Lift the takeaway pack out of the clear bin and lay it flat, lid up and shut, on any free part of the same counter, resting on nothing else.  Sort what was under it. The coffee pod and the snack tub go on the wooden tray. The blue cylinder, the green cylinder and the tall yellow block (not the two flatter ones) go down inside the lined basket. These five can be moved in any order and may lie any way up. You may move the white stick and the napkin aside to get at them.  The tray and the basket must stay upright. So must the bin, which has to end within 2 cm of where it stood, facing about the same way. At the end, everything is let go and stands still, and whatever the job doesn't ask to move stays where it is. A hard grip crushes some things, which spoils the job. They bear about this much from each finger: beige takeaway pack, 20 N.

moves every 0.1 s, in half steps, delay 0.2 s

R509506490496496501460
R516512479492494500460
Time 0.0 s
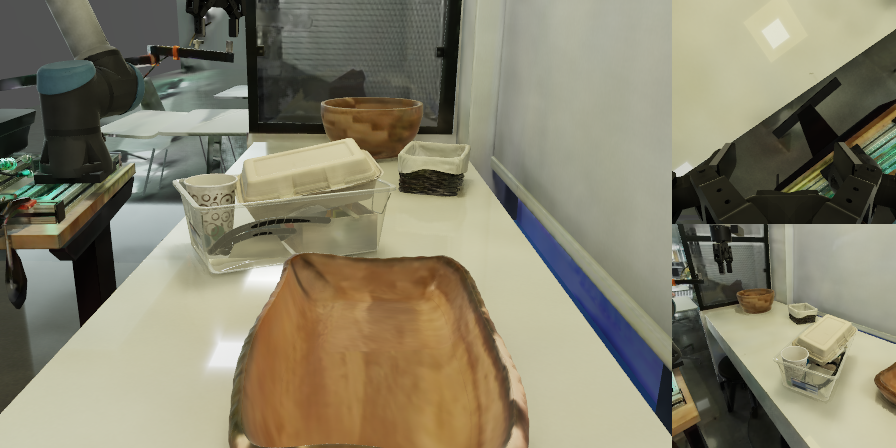C517 R439508607496600500439498421085

R537528454482484499460
R553540436475478499460
R574558410466468501463
R581564400462466502476
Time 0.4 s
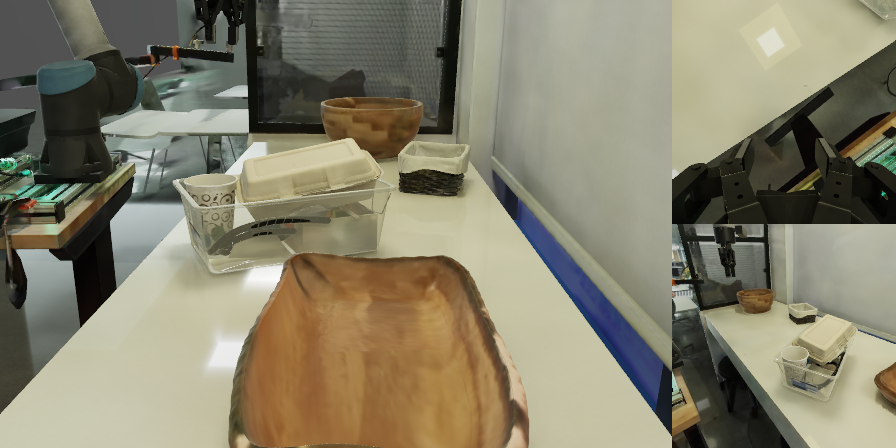C517 R443510602497600492444492417048

R587570393458462503490
R587570395458462503500
R587572395458462503500
R585570395458464503500
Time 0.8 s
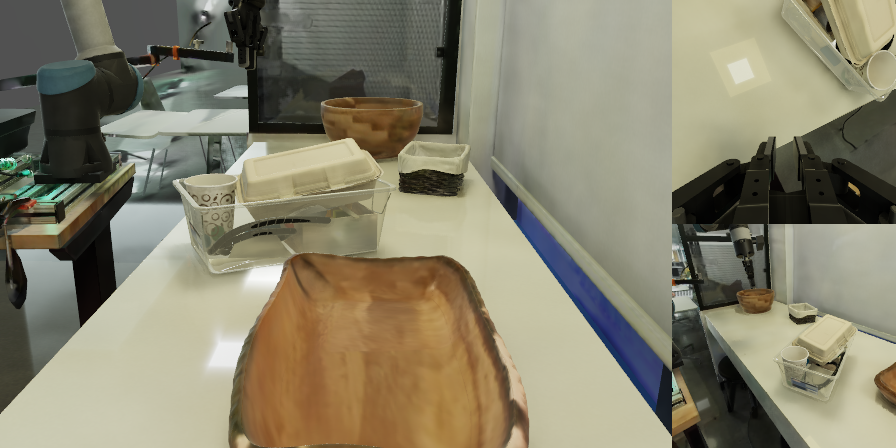C517 R459520583502595468463471412018

R585570393458464503500
R585570393458464503500
R576566405464466503500
R567560415468470502500
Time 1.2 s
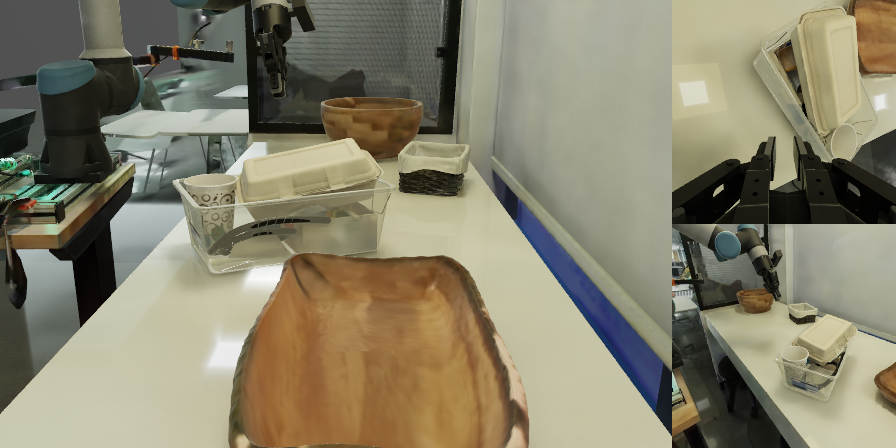C517 R476532563512583445483447417018

R543544441479480502500
R528532460485488502500
R509516484493496502500
R502510492
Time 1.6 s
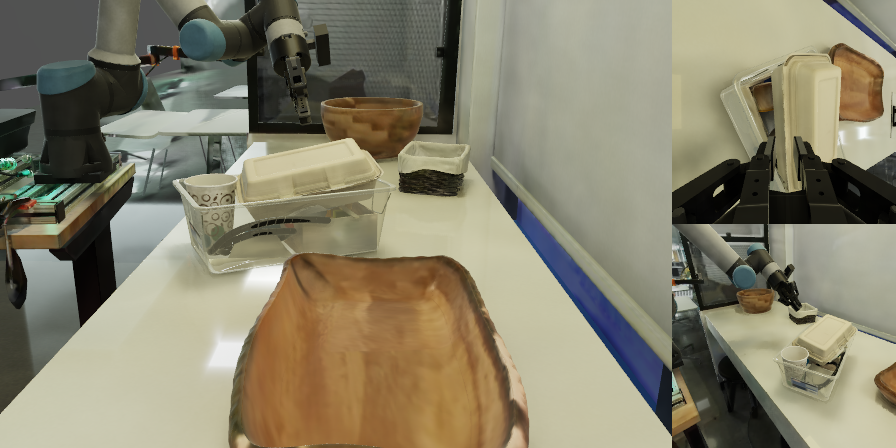C517 R488540549522571433496432427018

R496504499
R498504499
R498504499
R498504499
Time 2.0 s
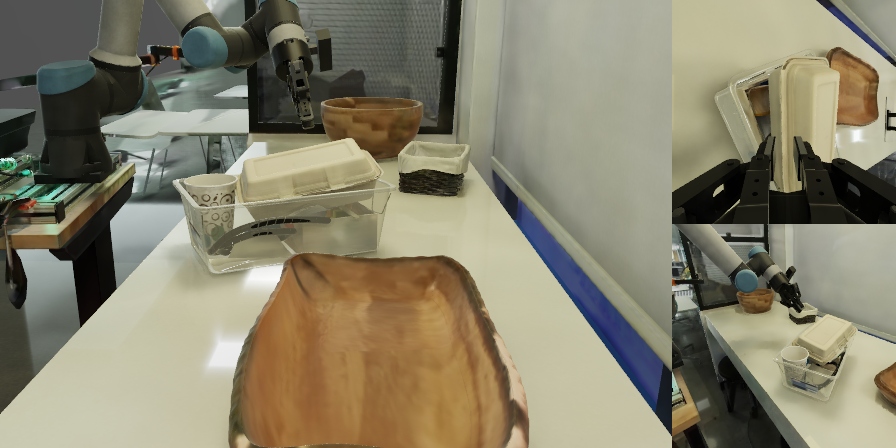C517 R489542548523570432498430428018

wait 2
R500510492
R501518482500498500500
R506536462500494500500
R510550447500494500500
R513554445
R513548452
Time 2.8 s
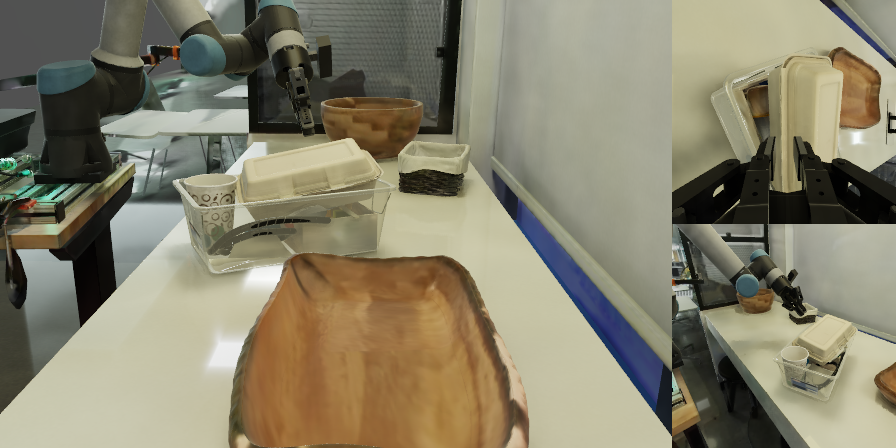C517 R490546544524570432499430428018

R511532468
R509522475
R506514485
R508512486
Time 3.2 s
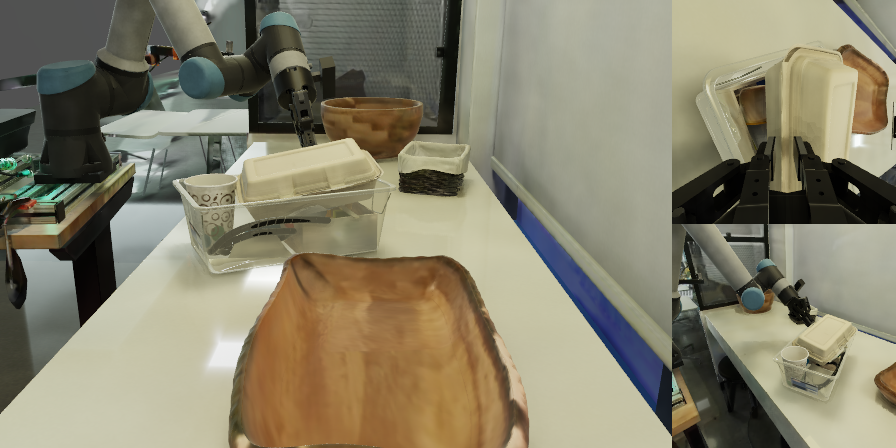C517 R491554536524570433500430428018

R506506491
R505500495
R502496499
R502496499
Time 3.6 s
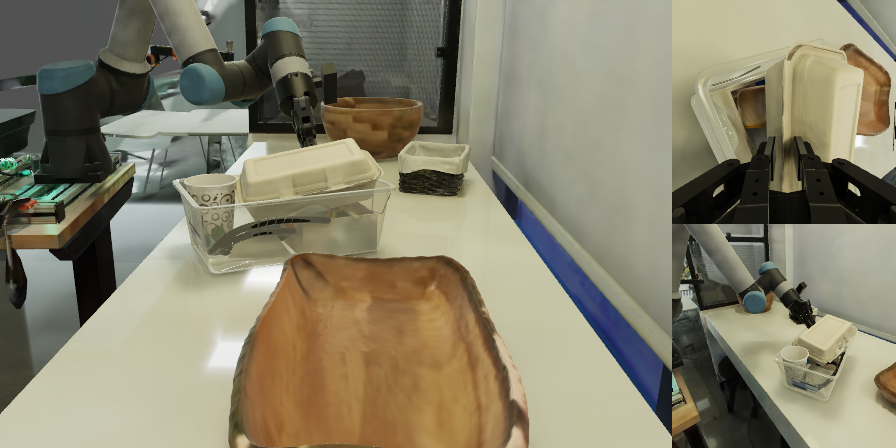C517 R492556534524570433500430428018

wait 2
R502498501500498500490
R500498500500498500490
R500498500500498500491
hold
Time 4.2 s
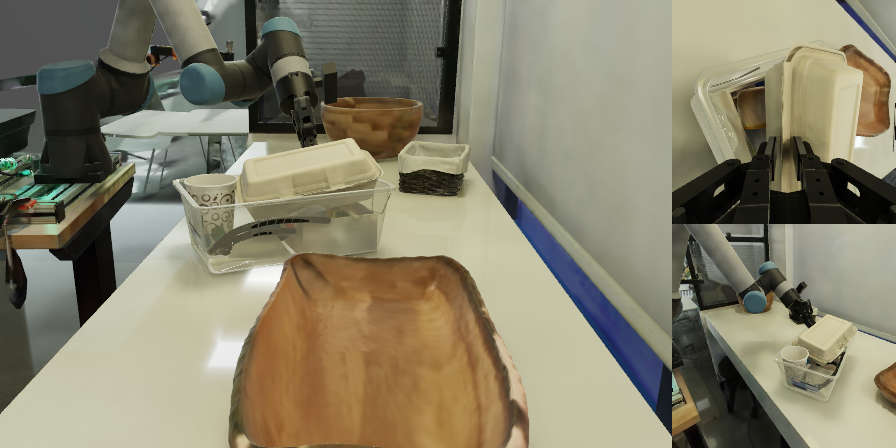C517 R492556534525570433500431428013

hold
hold
R500490500
R502480501
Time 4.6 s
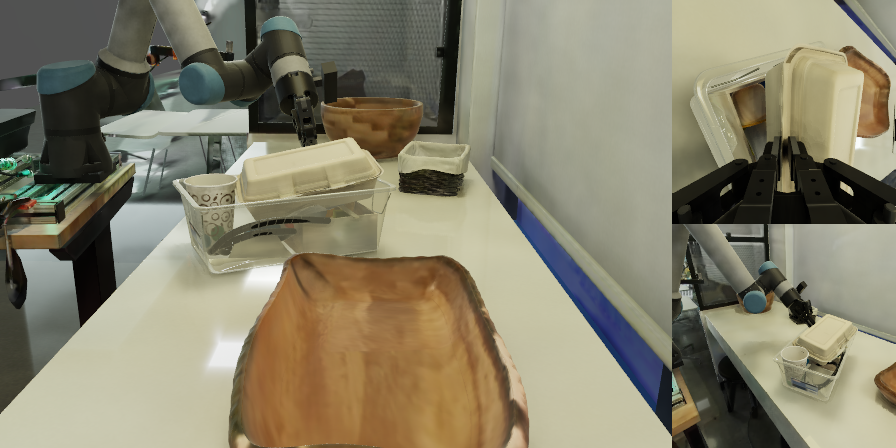C517 R492556534525570433501430428008

R503456503
R505440504
R509414505
R512402508
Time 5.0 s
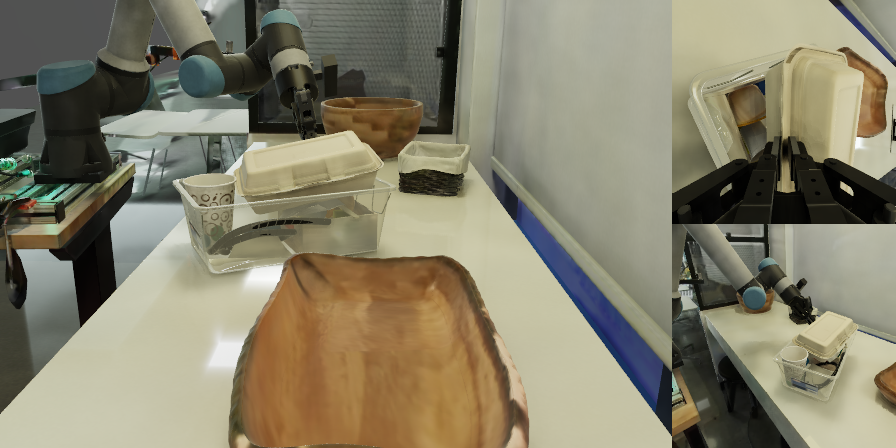C517 R493551534525570433501431428008

R509410529
R503426551
R498460553
R499480541
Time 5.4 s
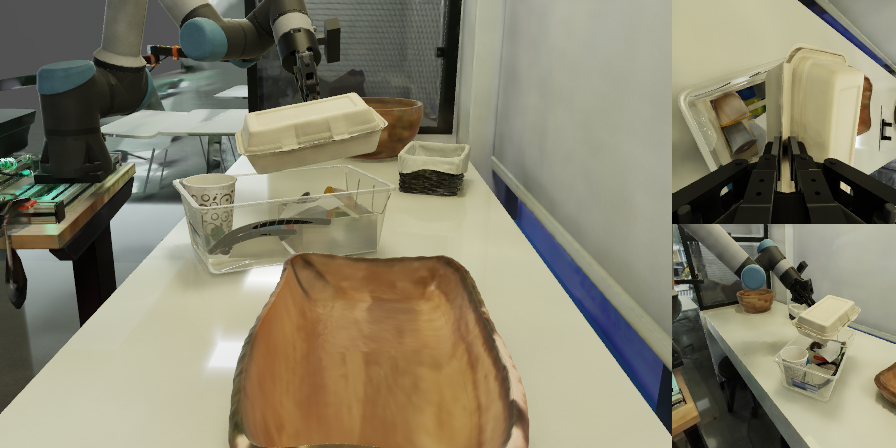C517 R494535536525570433501431428008

R501498521
R501498511
hold
hold
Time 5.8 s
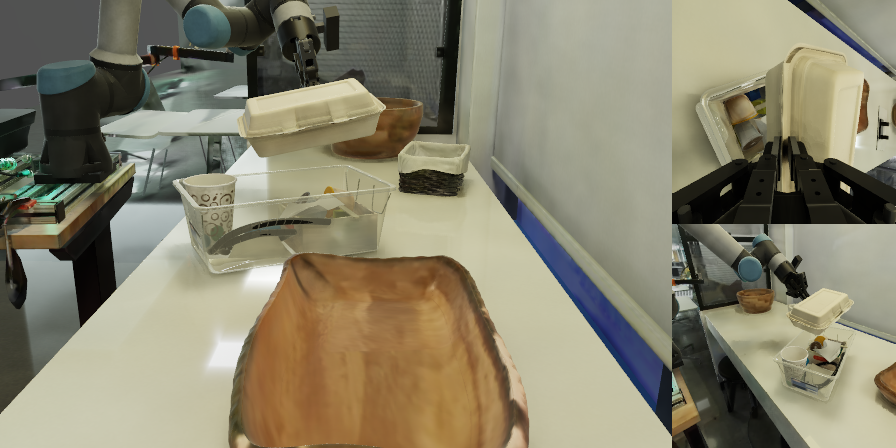C517 R493531543525570433501430428008

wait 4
R498504516
R495506532498500501500
R489514572495498505500
R483520601491496510500
R478528633491496512500
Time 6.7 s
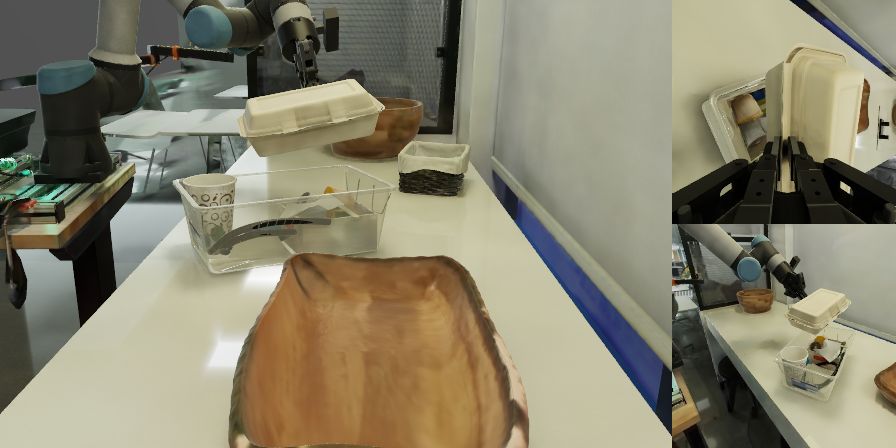C517 R493532547525569432501430429008

R477530645490496514500
R475534651491496512500
R473536650490494514500
R477564630491496512500
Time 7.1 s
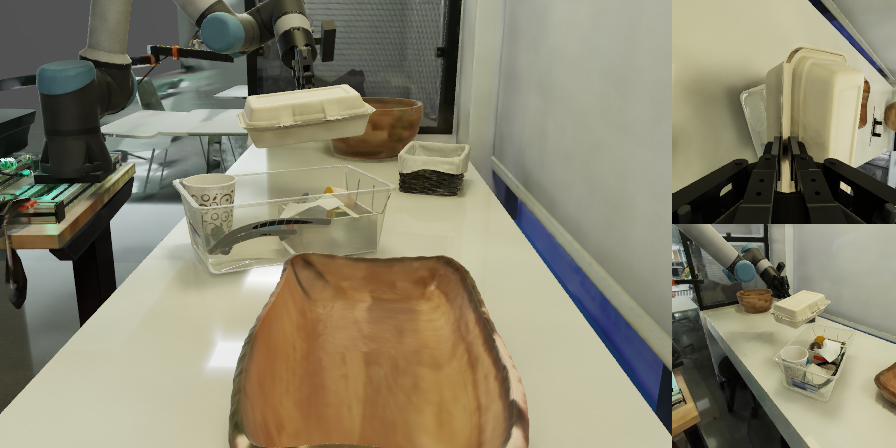C517 R489536570522567429508426433008

R482588611491496510500
R490620566495498505500
R494630536
R495636509
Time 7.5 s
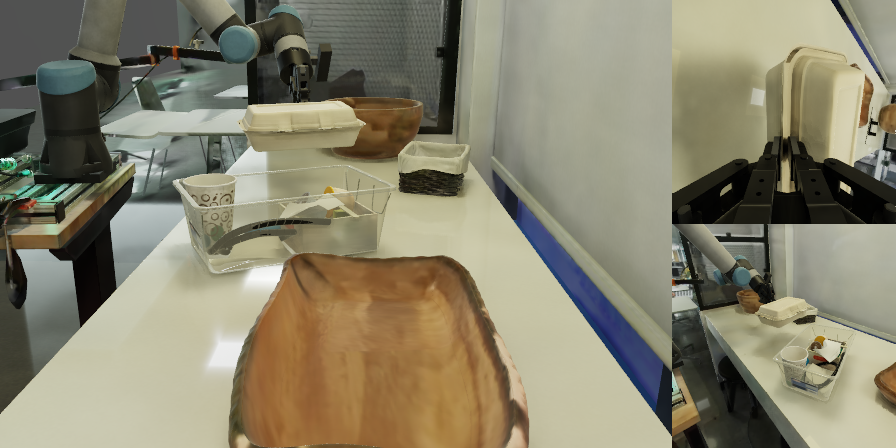C517 R486548593519564425514423438008

R496628507
R497600503
R497572503
R498544501
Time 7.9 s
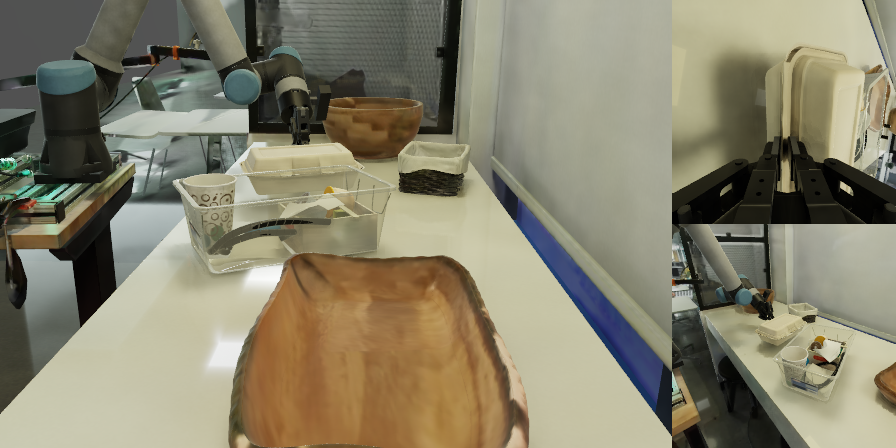C517 R485570596520563425515423438008

R498534501
R498518499
R500510500
hold
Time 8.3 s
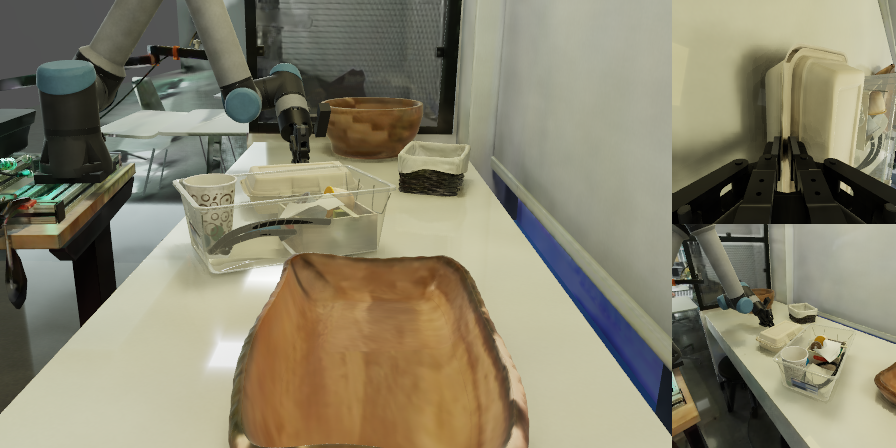C517 R485578596519564425515423438008

R500504500
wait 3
R500502500499500502525
R499500502499500502525
R497492512500500500524
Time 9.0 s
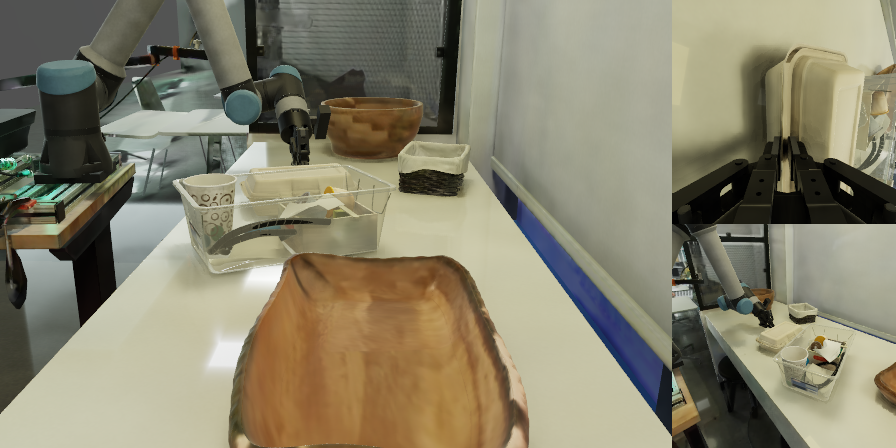C517 R485579596519564425515423438009

R494482521500500500512
R494446521
R495418517
R501392475506500500500
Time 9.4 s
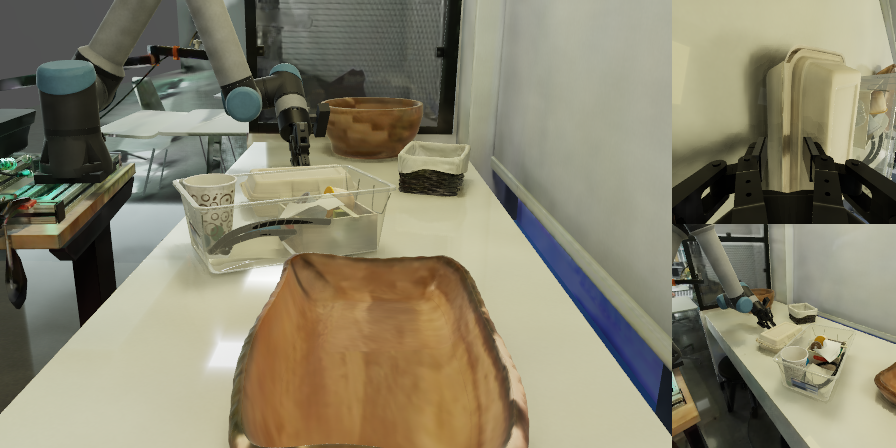C517 R484577598519564425516423438034

R503388437510500501500
R499406392526498505500
R493432376537494508500
R482466362551492510500
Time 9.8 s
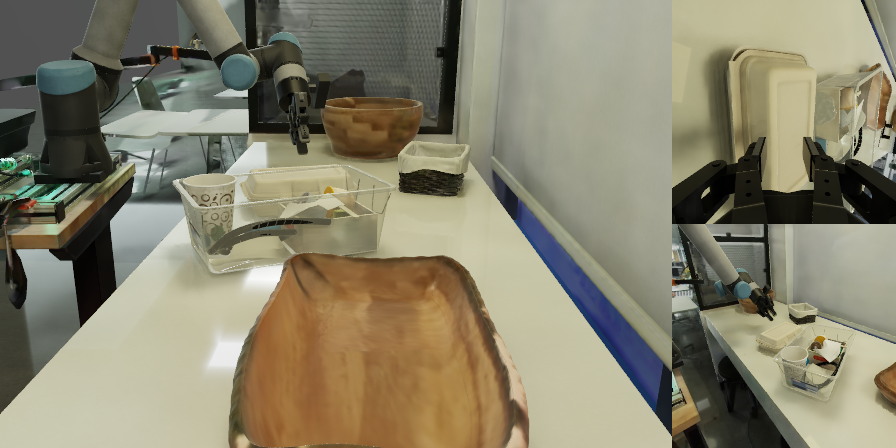C517 R485559593518567428516426435034

R478480359555492511500
R475490356559494512500
R477490357559494512500
R477488357559492510500
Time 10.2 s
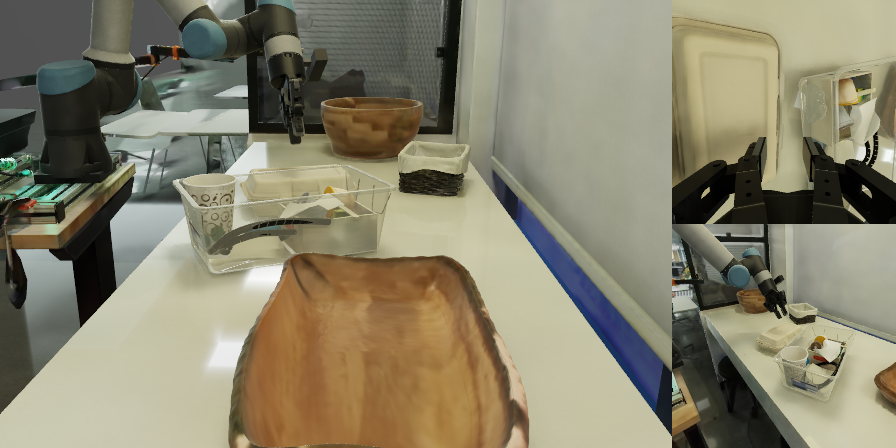C517 R482553568516587453524450416034

R477488357559492510500
R477486357559492512500
R477488357559494512500
R476488359559492512500
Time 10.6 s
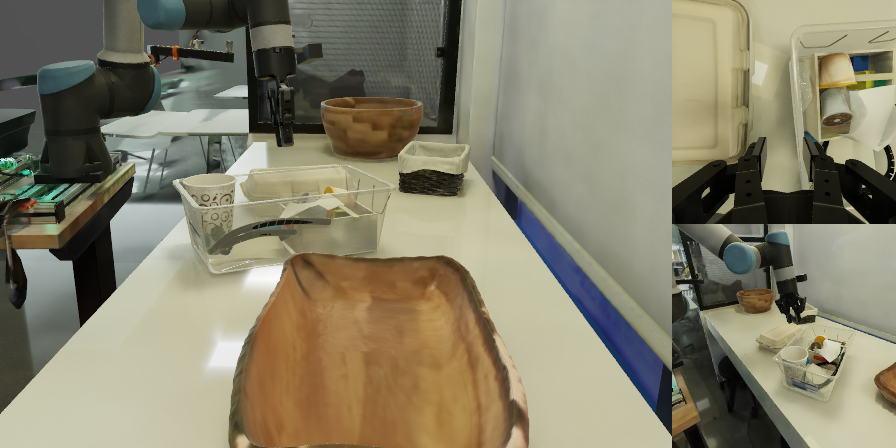C517 R478551543511599490530487406034

R476488359559492510500
R480506383551494510500
R483528410543496508500
R488540459526498505500
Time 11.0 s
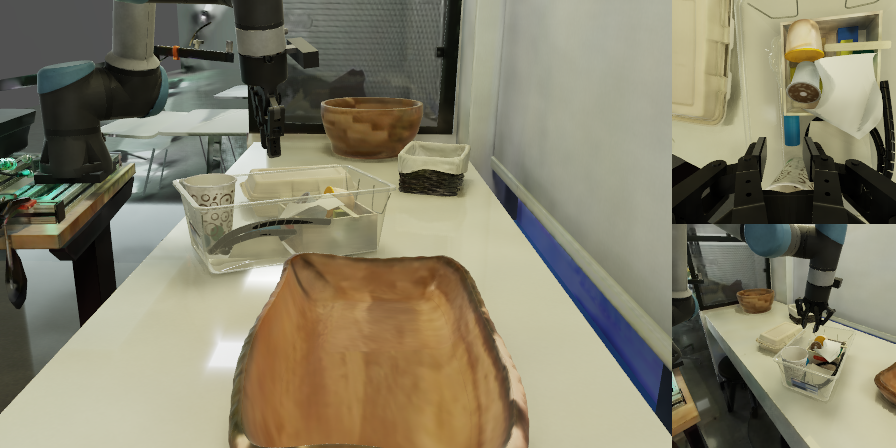C517 R474549517503596527535524409034

R493538488512498501500
R496522505
R499510502
hold
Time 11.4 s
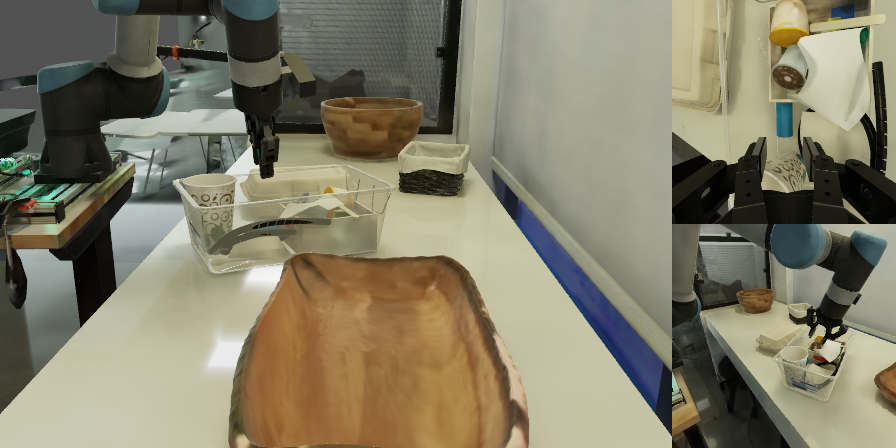C517 R473555510499591541535539415034

hold
R500514508
R499526512
R500552523
R500570531
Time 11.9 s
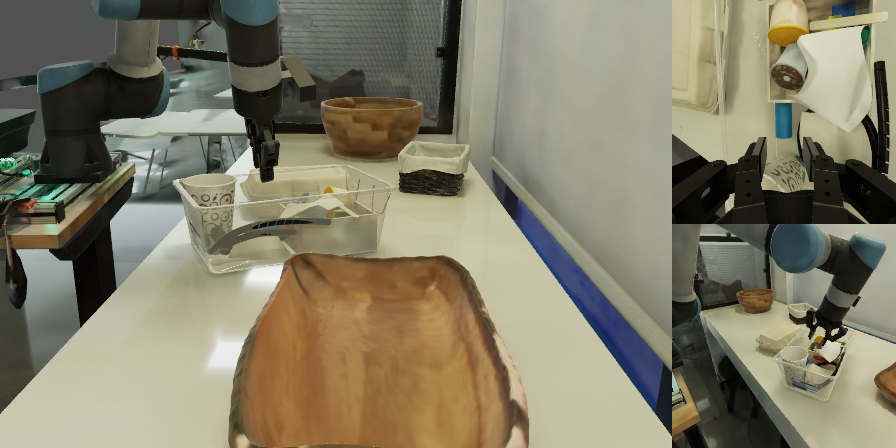C517 R472557510499591541535539415034

R500584539
R498582539
R498580539
R498578539
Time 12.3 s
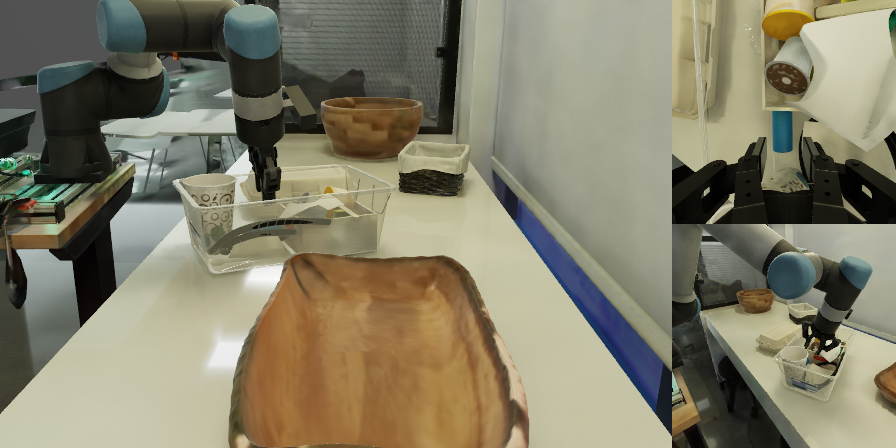C517 R473569515499591541535538415034

R499562533
R499546525
R500530516
R498526514
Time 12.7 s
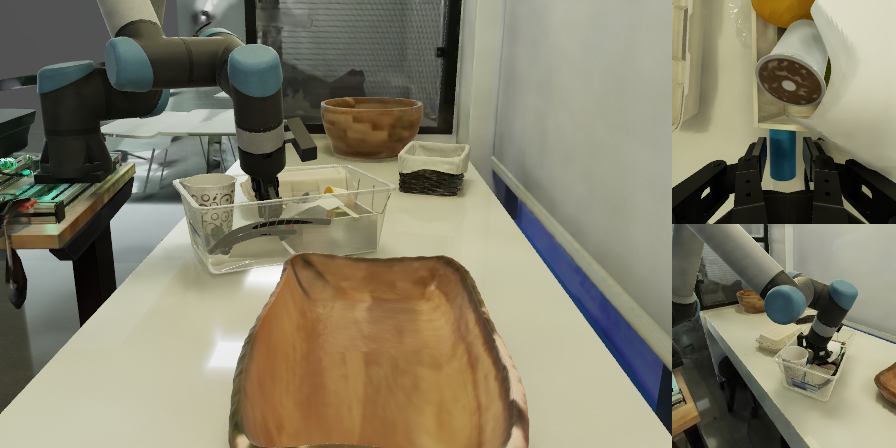C517 R472582521500591541535538415034

R499516510
R498508508
R498502506
R499502504
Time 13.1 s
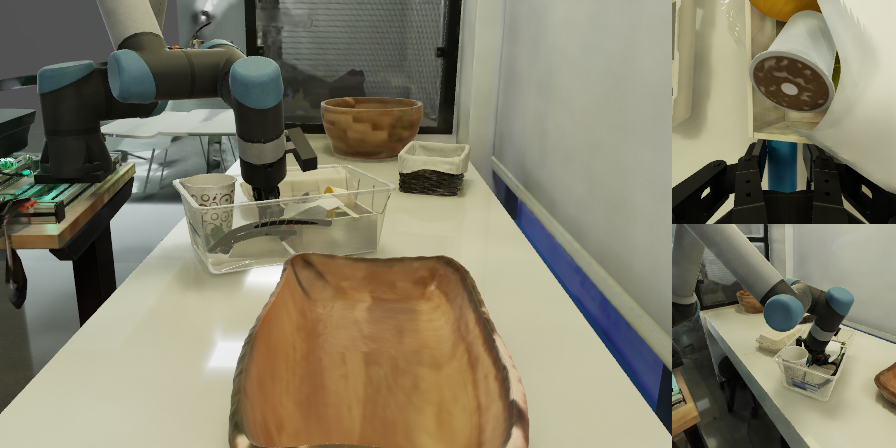C517 R472586522499591541535538415034

hold
hold
R499500502500500500467
R499500502500500500467
R499500502500500500469
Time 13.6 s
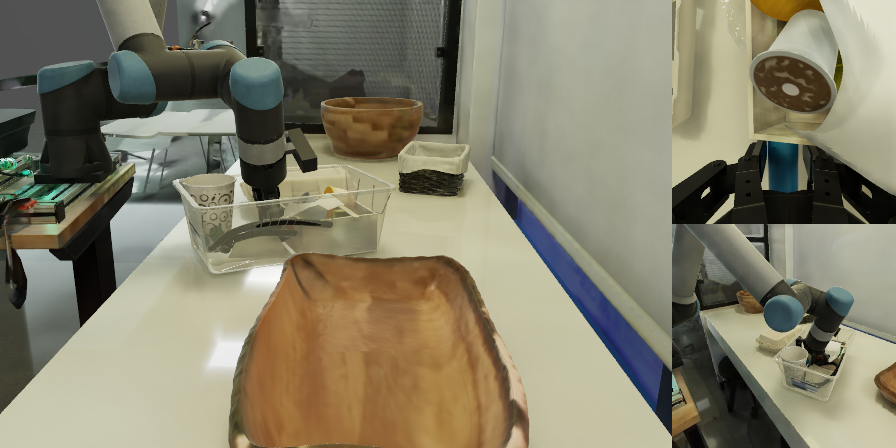C517 R472586523499591541535539415033

R499500502500500500474
R499500502500500500474
R499500502500500500474
R498486499
R498472499
R497440495
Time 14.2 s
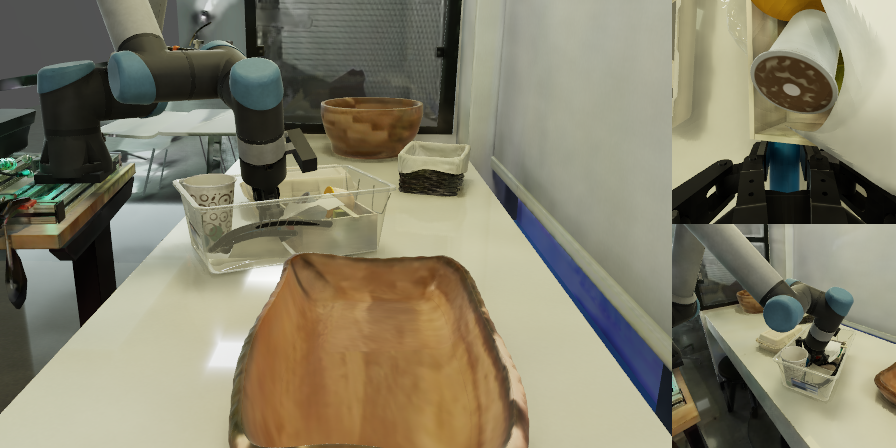C517 R472586523499591541535539415027

R498418491
R497390487
R497378487
R503368490
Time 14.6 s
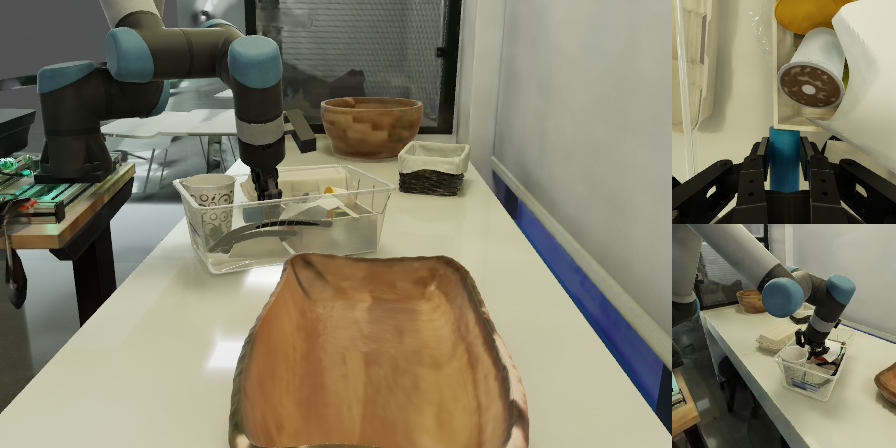C517 R472576523499591542535540415027

R509368498498504499490
R542408536496510499490
R569446573494516498490
R592486604494518498490
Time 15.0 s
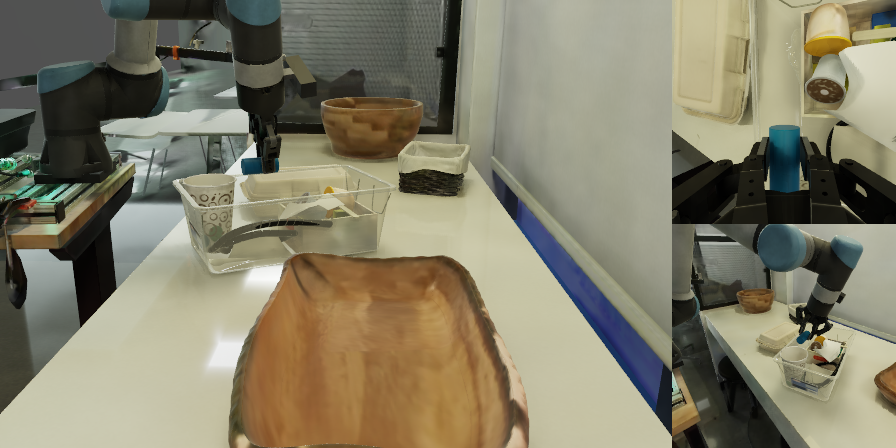C517 R473554523499591542534539415027

R593494608494520498490
R596504611494520500490
R594504611494520500490
R594506611494520500490
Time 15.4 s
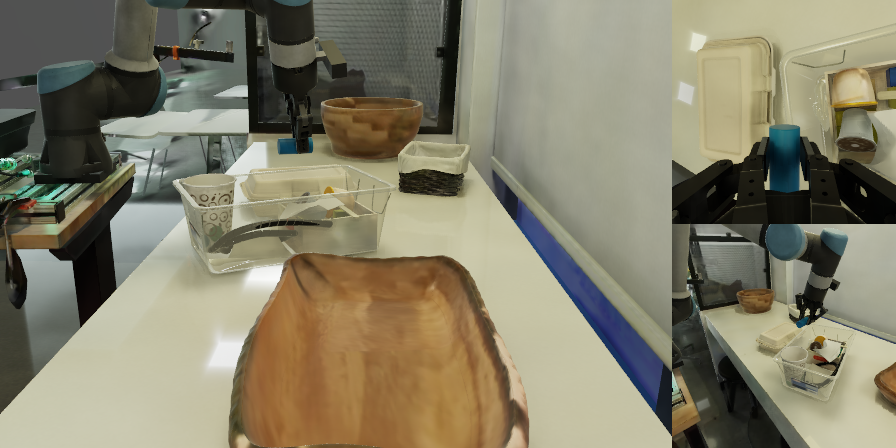C517 R488551541504592539524537410027

R594508611494520498490
R594510611496520499490
R594510611496520499490
R594510611496520501490
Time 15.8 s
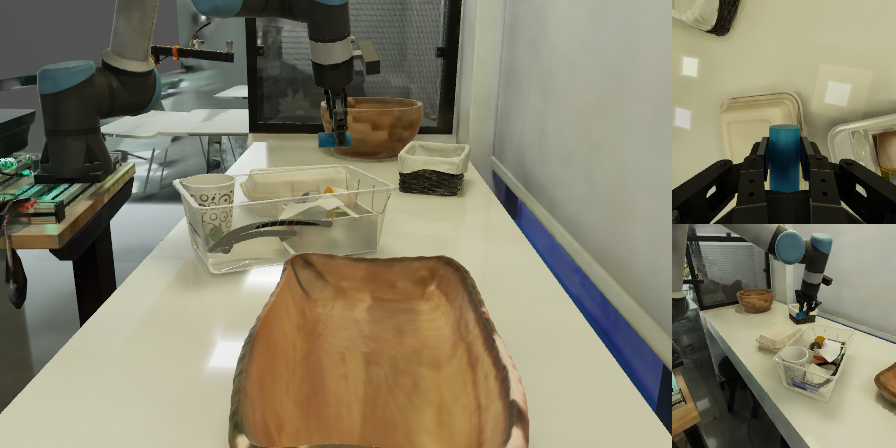C517 R506552561509594534512533406027

R596508611494520500490
R597508609494520500490
R597508609494520498490
R598508610494520498490
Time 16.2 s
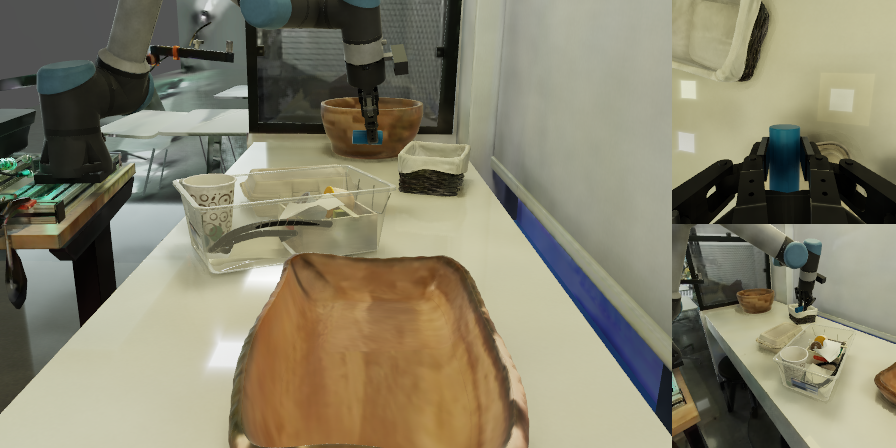C517 R522554582513595530500530405027

R597508609496520499490
R597508607496520499490
R597510609496520499490
R589508599494518498490
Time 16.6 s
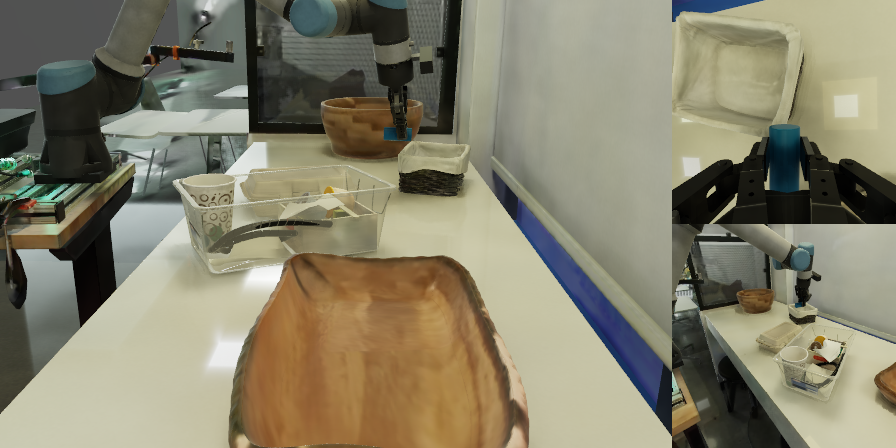C517 R540556602517595525488527405027

R581506591494516500490
R558504561496510499490
R540502542498506499490
R517500515
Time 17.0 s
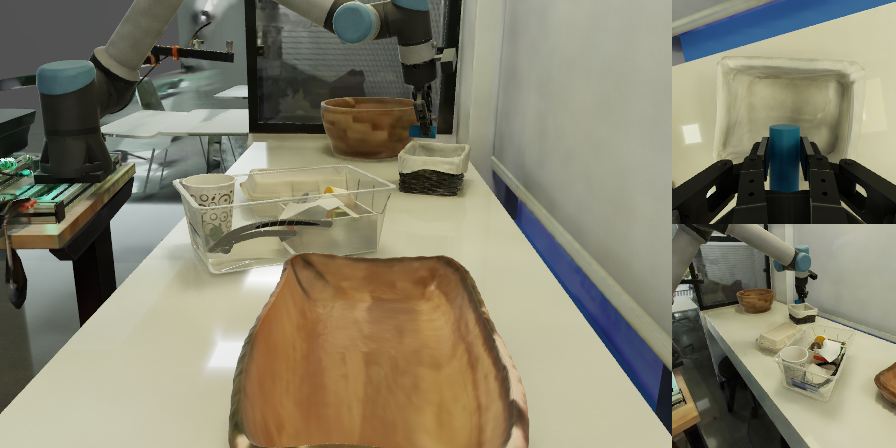C517 R555557620519596520478525406027

R509498506
hold
hold
hold
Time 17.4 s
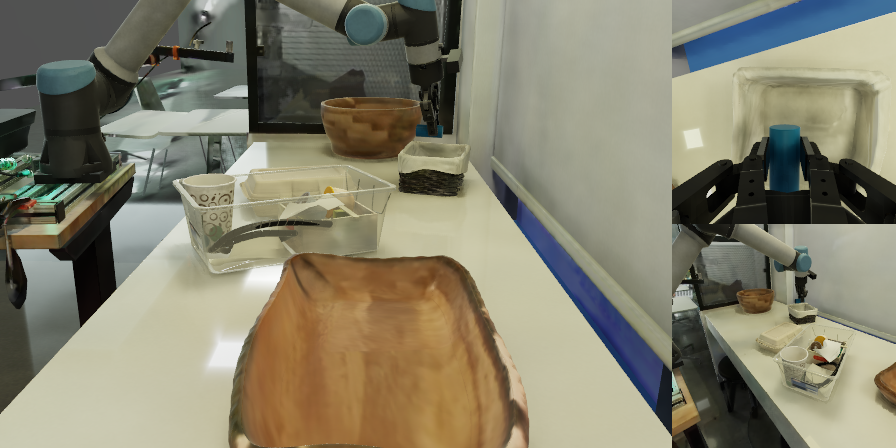C517 R558558624520596520476524406027

R504514501
R504528501
R507558506500502500490
R508580510
R512594516
R514594518
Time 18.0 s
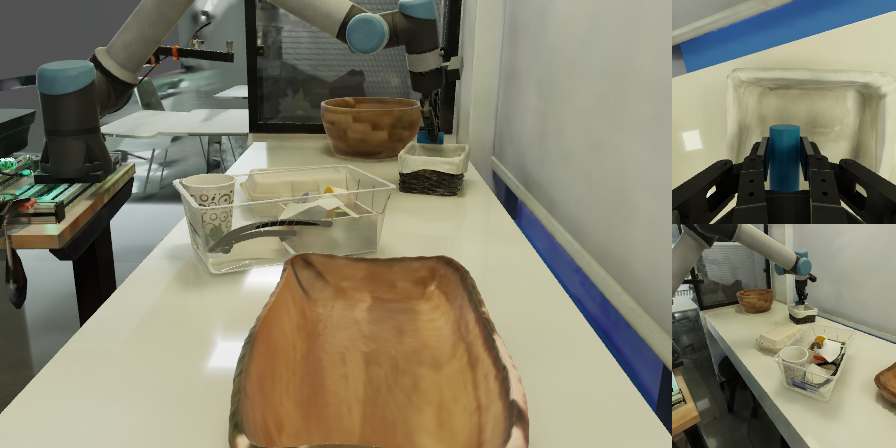C517 R559564624520596520476524406027

R512576516
R511558513
R508536508
R507528506
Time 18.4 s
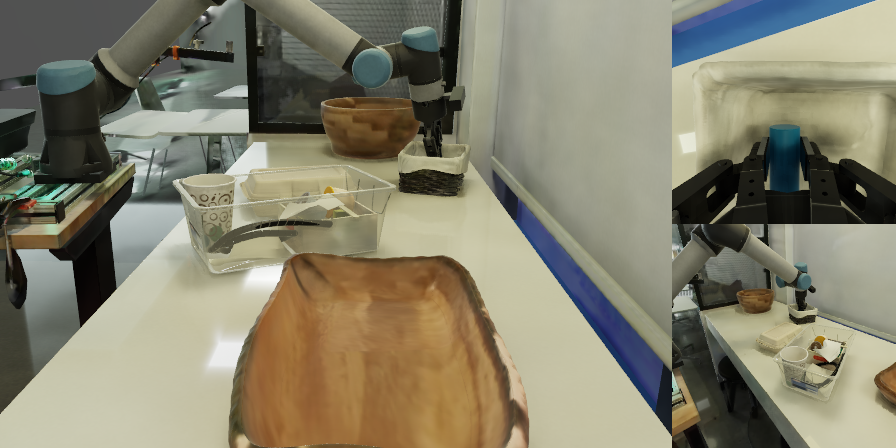C517 R561579627520596520475524406027

R503516503
R501506502
hold
hold
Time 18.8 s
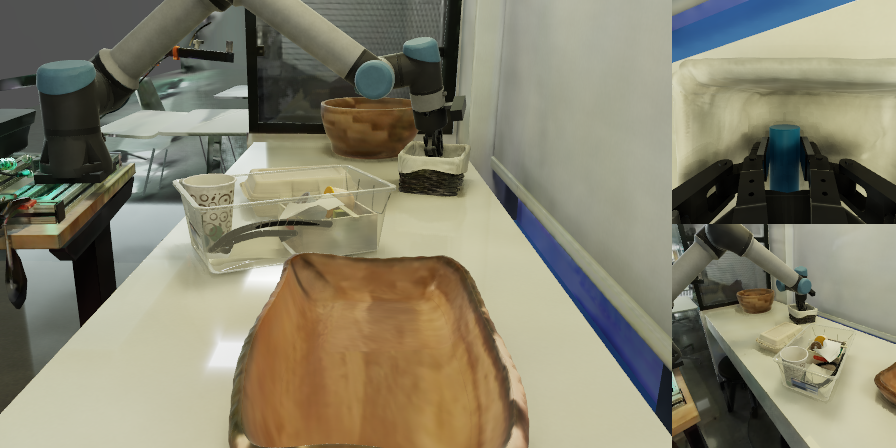C517 R562584628520596520475524406027

R502500501500500500514
R500498500500500500511
R497486497500500500511
R493472494
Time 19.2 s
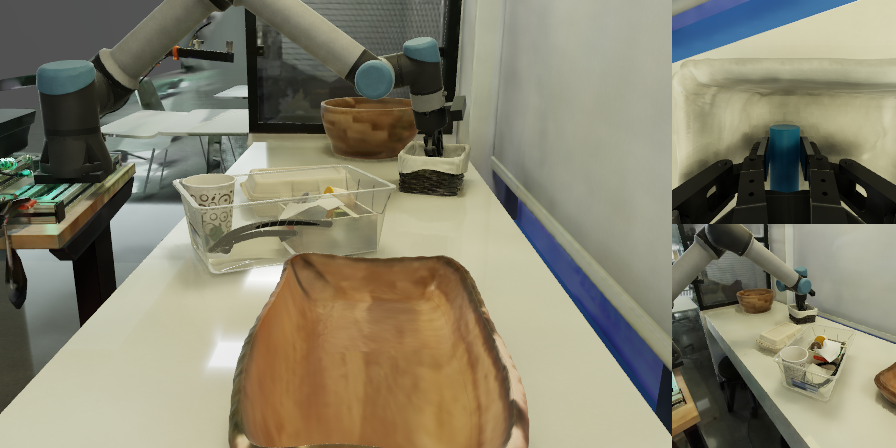C517 R562583628520596520475524406030

R489438489
R486414484
R483380479
R484362477500502500500
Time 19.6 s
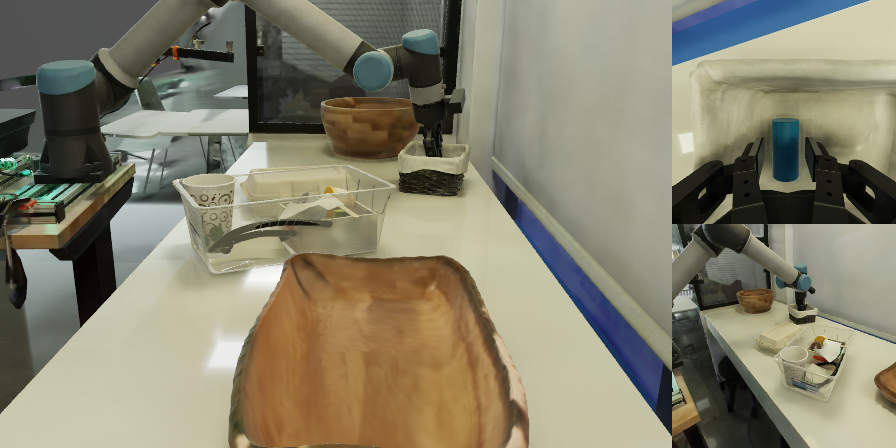C517 R561577627520596520475524406038

R470374442498512501500
R458398410497520503500
R444442373495530505500
R440468363494532507500
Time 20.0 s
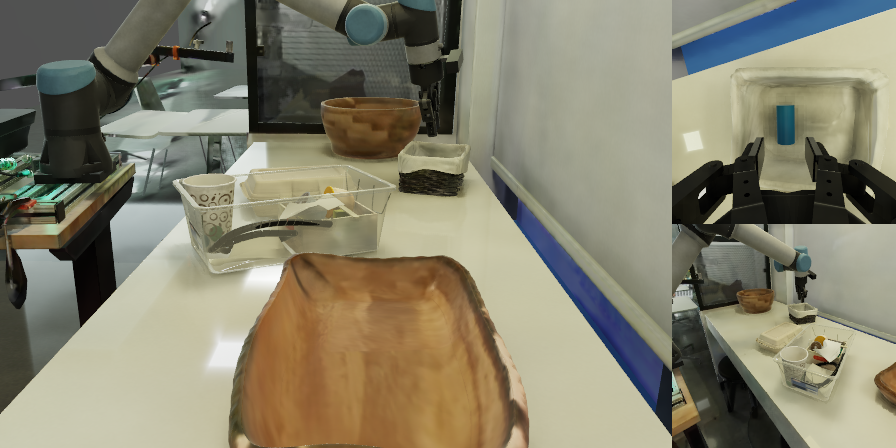C517 R557556621520596518471523407038

R436490356494534509500
R438490356496534507500
R438490356496534507500
R436490356494534507500
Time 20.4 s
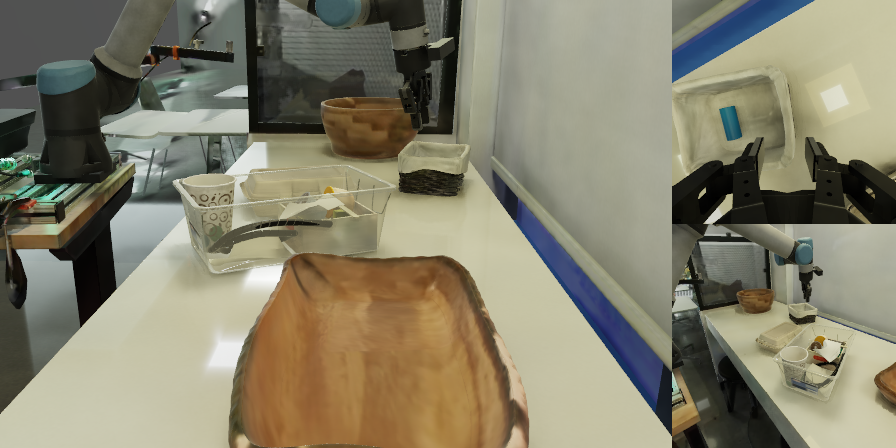C517 R546551597518598511453518414038

R436490356494534509500
R435492358494534507500
R435492358494534507500
R433492357494534507500
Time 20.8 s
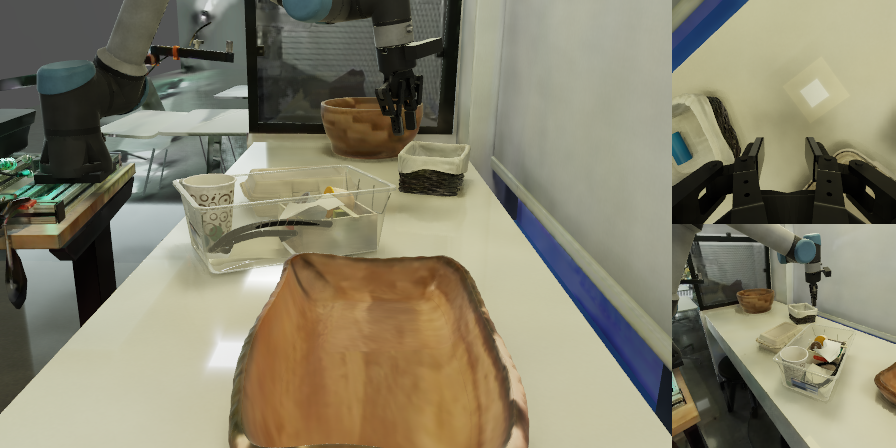C517 R535550572515599504435513425038

R435492358495534509500
R435492358496534507500
R435492360494534507500
R433490357494534507500
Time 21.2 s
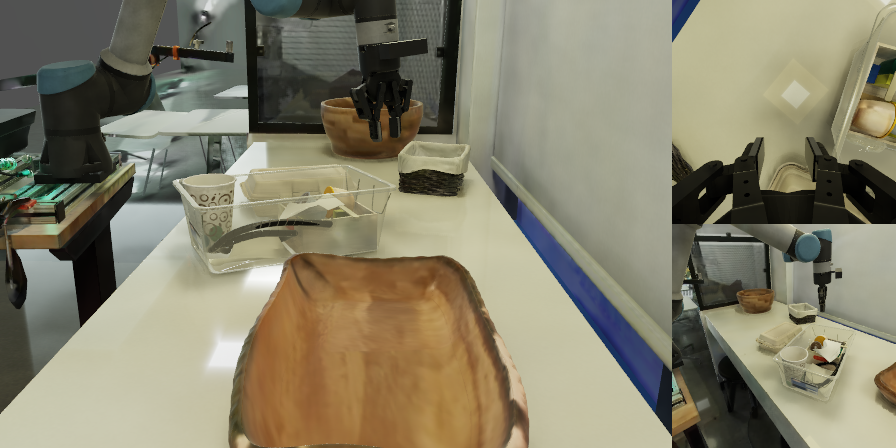C517 R524549547510599498420507440038

R440500372494530507500
R449510384496526507500
R470526428497516503500
R484532458499510502500
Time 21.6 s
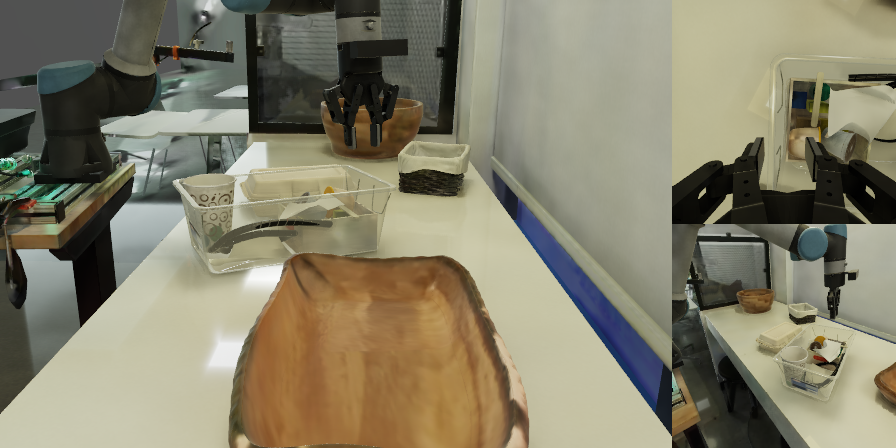C517 R513549523505600493410501457038

R497522489
R496510493
R497502497
R497502497
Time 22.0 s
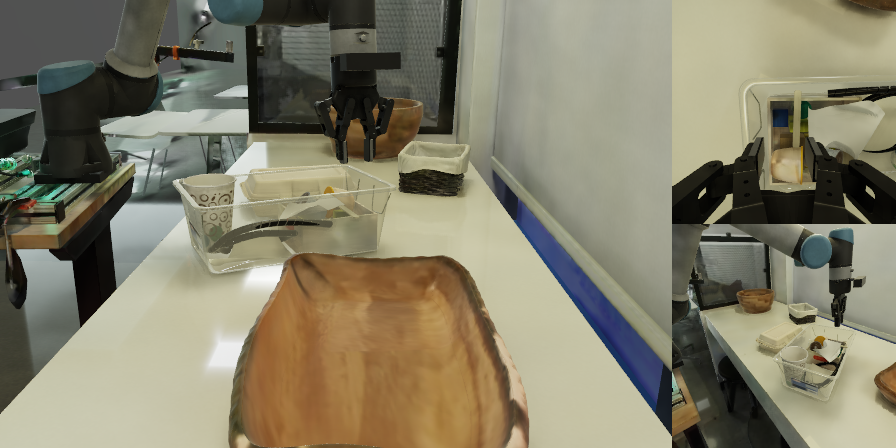C517 R510553516503600492407500462038

R497502497
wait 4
R500516500500500500481
R501532498500500500481
R501560496500500500482
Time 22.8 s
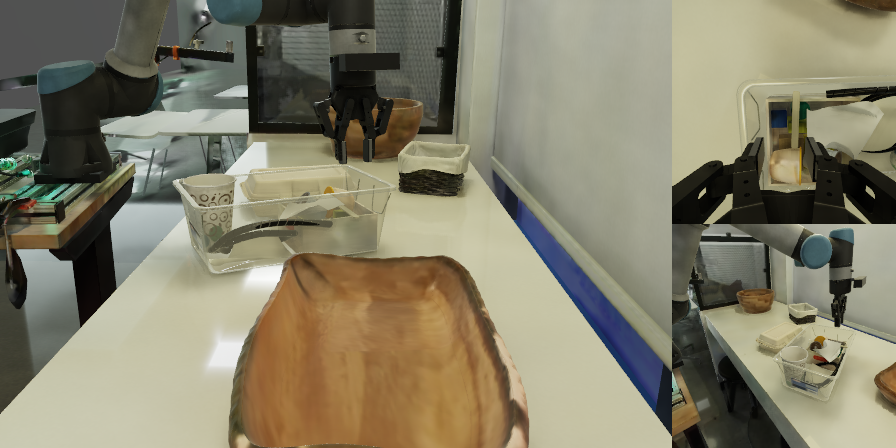C517 R510553515503600492407500463037

R500576492
R500570494
R502552494
R497534495
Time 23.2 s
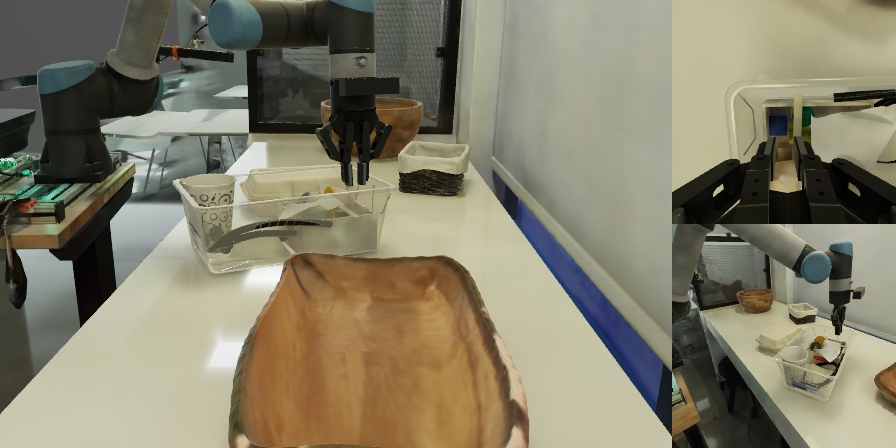C517 R510563515503600492407500463018

R493528494
R482516491
R476506489
R463500484
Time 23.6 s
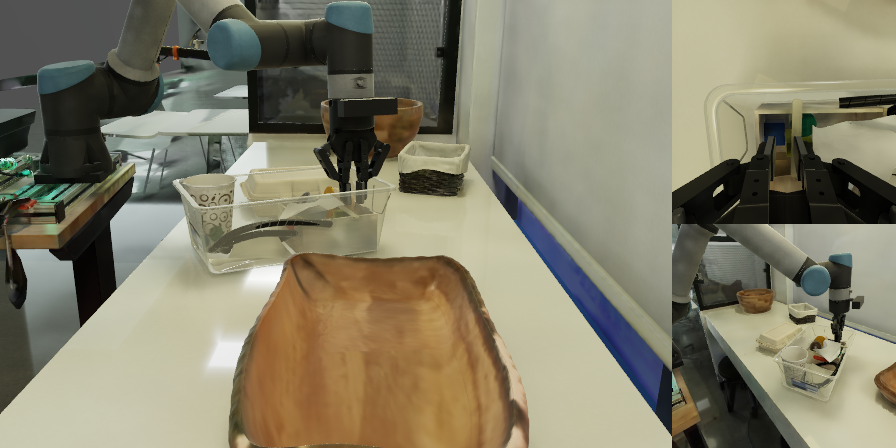C517 R509570514503600492407500463018

R460496481
R456494478
R456492478
R462492481
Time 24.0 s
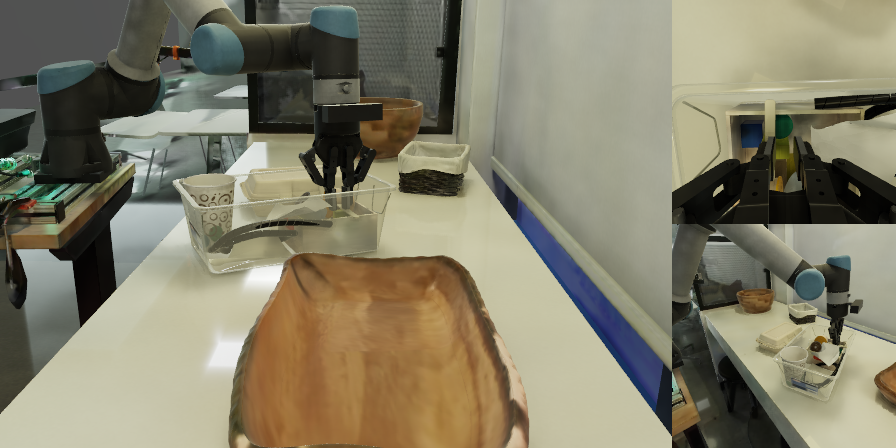C517 R502571511503600492407500463018

R465492484
R482492491
R493492494
R503492497
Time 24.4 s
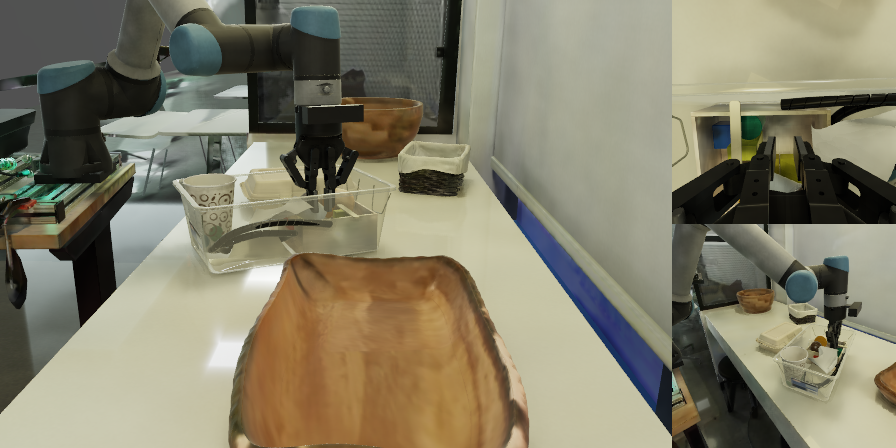C517 R495571508503600492407500463018

R502492499
R502492499
R504492499
R502494499
R502496499
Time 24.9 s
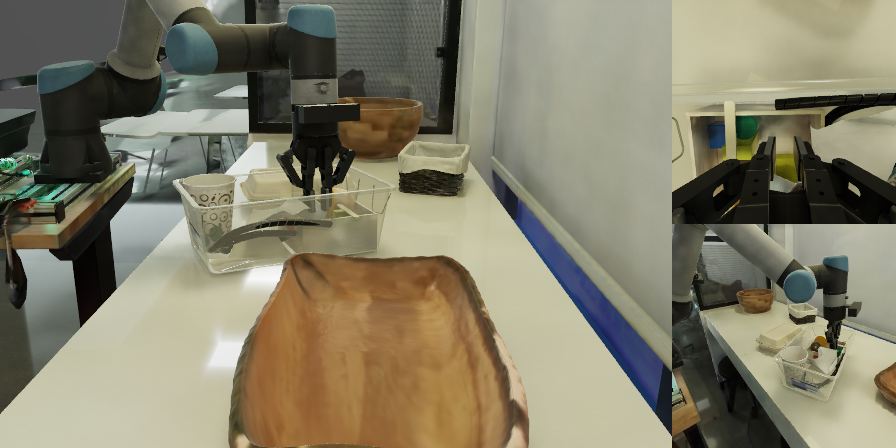C517 R495571507503600492407500463018

hold
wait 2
R515494504
R531488508
R550480514500502500500
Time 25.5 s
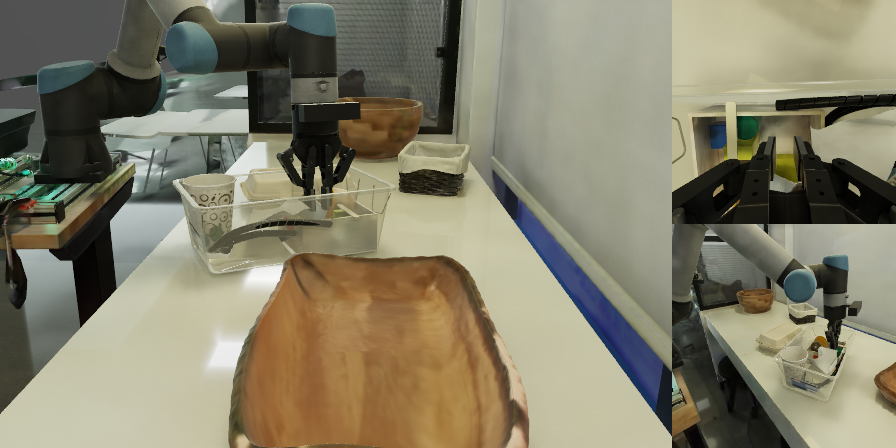C517 R495570507503600492407500463018

R560478516
R554496515
R541516511501502502500
R519534505
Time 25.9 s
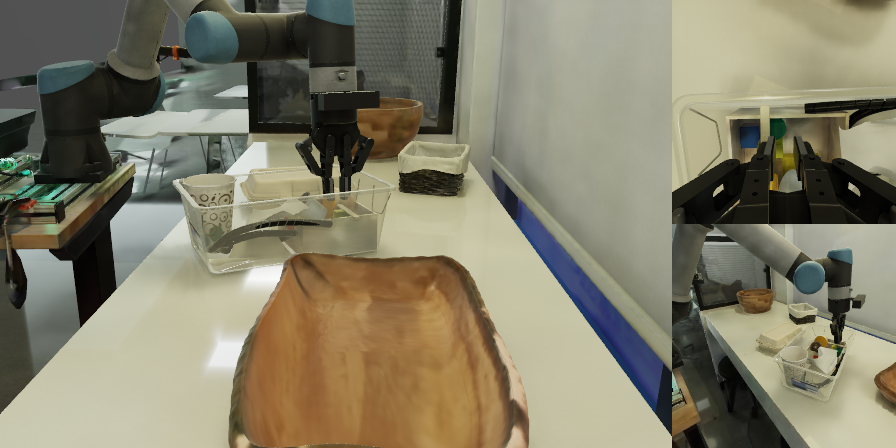C517 R504566509504600492407501463018

R508536502
R500538500
R500536500
R498526501
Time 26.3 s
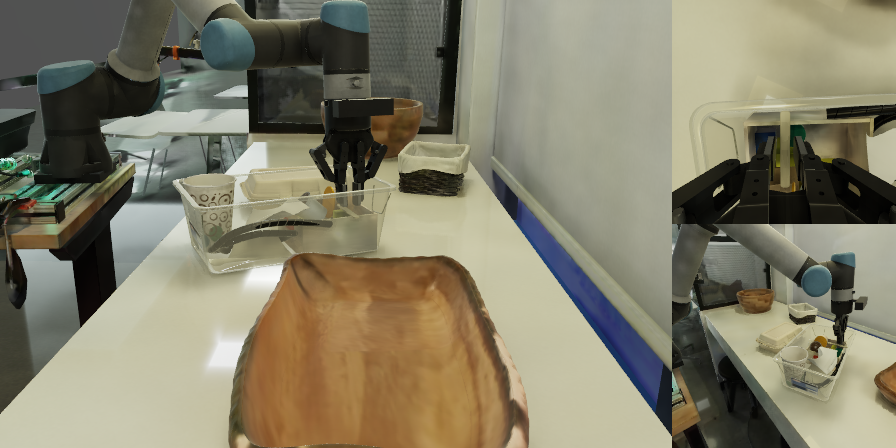C517 R508570510503600492407500464018

R497518503
R495512503
R497510503
R497510503
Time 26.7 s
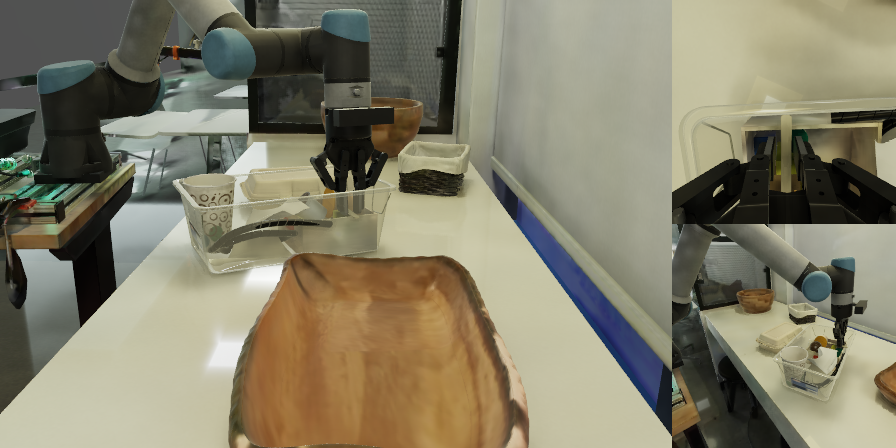C517 R508573510503600492407500464018

R497508503
R498506501
R498504501
hold
hold
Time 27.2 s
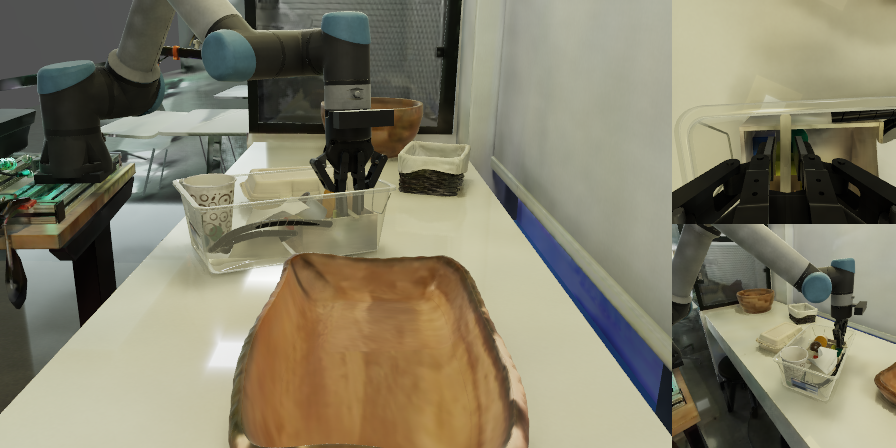C517 R508573510503600492407500464018

hold
R500502500500500500482
R500502500500500500482
R500500500500500500484
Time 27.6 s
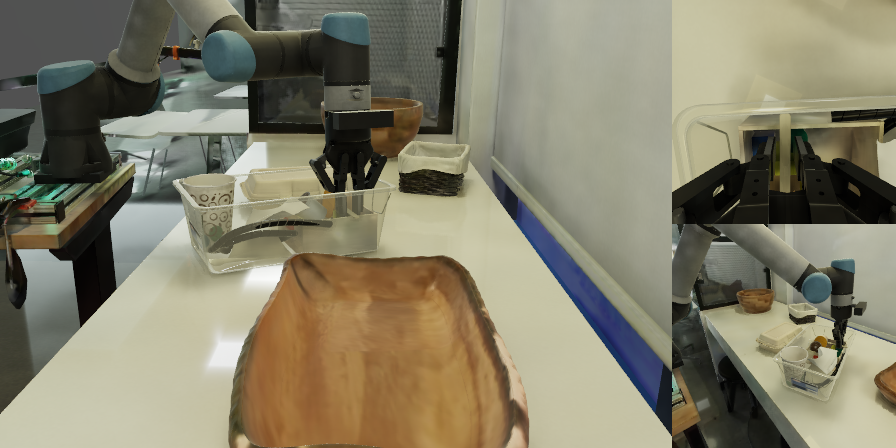C517 R508574510503600492407500464017

R500500500500500500491
R500500500500500500491
R500500500500500500491
R500486500
R500472500
R500434500
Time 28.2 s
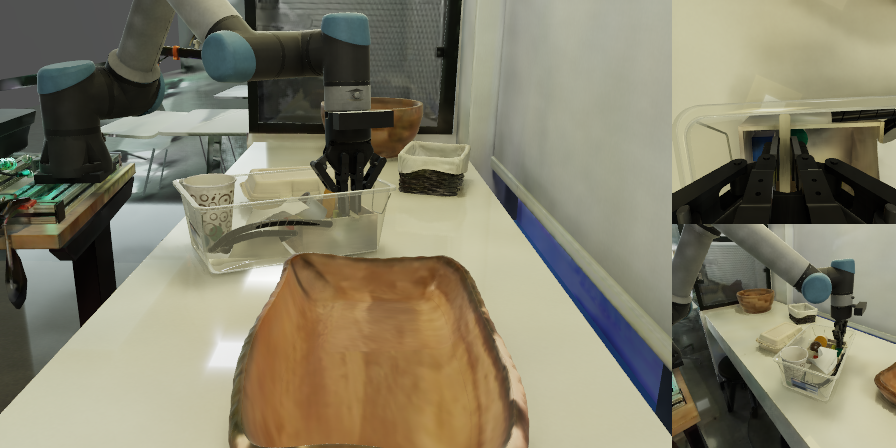C517 R508574510503600492407500464010

R502402499
R514384473
R524388449
R545428403
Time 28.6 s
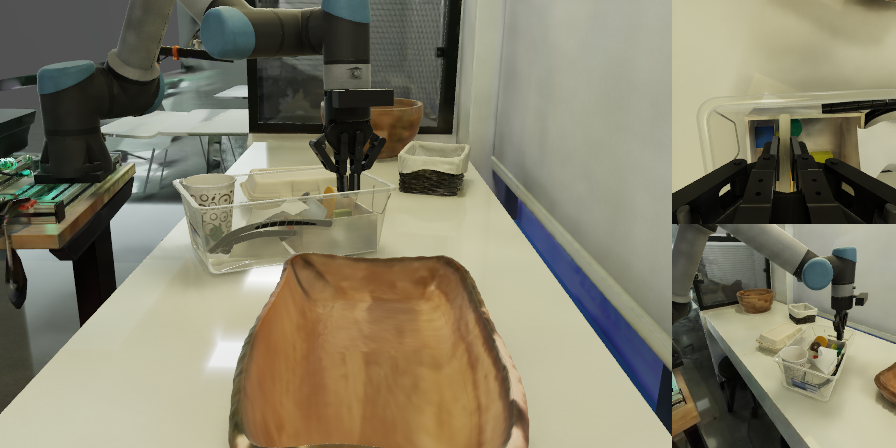C517 R508563510502600493407499464010

R555466376
R554528378
R541562403
R523602448
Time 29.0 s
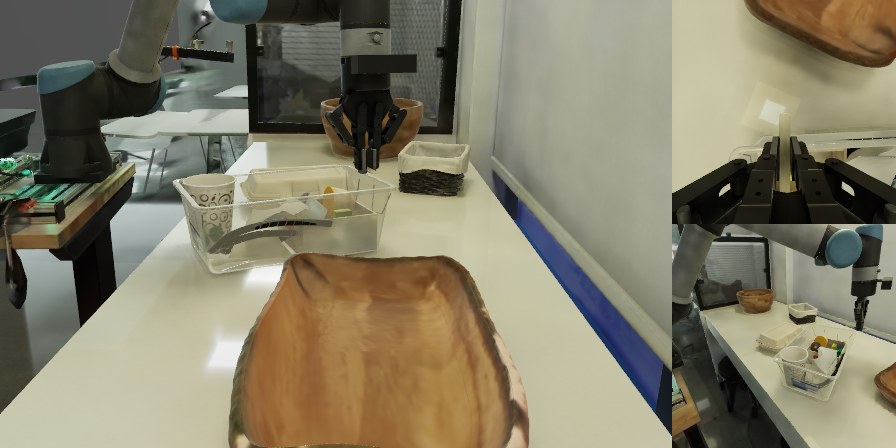C517 R515553493502600492407499464010

R509616474
R501620496
R499614496
R499586498
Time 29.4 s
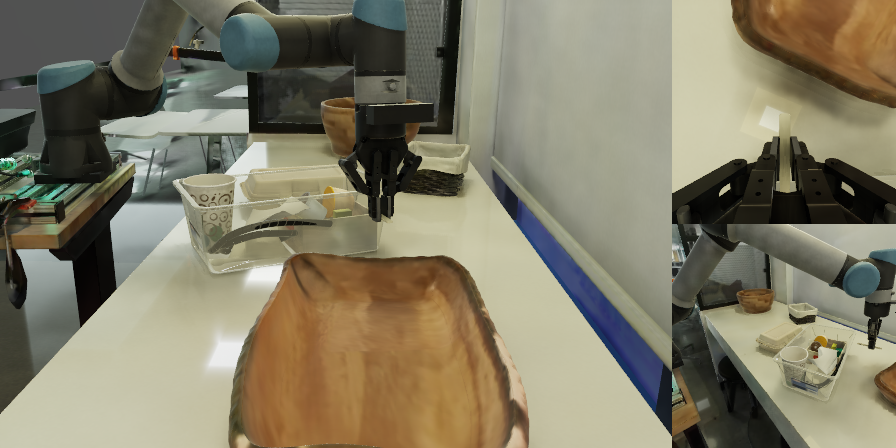C517 R519571485502600492407499464010

R499562498
R501536498
R501528498
R501514498
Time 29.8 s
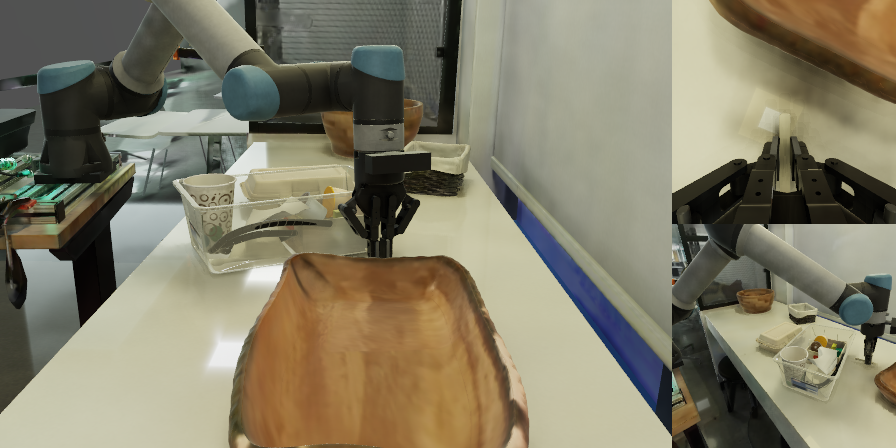C517 R519586484503600492407500464010

R501506498
hold
hold
R501498498500500500528
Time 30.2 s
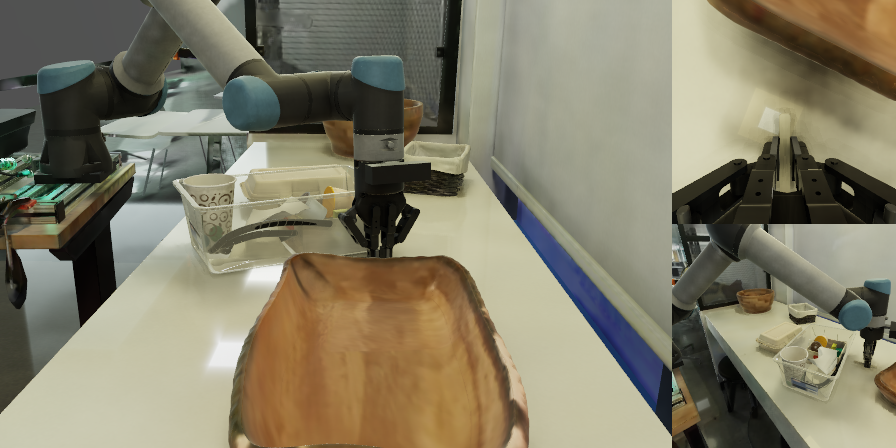C517 R519588484503600492407500464010

R501498498500500500528
R501482498500500500528
R501468498500500500517
R501426498498500499506
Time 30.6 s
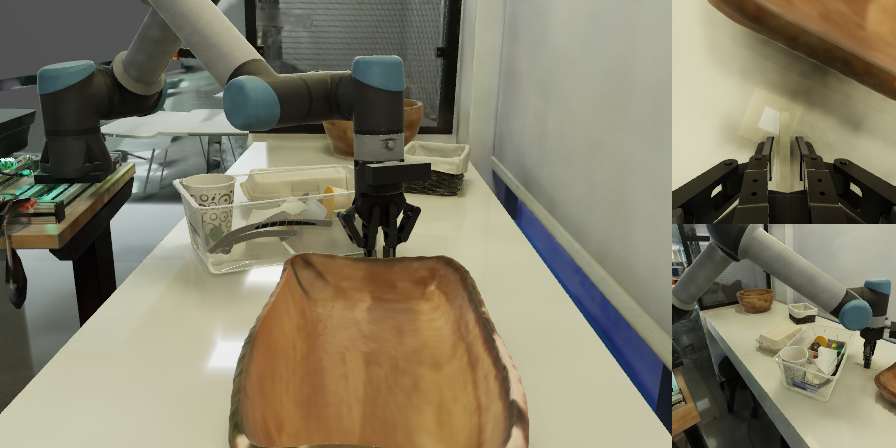C517 R519588484502600492407499464026

R501392498
R501362496
R503356497
R492366523
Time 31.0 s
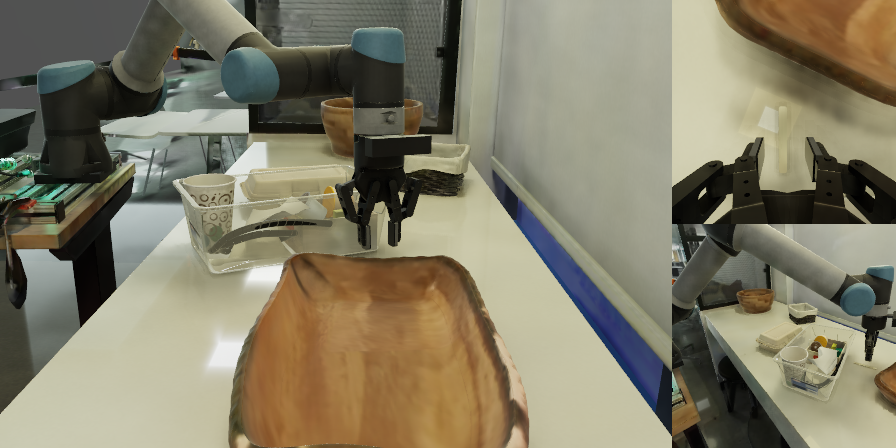C517 R519576485502600492407499464037

R479382548497498497500
R457434596495498496500
R445476624495496496500
R440506635495496496500
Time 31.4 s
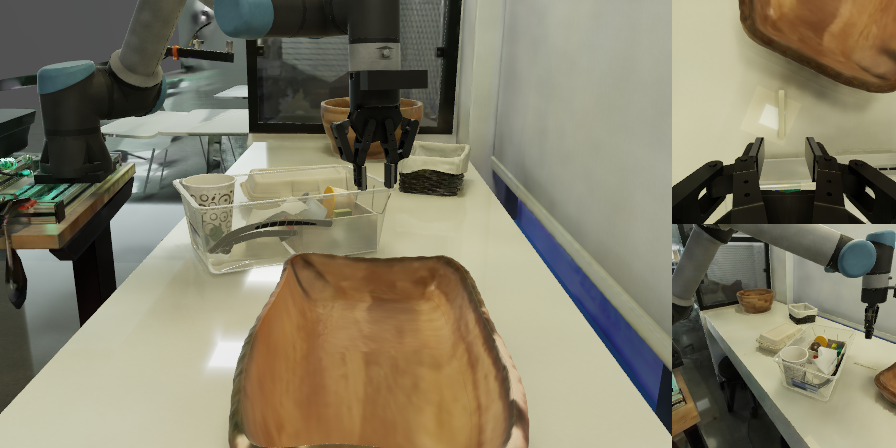C517 R516555490503600491407500464037

R445504624495494496500
R461502589494496498500
R475498562
R491496526
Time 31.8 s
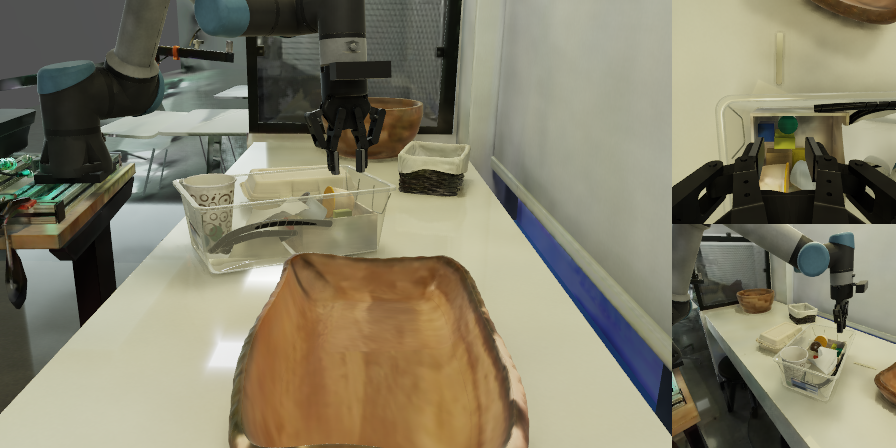C517 R506556512505599489408500461037

R496494514
R501492502
R501494502
R501494502
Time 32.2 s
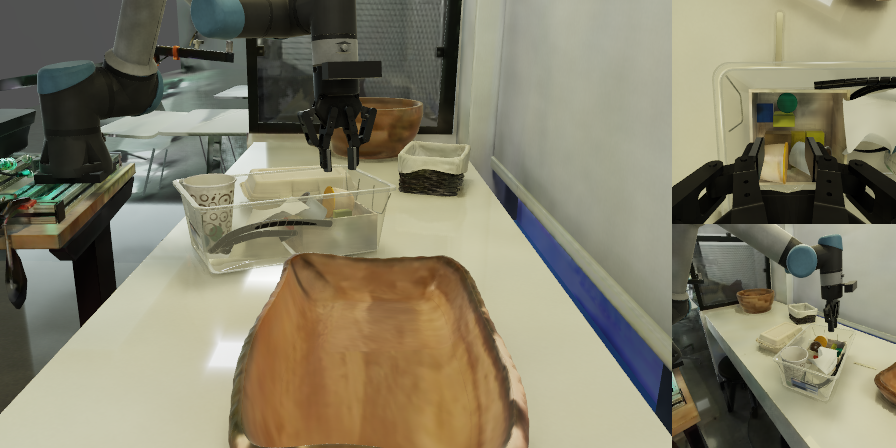C517 R504556517505599488408500461037

R501494502
R499496502
hold
hold
hold
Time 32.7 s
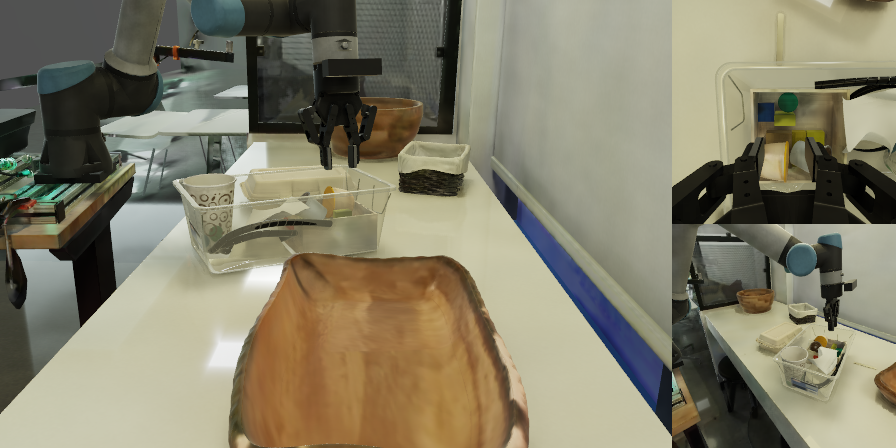C517 R504556518505599487408500461037

hold
R501512498
R501524496
R502552492
R501572490
R501584488
R501582488
R501566490
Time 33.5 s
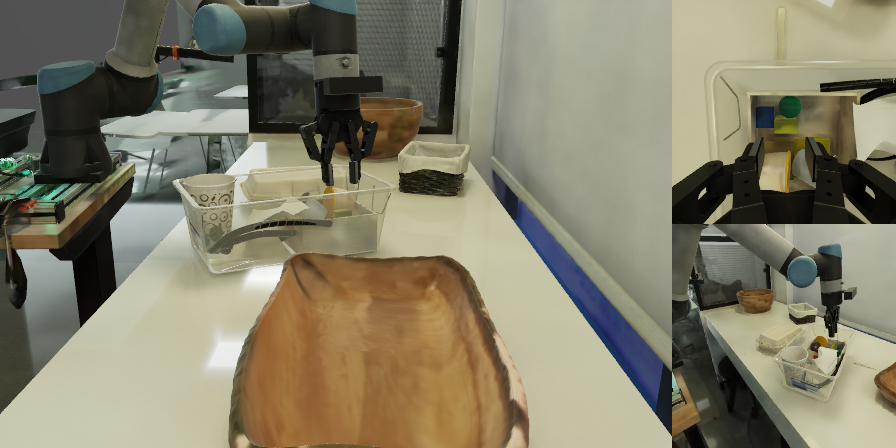C517 R505564516505599487408500461037

R498550491
R498536493
R497532495
R497522497
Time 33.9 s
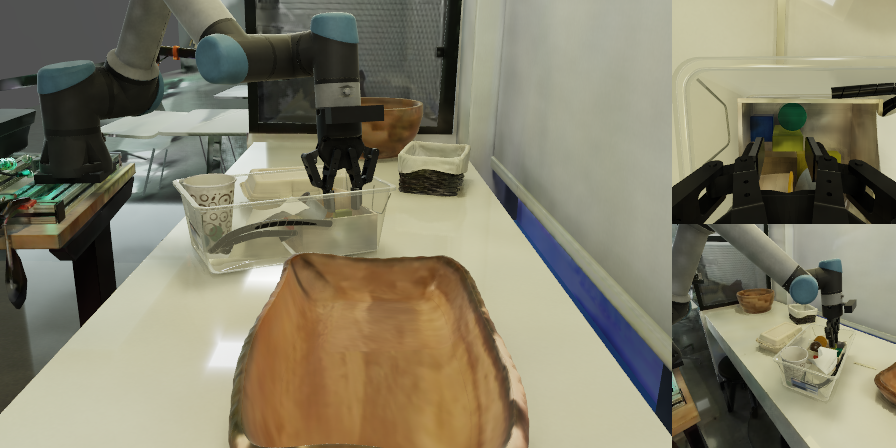C517 R505574515505599487408500461037

R497514497
R497508497
R497508497
R497508497
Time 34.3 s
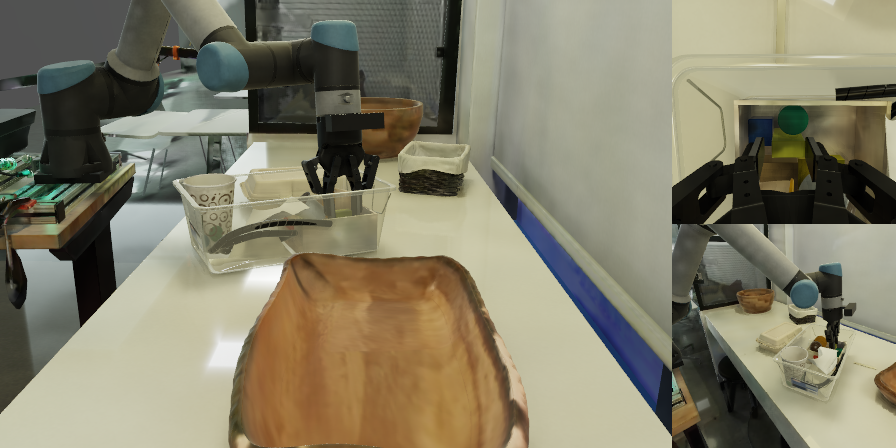C517 R505576515505599487408500461037

R497508497
R497506497
hold
hold
hold
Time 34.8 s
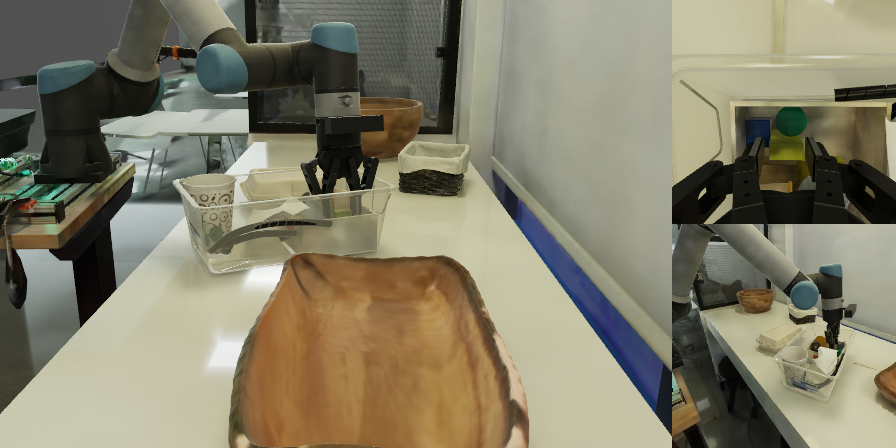C517 R505577515505599487408500461037

R500500500500498500463
R500500500500498500463
R500500500500500500465
R500502500500502500473
R500502500500500500473
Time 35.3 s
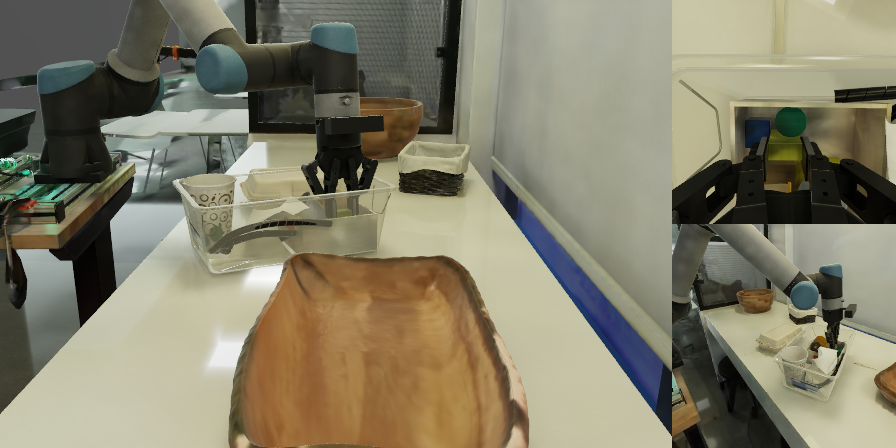C517 R505577514505599487408500460028

R499500502500500500473
R499488504
R496474505
R496440507
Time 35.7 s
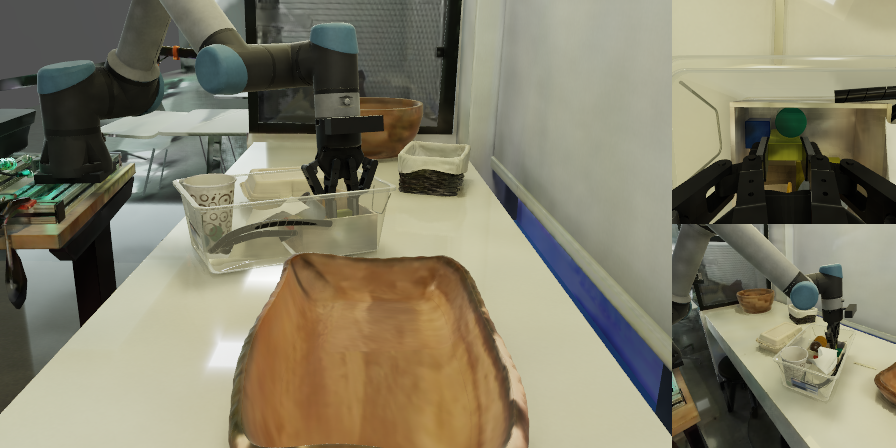C517 R505577514505599487408500461028

R497412512
R498384514
R498370516
R509370534499494498490
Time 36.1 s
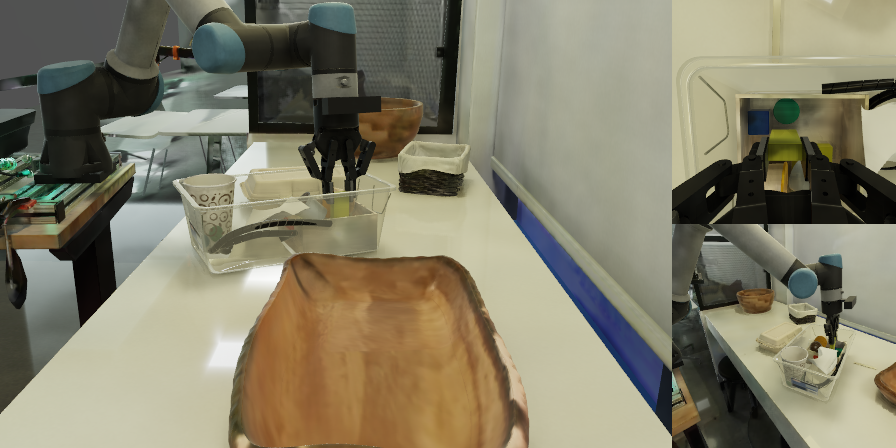C517 R503567516504599488408499461028

R521376553499490498490
R548422590499478498490
R566460614499472498490
R580494632499466498490
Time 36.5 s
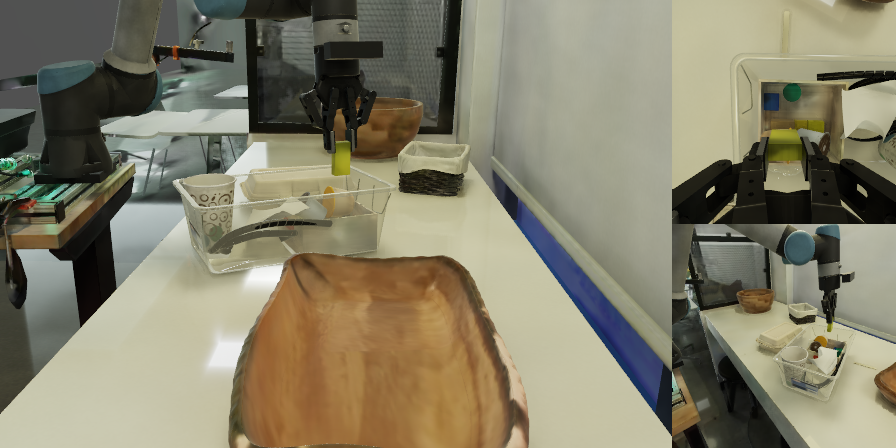C517 R505547523505599488410500457028

R580498632499468498490
R580502632498466499490
R580502632498466499490
R580502632499466498490
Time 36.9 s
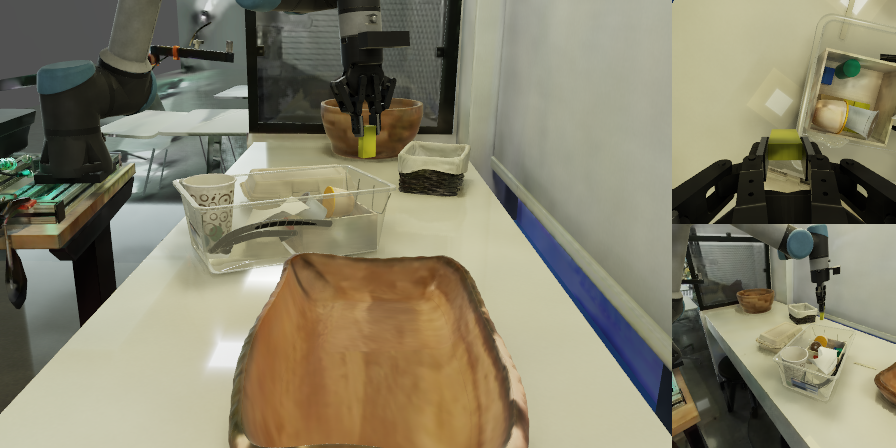C517 R518546545508599489419500441028

R580504632501466498490
R580504632501466498490
R580504634500466500490
R578504633498468499490
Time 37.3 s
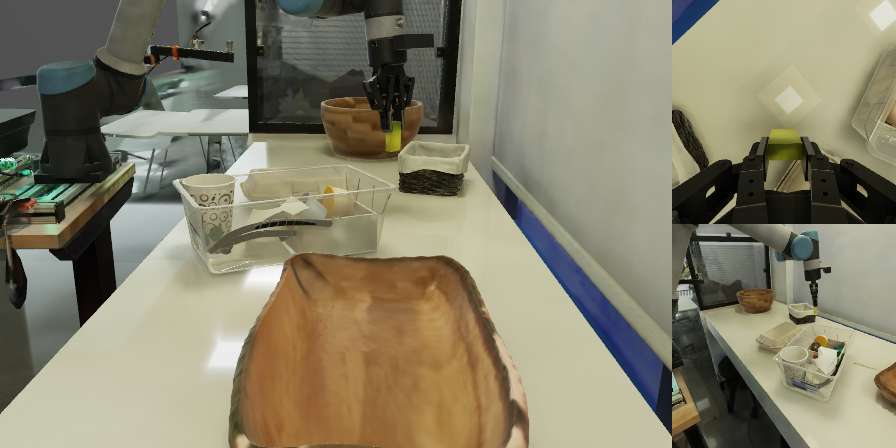C517 R531548569510599491434500425028

R580506634498466499490
R580506634501466498490
R578506633501466498490
R570506623500470500490
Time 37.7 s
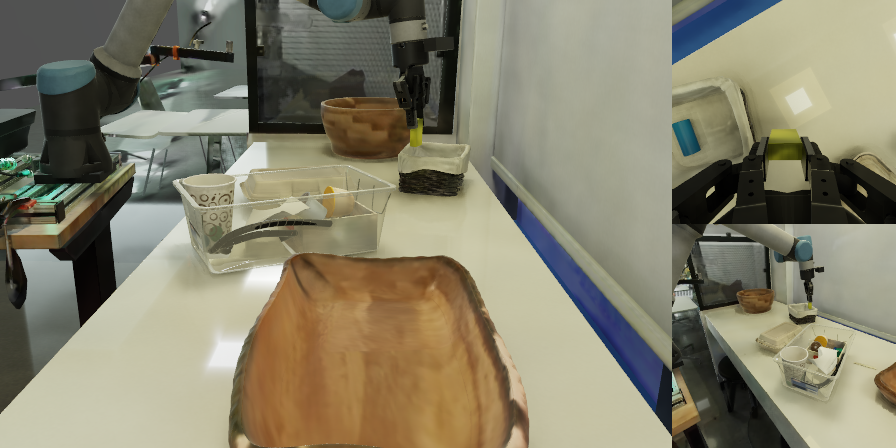C517 R545550593512599493450500413028

R563504611500472500490
R545500579500480500490
R532498557501486498490
R515498527499494498490
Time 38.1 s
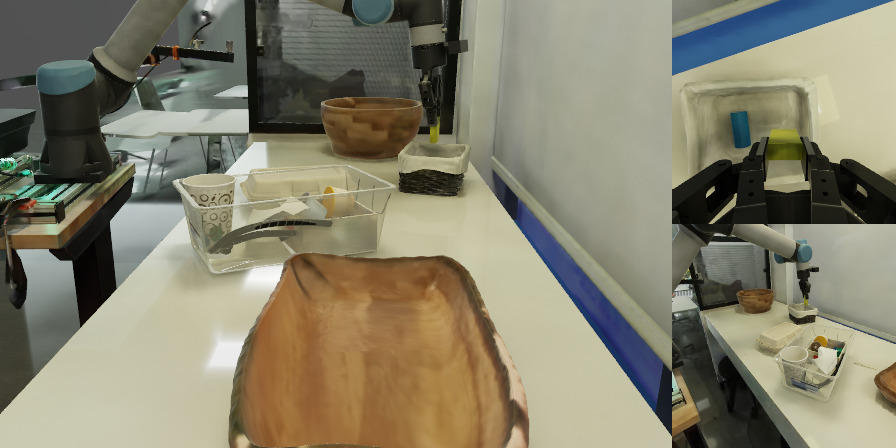C517 R557551613512599495467500406028

R508496515
R503494505
R500494506
R502494507
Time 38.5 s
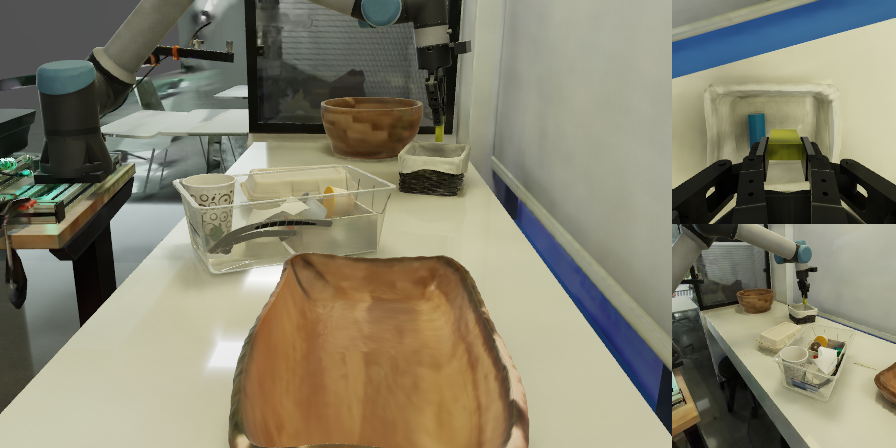C517 R560552618513599496470500405028

R501494504
R502494501
hold
hold
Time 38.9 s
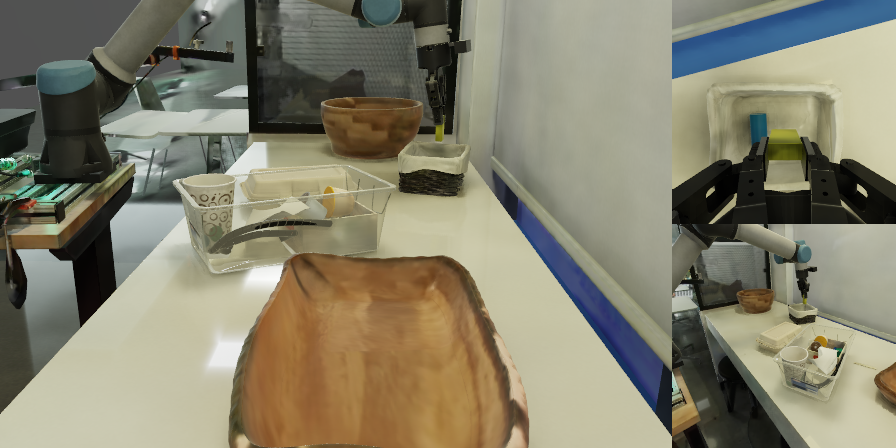C517 R560551618514599496471500404028

R500512500
R502524501
R504558499
R505582497
R507598498
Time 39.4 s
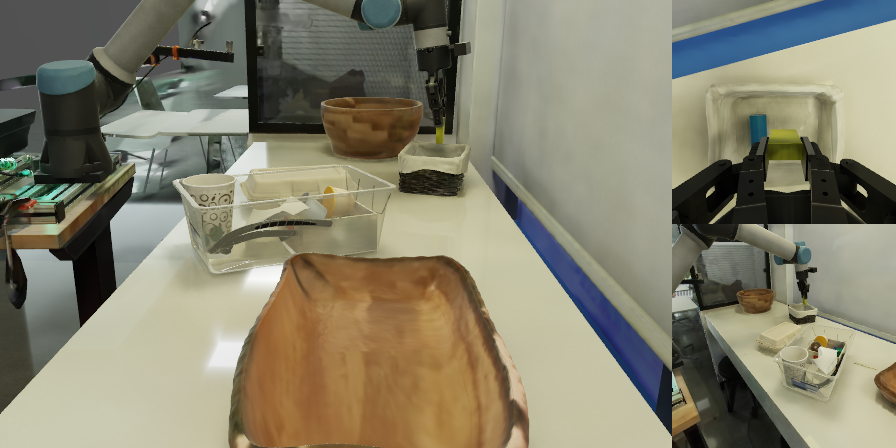C517 R560554618514599496471500404028

R507596496
R507582496
R504566495
R501548496
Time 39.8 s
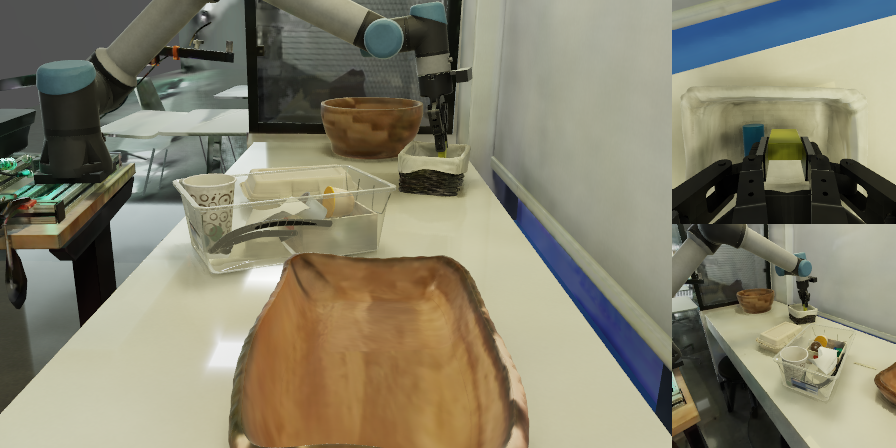C517 R562568618514599496471500404028

R499538496
R499526496
R497516495
R497512495
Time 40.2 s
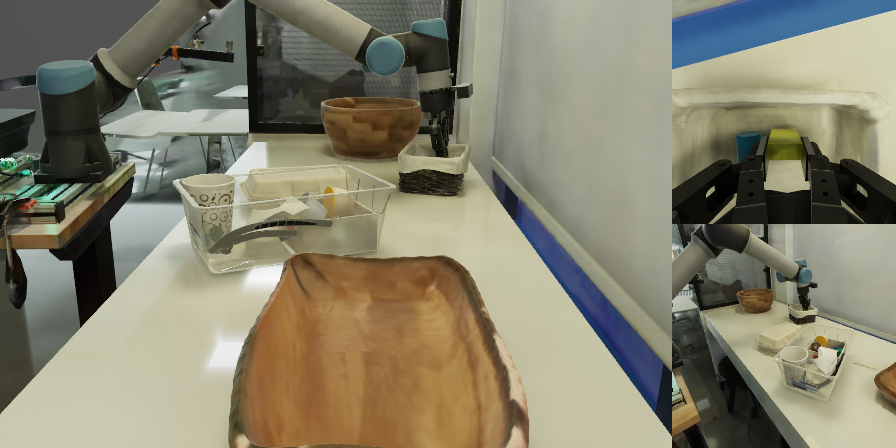C517 R563575618514599496471500404028

R497508495
R499508496
R499508496
R499506498
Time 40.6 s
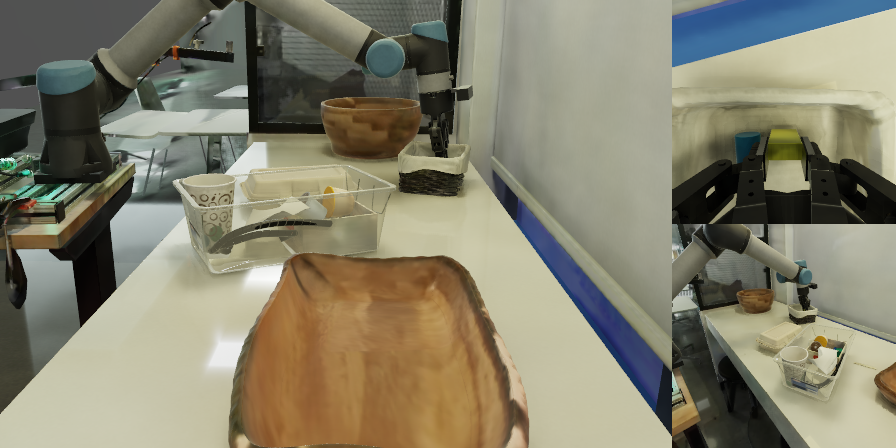C517 R563576618514599496471500404028

hold
R498500499501500502514
R500500500501500502510
R498486499500500500510
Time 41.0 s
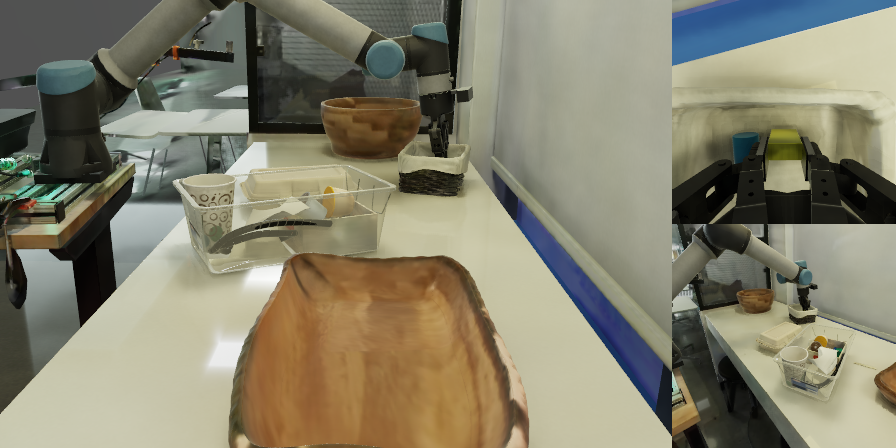C517 R563577618514599496471500404028

R498474501
R493440502
R490416506
R483384493500502500500
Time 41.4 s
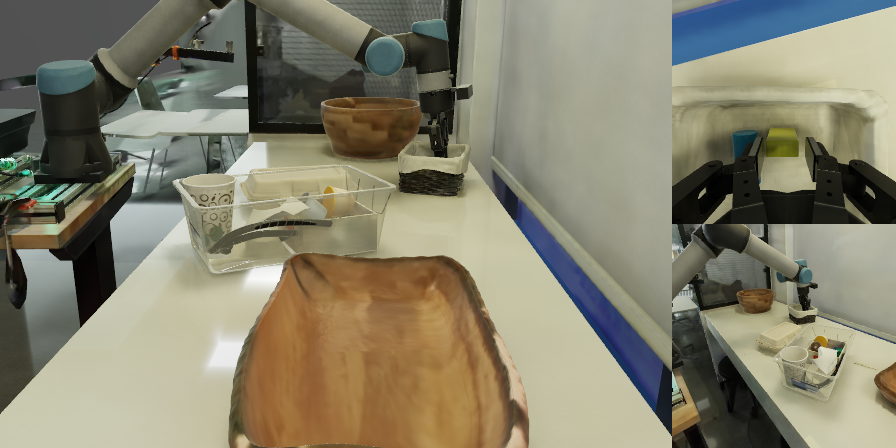C517 R562575617513599496471500404038

R476368481500506500500
R459394437500516500500
R444432402501524498500
R433470374501530498500
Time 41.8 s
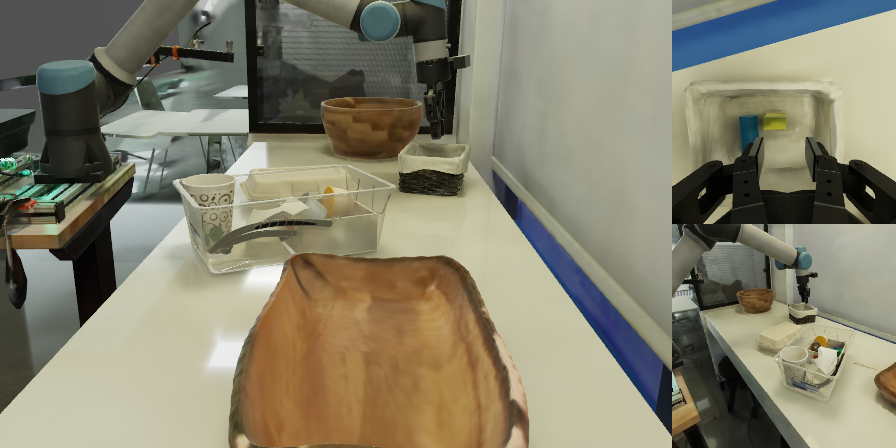C517 R558557615512599495469500405038

R431480373501532498500
R432488371500532500500
R432488371500532500500
R432488371500530500500
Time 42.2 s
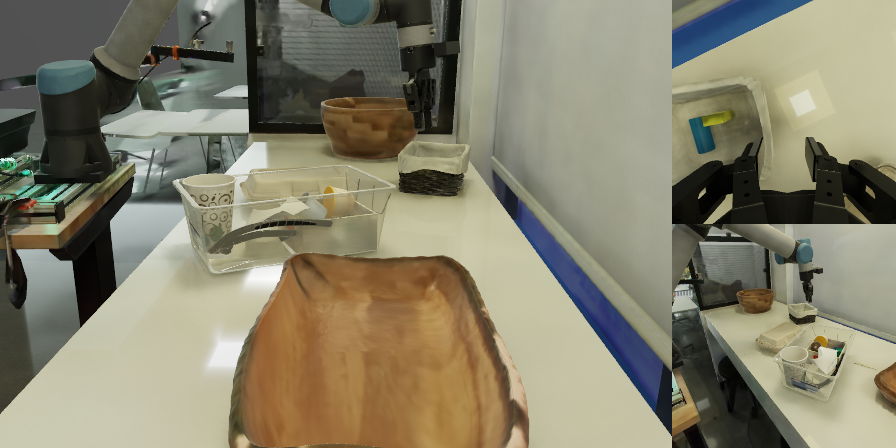C517 R547551593512599493452500412038

R432488371501532498500
R432490371501532498500
R432490371500532500500
R431490373500530500500
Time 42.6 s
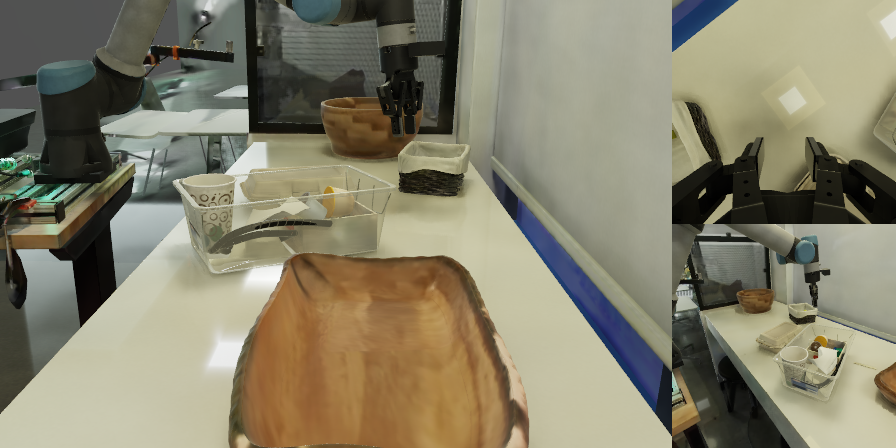C517 R534551570510599491436500423038

R429490373500530500500
R429490373498530499500
R429490373500532500500
R432490371500532500500
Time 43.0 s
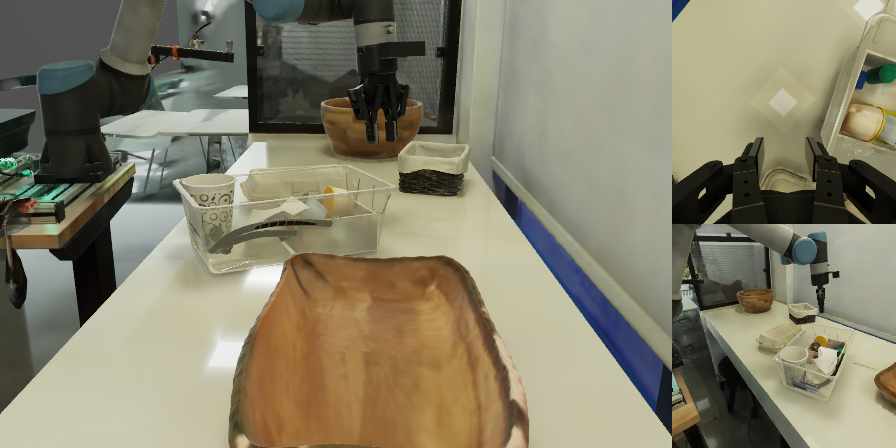C517 R522550546508599490422500437038

R431490373501532498500
R439504388500526500500
R450518403500522500500
R473528441500514500500
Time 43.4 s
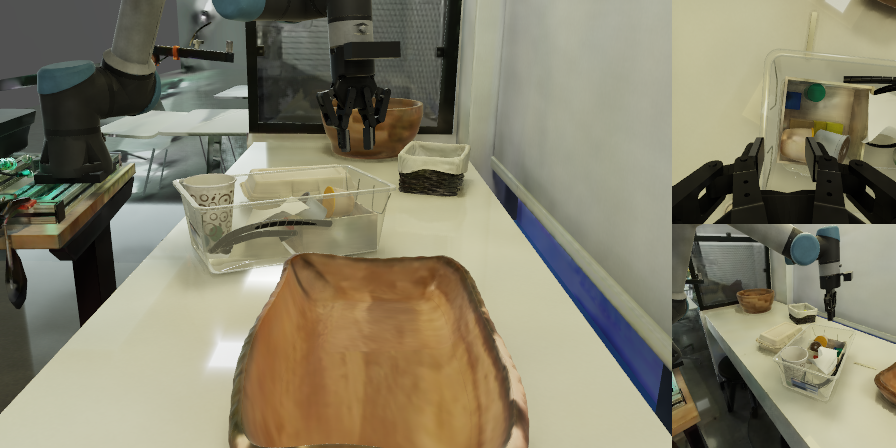C517 R510550523506599488411500453038

R488530470498508499500
R497520495
R499510498
hold
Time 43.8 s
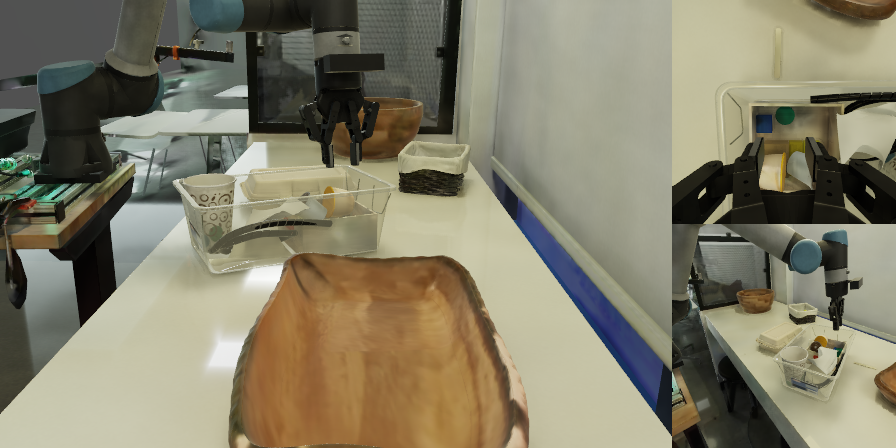C517 R505554513505599487408500461038

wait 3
R501512498
R501526496
R503556490
R503578488
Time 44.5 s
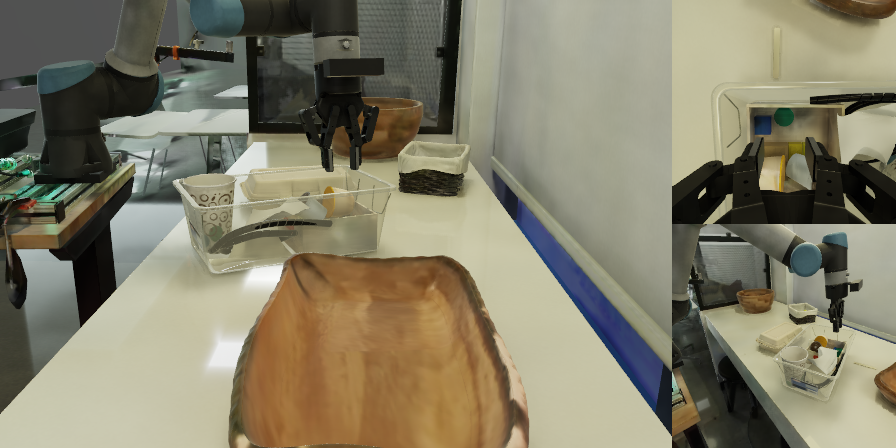C517 R505556512505599487408500461038

R504590486
R503588490
R502568492
R501552496
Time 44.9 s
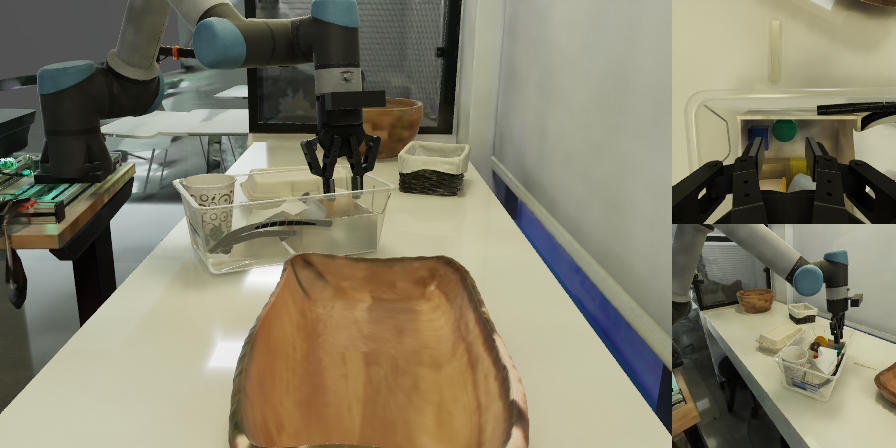C517 R505569510505599487408500461038

R501534498
R501530498
R500516500
R500508500
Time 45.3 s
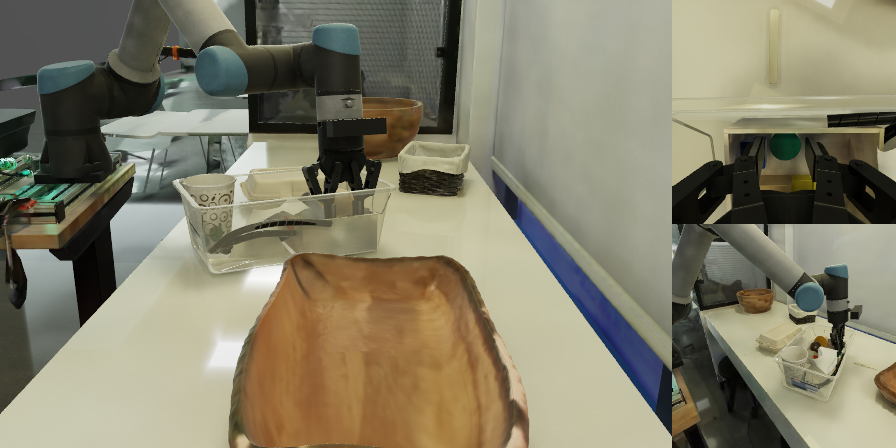C517 R506578509505599487408500461038

hold
hold
hold
R499500502502500499463
R500500500502500499463
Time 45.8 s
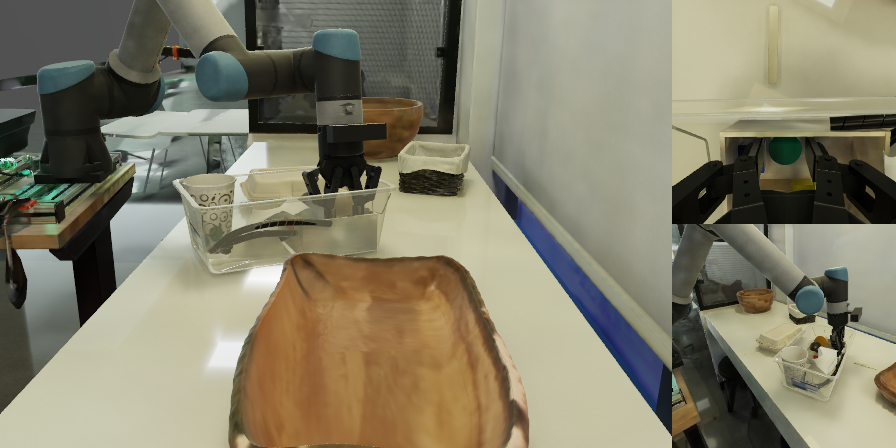C517 R506580509505599487408499461038

R498500499502500501464
R498500499500500500473
R500500500500500500473
R501500502500500500473
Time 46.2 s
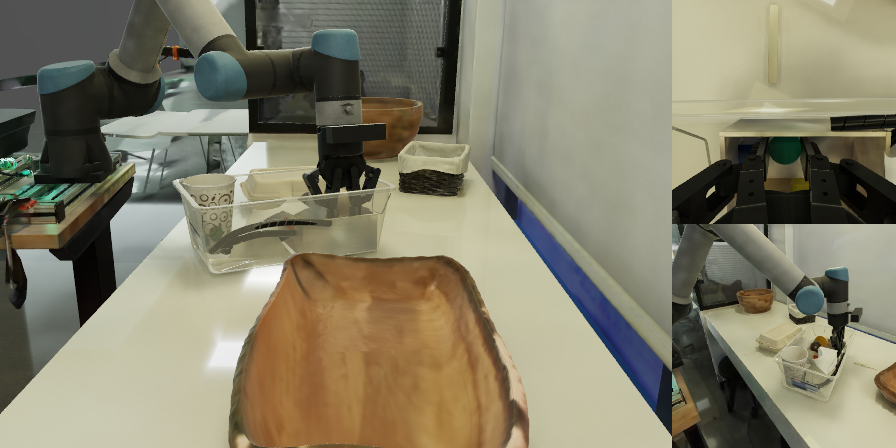C517 R506580509505599488408500461027

R499486504
R499472504
R498438508
R499412512
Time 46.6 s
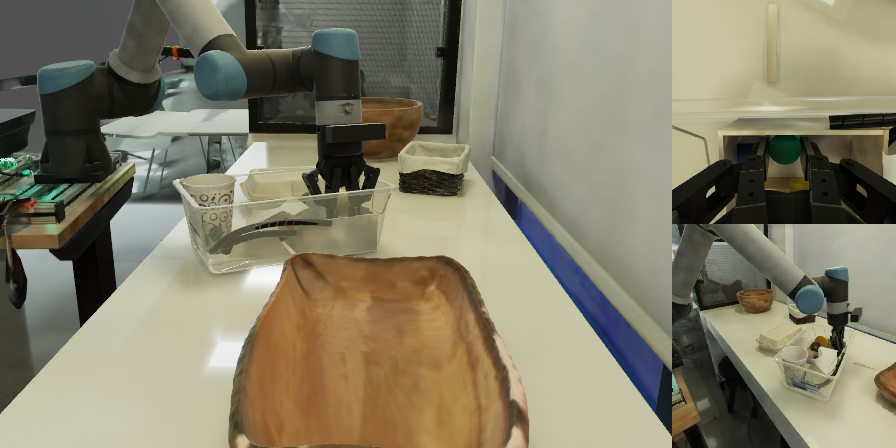C517 R505579509505599488408500461027

R498382516
R498370516
R506372537499494498490
R517382559499488498490
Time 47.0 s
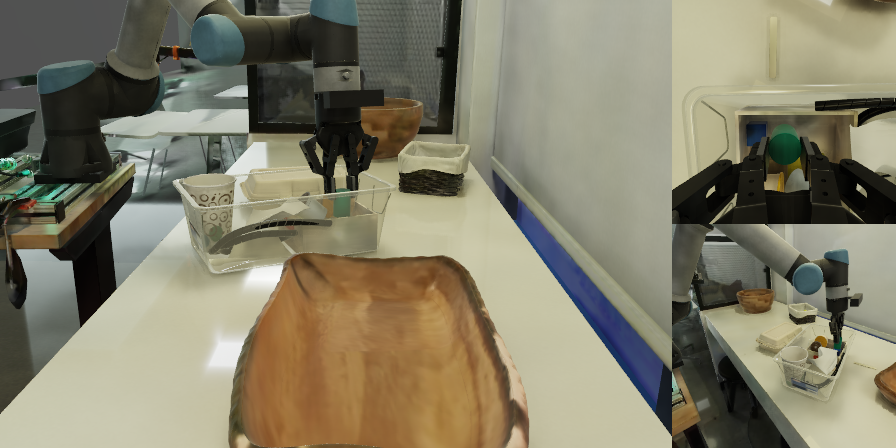C517 R504564511504599488408500461027

R539428600499478498490
R554466622498472499490
R563498642498468499490
R563500642500468500490
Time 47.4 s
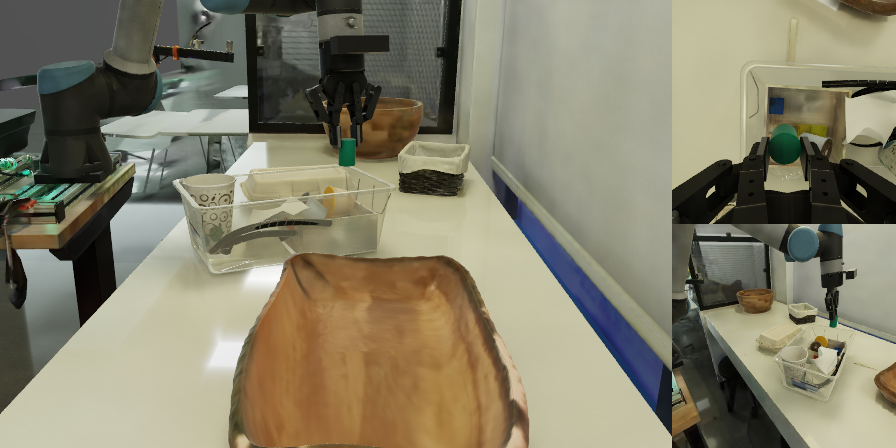C517 R508547523506599488411500453027

R563504642501468498490
R563506642501466498490
R561508641501466498490
R560508643500466500490
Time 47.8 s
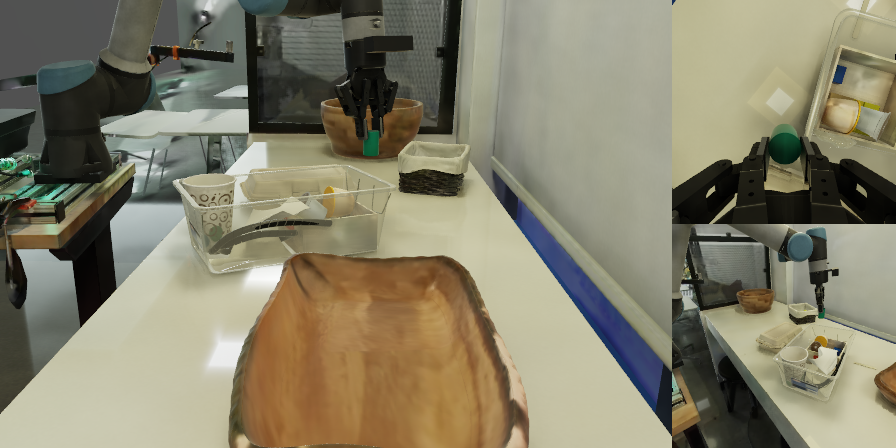C517 R519548549508599490423500437027

R563508642500468500490
R563508642500468500490
R563508642500468500490
R562508644500466500490
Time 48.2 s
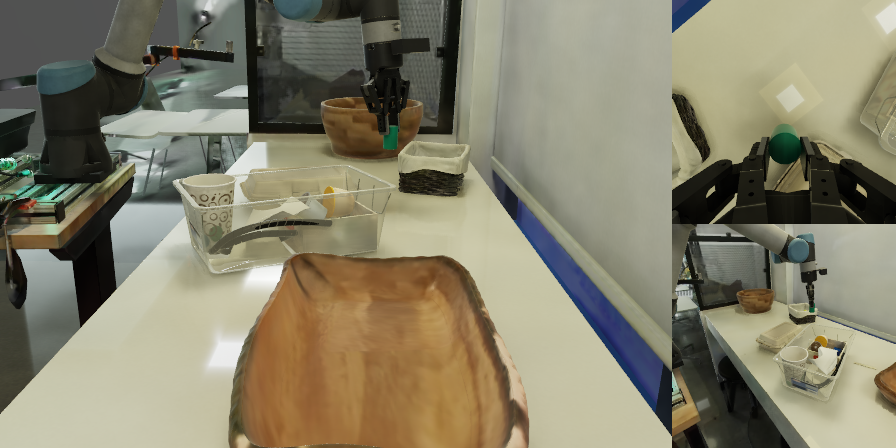C517 R530550574510599492437500422027

R562510644500466500490
R562510644500466500490
R555508631501470498490
R551506618501472498490
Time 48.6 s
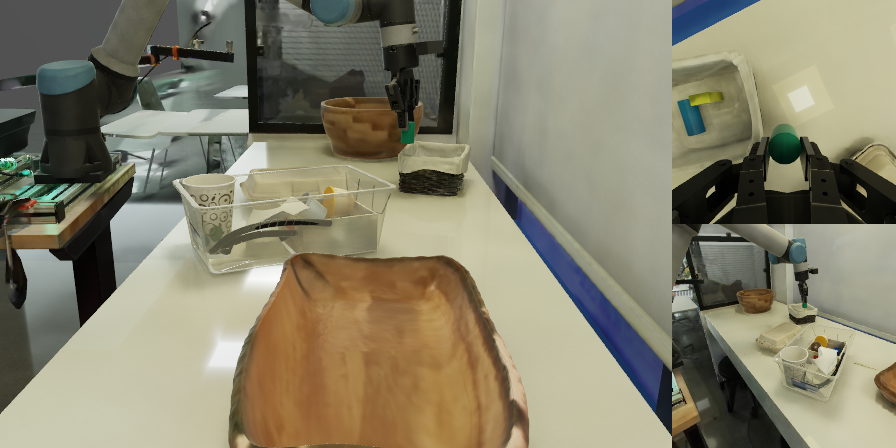C517 R541552600512599494455500411027

R535506584500480500490
R525504559500486500490
R511502528
R506500514
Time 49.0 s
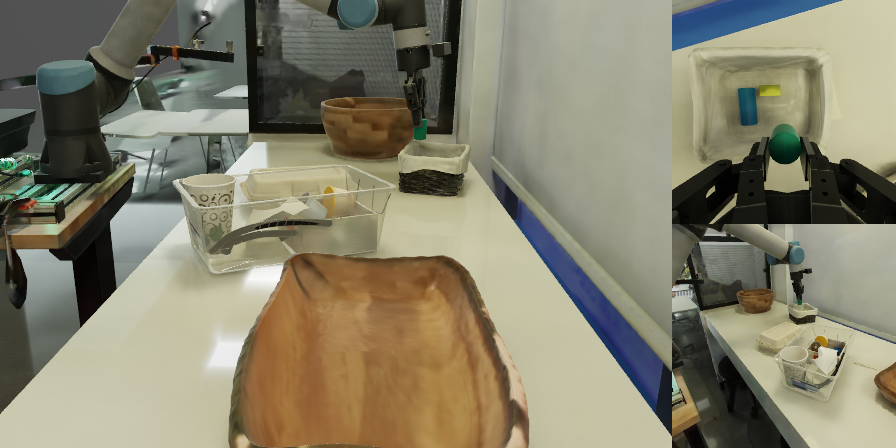C517 R549553618513599496469500405027

R503498505
R503498503
hold
hold
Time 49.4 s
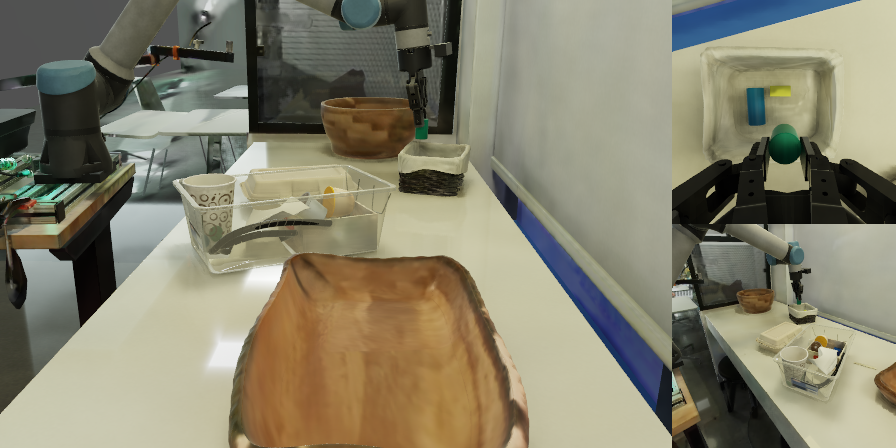C517 R550553621513599496471500404027

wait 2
R500514500
R502528501
R504558501
R504580499
R505596497
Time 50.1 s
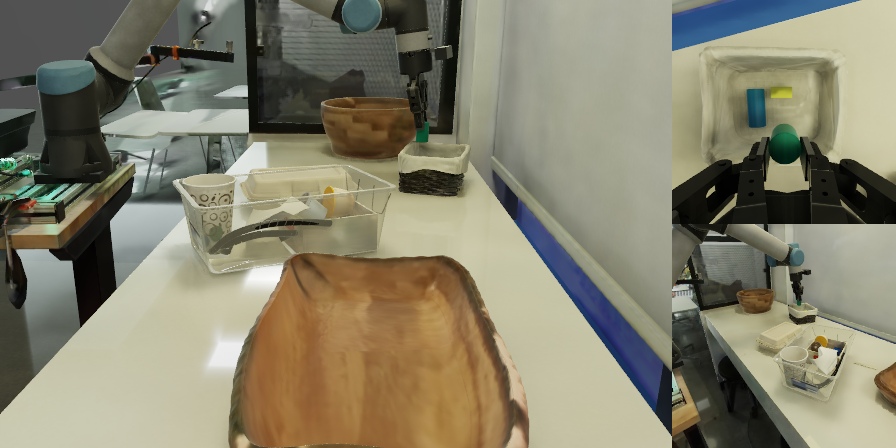C517 R550556621513599496471500404027

R507594496
R507576496
R505560495
R501542496
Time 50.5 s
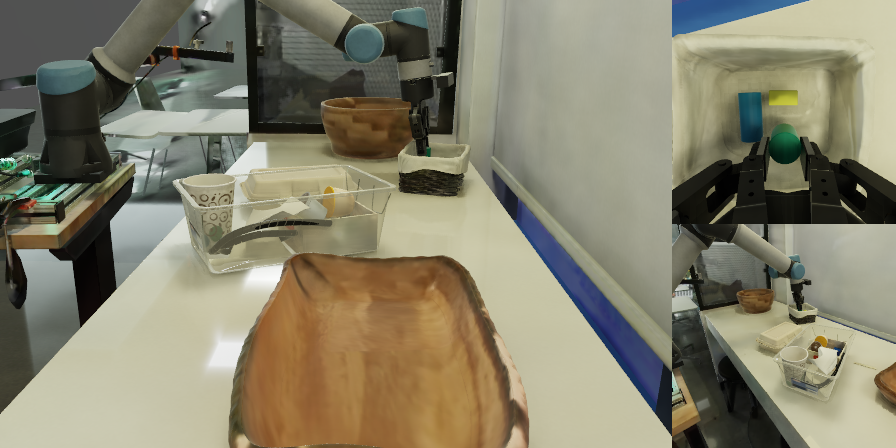C517 R552571621514599496471500404027

R501534496
R499518496
R497510495
R497502495
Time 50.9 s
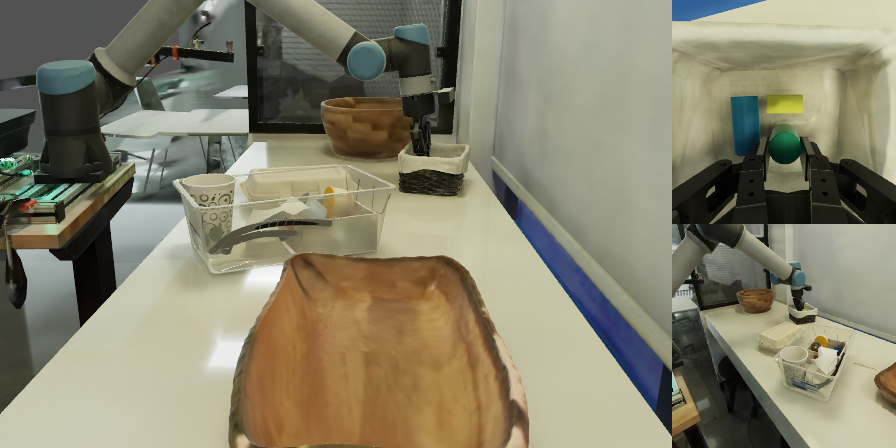C517 R553578621513599496471500404027

R499502496
R499502496
R499500496
hold
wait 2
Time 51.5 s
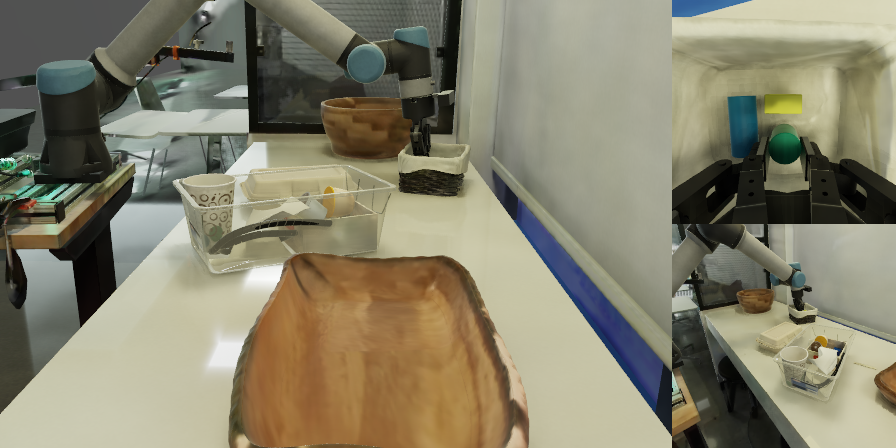C517 R553579620513599496471500404027

hold
R500498500500500500514
R500498500500500500510
R498484499500500500510
R496470501
R491434502
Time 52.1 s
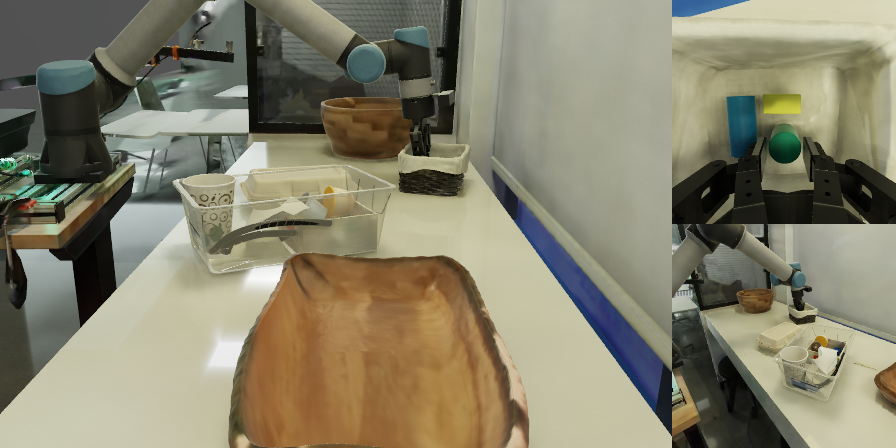C517 R553579620513599496471500404036

R489408503
R482378489500498500500
R478366475502494499500
R459396431507484498500
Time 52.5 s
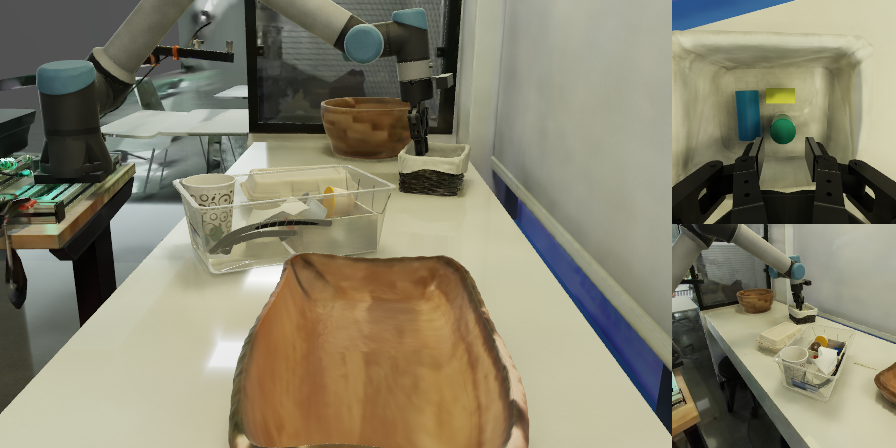C517 R551567620513599496471500404037

R446436396509476498500
R433478366511472499500
R436486364511472499500
R434494362513472497500
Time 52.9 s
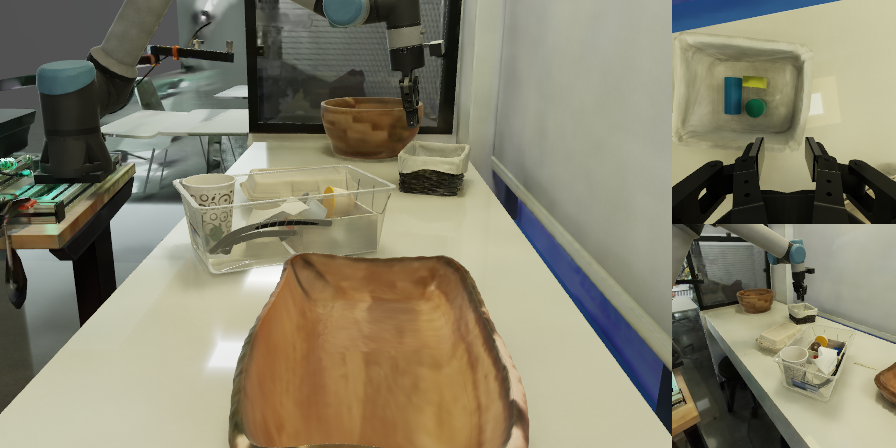C517 R543551607513599502481504402037

R434492364511470497500
R432494363511470497500
R434494364511470499500
R434494364513472499500
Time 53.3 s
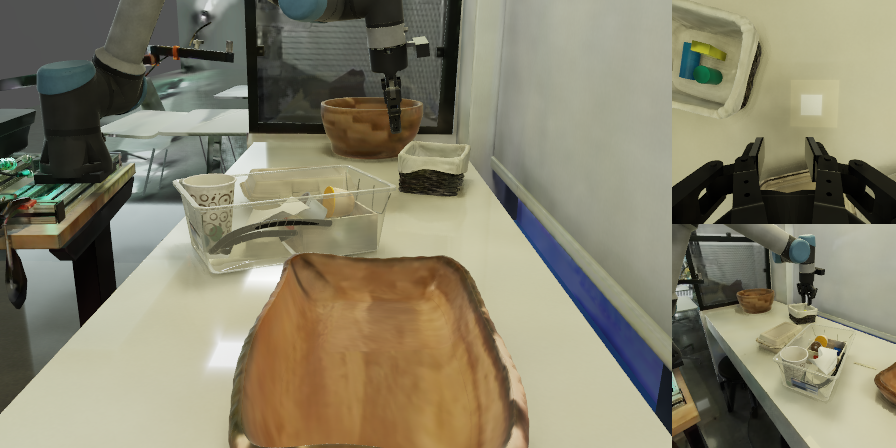C517 R531550582513598512500512401037

R432494363513470499500
R432492363513470497500
R434492364511470497500
R434492362511472497500
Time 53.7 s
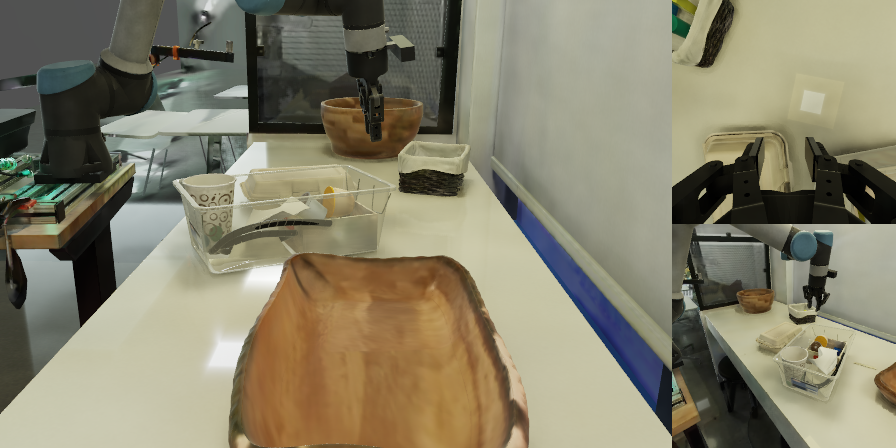C517 R518549557511597522518520404037

R434494362511472499500
R441506376511474499500
R450516389509476498500
R471532432506486500500
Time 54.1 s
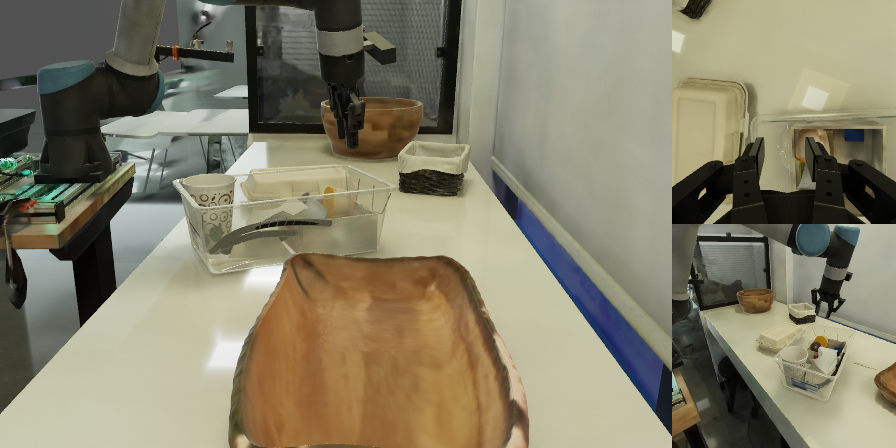C517 R506548532507595531535526410037

R487538465502492501500
R498528493
R499514496
R501504498
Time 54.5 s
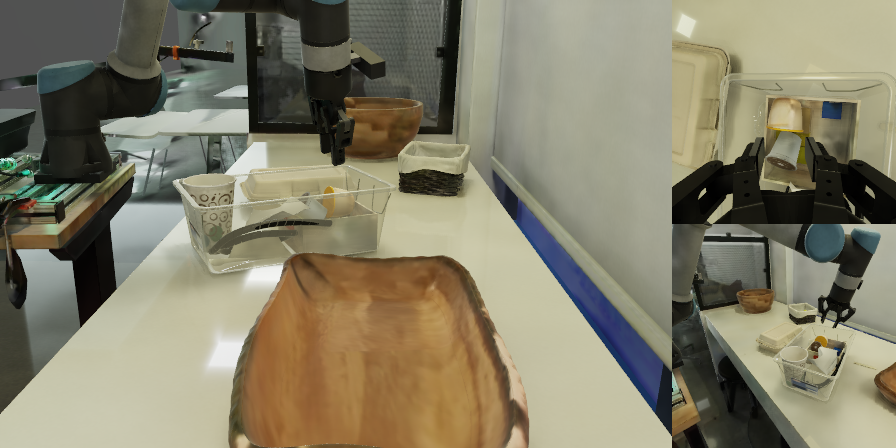C517 R501553520505594534543529415037

hold
hold
hold
hold
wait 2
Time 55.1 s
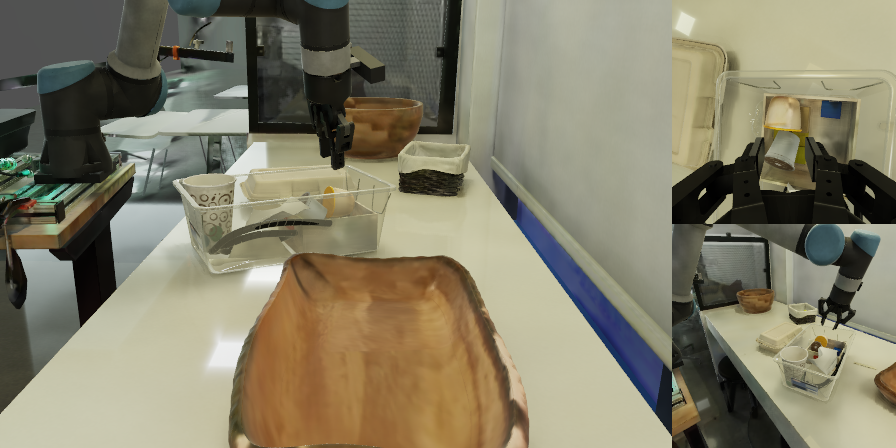C517 R500554520505594534544529415037

hold
R509508505503498505521
R516516509503494511521
R528540518505488520519
R534560528506486524508
R522578535505490518500
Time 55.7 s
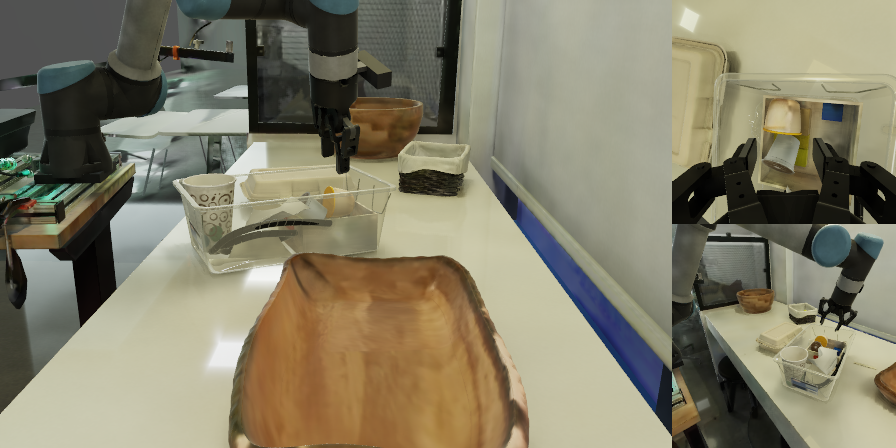C517 R502556521500593536544532416054

R505580536502496507500
R494566529
R496550524
R497534518
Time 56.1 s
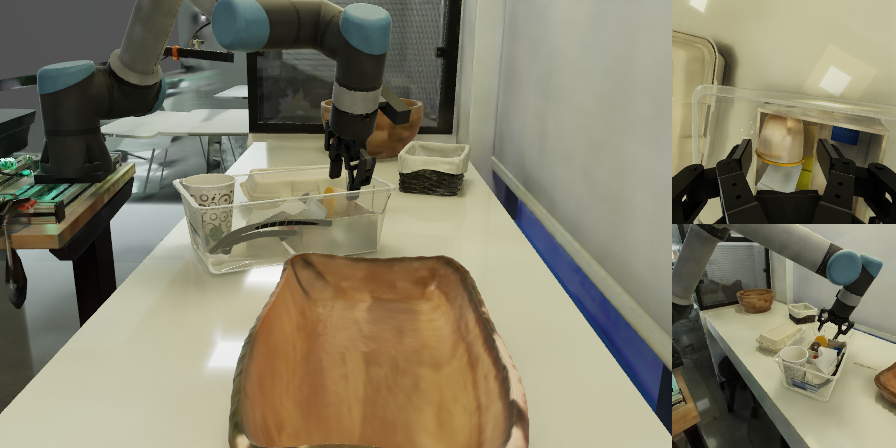C517 R505569526489592538545538419058

R498530516
R499518512
R500510508
R500502506
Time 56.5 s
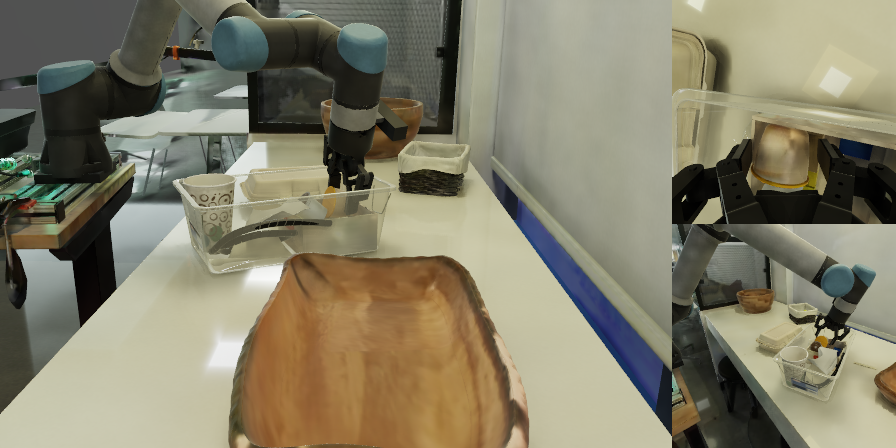C517 R505575528490592537545538419058

R500502506
R500502506
R501500504
hold
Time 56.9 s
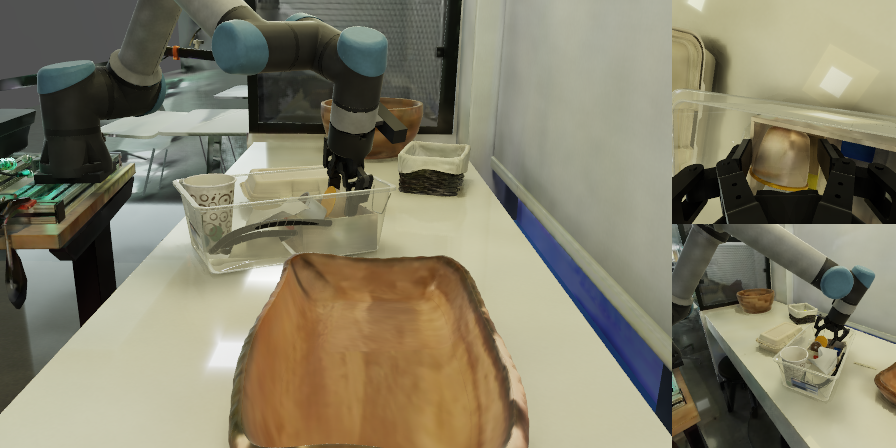C517 R504575529489592537545538419058

R499500502500500500460
R499500502500500500460
R499500502500500500460
R500498500500500500460
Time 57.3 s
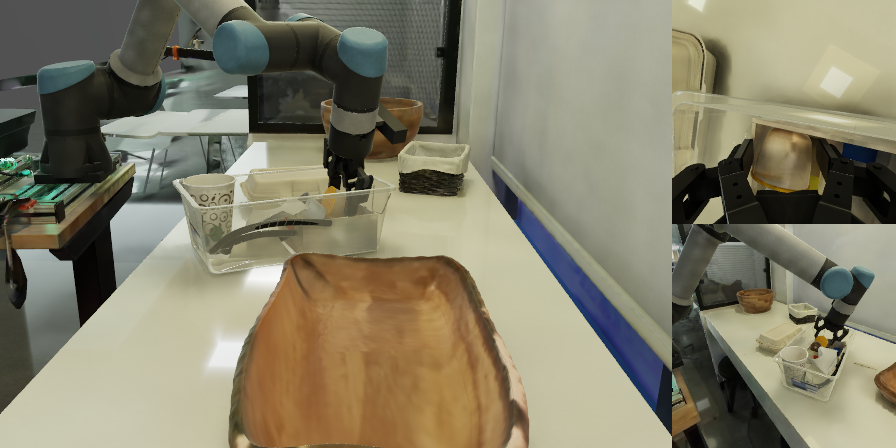C517 R505576529489592538545538419053

R500498500500500500460
R500500500500500500460
R502486494
R503472488
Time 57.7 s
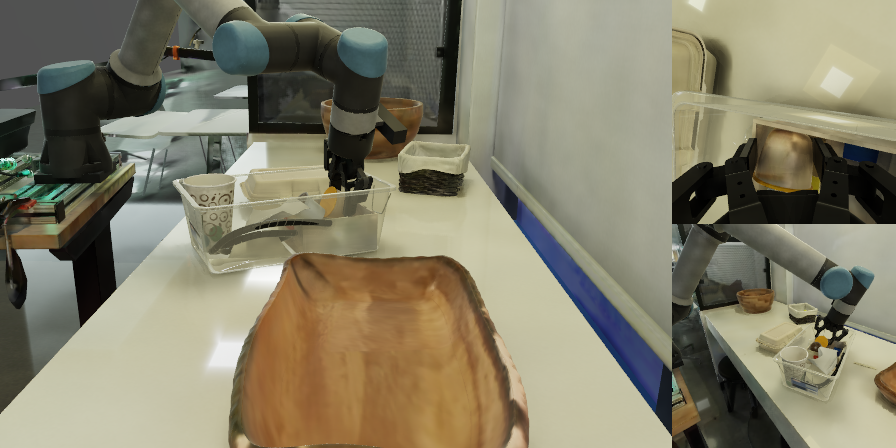C517 R504576529489592538545538420049

R506438477
R509416467
R513388454
R512380447
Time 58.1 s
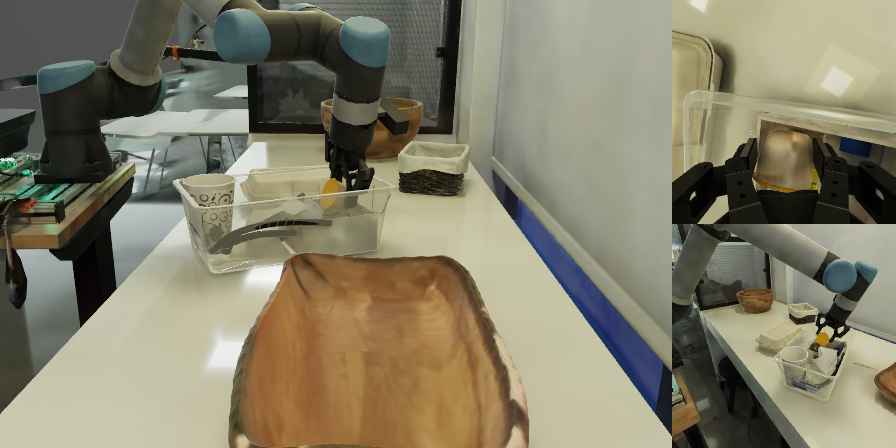C517 R505569528489592538545539420049

R519402414492514498490
R525430385485524496490
R533474356479538494490
R534498345477540494490
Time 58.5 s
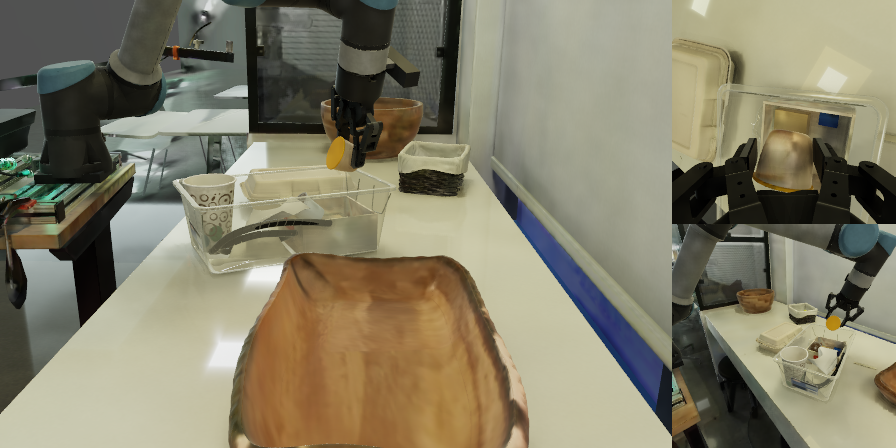C517 R508551517491593536542536417049

R535518342477544494490
R533518341477544494490
R533518343479544494490
R533518341479544494490
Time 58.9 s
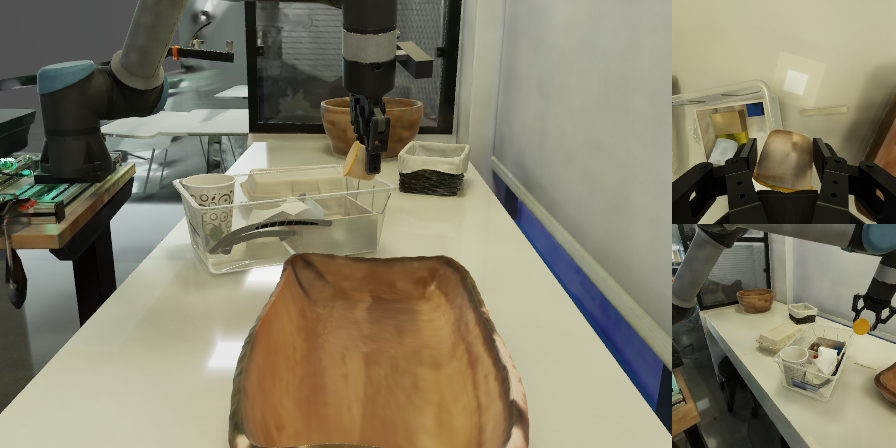C517 R515550490503597523521522405049

R533524343479542494490
R532530347477542494490
R524556366481536495490
R519578385485530496490
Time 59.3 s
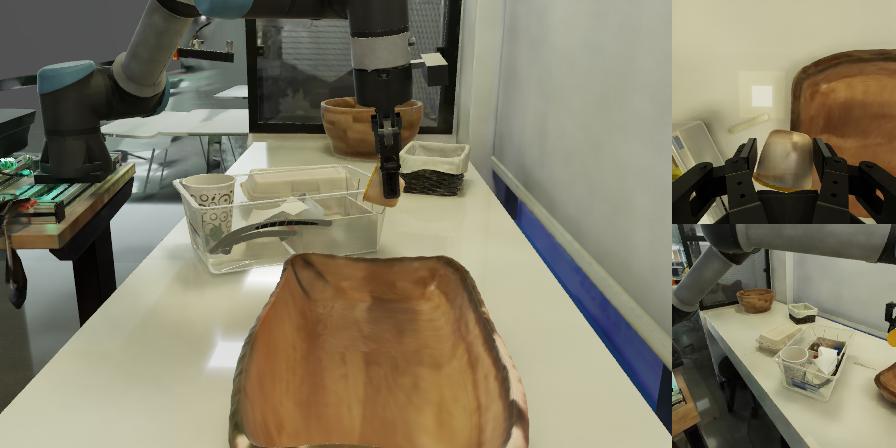C517 R522553462511599508495509401049

R507604421492518498490
R502612447496510501490
R495596472
R495574480
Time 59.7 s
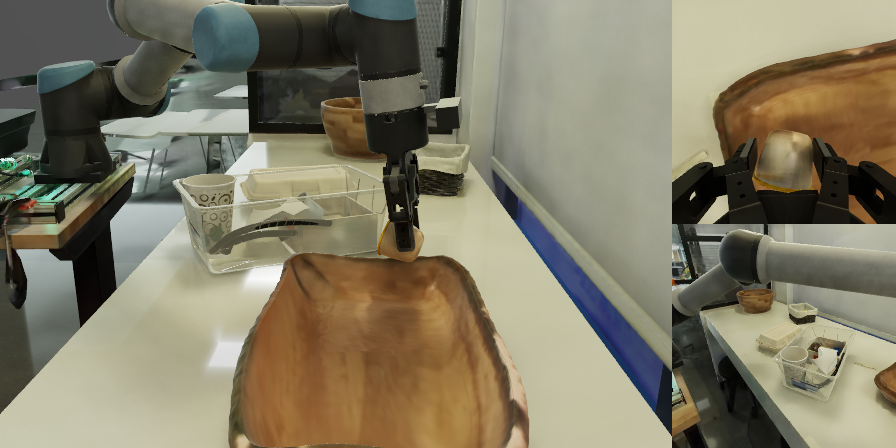C517 R526567444514599498478501402049

R494546490
R494538492
R493522494
R495514495
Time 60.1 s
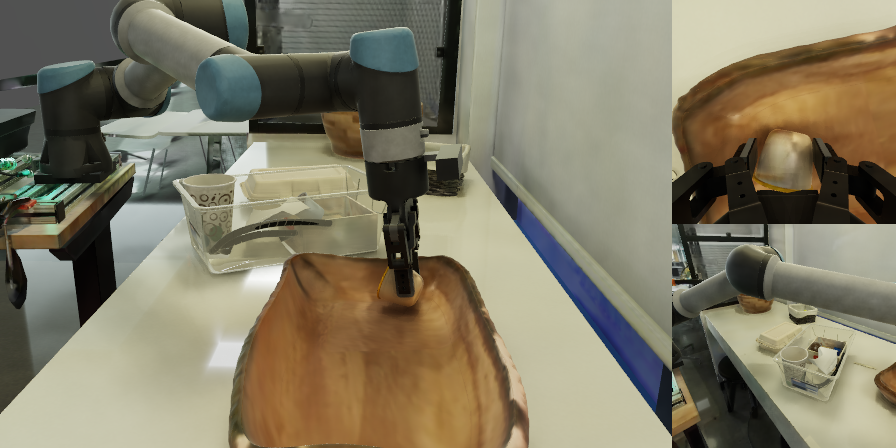C517 R526579442513599497478500403049

R495508496
R495508496
R495508496
R495506496
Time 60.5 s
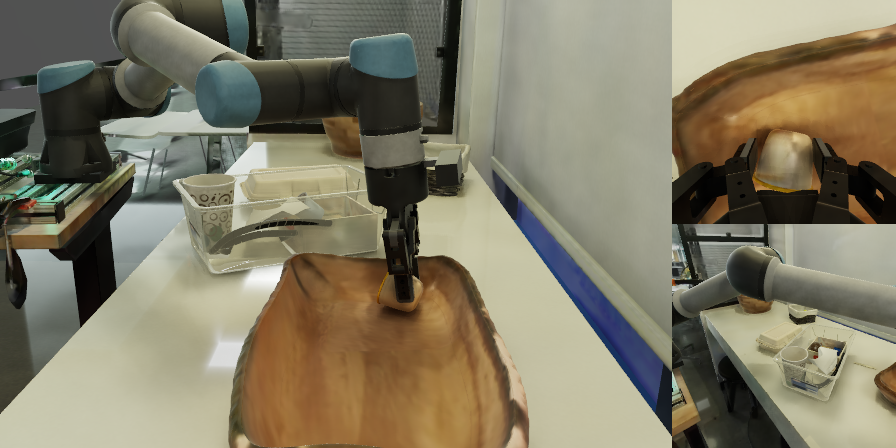C517 R526580442513599497478500403048

R497504497
R497502497
hold
hold
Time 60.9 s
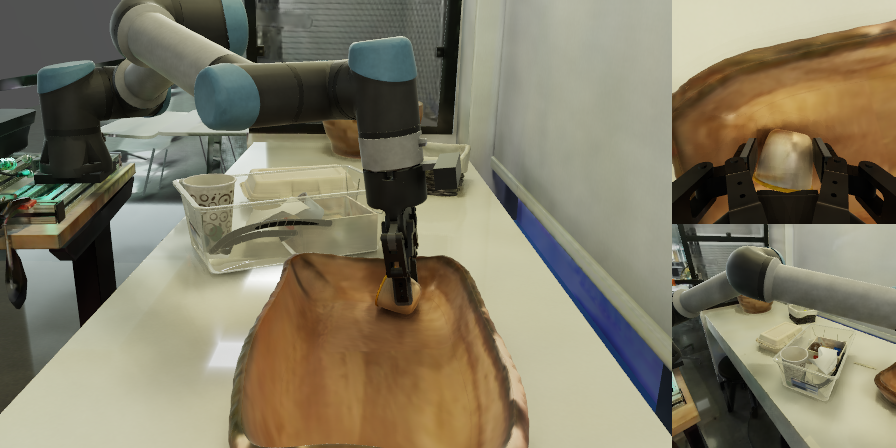C517 R525581442513599497477500403048

hold
R500500500500500500514
R500500500500500500511
R498486499500500500511
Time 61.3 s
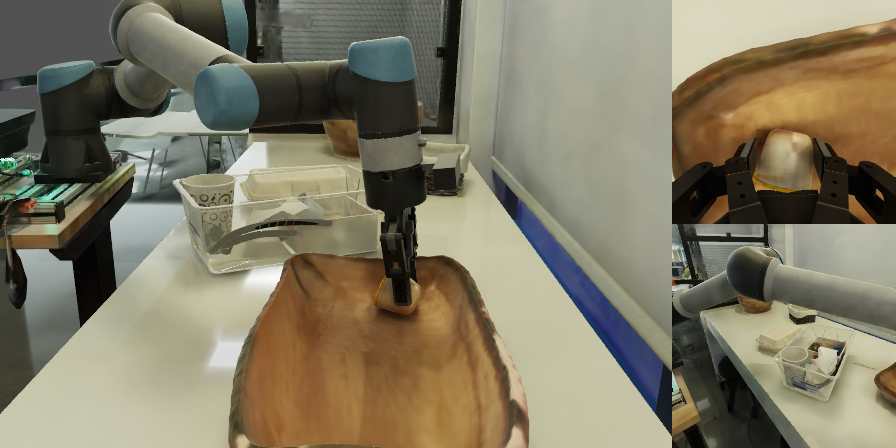C517 R525581441513599497477500403048

R496472501500500500506
R494434507
R492404512
R488378538501496498500
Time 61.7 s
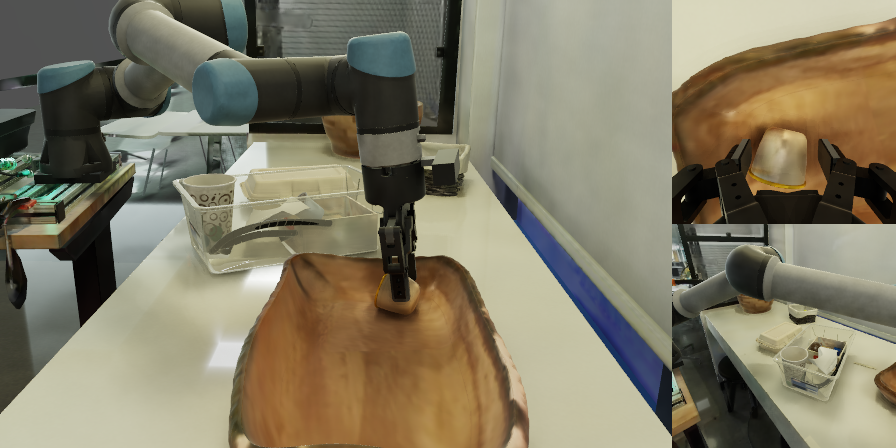C517 R524578442513599497477500403059

R482372559502494499500
R464392592504486499500
R451420611508482500500
R436456628511474499500
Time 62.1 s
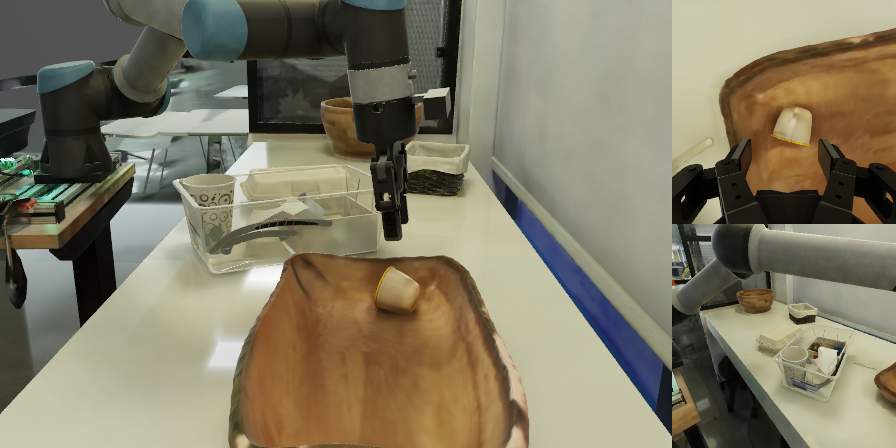C517 R521559449513599499480501402059

R433470631511472499500
R429482632511470499500
R427482631511472499500
R427484629511472499500
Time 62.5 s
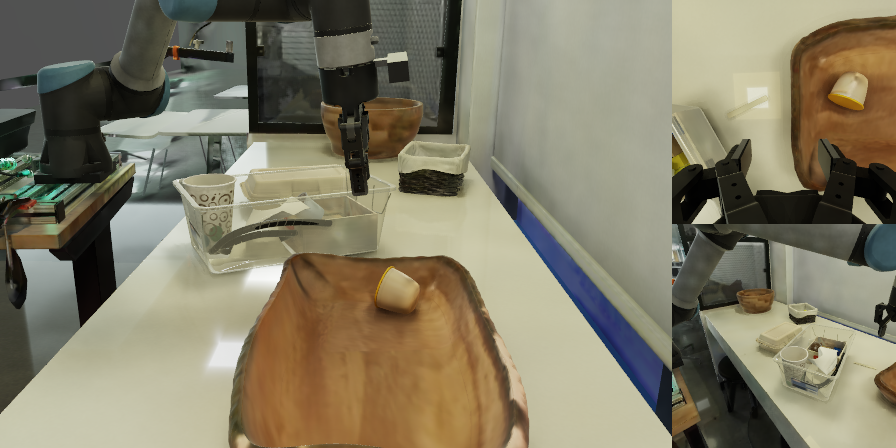C517 R509552471513599507495508400059

R427484629511472499500
R427484629511472499500
R427484631513472499500
R437498617511474499500
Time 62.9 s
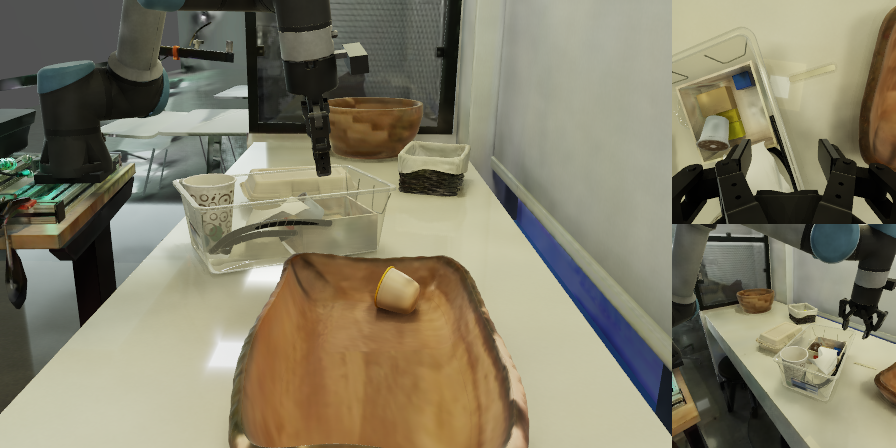C517 R495550494510598517512515402059

R445508603508478500500
R468524564504486499500
R485528533502494501500
R500518508
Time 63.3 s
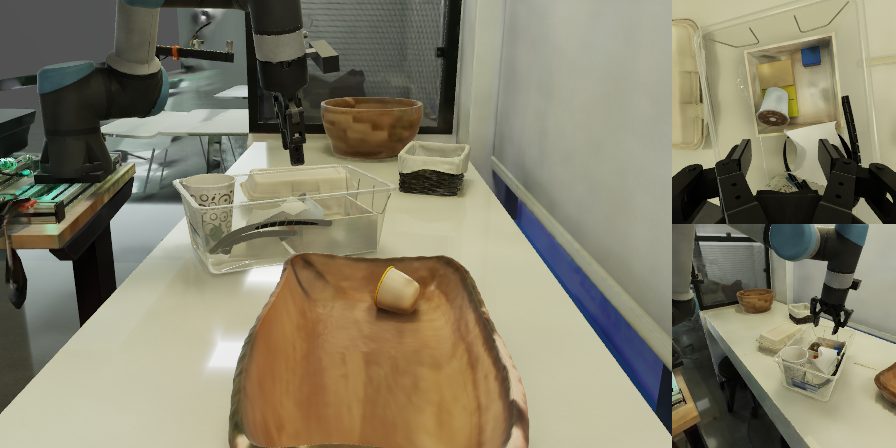C517 R484551513507597524527522406059

R500508506
R503500505
R503500505
R503500505
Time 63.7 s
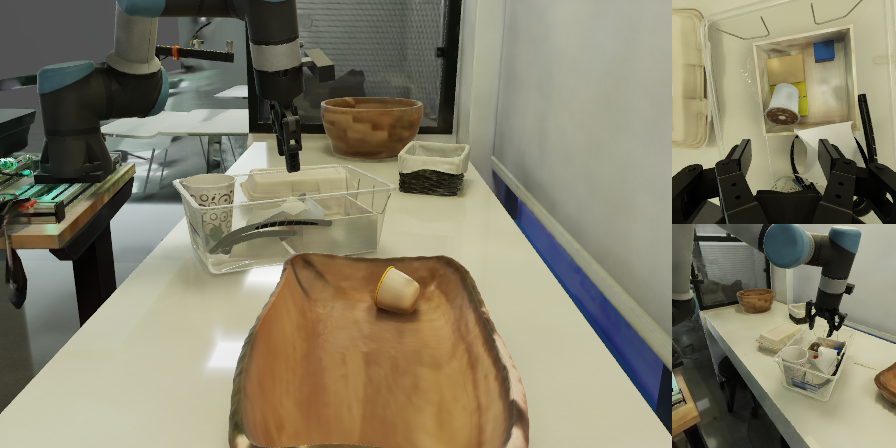C517 R483554515507597525528522407059

R503498505
R501498504
hold
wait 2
R507508504501498498500
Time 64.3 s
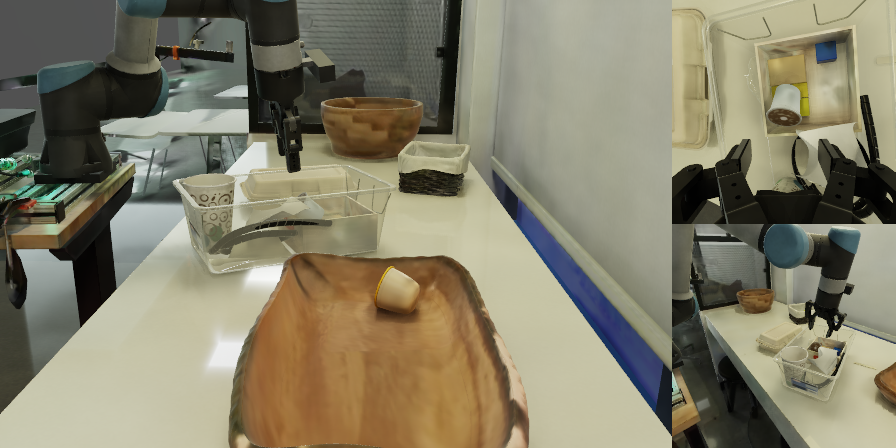C517 R483554516507597525528522407059

R513518506502496499500
R517544513
R518564519502496501500
R513576522
R509576521
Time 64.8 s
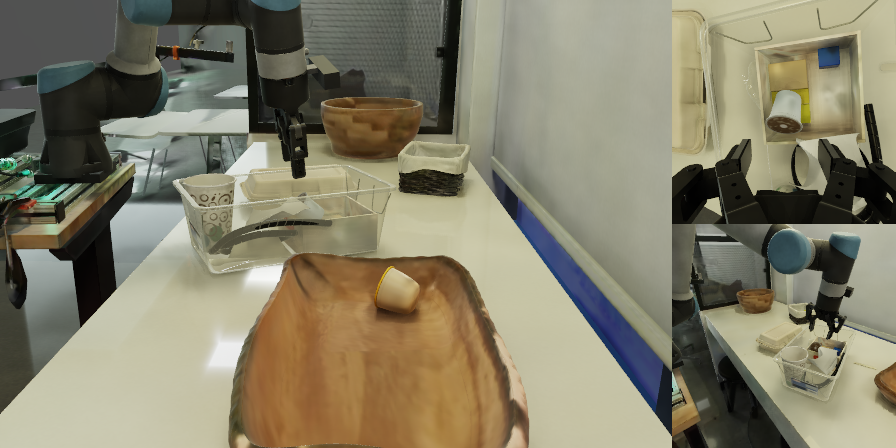C517 R485558517507596526530523407059

R502562515
R503546513
R500532508
R500528508
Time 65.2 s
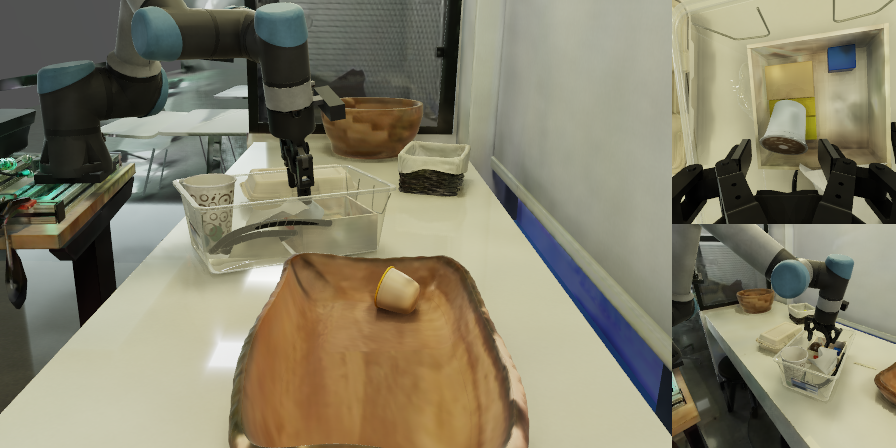C517 R487570521507596526531523408059

R498520506
R499512504
R499506502
R499506502
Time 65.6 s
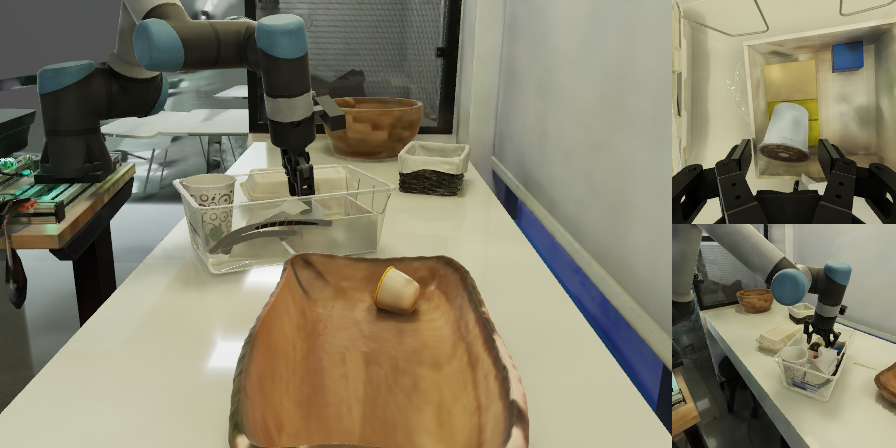C517 R487573522507596526531523408059

R499506502
R499504502
hold
hold
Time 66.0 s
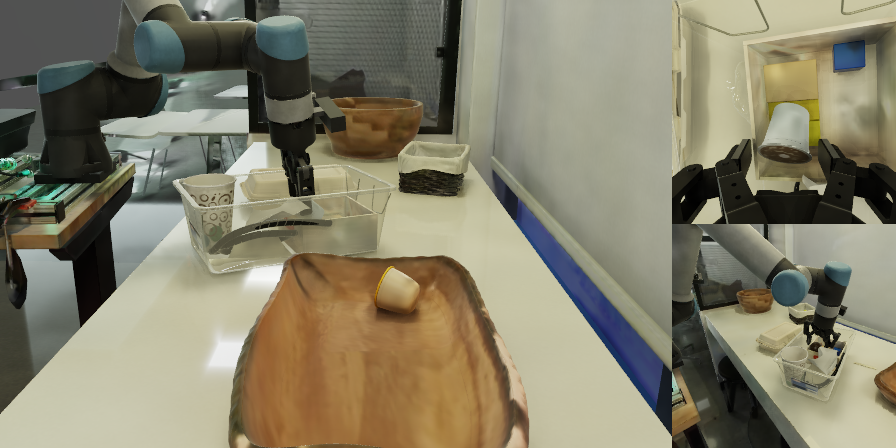C517 R487574522507596526531523408059

R500502500500500500460
R500502500500500500460
R500502500500500500460
R498498499500500500460
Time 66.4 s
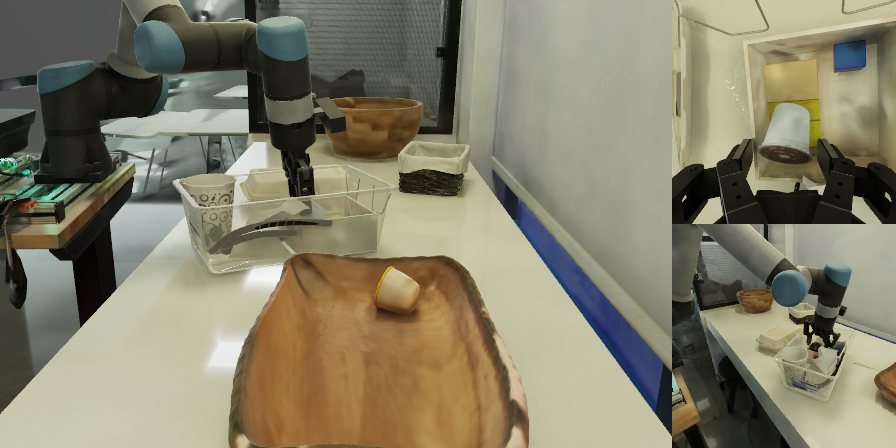C517 R487574522507596526531523408052

R498498499500500500460
R498498499500500500460
hold
hold
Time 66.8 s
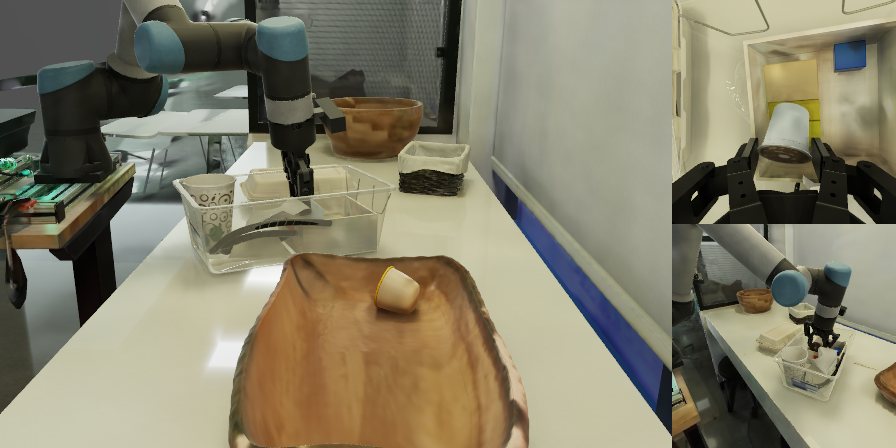C517 R487574522507596526531523408046

R499484496
R498470491
R497436482
R495410474
R495384457498502499490
R496376447
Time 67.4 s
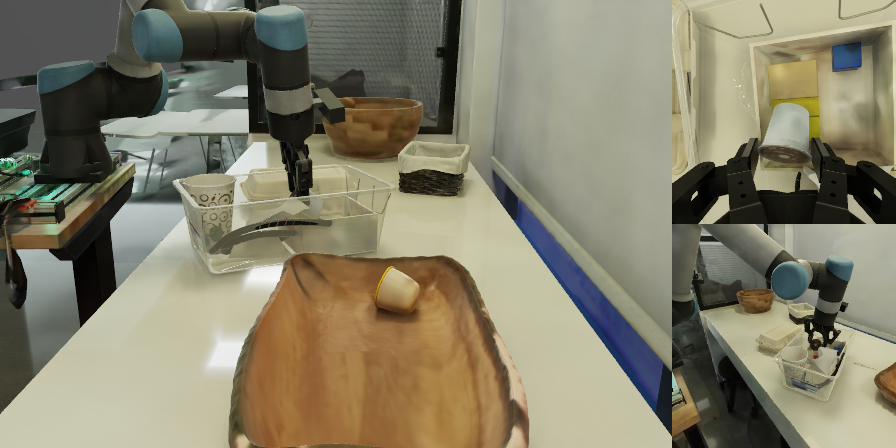C517 R486568521506596527531524408046

R509408407498514499490
R522446375498522499490
R533488347498532499490
R536504346500532500490
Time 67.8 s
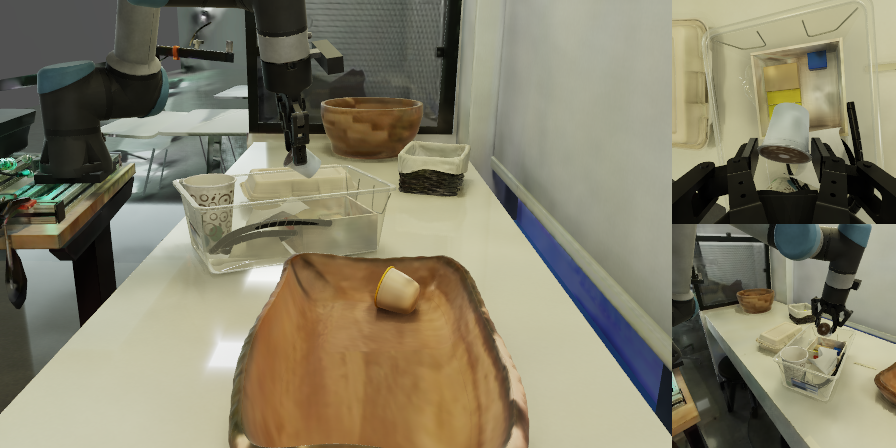C517 R486550510507596526526524406046

R536514344500534500490
R536514344500534500490
R534516345498534499490
R534520345500534500490
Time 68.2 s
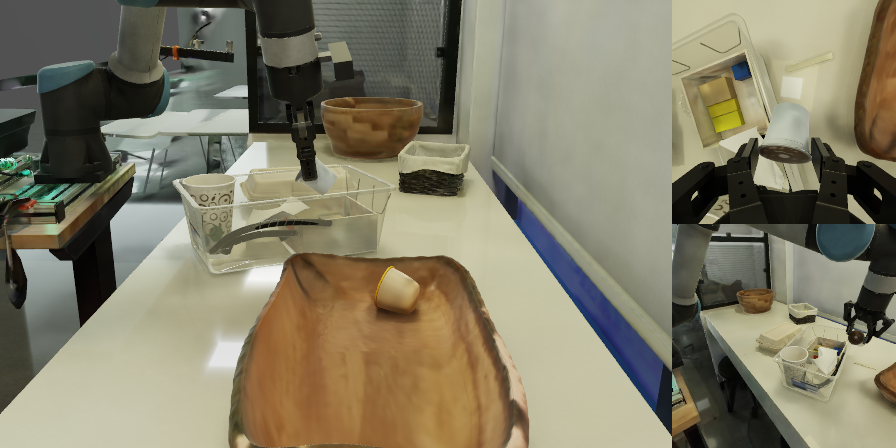C517 R493551482512596524507523403046

R529540357500530500490
R525556370500526500490
R516586405500516500490
R509600430500510500490
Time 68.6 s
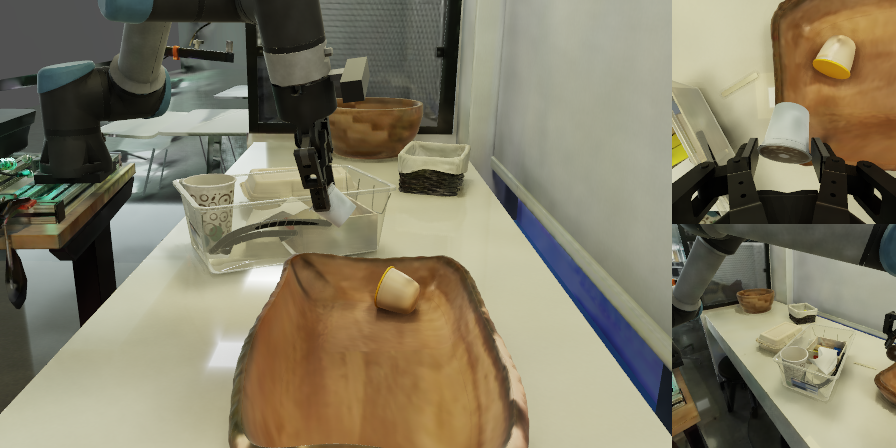C517 R499556456517596521488523404046

R502590463
R501566475
R499540489
R498534491
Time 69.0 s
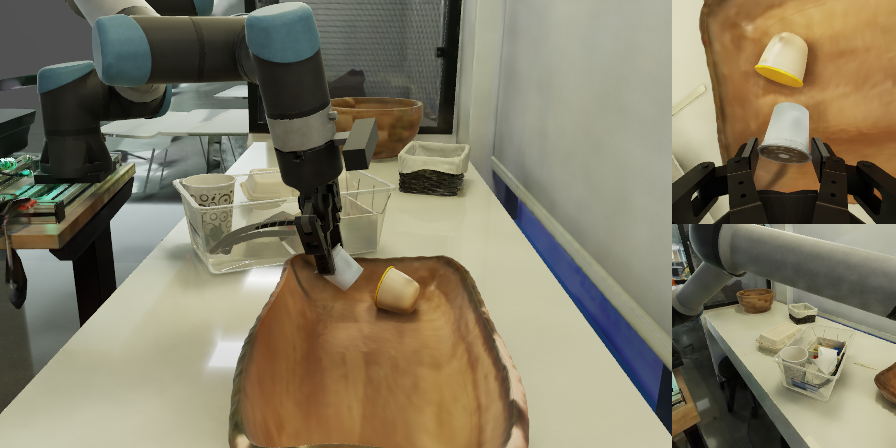C517 R501572445518596520482523404046

R497518495
R499510496
R497502497
R499500496
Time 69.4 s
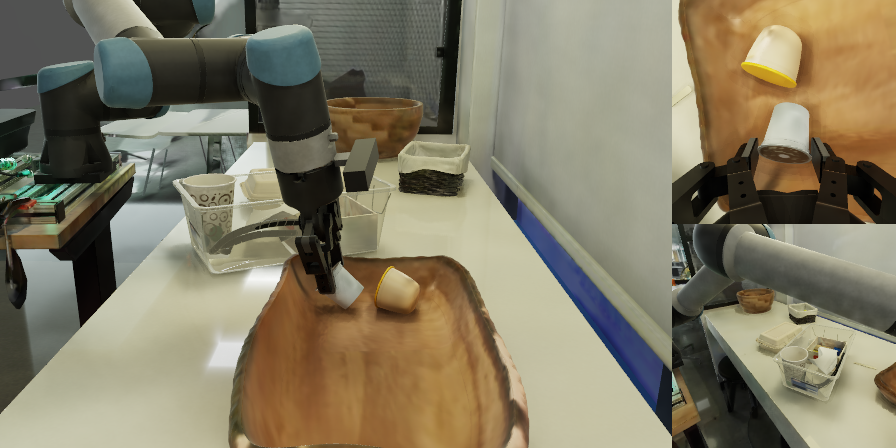C517 R501577444518596520482523404046

R499500498
R499498496
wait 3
R501498498500500500529
R501498498500500500529
R497488497500500500529
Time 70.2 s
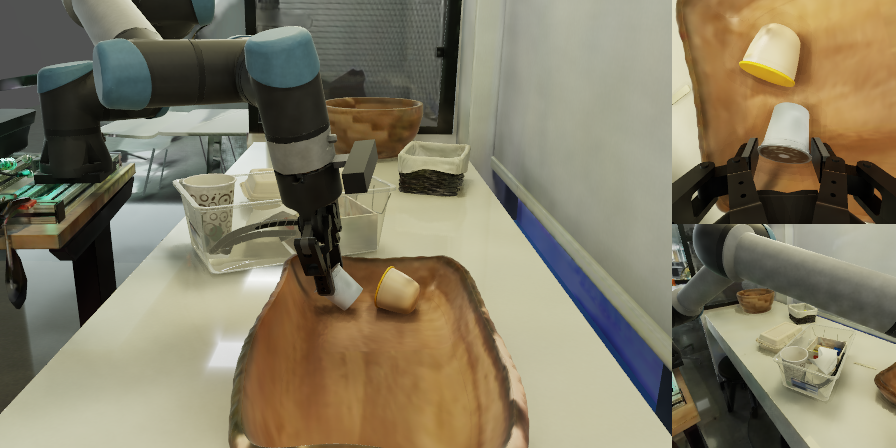C517 R501577444518596520482523404046

R495480496500500500521
R490452491500500500511
R490430485
R483402479
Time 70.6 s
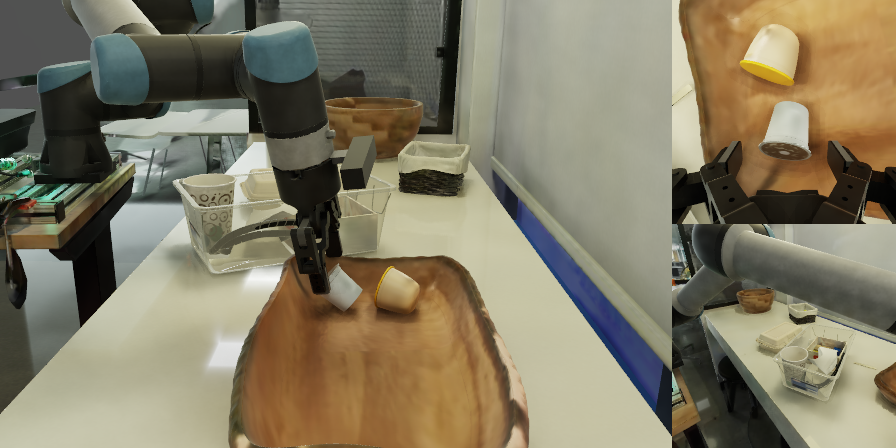C517 R500575443518596520482524405075

R482388476
R479386478
R481394478
R485422486
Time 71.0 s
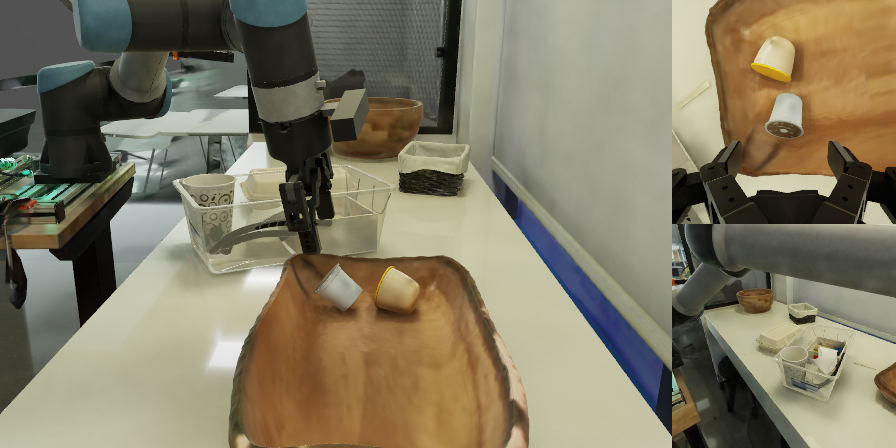C517 R497559440518596521482524405076

R491442489
R497474495
R499484498
R498496499
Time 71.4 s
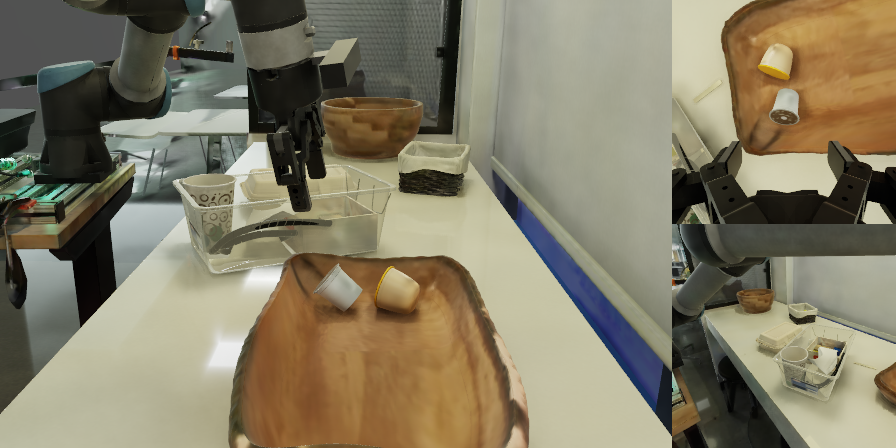C517 R495547438518596521482524405076

hold
R500496500
R500496500
R500496500
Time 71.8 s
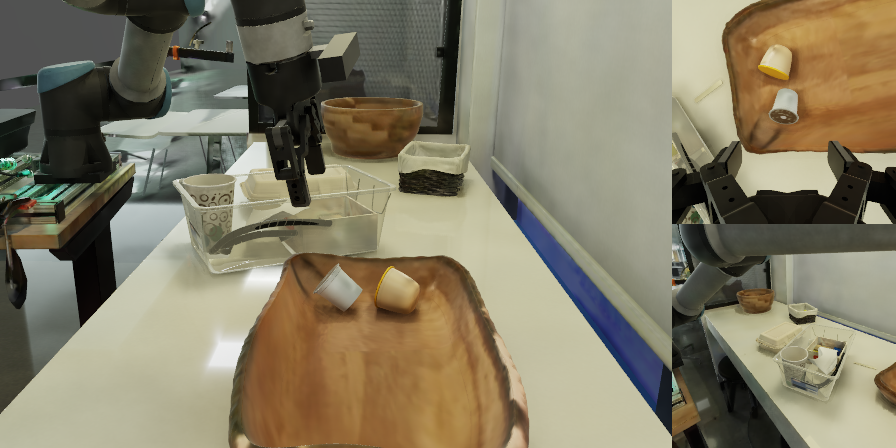C517 R495546437518596520482524405076

hold
hold
hold
hold
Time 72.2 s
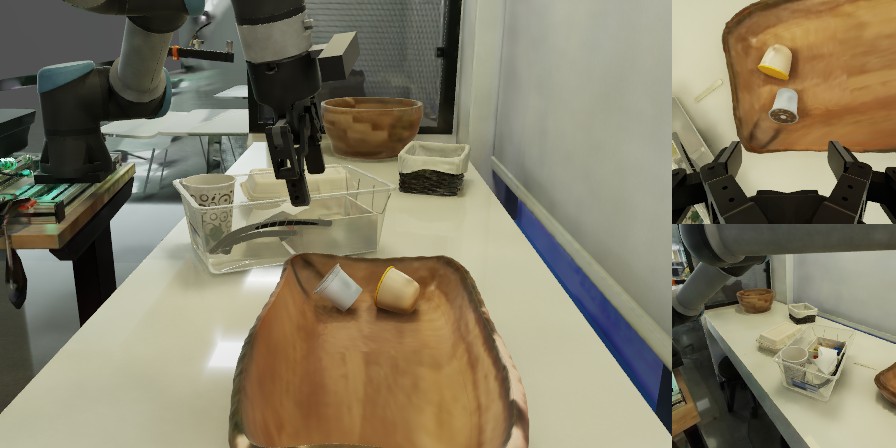C517 R495546437518596520482523405076

hold
hold
hold
hold
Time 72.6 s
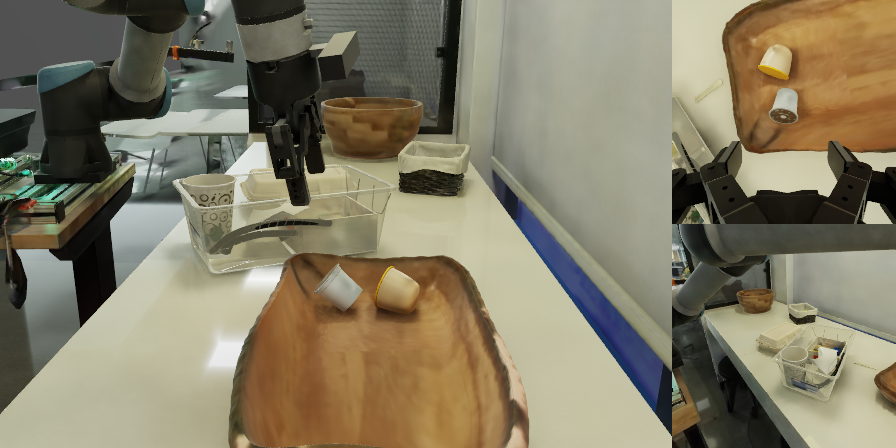C517 R495546437518596520482523405076

hold
hold
hold
hold
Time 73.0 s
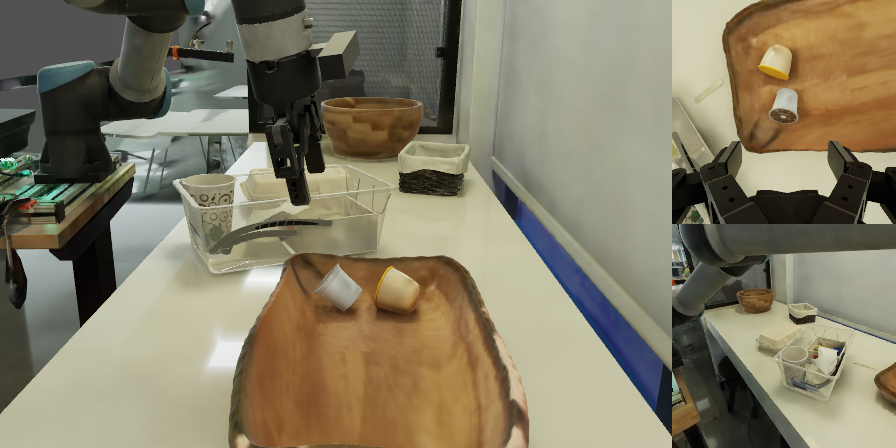C517 R495546437518596520482523405076

done
